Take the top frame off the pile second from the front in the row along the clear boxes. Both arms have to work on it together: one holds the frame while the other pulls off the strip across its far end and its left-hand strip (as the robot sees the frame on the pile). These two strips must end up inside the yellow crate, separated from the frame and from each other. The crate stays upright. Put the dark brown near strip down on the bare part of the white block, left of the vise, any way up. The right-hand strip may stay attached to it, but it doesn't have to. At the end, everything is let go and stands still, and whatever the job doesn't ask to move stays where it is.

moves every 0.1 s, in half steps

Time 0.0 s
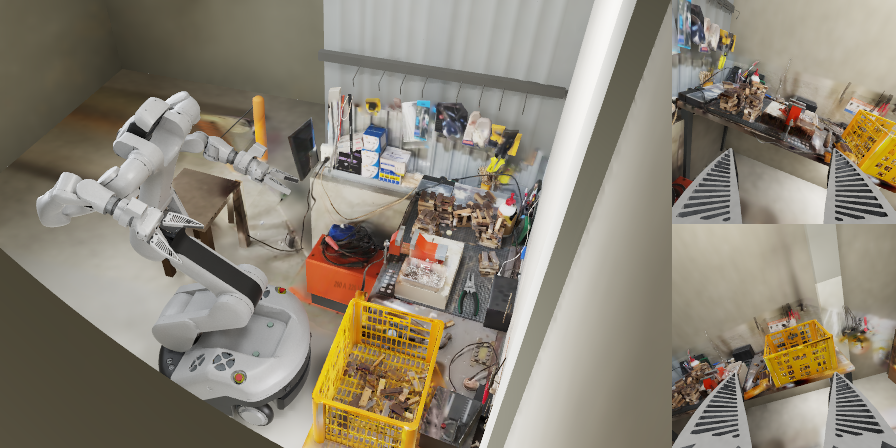C543 R397829581590535473461532414119e273852628 L464884713590533472484466407118e303847748 E500533

B505500501 E501497
B510501501
B515502501
B519503502
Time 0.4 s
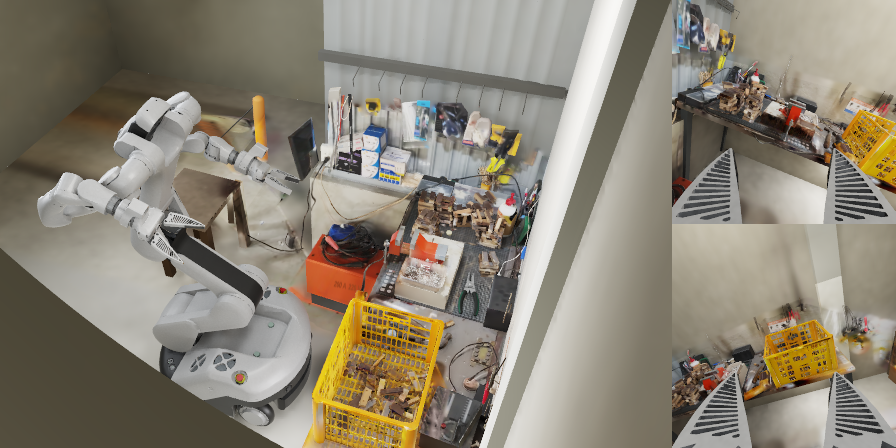C543 R398829581590535473461532414119e274852628 L465884713590533472484466407118e304847748 E500533

B521503502
B522504502
B522504502
B522505502
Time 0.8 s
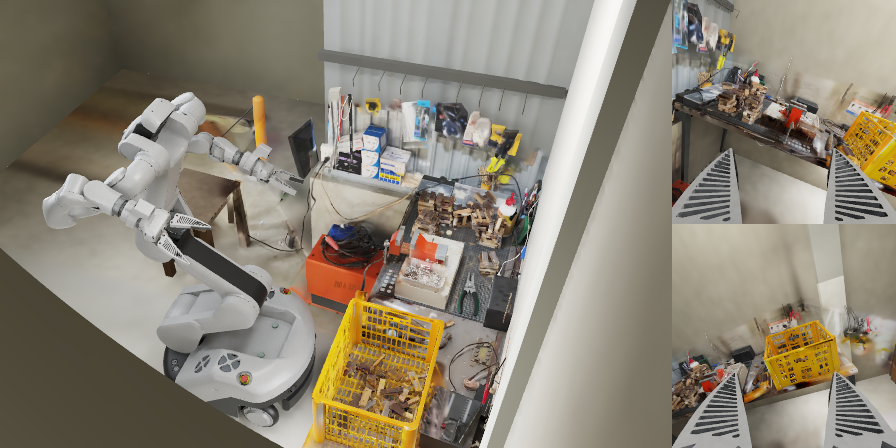C543 R403829580590535473462532413119e279852626 L470884712590533473484466407118e309847746 E500533

B522505502
B522505502
B522505502
B522505502
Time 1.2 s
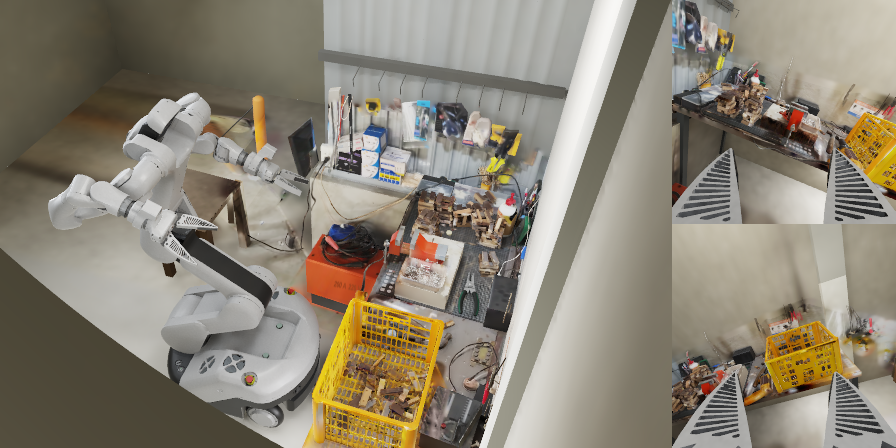C543 R409829579590535474462532413119e284852625 L475884711590533473484466407118e314847745 E500533

B522505502
B522505502
B522505502
B522505502
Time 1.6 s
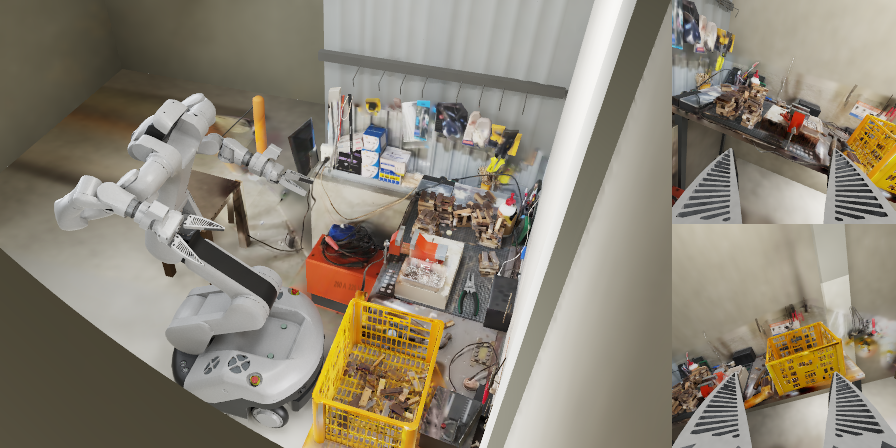C543 R414829579590535474462532413119e289852624 L480884711590533473485466407118e318847744 E500533

B522505502
B522505502
B522505502
B522505502
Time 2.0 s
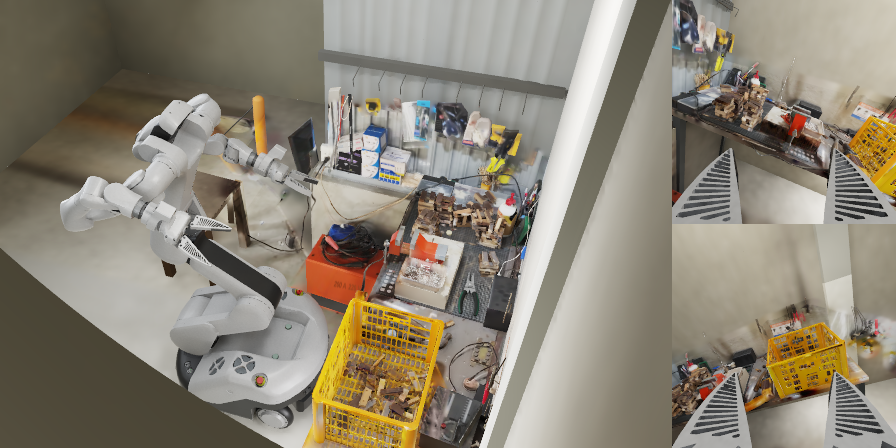C543 R419829578590535474463532413119e294852623 L485884711591533474485466407118e323847743 E500533

B522505502
B522505502
B522505502
B522505502
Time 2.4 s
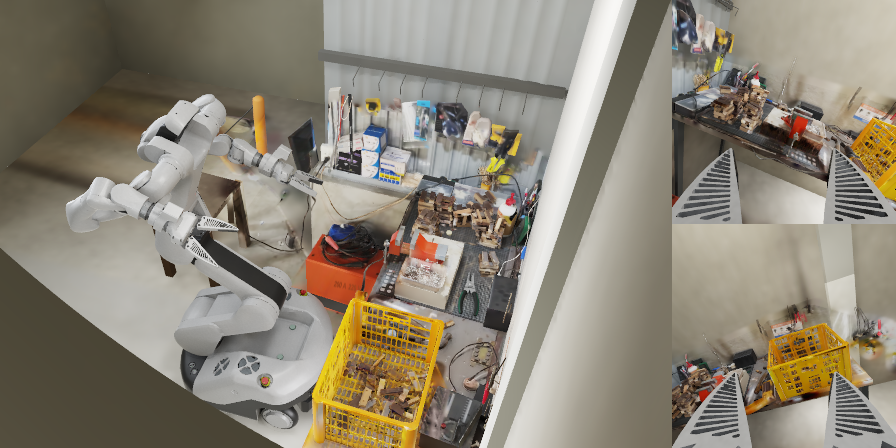C543 R425829577590535475463532413119e299852622 L490884710591533474486466407118e328847743 E500533

B522505502
B522505502
B522505502
B522505502
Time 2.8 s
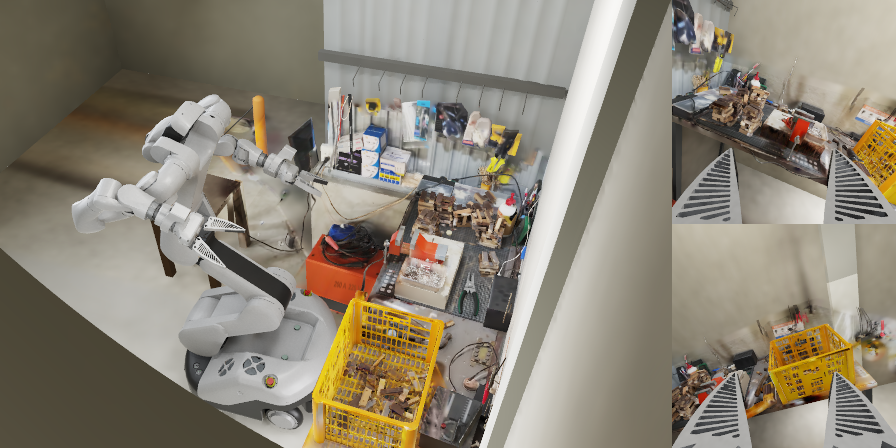C543 R429829577590535475463532413119e304852621 L494884710591533474486466407118e332847742 E500533

B522505502
B522505502
B522505502
B523505502
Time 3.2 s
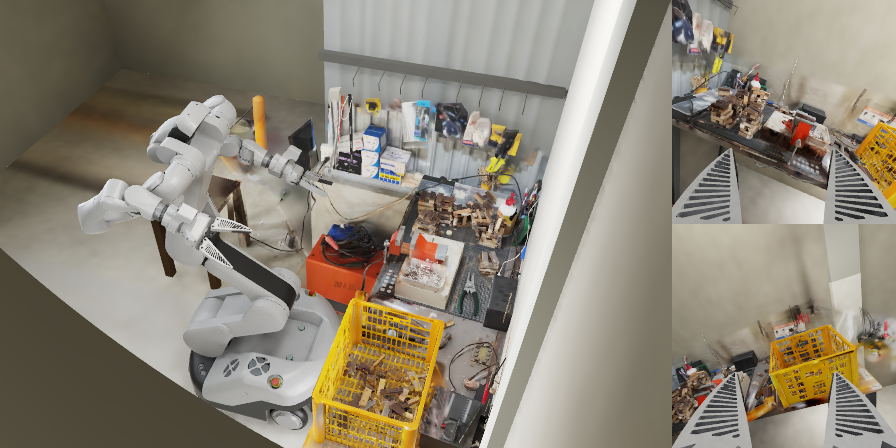C543 R435829576590535475464532413119e310852620 L499884710591533474486466407118e337847741 E500533

B523505502
B523504502
B522504502
B522504502
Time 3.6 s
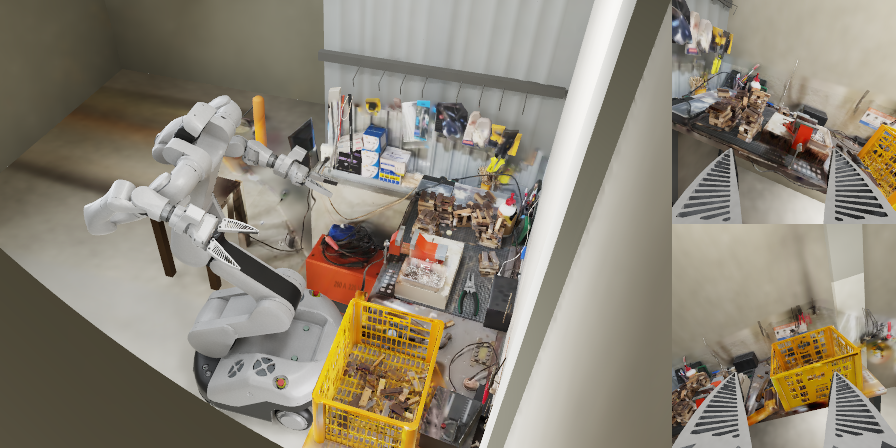C543 R441829576591535476464532412119e315852619 L504884709591533475487466407118e342847740 E500533

B522505502
B522505502
B522505502
B522505502
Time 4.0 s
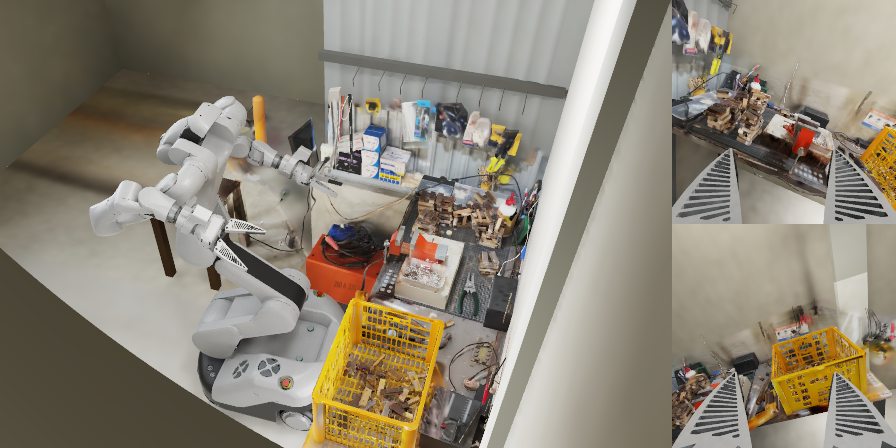C543 R446829575591535476464532412119e320852618 L509884709591533475487466407118e347847739 E500533

B522505502
B522505502
B522505502
B522505502
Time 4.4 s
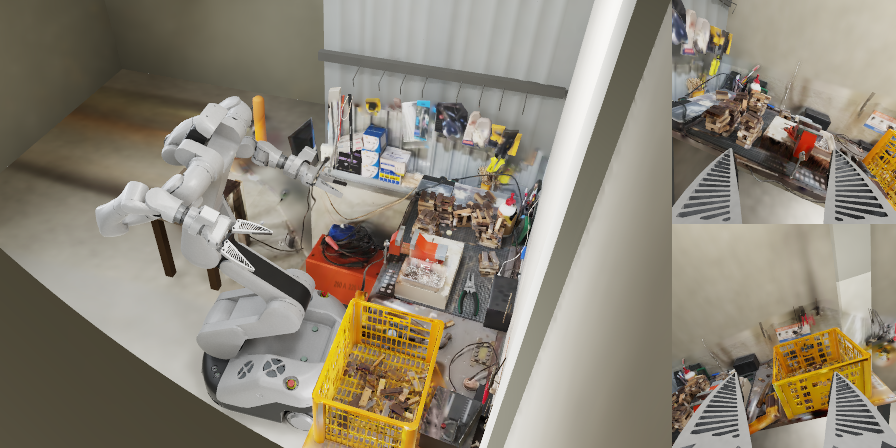C543 R451829575591535476465532412119e325852617 L514884709591533475487466407118e351847738 E500533

B522505502
B522505502
B522505502
B522505502
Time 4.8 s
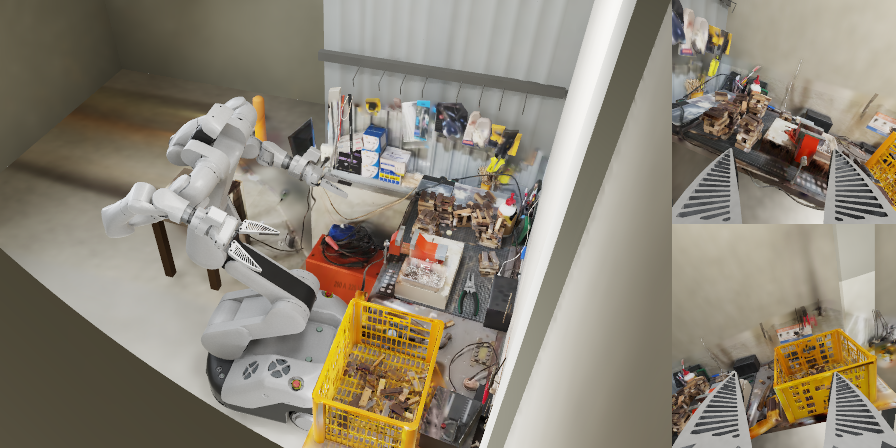C543 R457829574591535477465532412119e331852616 L519884708591533476488466407118e356847737 E500533

B522505502
B522505502
B522505502
B523505502
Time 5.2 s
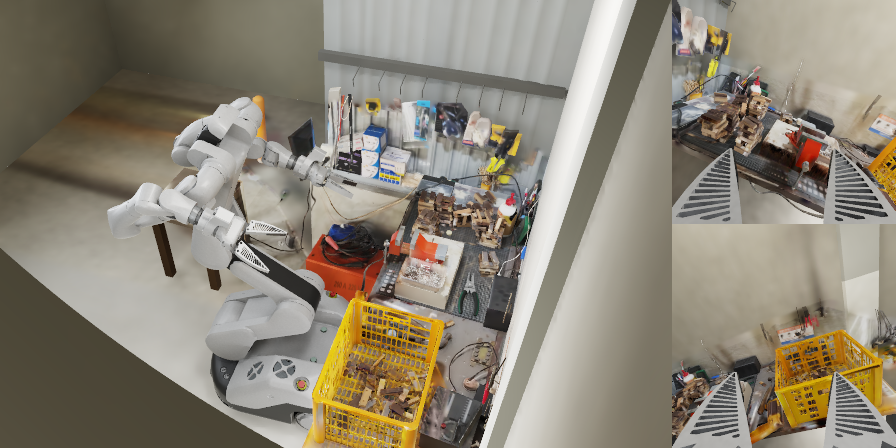C543 R461829574591535477465532412119e335852615 L523884708591533476488466407118e360847736 E500533

B523505502
B523505502
B522505502
B517504501
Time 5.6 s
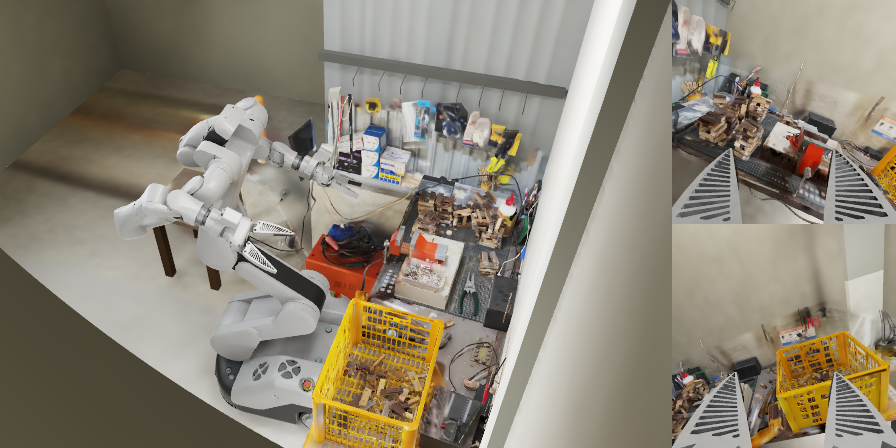C543 R467829573591535477466532412119e341852614 L528884708591533476488466407118e365847735 E500533

B512503501
B508502500
B505502500
hold
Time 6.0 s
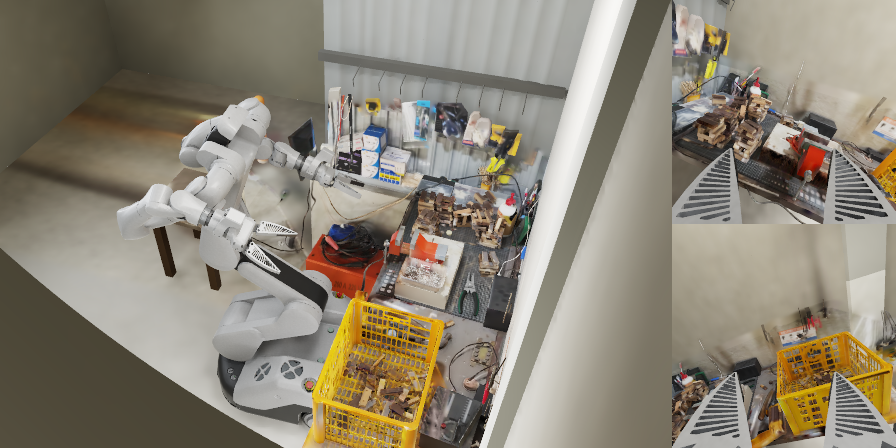C543 R469829573591535477466532412119e343852614 L530884708591533477488466407118e368847735 E500533

hold
hold
hold
L524508515505502505473
L549514531508506508473
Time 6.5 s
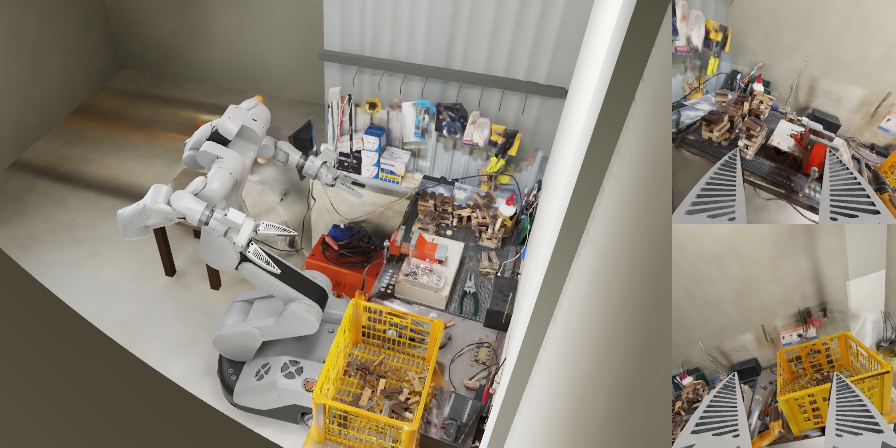C543 R470829573591535477466532412119e343852614 L533887711590537477489469406096e372853736 E500533

L565504529508508506489e600614547
L570500524508508506500e616604560
L568506526512510507500
L569506528512510505500
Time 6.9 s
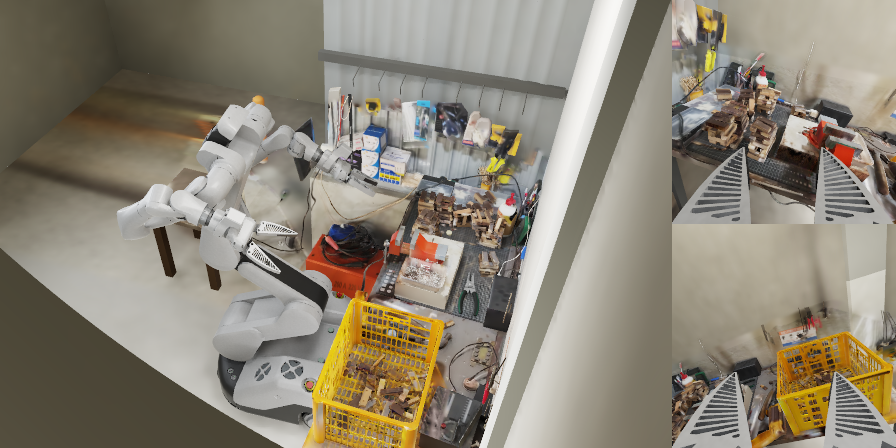C543 R470829573591535477466532412119e343852614 L545890718586545475486475404090e394872746 E500533

L569504528510508506500
L567506529510508508500
L567508531510508508500e609506582
L568510535512508507500e593476603
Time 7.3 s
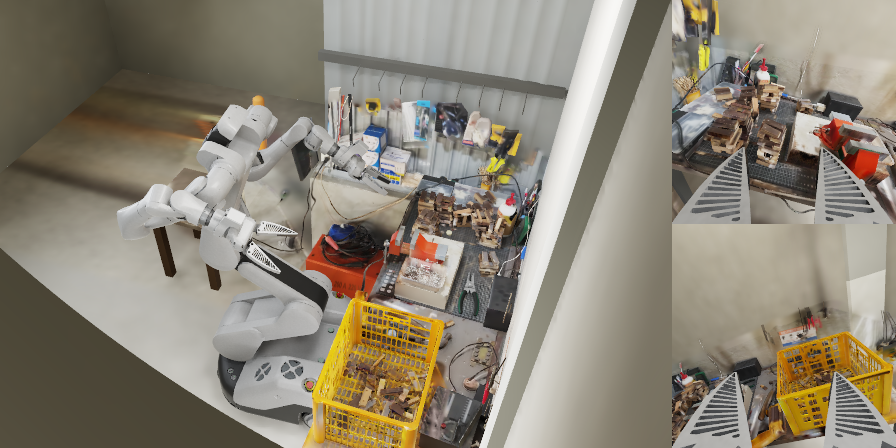C543 R470829573591535477466532412119e343852614 L557893724581552474482480404090e417878758 E500533

L566516543515506509500
L566514541515506509500
L565516538513508509500
L564516536513508509500
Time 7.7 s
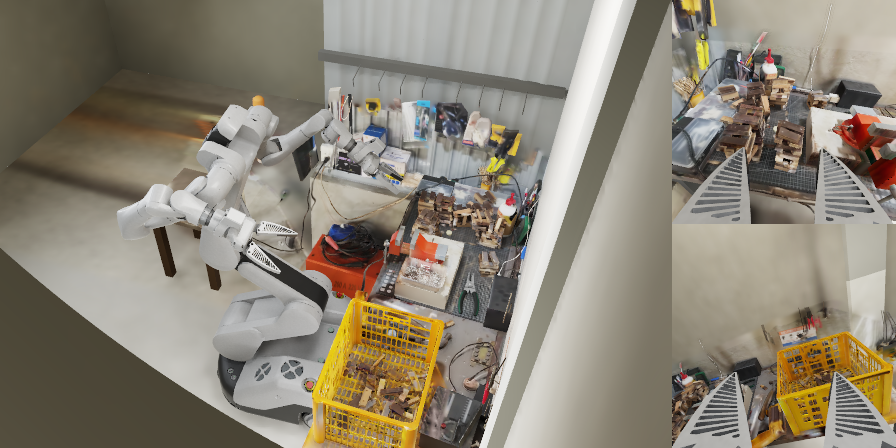C543 R470829573591535477466532412119e343852614 L570897732576560475479487403090e434870774 E500533

L564516536512508507500
L564516534510508508500e568430557
L565518540513506509500e571422555
L565516538513506509500
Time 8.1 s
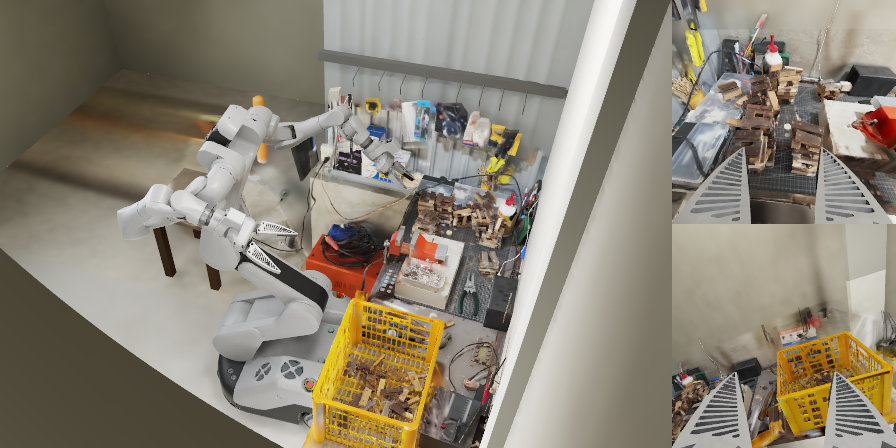C543 R470829573591535477466532412119e343852614 L581903738569568476474492404090e449857784 E500533

L566516535512506507500
L570516534512506507500e573414527
L566512533512506505500e569410522
L546498530509502502500
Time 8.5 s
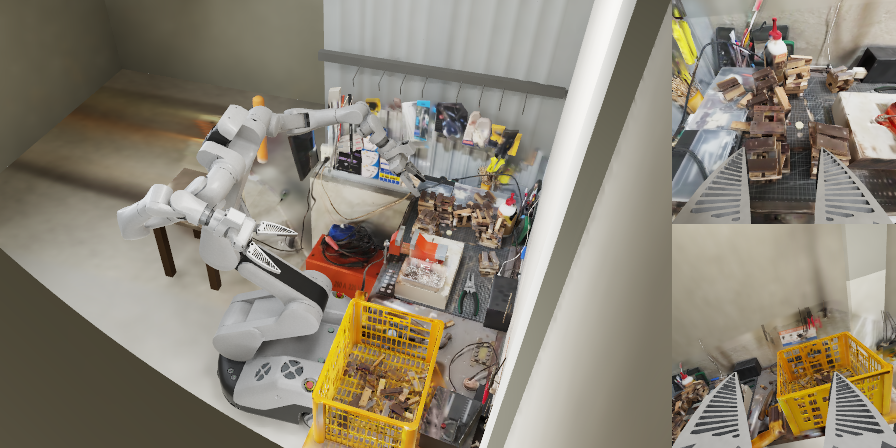C543 R470829573591535477466532412119e343852613 L591908743564573477469497405090e461844788 E500533

L537500518
L534512506
L533512508e525468500
L529506507502500500500e523466503
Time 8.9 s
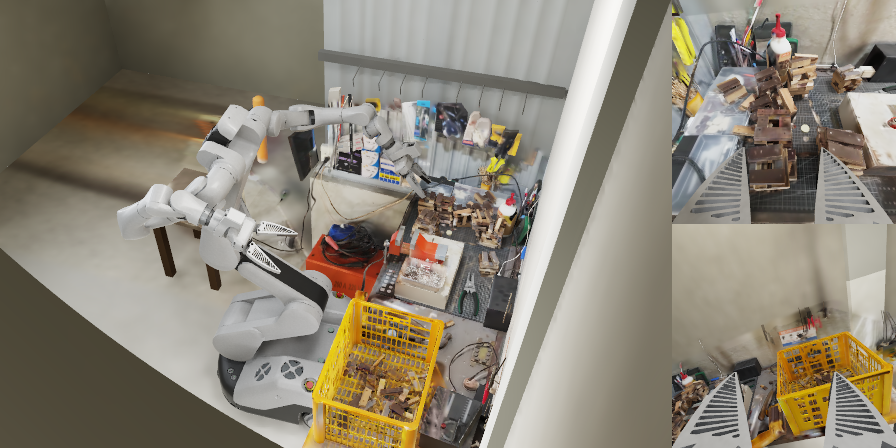C543 R470829573591535477466532412119e343852614 L598912744563574478469499405090e467839788 E500533

L523502511
L520498505
L517502504
L516504504
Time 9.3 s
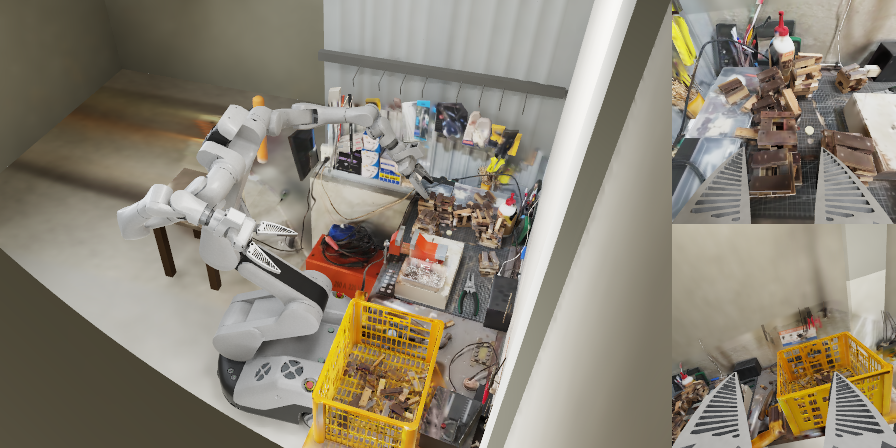C543 R470829573591535477466532412119e343852614 L601913745563575479469499405090e470836787 E500533

L516502504
L514504505
L511502503e510486500
L507500502e506486501
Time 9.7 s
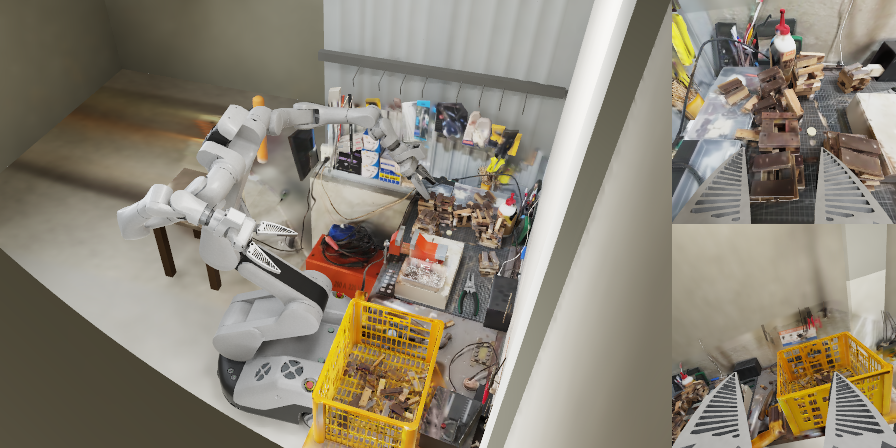C543 R470829573591535477466532412119e343852614 L603914746563574479469499405090e472836787 E500533

L505496503
hold
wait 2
L518516498
L532530494
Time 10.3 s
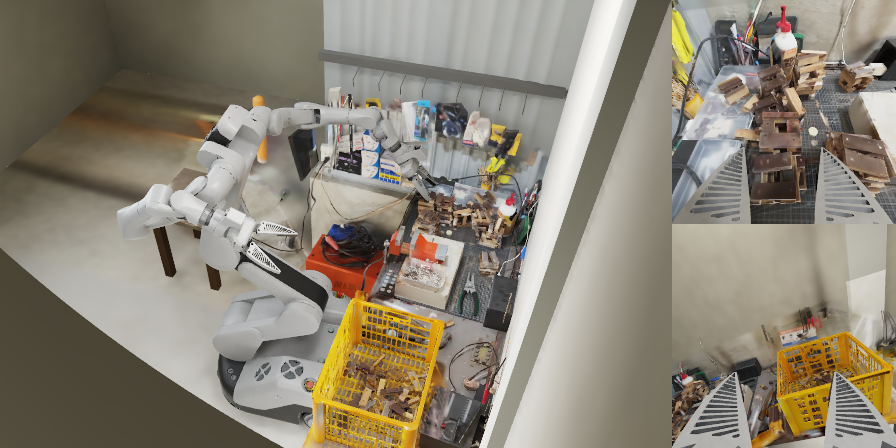C543 R470829573591535477466532412119e343852613 L604916746563575479469499405090e473835786 E500533

L531514499500502500500
L528506497
L526510498
L521512495
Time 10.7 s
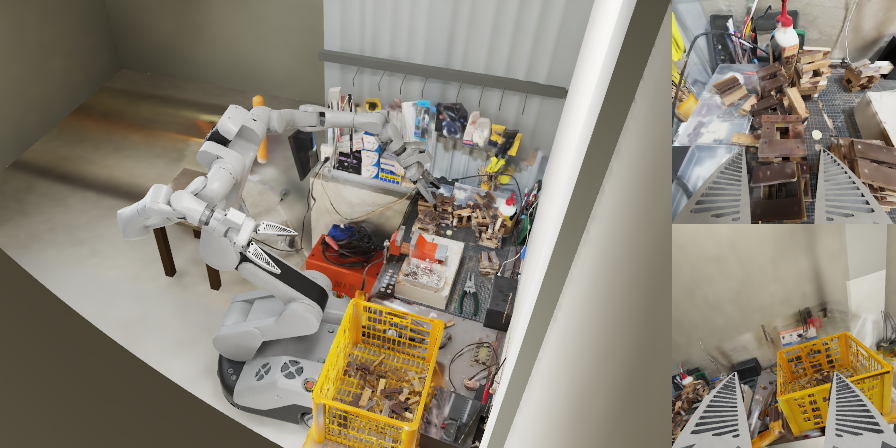C543 R470829573591535477466532412119e343852613 L609921745563575479468499405090e478836783 E500533

L520510497
L514508499
L512506497
L510508498
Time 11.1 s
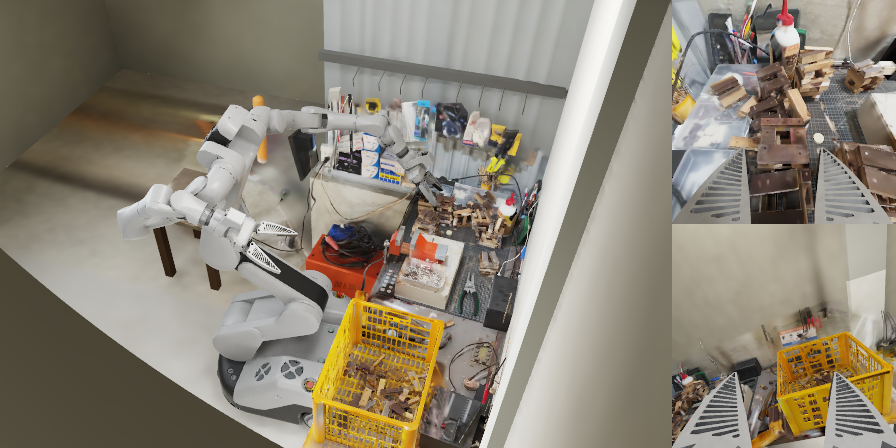C543 R470829573591535477466532412119e343852613 L611923744563575478469499405090e480837782 E500533

L510508498
L510508500
L510506498
L506502499
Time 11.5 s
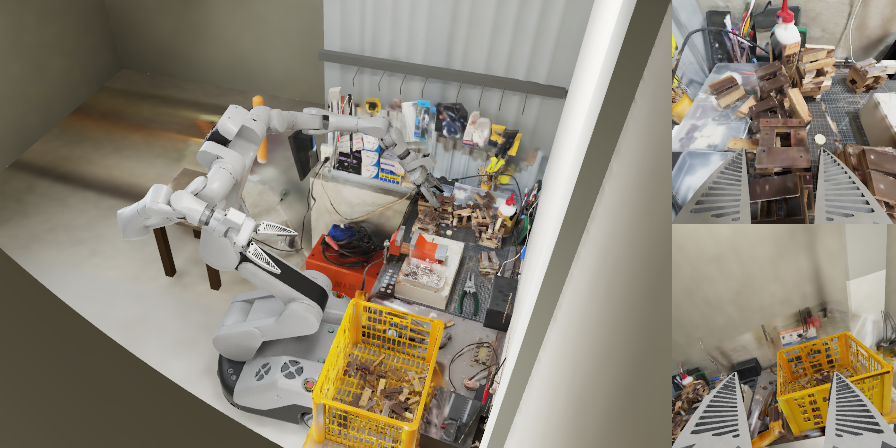C543 R470829573591535477466532412119e343852613 L613924743563575478469499405090e482838780 E500533

hold
hold
hold
hold
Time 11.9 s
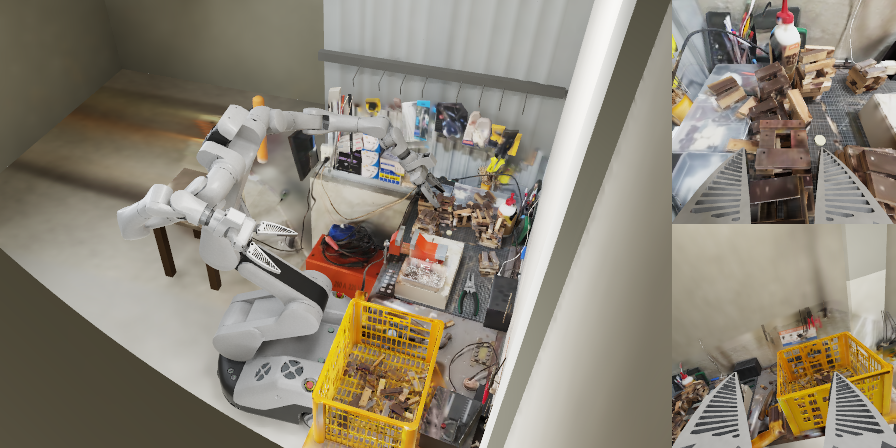C543 R470829573591535477466532412119e343852613 L613924743563575478468499405090e482838780 E500533

hold
L500502502500500500460
L500502502500500500460
L500500500500500500460
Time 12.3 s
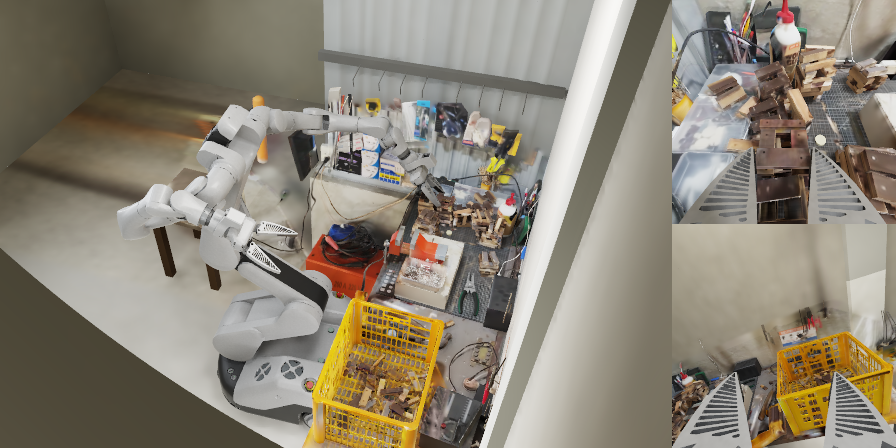C543 R470829573591535477466532412119e343852613 L613924744563575478468499405070e482838780 E500533

L500500500500500500460
L500500500500500500460
L500500500500500500460
L500478500
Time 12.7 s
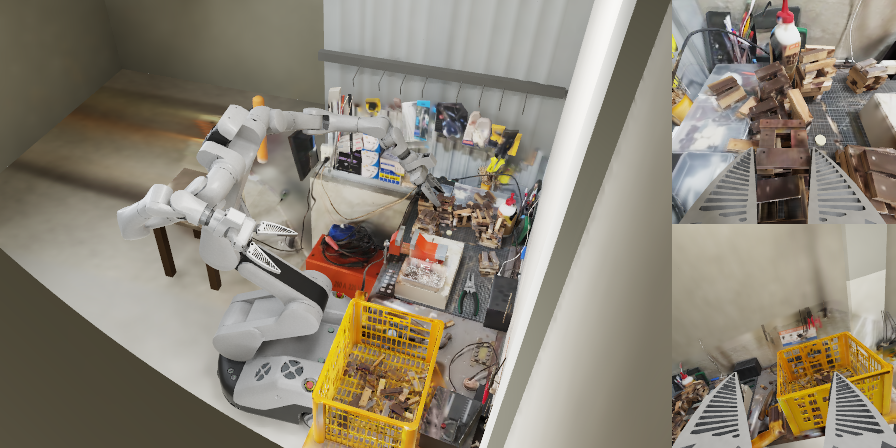C543 R470829573591535477466532412119e343852613 L613924744563575478468499405070e481838781 E500533

L500458500
L487442462500512490490
L471440425501524479490
L455454410503530477490
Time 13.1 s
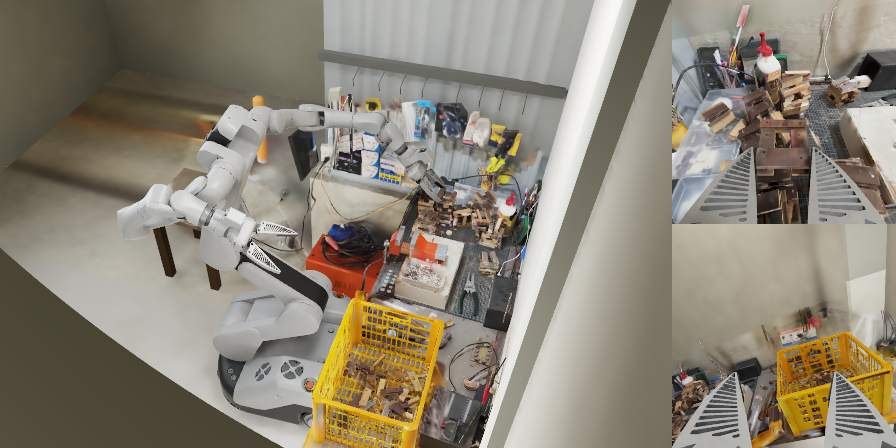C543 R470829573591535477466532412119e343852613 L611911734568568472459504409070e477835784 E500533

L449460410503530479490
L449458410503530481490
L451458409503530479490
L456454412503532477490e466506512
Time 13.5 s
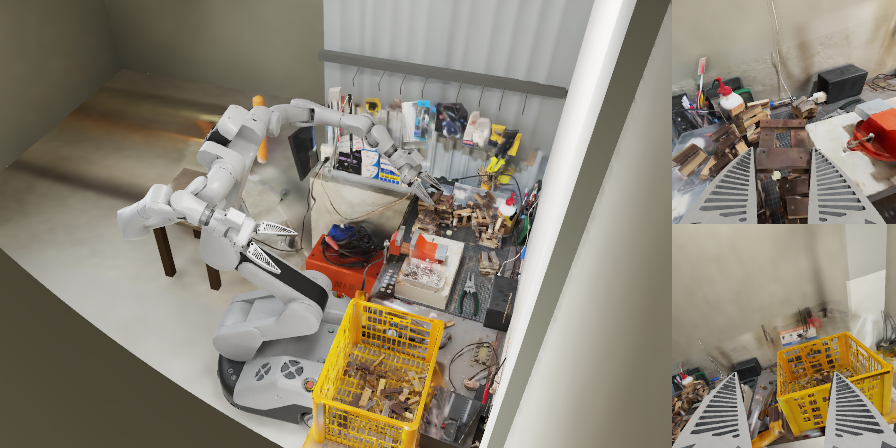C543 R470829573591535477466532412119e343852613 L603899716571556458442514420070e469833789 E500533

L453456411503532479490e471510509
L454456406501530479490
L456452406503530477490
L457446410503530477490
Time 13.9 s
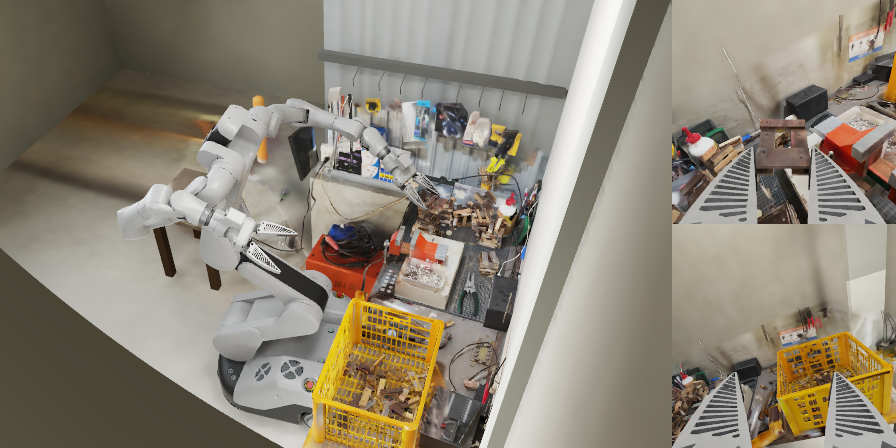C543 R470829573591535477466532412119e343852613 L595889698569545444429526435070e465834790 E500533

L457444410503530477490
L460444411503530477490e499512496
L459446409503530477490e504518493
L463440406500530475490
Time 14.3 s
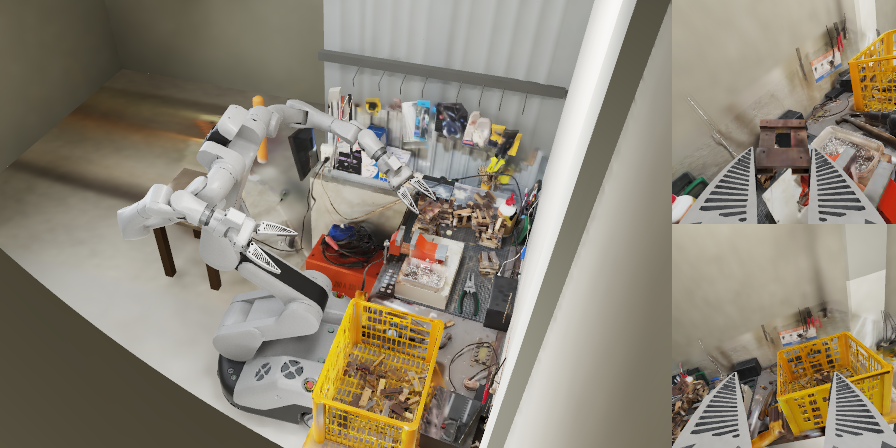C543 R470829573591535477466532412119e343852613 L587879680562536431422540451070e466836789 E500533

L463434406500530475490
L463432410500530475490
L465430410502530473490
L465428410502530473490
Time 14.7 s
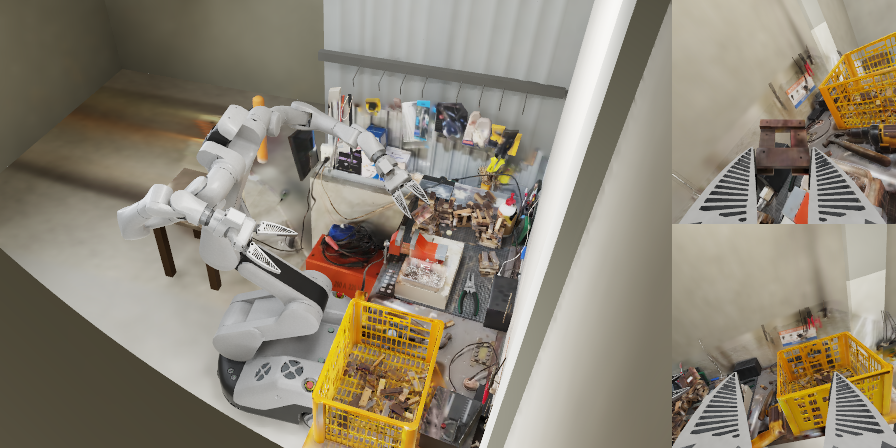C543 R470829573591535477466532412119e343852613 L579868661551528419422554469069e471837787 E500533

L468426411500530473490
L468424411500530473490e542524469
L468424411500530473490
L467424409500530473490
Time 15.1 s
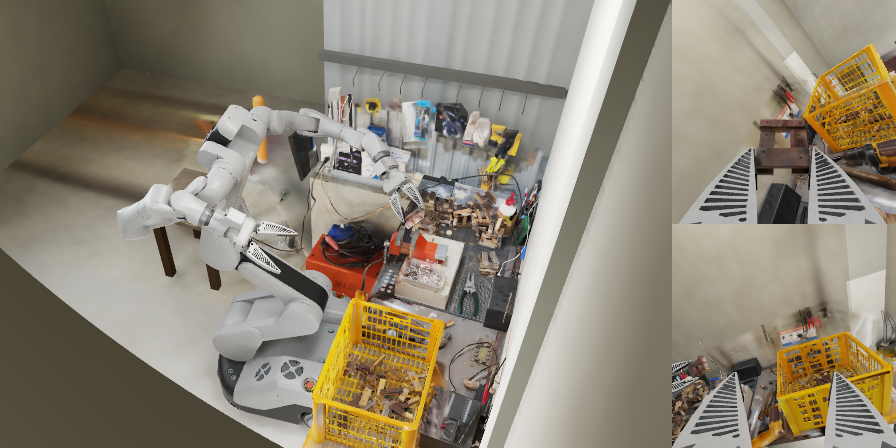C543 R470829573591535477466532412119e343852613 L571857643536521409428568487069e480840780 E500533

L468424411500528473490
L468420411500528473490
L468422411500530473490
L468422411500530473490
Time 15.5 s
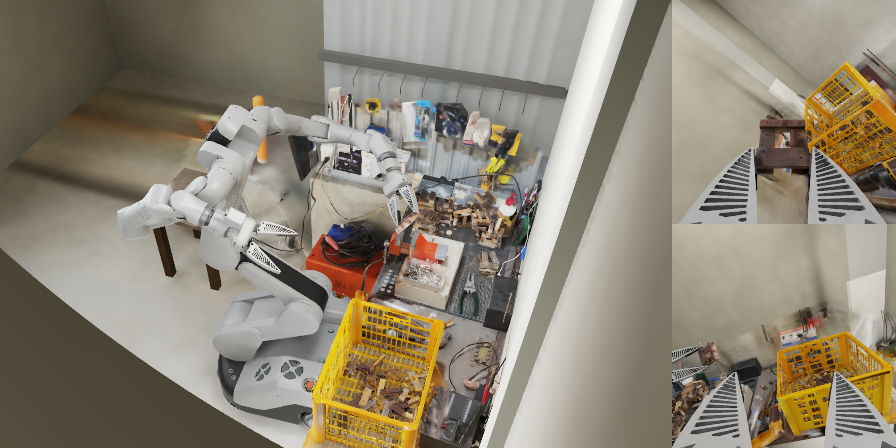C543 R470829573591535477466532412119e343852613 L565846627522518404438578501069e490842772 E500533

L466422412500530473490
L481446447498518484490e539502451
L498470482497506495490e514506480
L501494498
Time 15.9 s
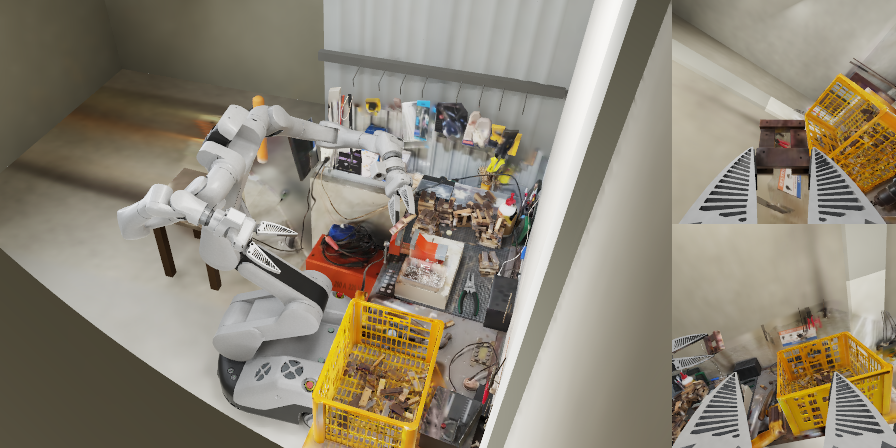C543 R470829573591535477466532412119e343852614 L561837615510516402447585508069e499842762 E500533

hold
hold
hold
R502496501e501502498
R507486502501496494500e506510492
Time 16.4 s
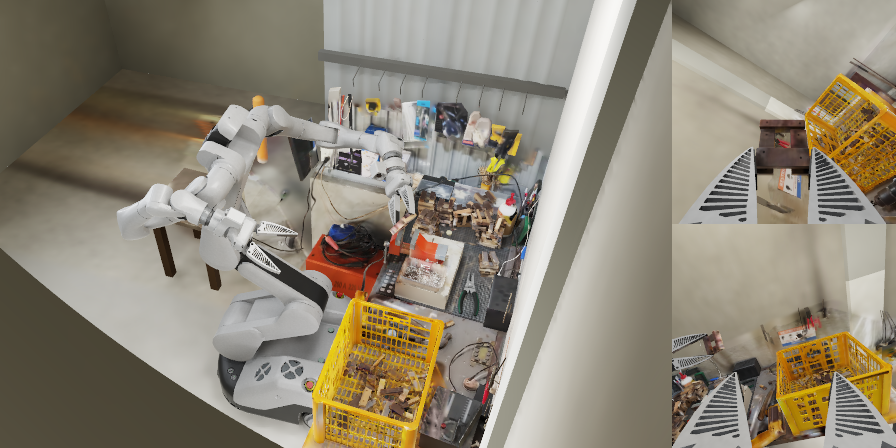C543 R470829573591534478466532412119e344853613 L561837615510516402447585508069e499842762 E500533

R512472507503492487500e515520486
R516456508504490483500e523530478
R523444511505486478500e531536466
R526434512505482472500e539542459
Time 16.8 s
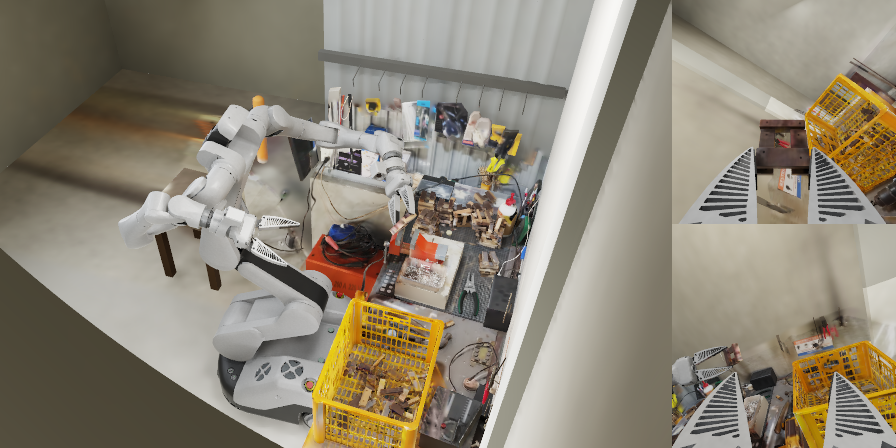C543 R473822575596526485476538411119e347857609 L561837615510516402447585508069e499842762 E500533

R526424514506478468500e551548456
R527416516508476465500e559550446
R527412516508474465500e568548440
R525410519507470463500e577546436
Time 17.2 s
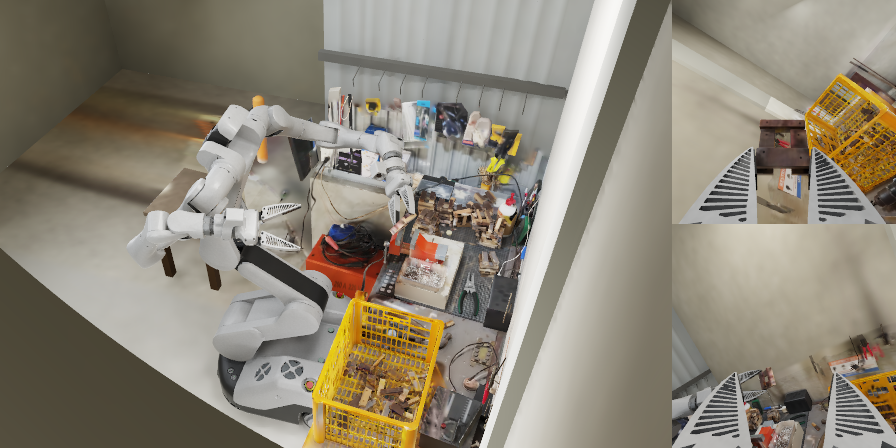C543 R479806579600500506505547412119e360867597 L561837615510516402447585508069e499842762 E500533

R525410519507468463500e587542435
R528414520508466465500e595536433
R532420523506464468500e601528432
R538426528505462470500e605518433
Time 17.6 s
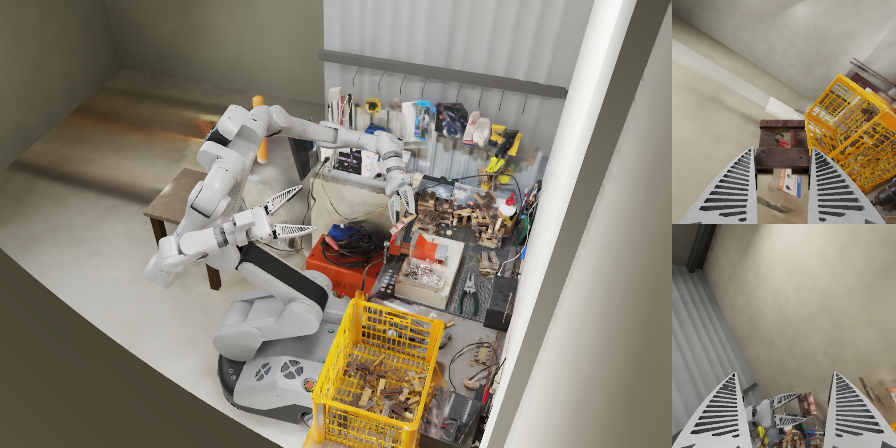C543 R486792583593477530538548421119e379874585 L561837616510516402447585508069e499842762 E500533

R543432533504462474500e607508432
R548440537503462479500e609498434
R556450542500462484500e608488436
R563460546497464488500e606478439
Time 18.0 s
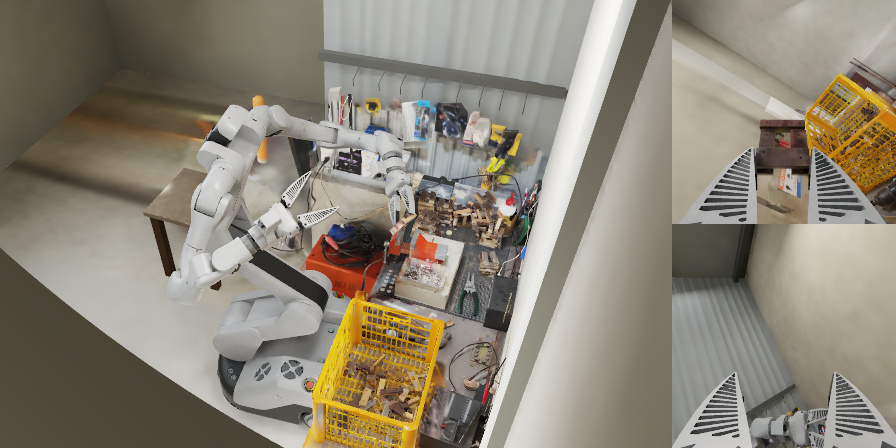C543 R498784591577466554563545437119e399874573 L561837616510516402447585508069e499842762 E500533

R568470551492466492500e601468442
R572484556489468497500e596460445
R574496556488472501500e587454452
R575510554484474504500e579448454
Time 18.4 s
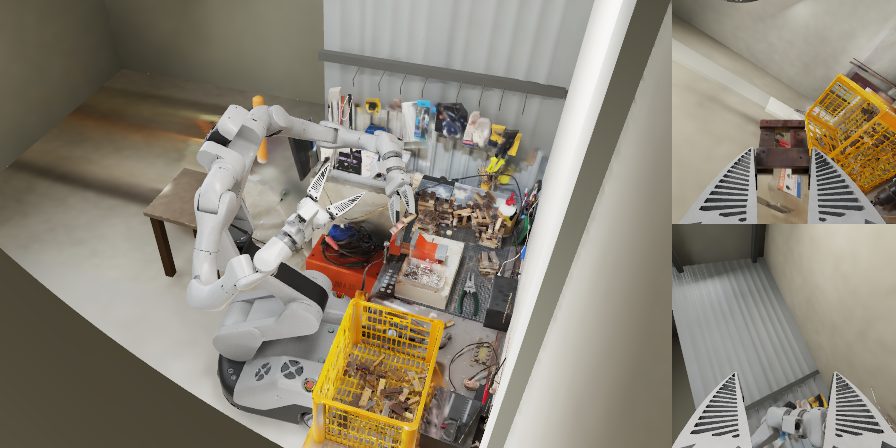C543 R515785603563471572576542451119e417866563 L561837616510516402447585508069e499842762 E500533

R576522547481478507500e571444456
R575532537480484509500e562440460
R572542525478488512500e551440463
R568550510479492514500e543438465
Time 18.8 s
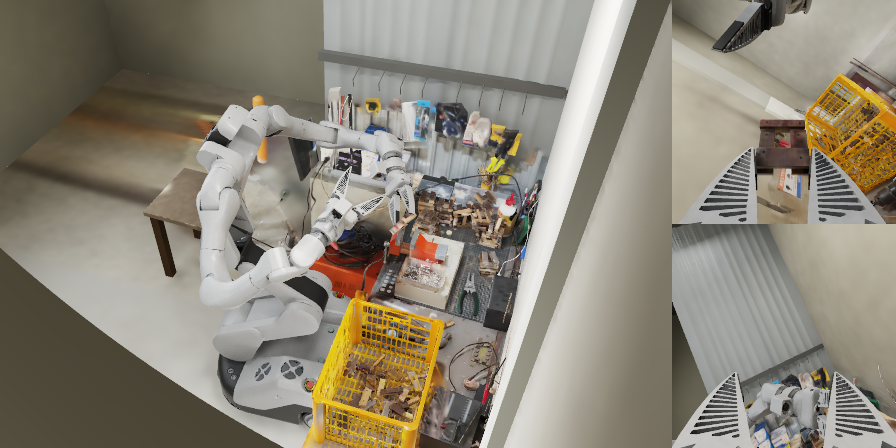C543 R530795612555488583578543455119e429856556 L561837616510516402447585508069e499842762 E500533

R563554495479496514500e534440469
R557556482479498515500e526442471
R552556469479502515500e520442472
R545552456481504513500e513448476
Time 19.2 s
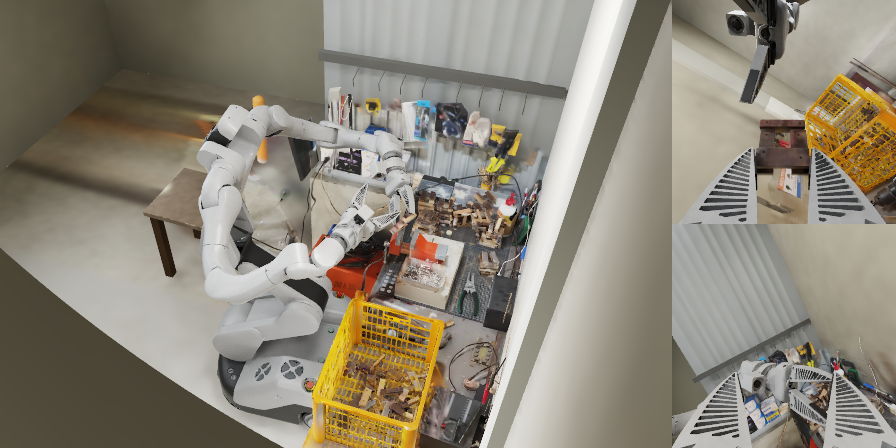C543 R542810609554507584573546450119e433845550 L561837616510516402447585508069e499842762 E500533

R535550450482506513500e507454480
R530544445484508512500e504458483
R522538445486506510500e502462485
R516530449488506509500e501468487
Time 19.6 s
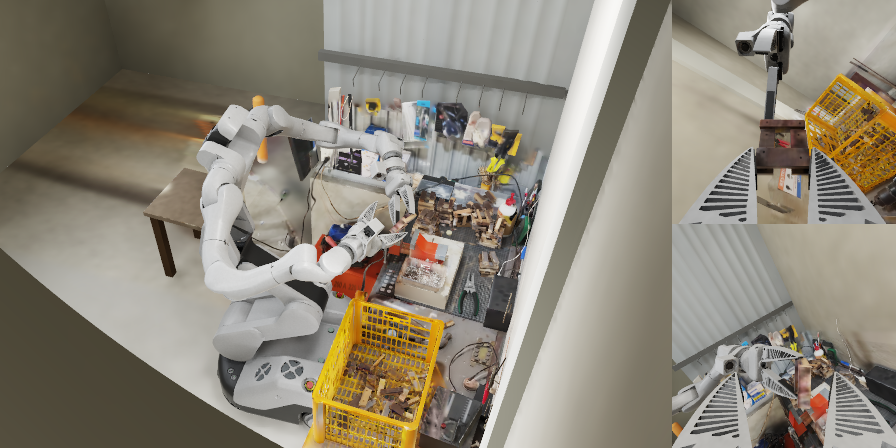C543 R547821599555521581566547442119e434838547 L561837616510516402447585508069e499842762 E500533

R514520455491506506500e500474490
R508512465493506504500e499482494
R504504476496504501500e499490496
R501500489e501494498
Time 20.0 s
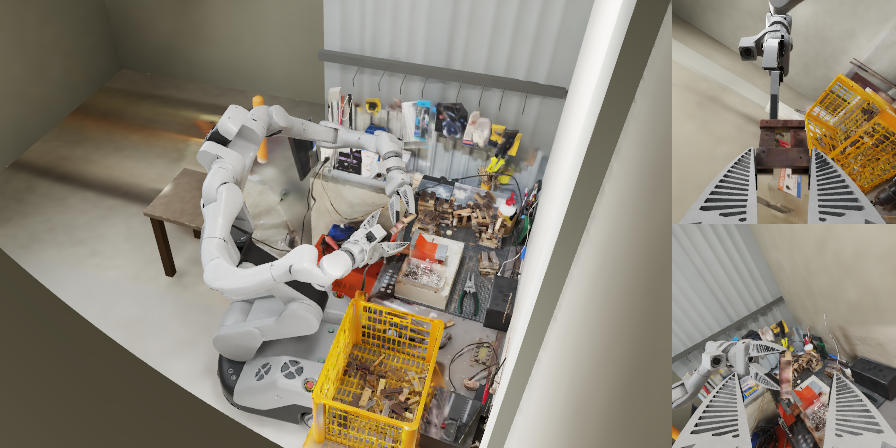C543 R548824594557526578563547438119e434835546 L561837616510516402447585508069e499842762 E500533

R501498496
hold
hold
hold
R508500506498500500460
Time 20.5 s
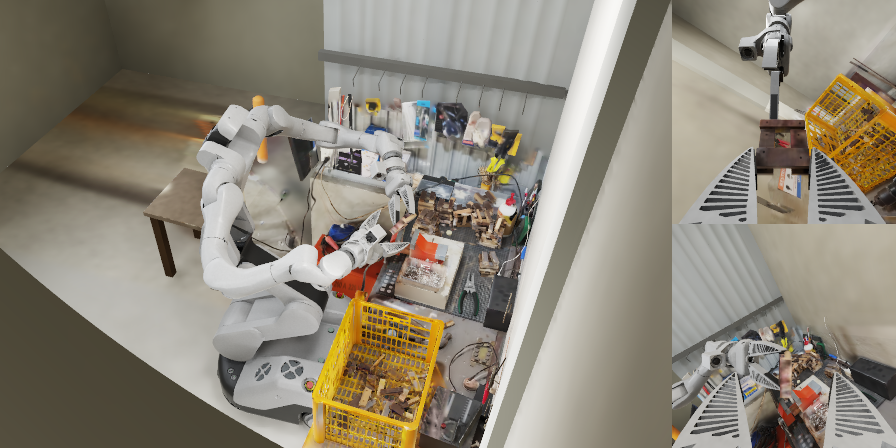C543 R548824594557526578563547438119e434835546 L561837616510516402447585508069e499842762 E500533

R514504513498500500460
R515504519500500500460
R514506521500500500468
R512508524500498502477
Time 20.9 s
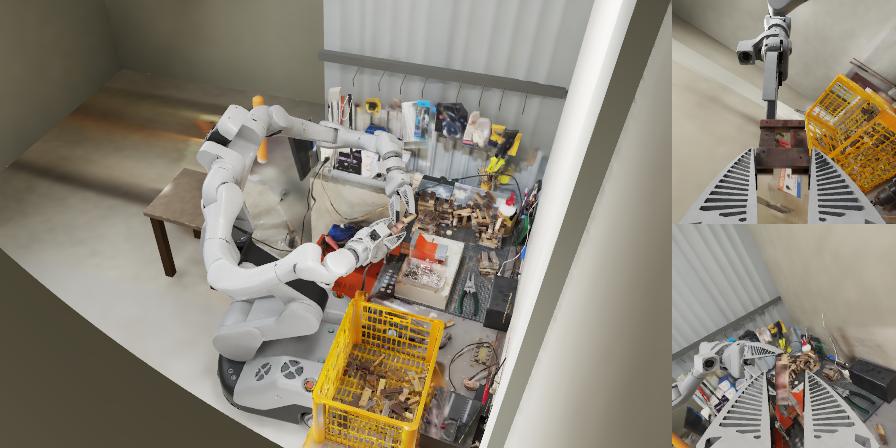C543 R552825596558526577563546437044e436836547 L561837616510516402447585508069e499842762 E500533

R511506526500498502495
R512502524
R512504524
R511504528e506498501
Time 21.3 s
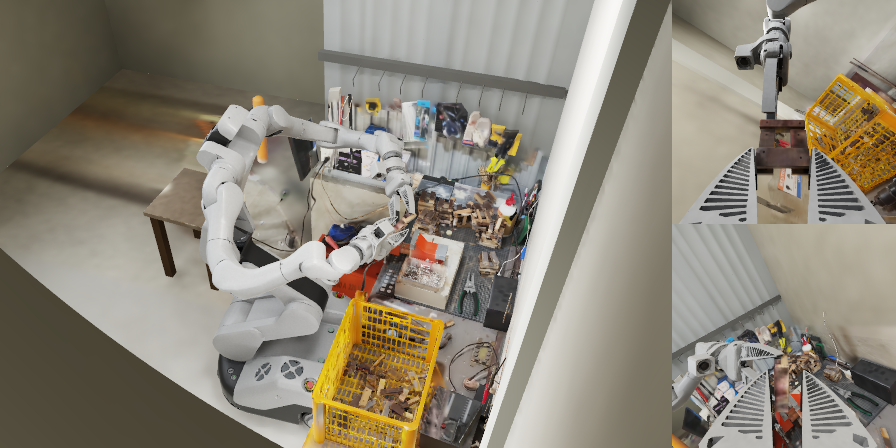C543 R555827601557527577563547438041e439838548 L561837616510516402447585508069e499842762 E500533

R511504528e504496499
R512496516
R510496514
R505498513
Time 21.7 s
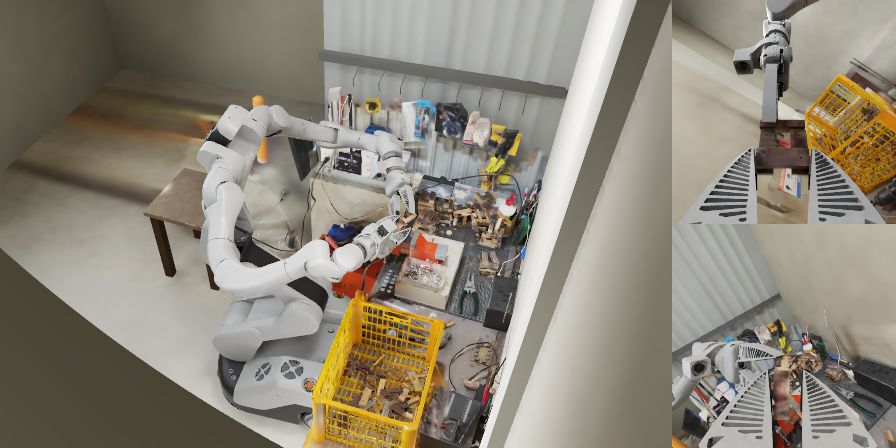C543 R557828603557527577563547437041e440837549 L561837616510516402447585508069e499842762 E500533

R503496512
R500496510
R500496510
R499496506500498500460e495492495
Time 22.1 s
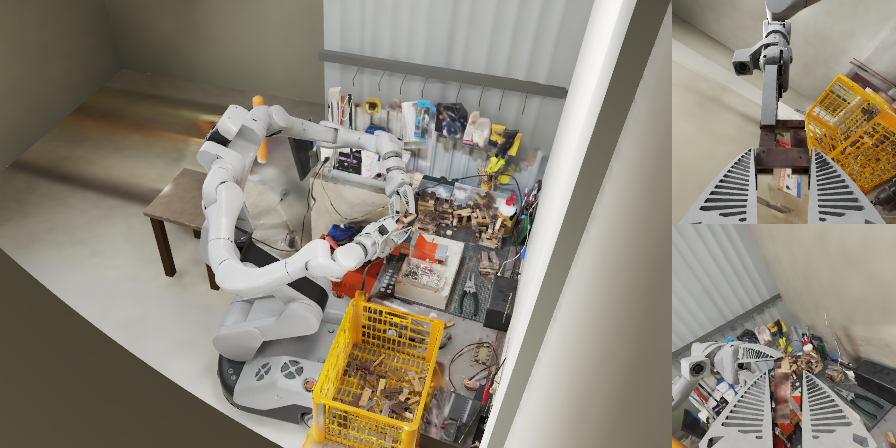C543 R558828604557527577563546437041e441838549 L561837616510516402447585508069e499842762 E500533

R499496506500498500460e495492495
R500490498501500498479
R501492498501500498481
R502494500500500498481
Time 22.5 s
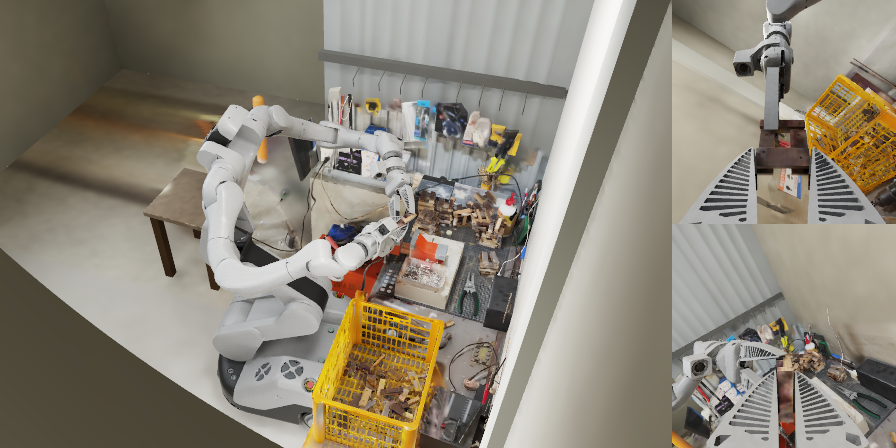C543 R557829605556527578563547438020e440837548 L561837615510515402447585508069e499842762 E500533

R501494498500502498481
R495492489
R489490482
R486490477
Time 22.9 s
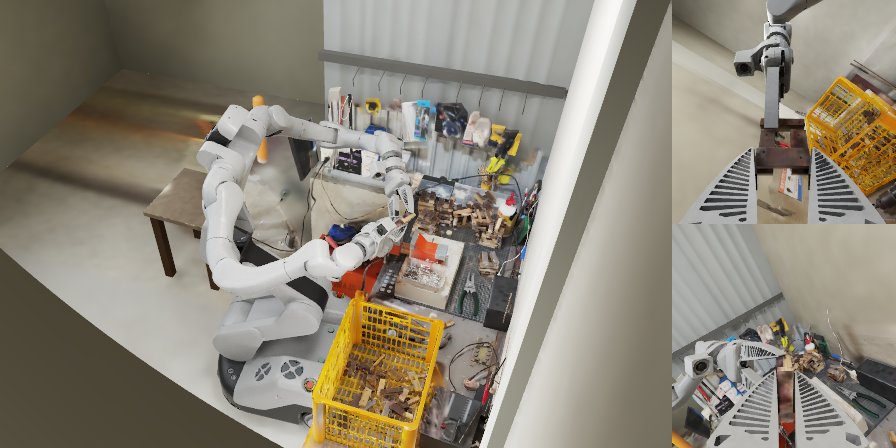C543 R556827603557527578563546438020e439836548 L560836615510515402448585508069e499842762 E500533

R485490473 L505504503
R482474461 L502504501
R480454445
R479436431
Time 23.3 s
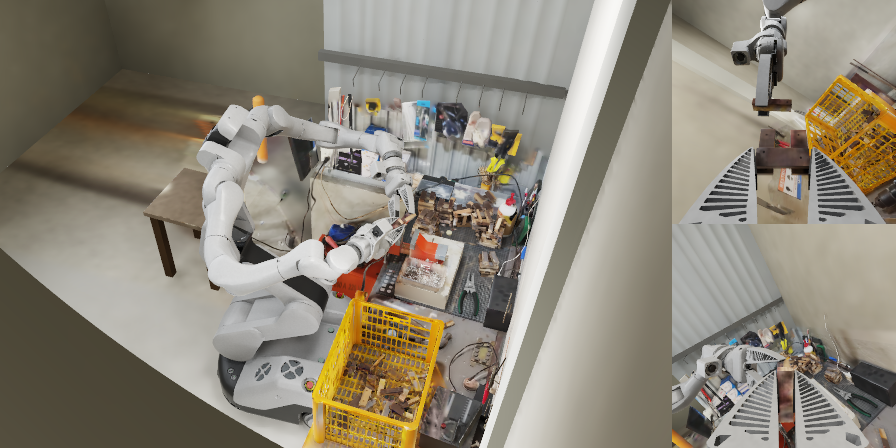C543 R553822596557526578564546438020e437832546 L560836615510515402447585508069e499842762 E500533

R477428423
R486448452
R494474485
R498502499
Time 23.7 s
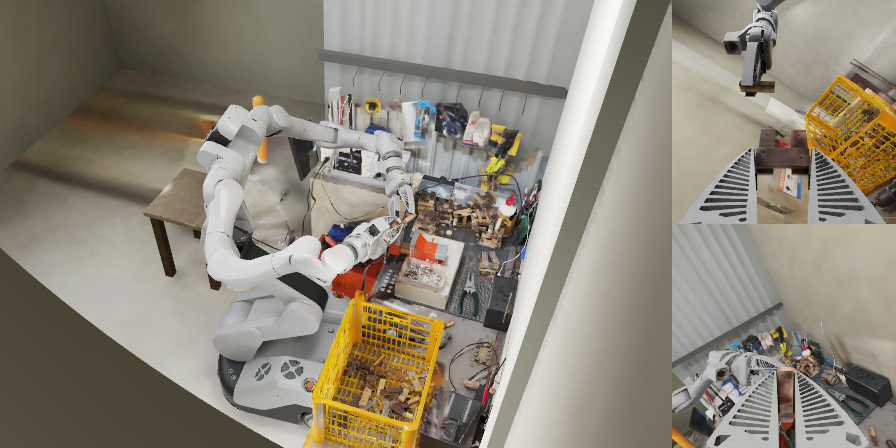C543 R550812587557526578564545438020e438825544 L561837615510516402447585508069e499842762 E500533

R498506500
R498506500
R498504500
R498504500
hold
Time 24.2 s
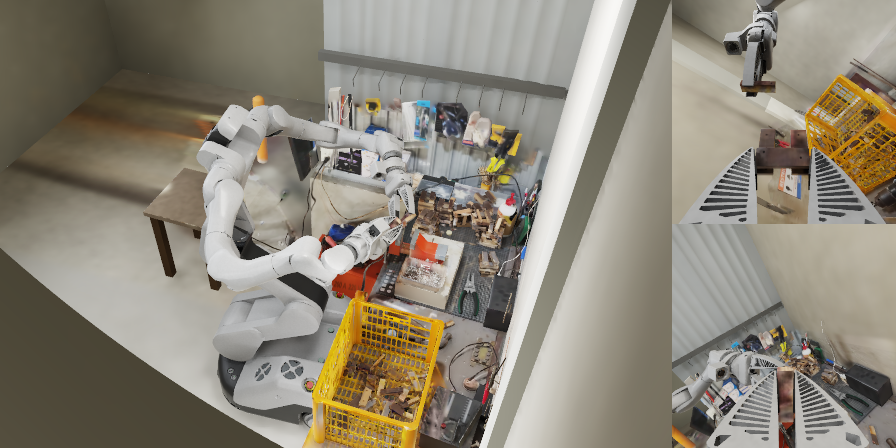C543 R550812587557527578563546438020e438825544 L561837615510516402447585508069e499842762 E500533

hold
R503510495e502500501
R516530482495504503490e505504503
R534558463489510505490e507508504
R545582448484512504490e507514504
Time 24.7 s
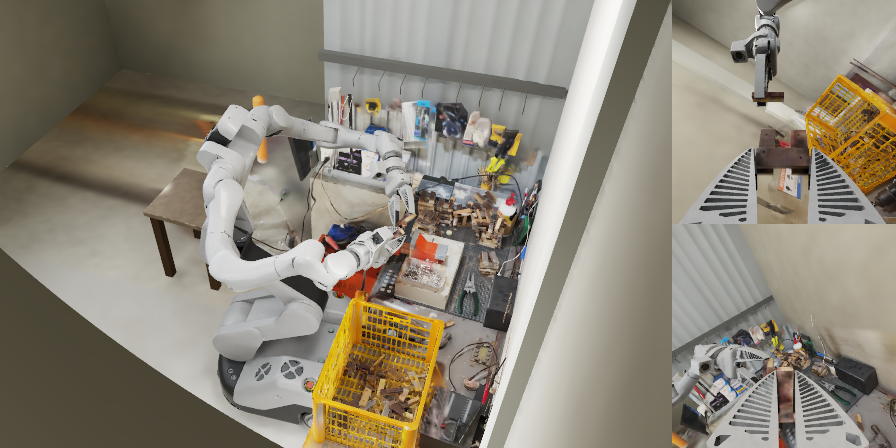C543 R554822581560533573559544432020e439826545 L561837615510516402447585508069e499842762 E500533

R552612427479516505490e508518506
R551636413471518509490e508522508
R545660400466516512490e511526510
R535674392462514513490e511528512
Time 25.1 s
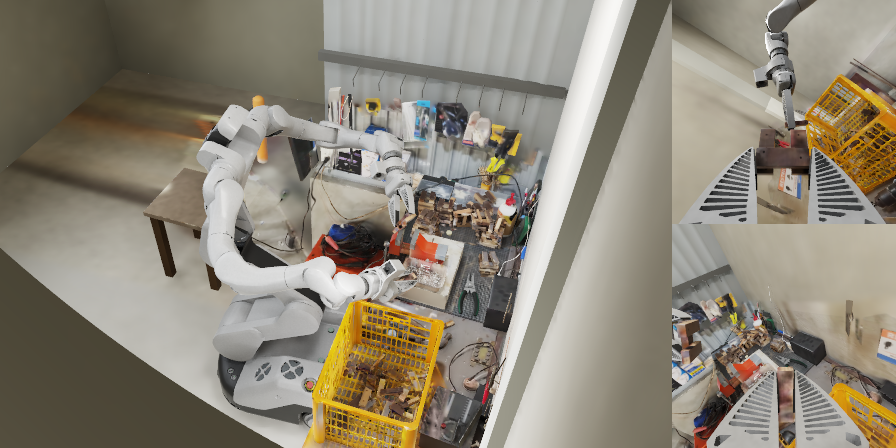C543 R562848564564550558548533419020e441830546 L561837615510516402447585508069e499842762 E500533

R522676388458512514490e507530513
R504684382454508515490e507532513
R487686380451504518490e506534515
R470680380449500521490e506534515
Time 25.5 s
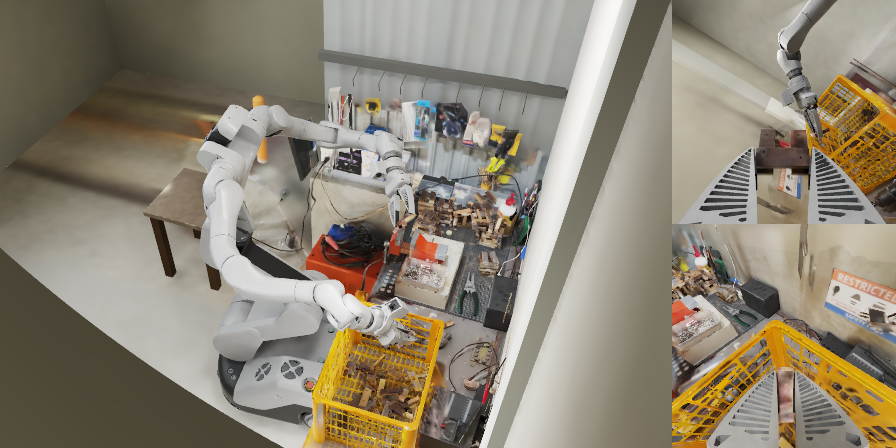C543 R562890536558577529539505408020e443837549 L561837615510516402447585508069e499842762 E500533

R458668387450494523490e506532515
R449654393450490525490e506530515
R445634400452486524490e506528515
R443614409456482523490e503528514
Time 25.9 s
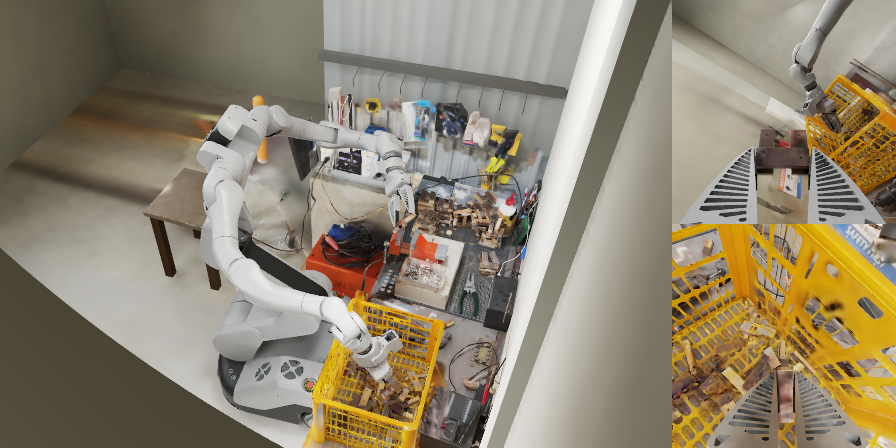C543 R551920512541591501547480414020e444842552 L561837615510516402447585508069e499842762 E500533

R444598421460482522490e501526514
R449582434464482521490e501522512
R454568447470482520490e500520510
R463550458477484516490e502516510
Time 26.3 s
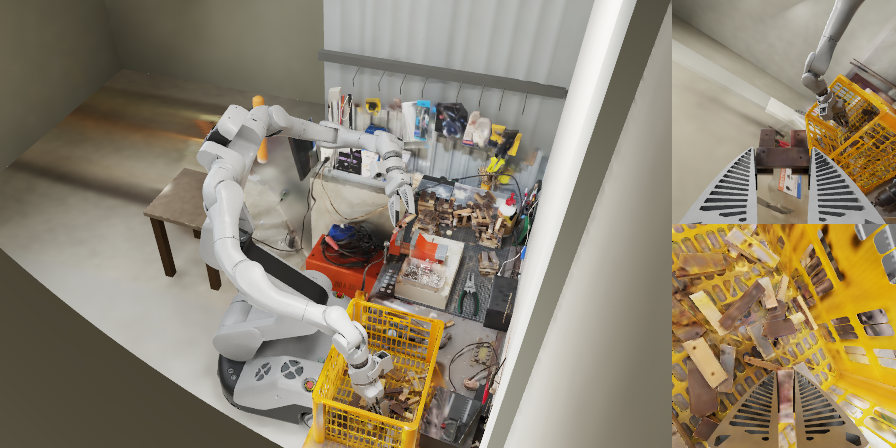C543 R540935498528594481561468427020e444846554 L561837615510516402447585508069e499842762 E500533

R474536471484486512490e502512508
R485522487492490508490e501508504
R496510501e500504502
R501504506
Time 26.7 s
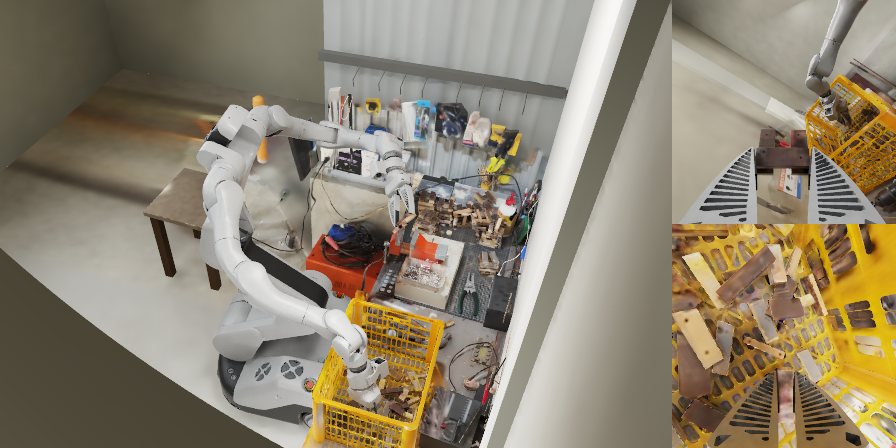C543 R537938495524594477566466432020e444848555 L561837615510516402447585508069e499842762 E500533

R501504506
R501504504
R501504504
R501502504
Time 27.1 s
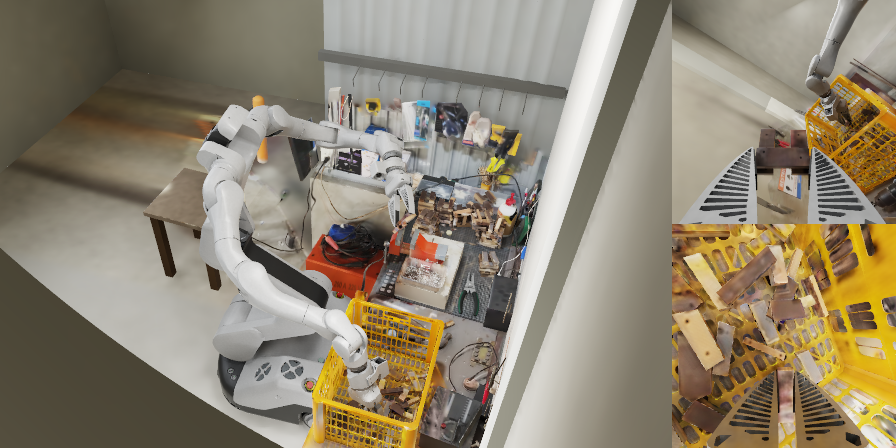C543 R537938495524594477566467433020e444848555 L561837615510516402447585508069e499842762 E500533

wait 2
R500510502
R500516500
R500520498
R501518498
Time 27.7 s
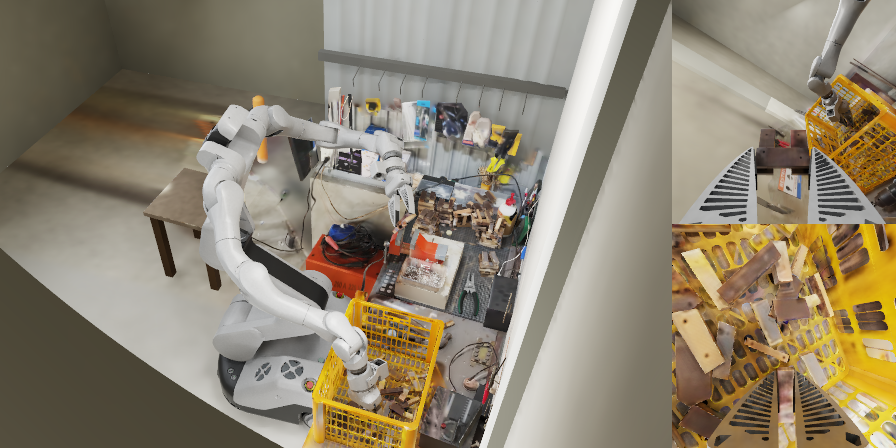C543 R537941495524594477566467433020e445849556 L561837615510516402447585508069e499842762 E500533

R502512500500502498516
R502504500500502498516
R500500500500500500515
R502496500
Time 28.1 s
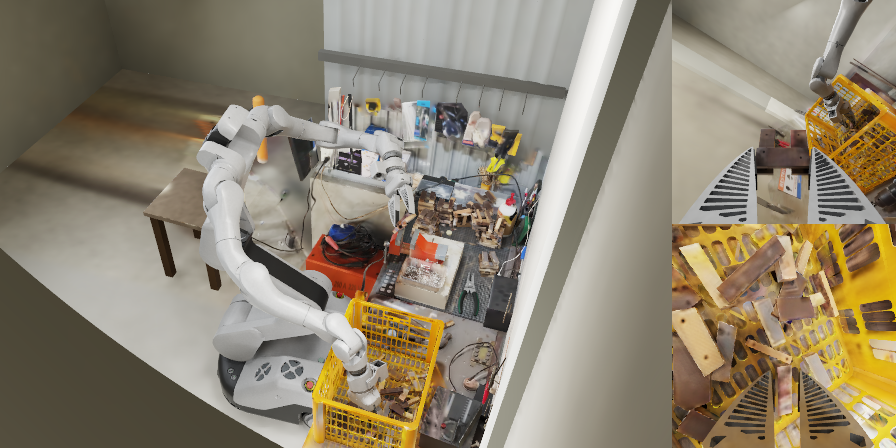C543 R537943496524594477566467433033e445849556 L561837615510516402447585508069e499842762 E500533

R503496497
R503496497
R504496499
R503474505505500497500
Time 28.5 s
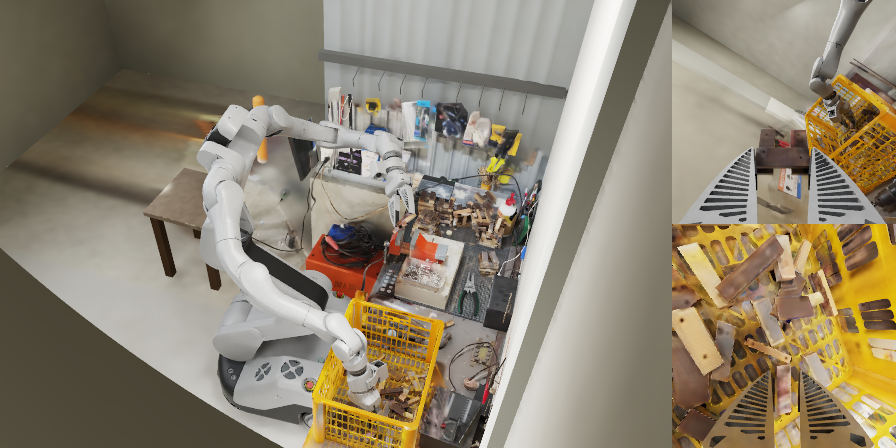C543 R537942496524594478566467433034e445849556 L561837615510516402447585508069e499842762 E500533

R502452510511502495500
R505418521521502493500
R509398537527502491500
R516390548526502489500
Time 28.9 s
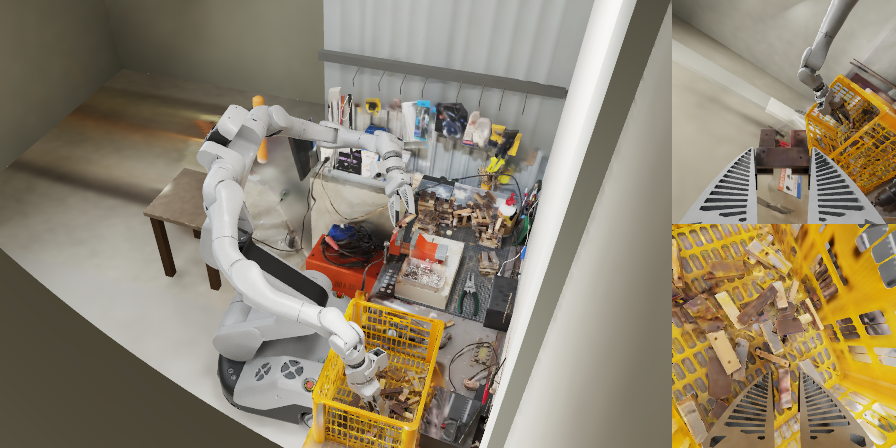C543 R538927502528596492564475427034e442843552 L561837615510516402447585508069e499842762 E500533

R514396556529502491500
R513402563529502491500
R516402564529502491500
R513406569529502491500e487460481
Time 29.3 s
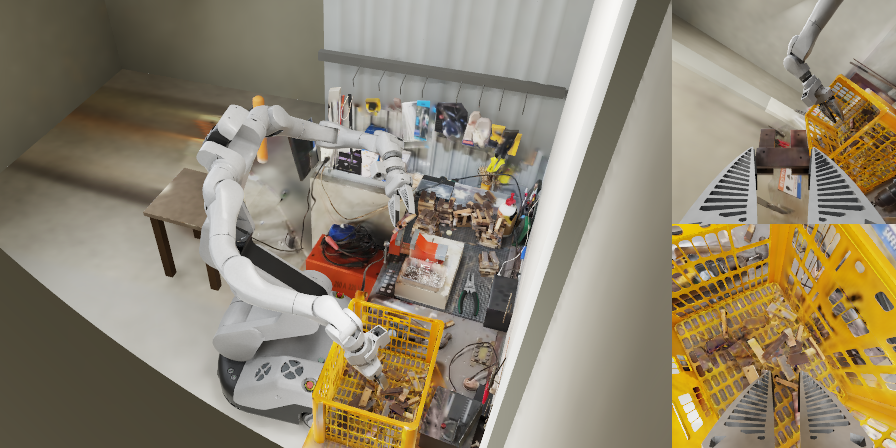C543 R540908516534593513563488423034e440837548 L561837615510516402447585508069e499842762 E500533

R515406570529504491500e485460481
R516404566526504489500
R516408572526504489500
R512414575527502491500
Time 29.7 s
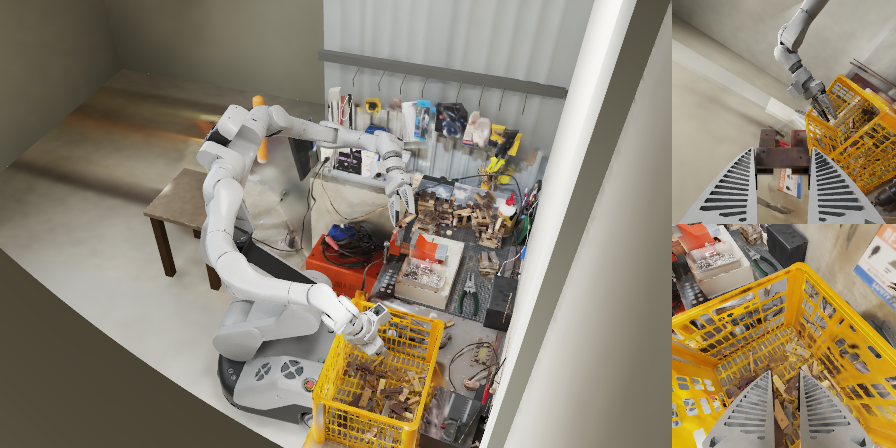C543 R543890531540587530561499421034e438831546 L561837615510516402447585508069e499842762 E500533

R513416577529502493500
R516414581529502491500
R514416581529502491500e487474491
R512422582529502493500e485476491
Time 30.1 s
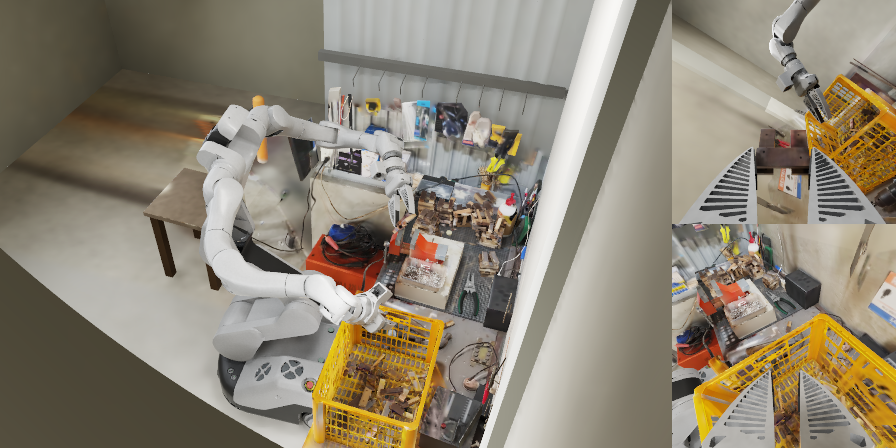C543 R546874549545576548561513422034e436828544 L561837615510516402447585508069e499842762 E500533

R516414572527504491500
R517416578527504491500
R514422581527502491500
R510430582527502493500
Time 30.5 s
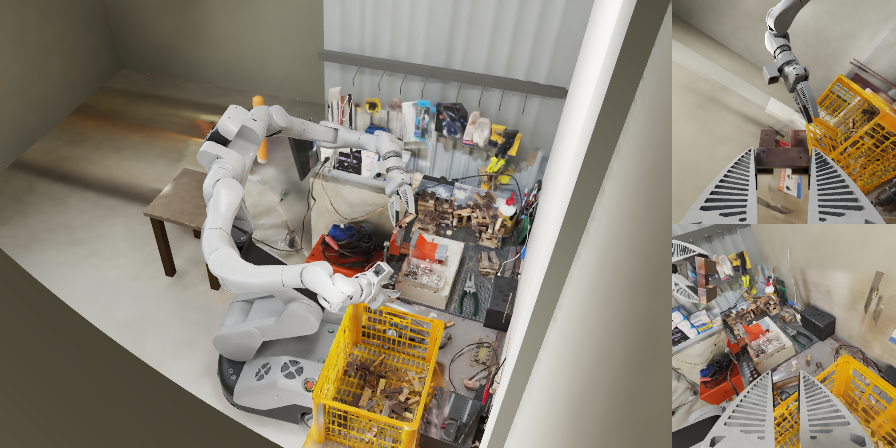C543 R549856566550561561561525425034e435826544 L561837615510516402447585508069e499842762 E500533

R512430582529502493500
R512432583529502493500
R510436584528502495500
R510438584528502495500
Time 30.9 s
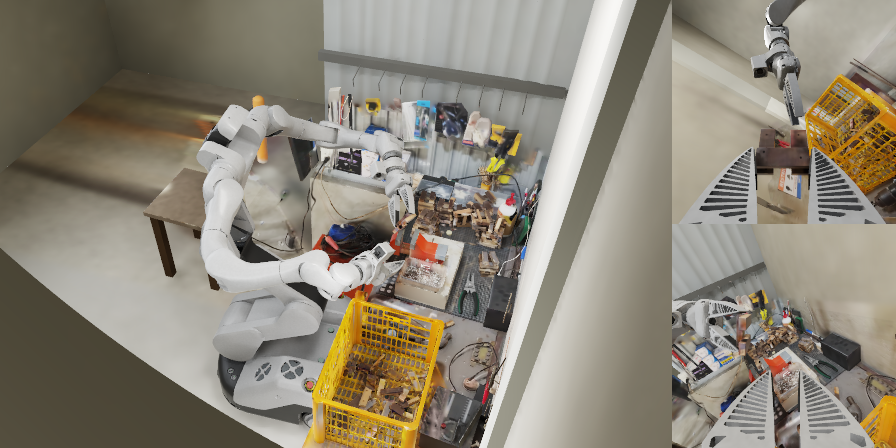C543 R552843581554546570562535429034e434826543 L561837615510516402447585508069e499842762 E500533

R511436586527502493500
R511438588528502495500
R511440588528500495500
R505470552516500498500e509530510
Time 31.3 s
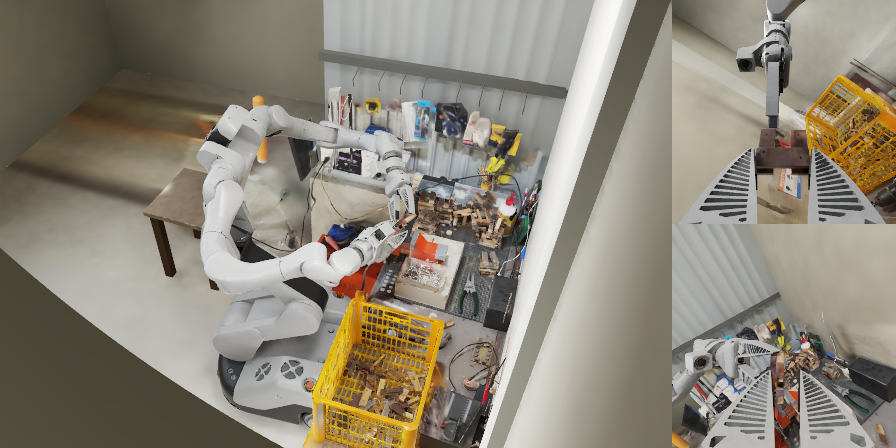C543 R555828598557528577563545437034e433829544 L561837615510516402447585508069e499842762 E500533

R500496516e506522507
R499516504
R500512500
R500508498
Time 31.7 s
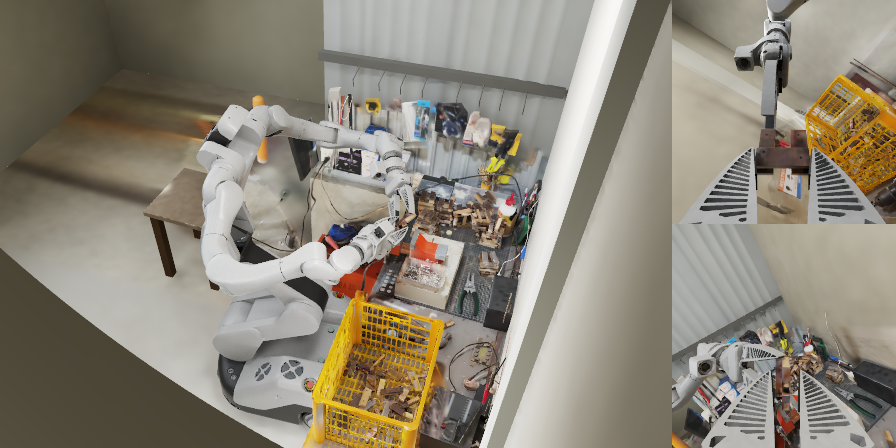C543 R555826601557526578563546438034e434831545 L561837615510516402447585508069e499842762 E500533

R500506498
R502504500
hold
hold
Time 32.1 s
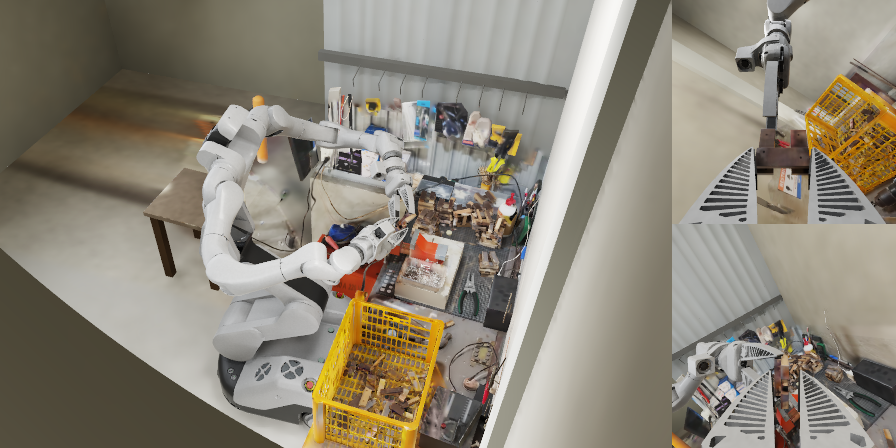C543 R555827600557526578563547438034e435832545 L561837615510516402447585508069e499842762 E500533

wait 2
R506502507
R513506518
R516504523
R514502525
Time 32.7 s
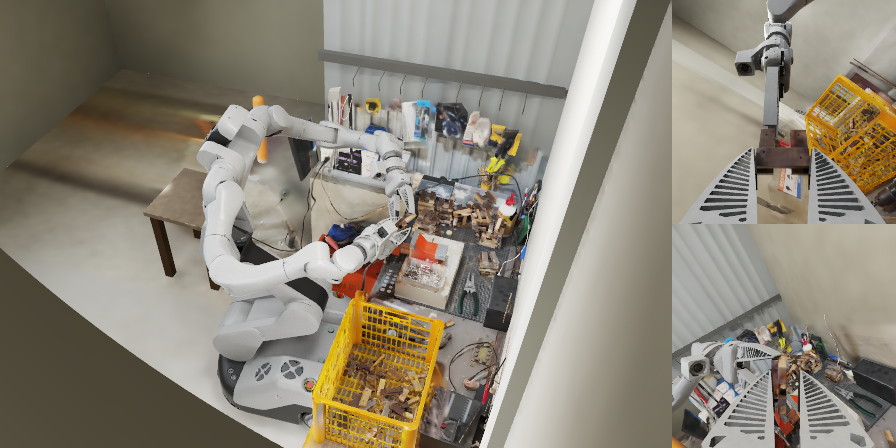C543 R558829603558527577562547437034e437833546 L561837615510516402447585508069e499842762 E500533

R514502525501498498500
R514502525e522520513
R514500521e522518513
R509502518
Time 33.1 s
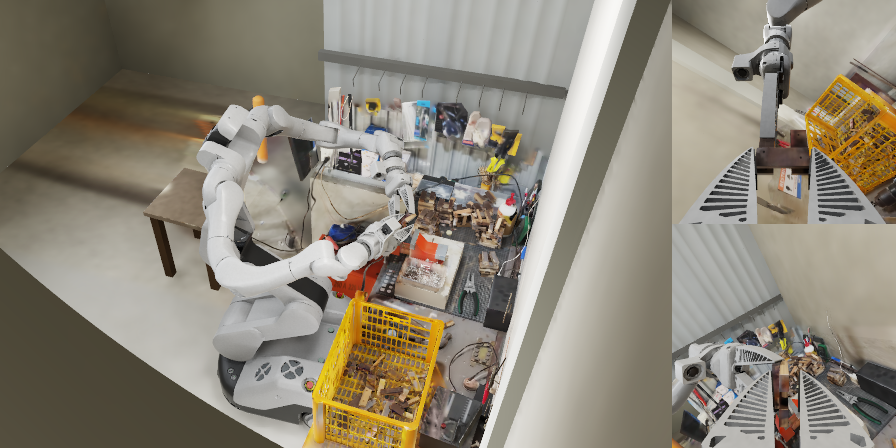C543 R560829607557526578563546438034e440836548 L561837615510516402447585508069e499842762 E500533

R505502511
R504498507
R501498506
R501498504
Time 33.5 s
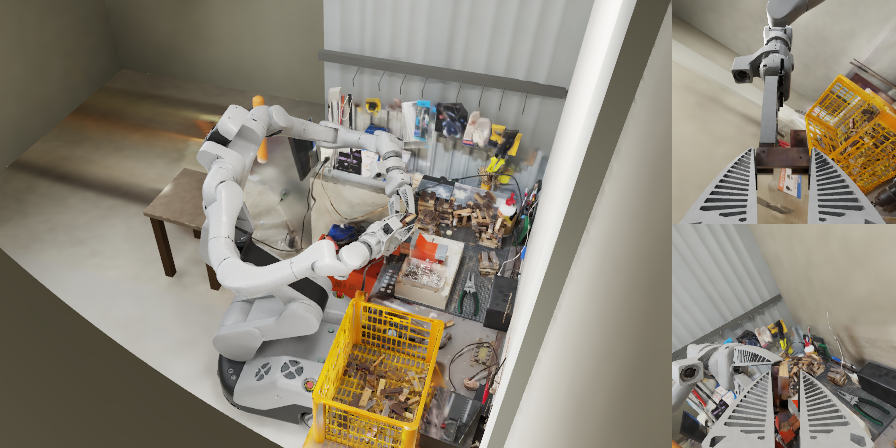C543 R561830608557526578563547438034e441837549 L561837615510516402447585508069e499842762 E500533

R500498502502500500466
R500498502502500500466
R500496502500500500485
R500496500500500500488
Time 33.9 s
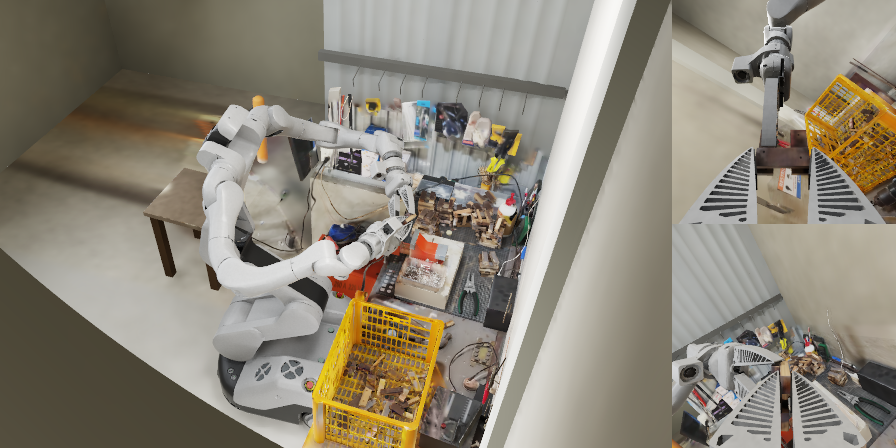C543 R561830608557526578563547438013e441837549 L561837615510516402447585508069e499842762 E500533

R500496500500500500488
R500496500500500500488
R507500494
R514506488
R518510483
R523514478
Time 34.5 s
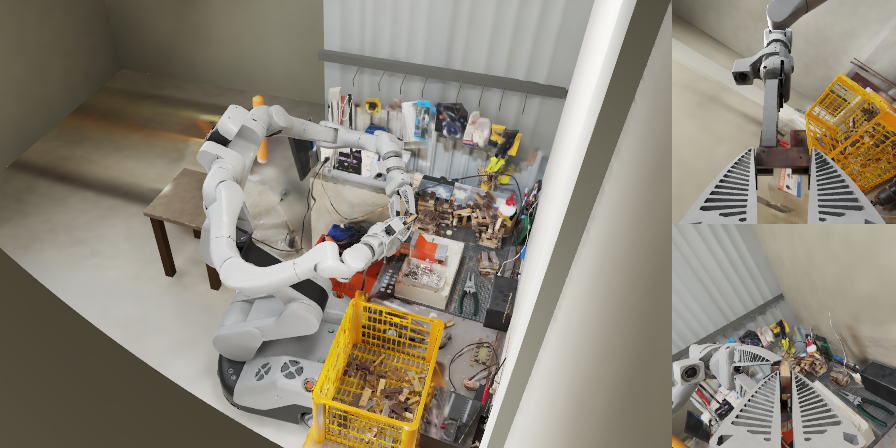C543 R563831607556526579564548439013e443837549 L561837616511516402447585508069e499842762 E500533

R526516473
R520510481
R502478467
R489452447
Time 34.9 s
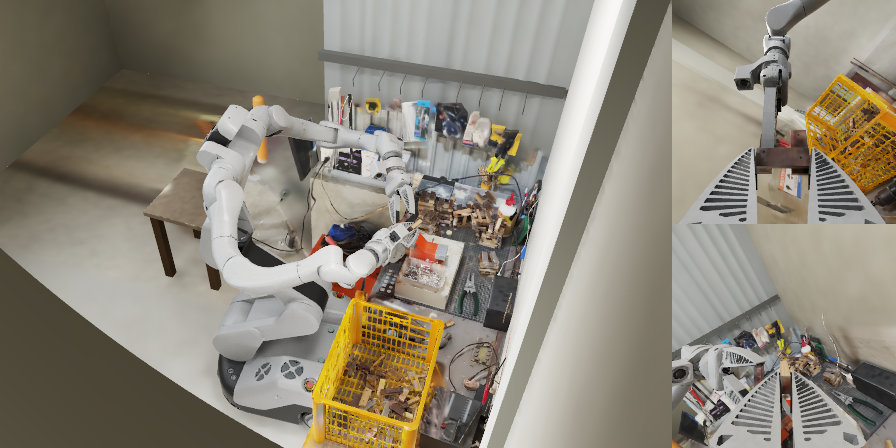C543 R565830601557526578563547439013e445835549 L561837616510516402447585508069e499842762 E500533

R465436434
R448432430
R436426431
R432424434
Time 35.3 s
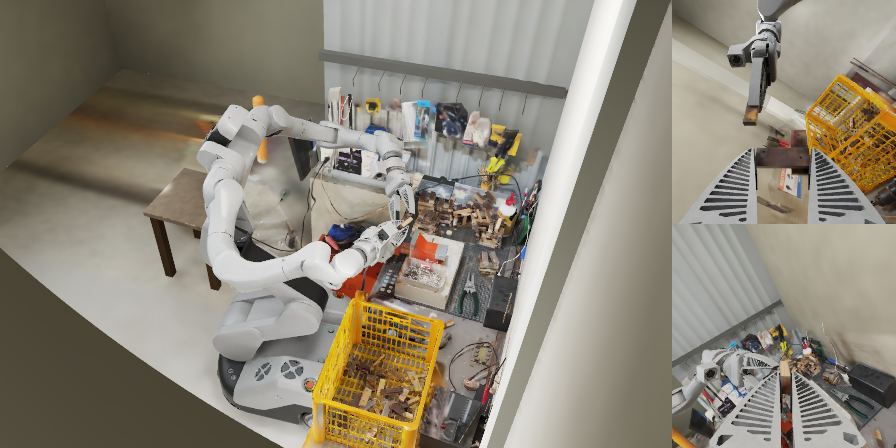C543 R554817589556526579564547439013e440827545 L561837616510516402447585508069e499842762 E500533

R459454459
R489484480
R499498494
hold
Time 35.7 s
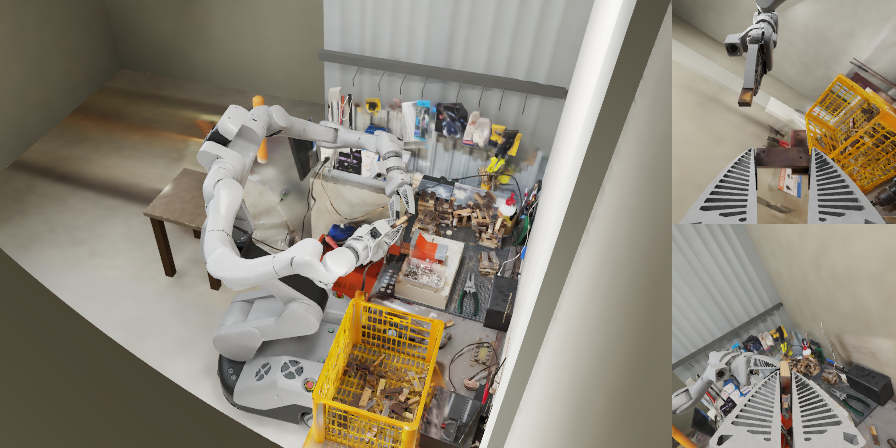C543 R551813586557526578563547438013e438824544 L561837615510516402447585508069e499842762 E500533

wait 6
R503510495e500502500
R514536480495504503490e502506501
R527572460489510507490e505512503
R534604444484512512490e507516504
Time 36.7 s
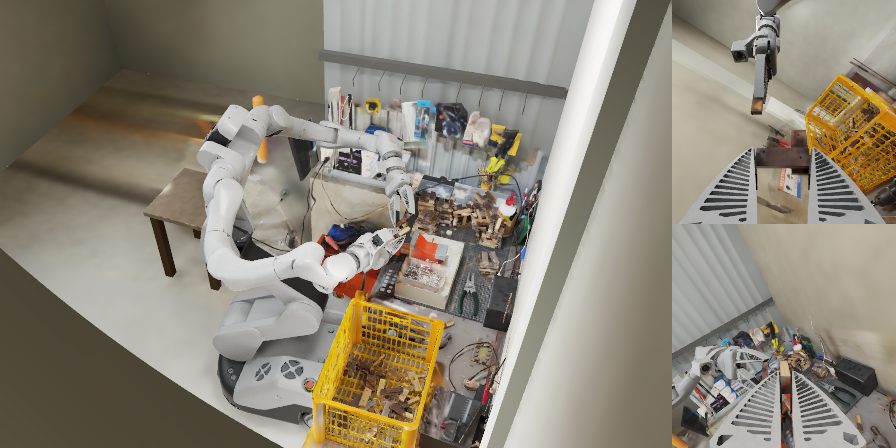C543 R554822579560533573558545433013e438825544 L561837615510516402447585508069e499842762 E500533

R538640427479514515490e510520506
R532656414473516517490e510522508
R521674400470516520490e511526510
R504698390465514525490e511528512
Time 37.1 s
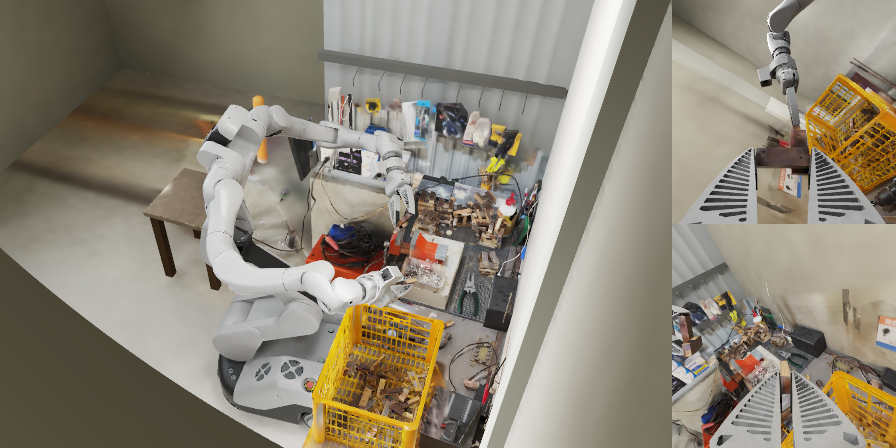C543 R559851562562552559545538419013e439829546 L561837615510516402447585508069e499842762 E500533

R486704386462512528490e511530512
R467698383462510530490e511530512
R448692381461506532490e509530512
R434676382459502533490e507530513
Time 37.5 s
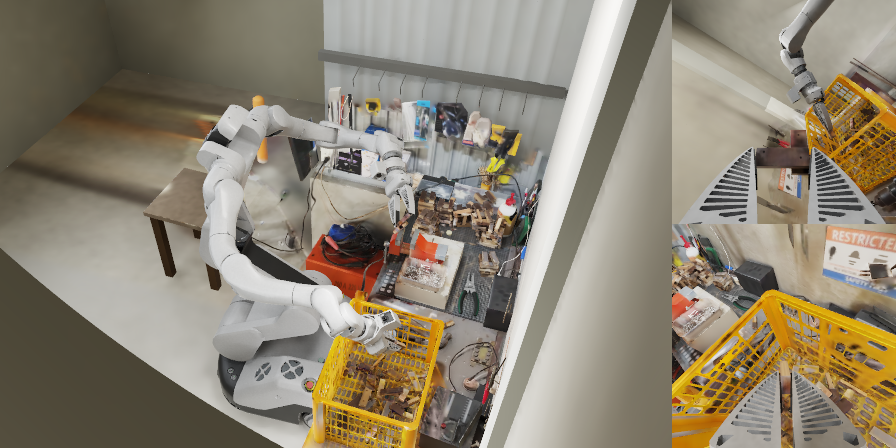C543 R552892536551579534531520407013e442834548 L561837615510516402447585508069e499842762 E500533

R426654391460500530490e505528513
R419634398464496529490e503528512
R417618405466494529490e503526512
R425592422471494526490e502522510
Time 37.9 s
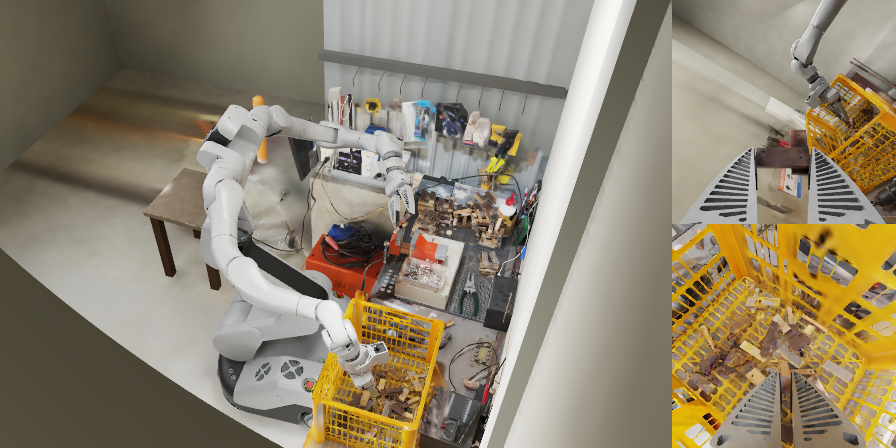C543 R534921510529595507530498405013e443840550 L561837615510516402447585508069e499842762 E500533

R436570440477494522490e500518508
R452548456483494516490e501514506
R474530478492496508490e499510504
R489516497e499506502
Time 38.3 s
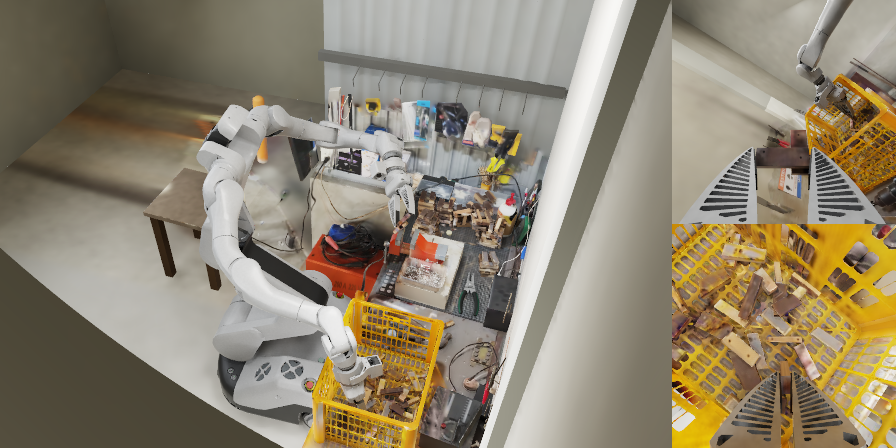C543 R526929502520598497532491406013e443842551 L561837615510516402447585508069e499842762 E500533

R497510503
R501506504
R503504503
R503502503
R503502503
R503502503
hold
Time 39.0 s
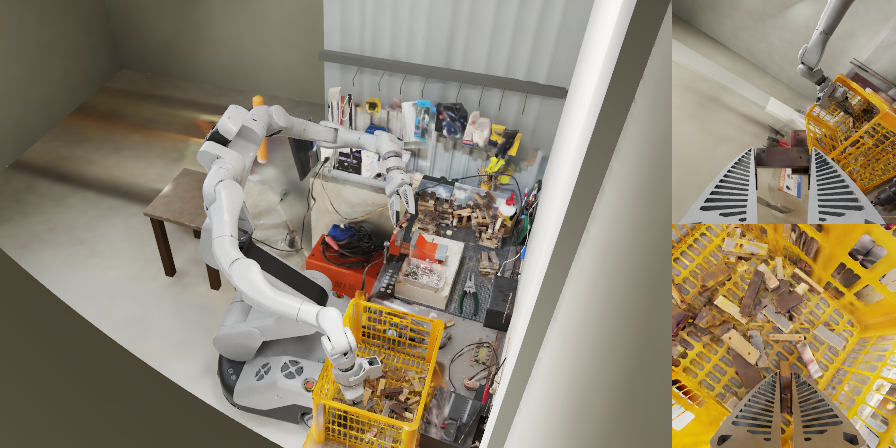C543 R526930502519598497533491406013e443842552 L561837615510516402447585508069e499842762 E500533

hold
R500510500
R500518500
R499524502
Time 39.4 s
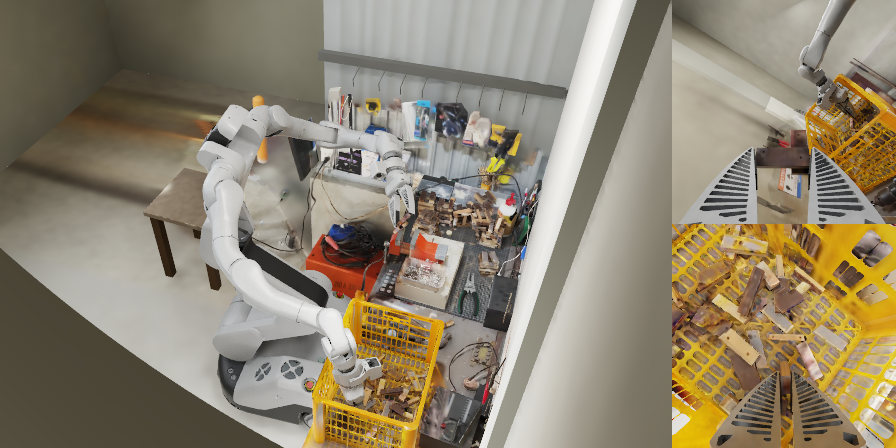C543 R526932502519598497533491406013e443843552 L561837615510516402447585508069e499842762 E500533

R500524502
R500516502500500502523
R499506504500500500523
R499500502500500500520e497494495
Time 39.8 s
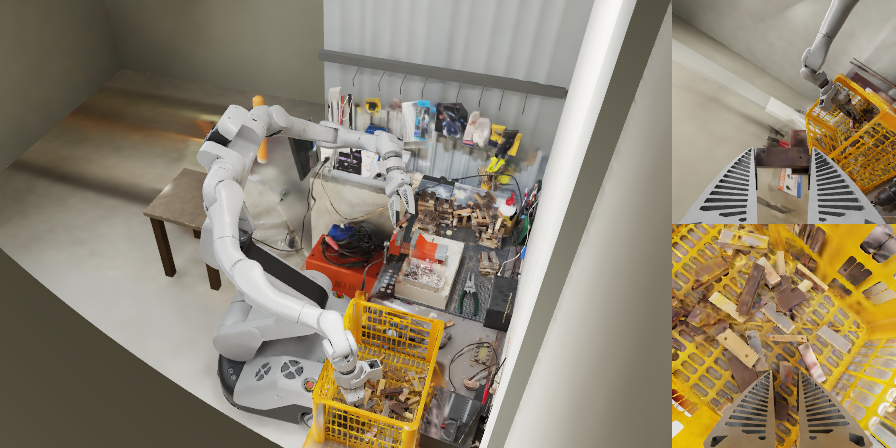C543 R526935502519598497534490406032e444844553 L561837615510516402447585508069e499842762 E500533

hold
R500496498
hold
hold
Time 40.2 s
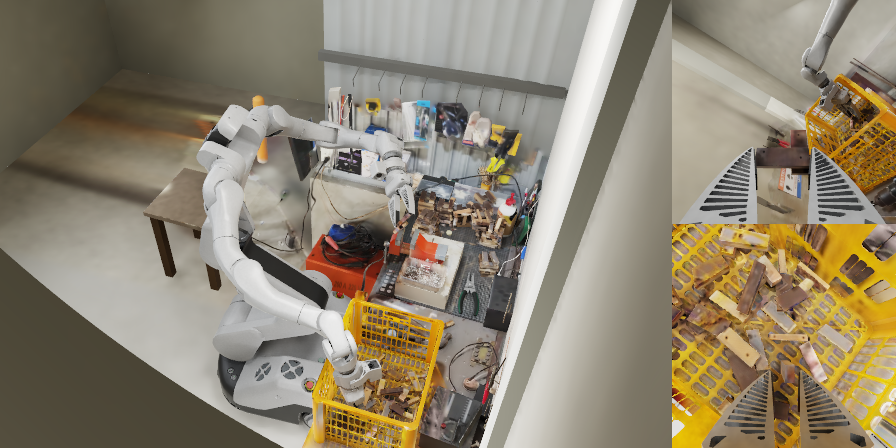C543 R526935502519598497534490406034e443843552 L561837615510516402447585508069e499842762 E500533

R500476500
R500456500
R503422503
R503398503500500500500
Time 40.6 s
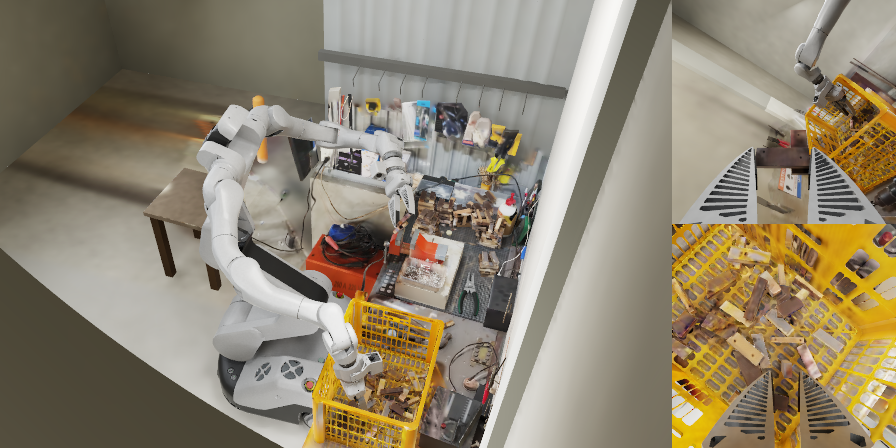C543 R526924503519598498533492406034e442839550 L561837615510516402447585508069e499842762 E500533

R509386504503508495540
R512386505506514490540
R515386511507514488529e486446479
R518388516507514488511e491442480
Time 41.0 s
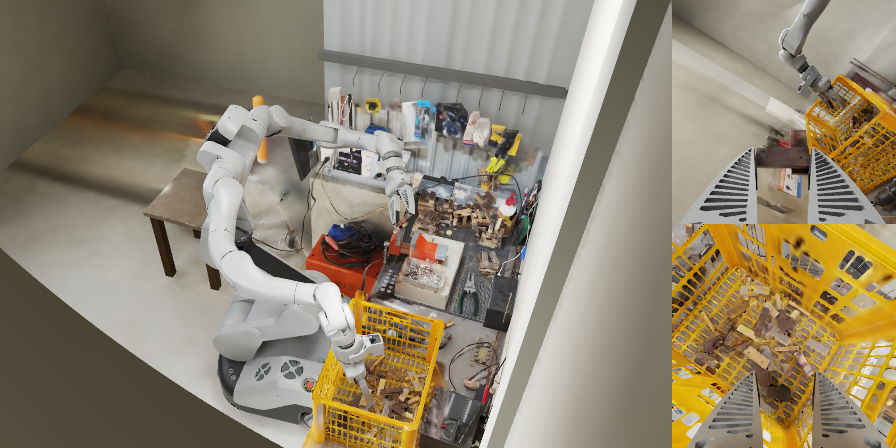C543 R528902506524597501525495403077e440830546 L561837615510516402447585508069e499842762 E500533

R524382513505514488505
R527382518507514488500
R515434513504508493500
R504478501
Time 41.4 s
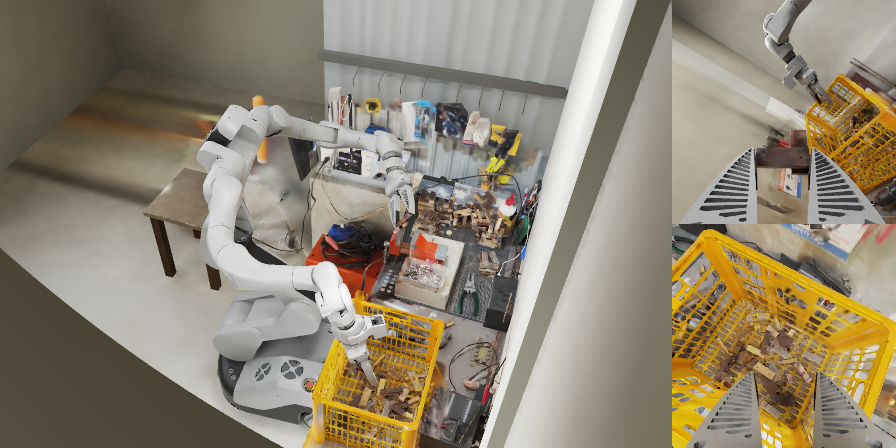C543 R532885509531595502517497402079e440823545 L561837615510516402447585508069e499842762 E500533

hold
hold
hold
L509504504503498503490e500496502
L532520515505492513490e501488506
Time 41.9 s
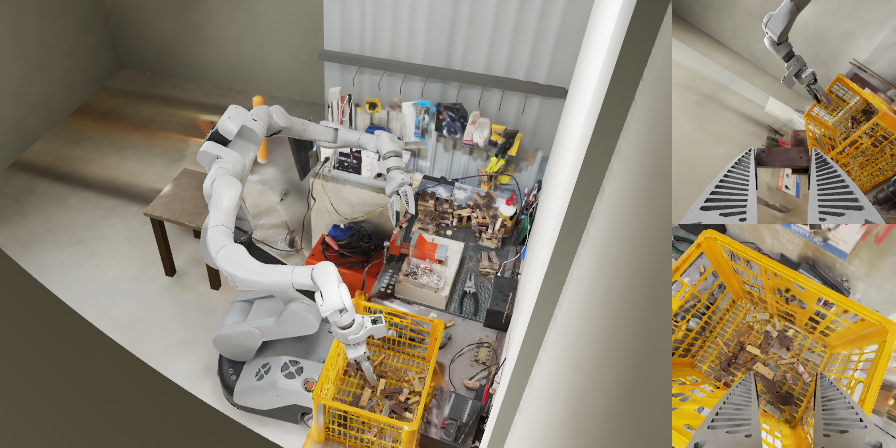C543 R532885508531595502517497402079e440823545 L562838616511517402445583508069e499841763 E500533

L563544532508482525490e503476514
L592572554515474537490e505464519
L612590579520466547490e505454521
L621604608521460552490e502446524
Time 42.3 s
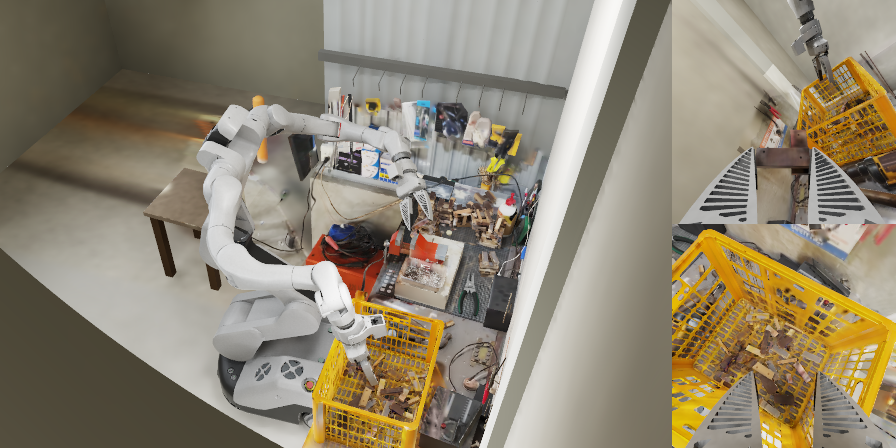C543 R532885508531595502517497402079e440823544 L578853628521531407423563504069e499834766 E500533

L616616638522454556490e499442529
L604620664523450560490e495440530
L582618682521450561490e493442529
L557606690519450559490e488444528
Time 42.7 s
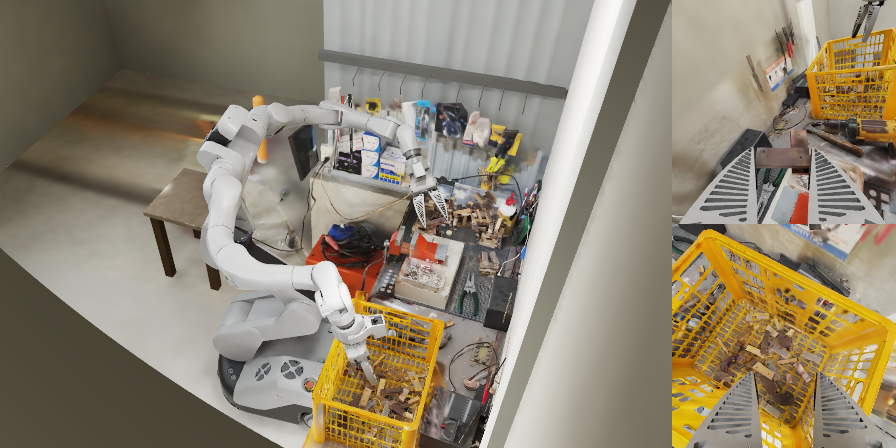C543 R532885508531595502517497402079e440823544 L594878659530556423405525481069e498824772 E500533

L533590685516450556490e486448526
L511570668512456550490e485454522
L496550641508462541490e486462520
L491532605505472530490e487472515
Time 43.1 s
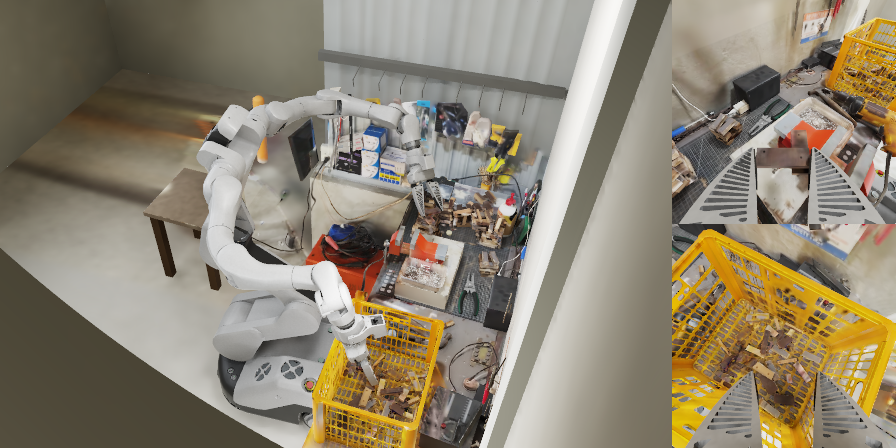C543 R532885508531595502517497402079e440823545 L594892689528571435411495456069e496815776 E500533

L494518567504482517490e492484508
L499506529502492508490e499492502
L502500510
L503500503
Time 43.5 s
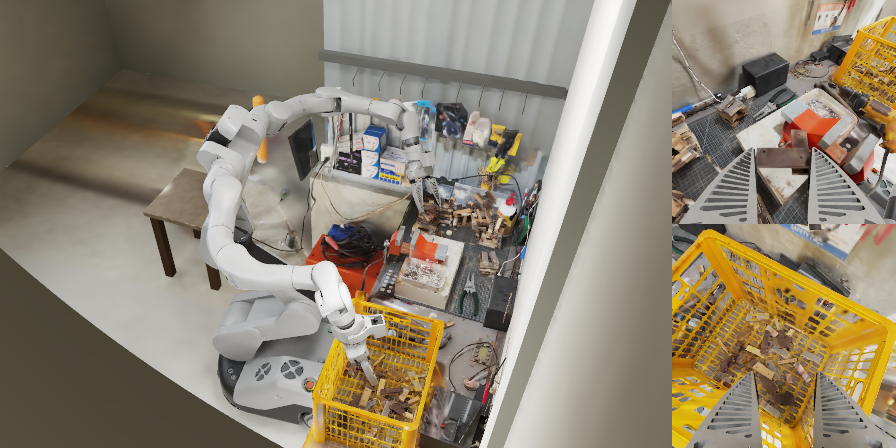C543 R532885508531595502517497402079e440823545 L594893695527573438414490451069e495814777 E500533

hold
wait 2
L501524504500504500490
L501546506500508500490
L503556505502510500490
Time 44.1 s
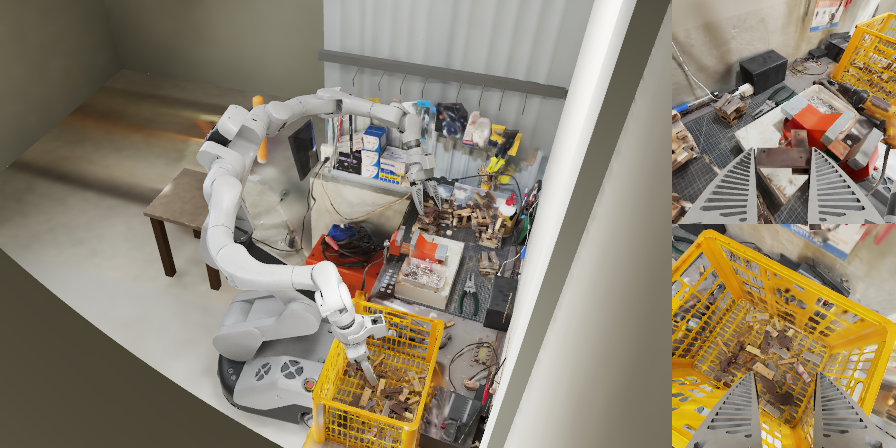C543 R532885508531595502517497402079e440823545 L594897695526573437412490453069e496815776 E500533

L501558504502510500490
L500558500502510500490
L498560500500510500490
L497560497500510500490
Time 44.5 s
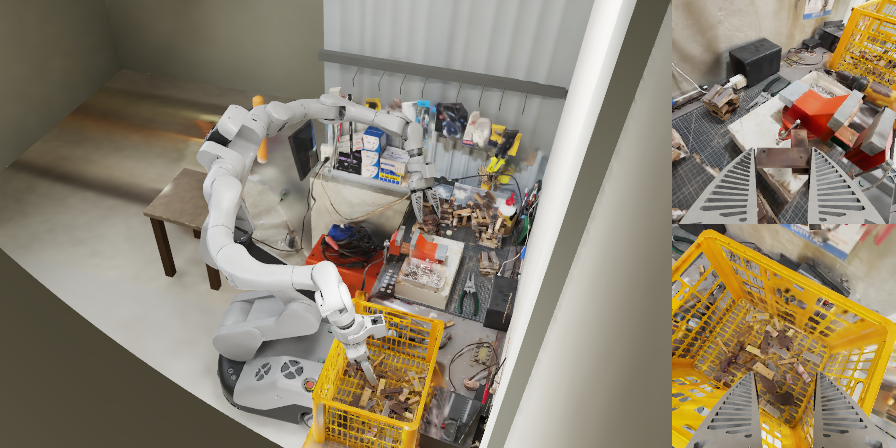C543 R532885508531595502517497402079e440823545 L594909695521573435409490460069e500820771 E500533

L497560495502510500490
L495558489502510500490
L493558487500510500490
L492550485500506502490
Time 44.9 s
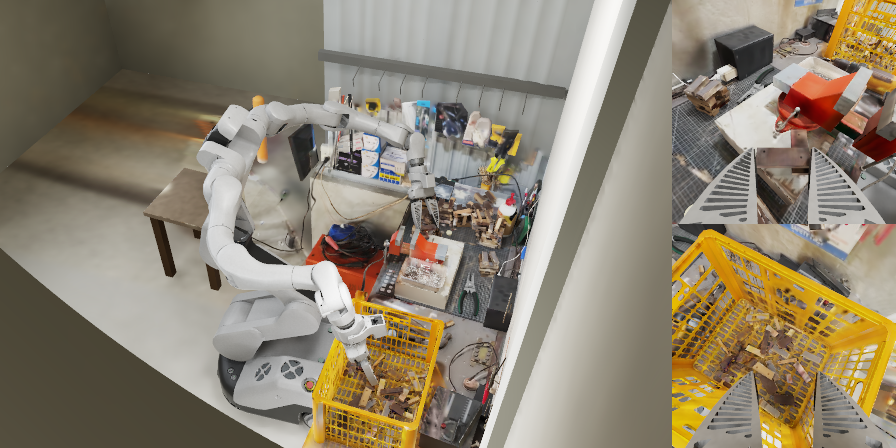C543 R532885508531595502517497402079e440823545 L594920694517573434407490465069e503824766 E500533

L492542485
L493530489
L495524495
L496516499
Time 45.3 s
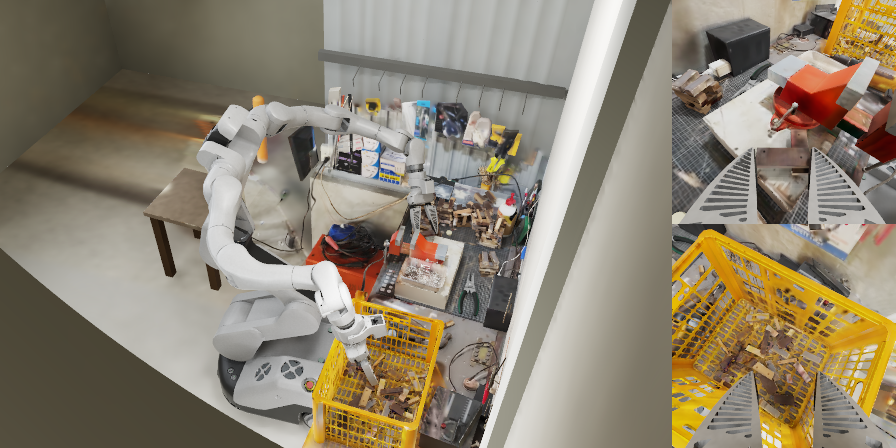C543 R532885508531595502517497402079e440823545 L593924691516573434407490466069e504826764 E500533

L496514501
L498510500502500500516
L498508500502500500516
L496506501502502500515
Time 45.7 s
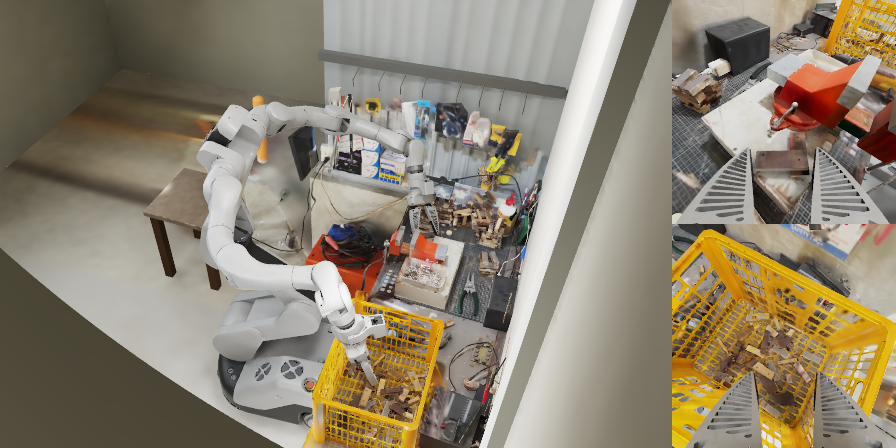C543 R532885508531595502517497402079e440823545 L593925691516573434406490466080e504827764 E500533

L497506503
L499506504
L499506504
L499504502
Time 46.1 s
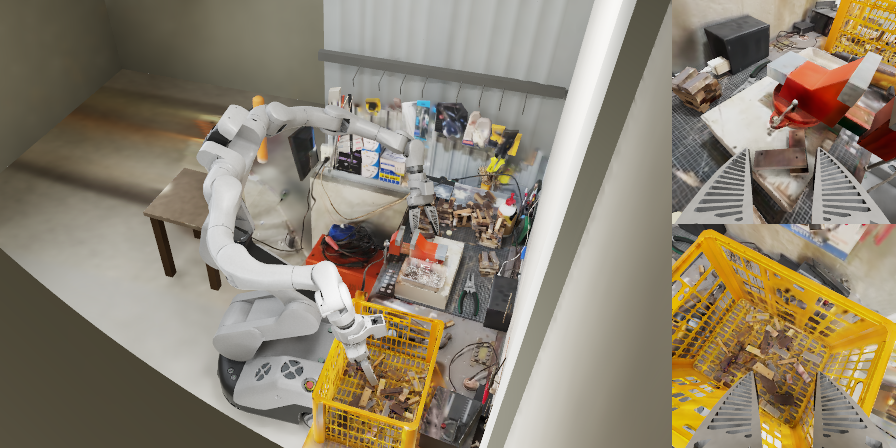C543 R532885508531595502517497402079e440823545 L593926691516574434406490466082e504827764 E500533

L497484511
L495466522
L493438537
L494410543
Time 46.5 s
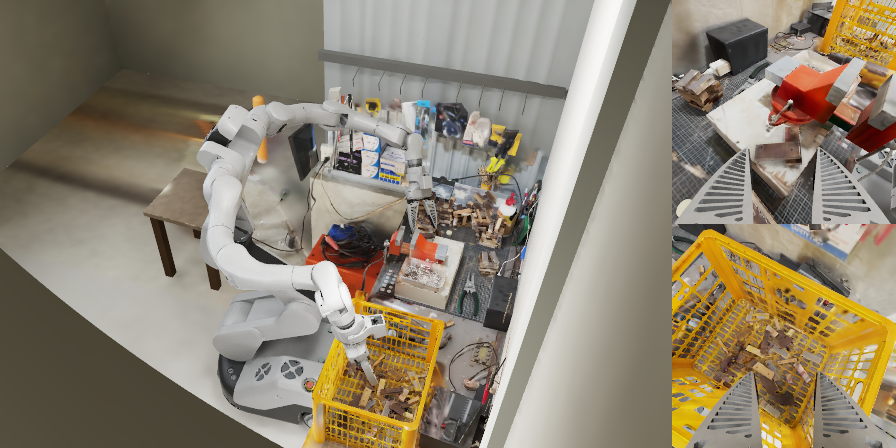C543 R532885508531595502517497402079e440823545 L590918696515575435406490467082e502823768 E500533

L495400547
L496400544
L500438527
L504474507
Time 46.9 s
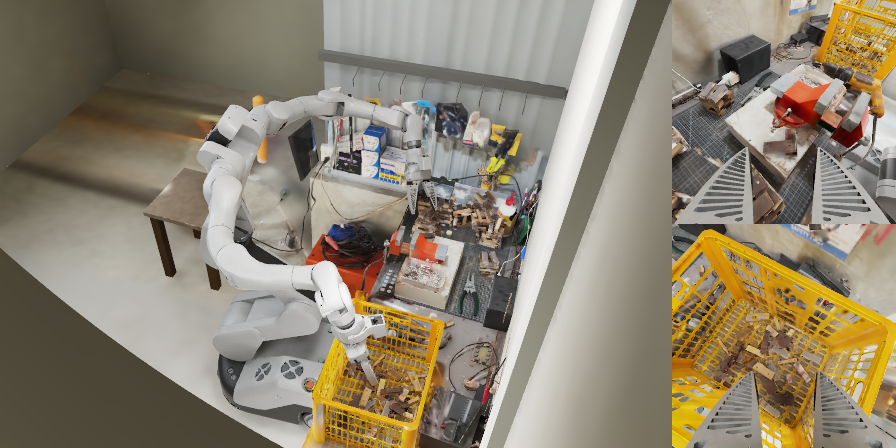C543 R532885508531595502517497402079e440823545 L589905703515575435406491467082e498816774 E500533

L500492498
L500492498
L501492498
L501494498
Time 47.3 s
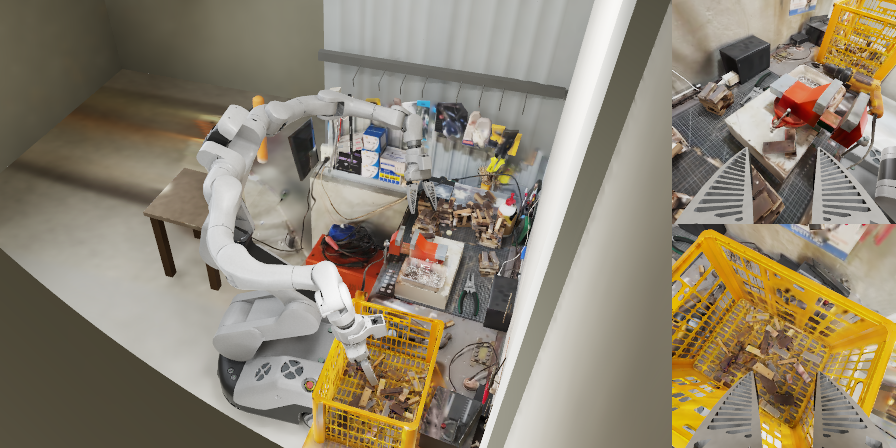C543 R532885508531595502517497402079e440823545 L589904703515575435406490467082e497816774 E500533

L501494498
L501496498
hold
hold
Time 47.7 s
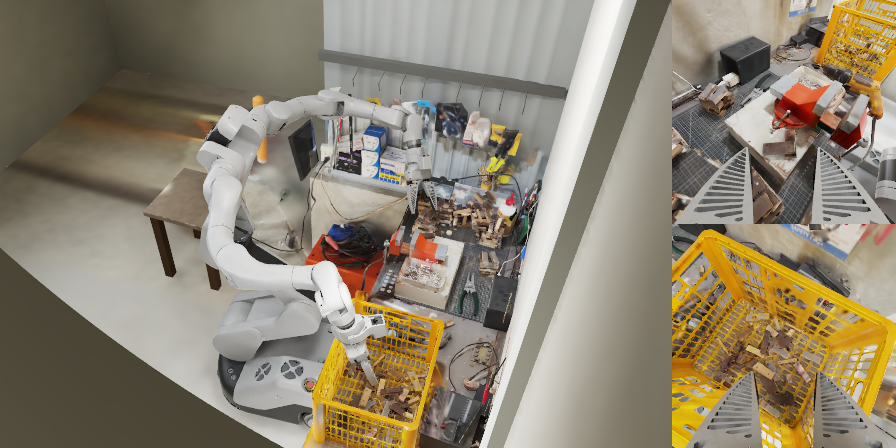C543 R532885508531595502517497402079e440823545 L589904703515574435406490467082e497816774 E500533

hold
hold
hold
hold
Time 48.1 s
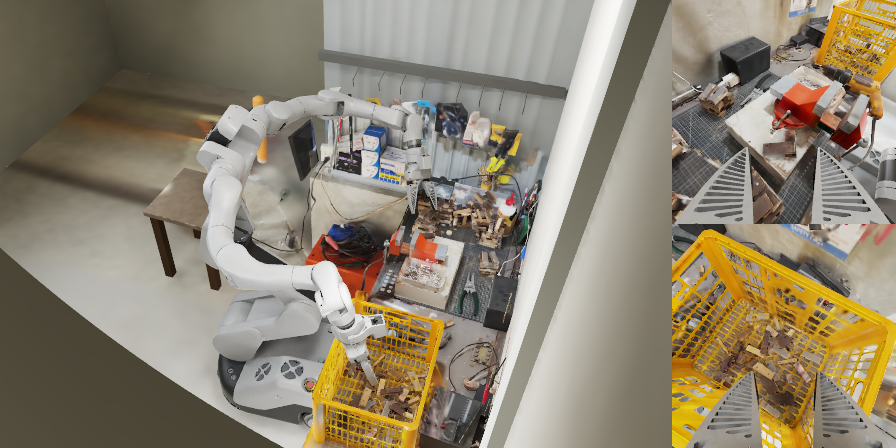C543 R532885508531595502517497402079e440823545 L589904703515574435406490467082e497816774 E500533

hold
hold
hold
hold
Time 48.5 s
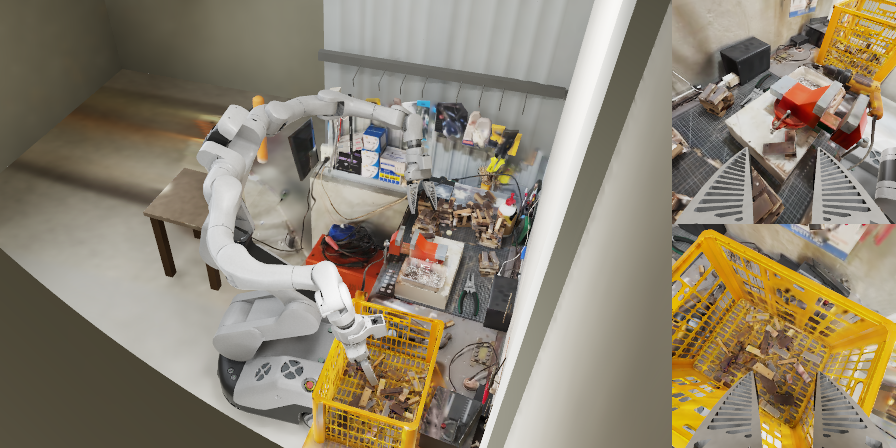C543 R532885508531595502517497402079e440823545 L589904703515574435406490467082e497816774 E500533

hold
hold
hold
hold
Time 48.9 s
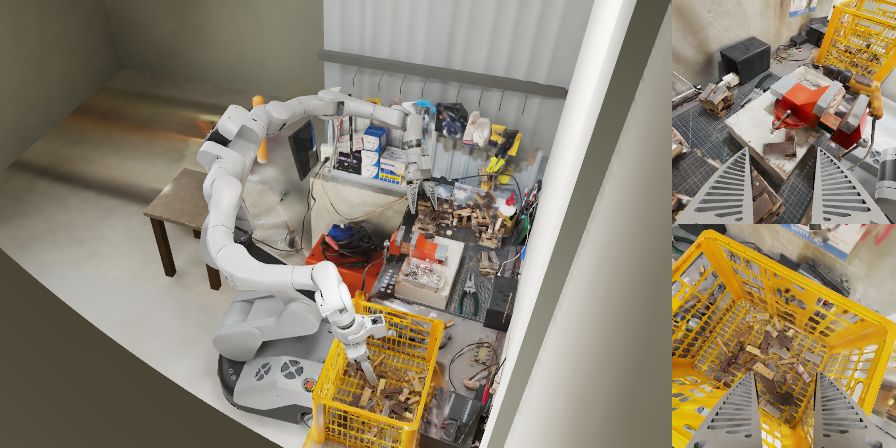C543 R532885508531595502517497402079e440823545 L589904703516574435406490467082e497816774 E500533

done
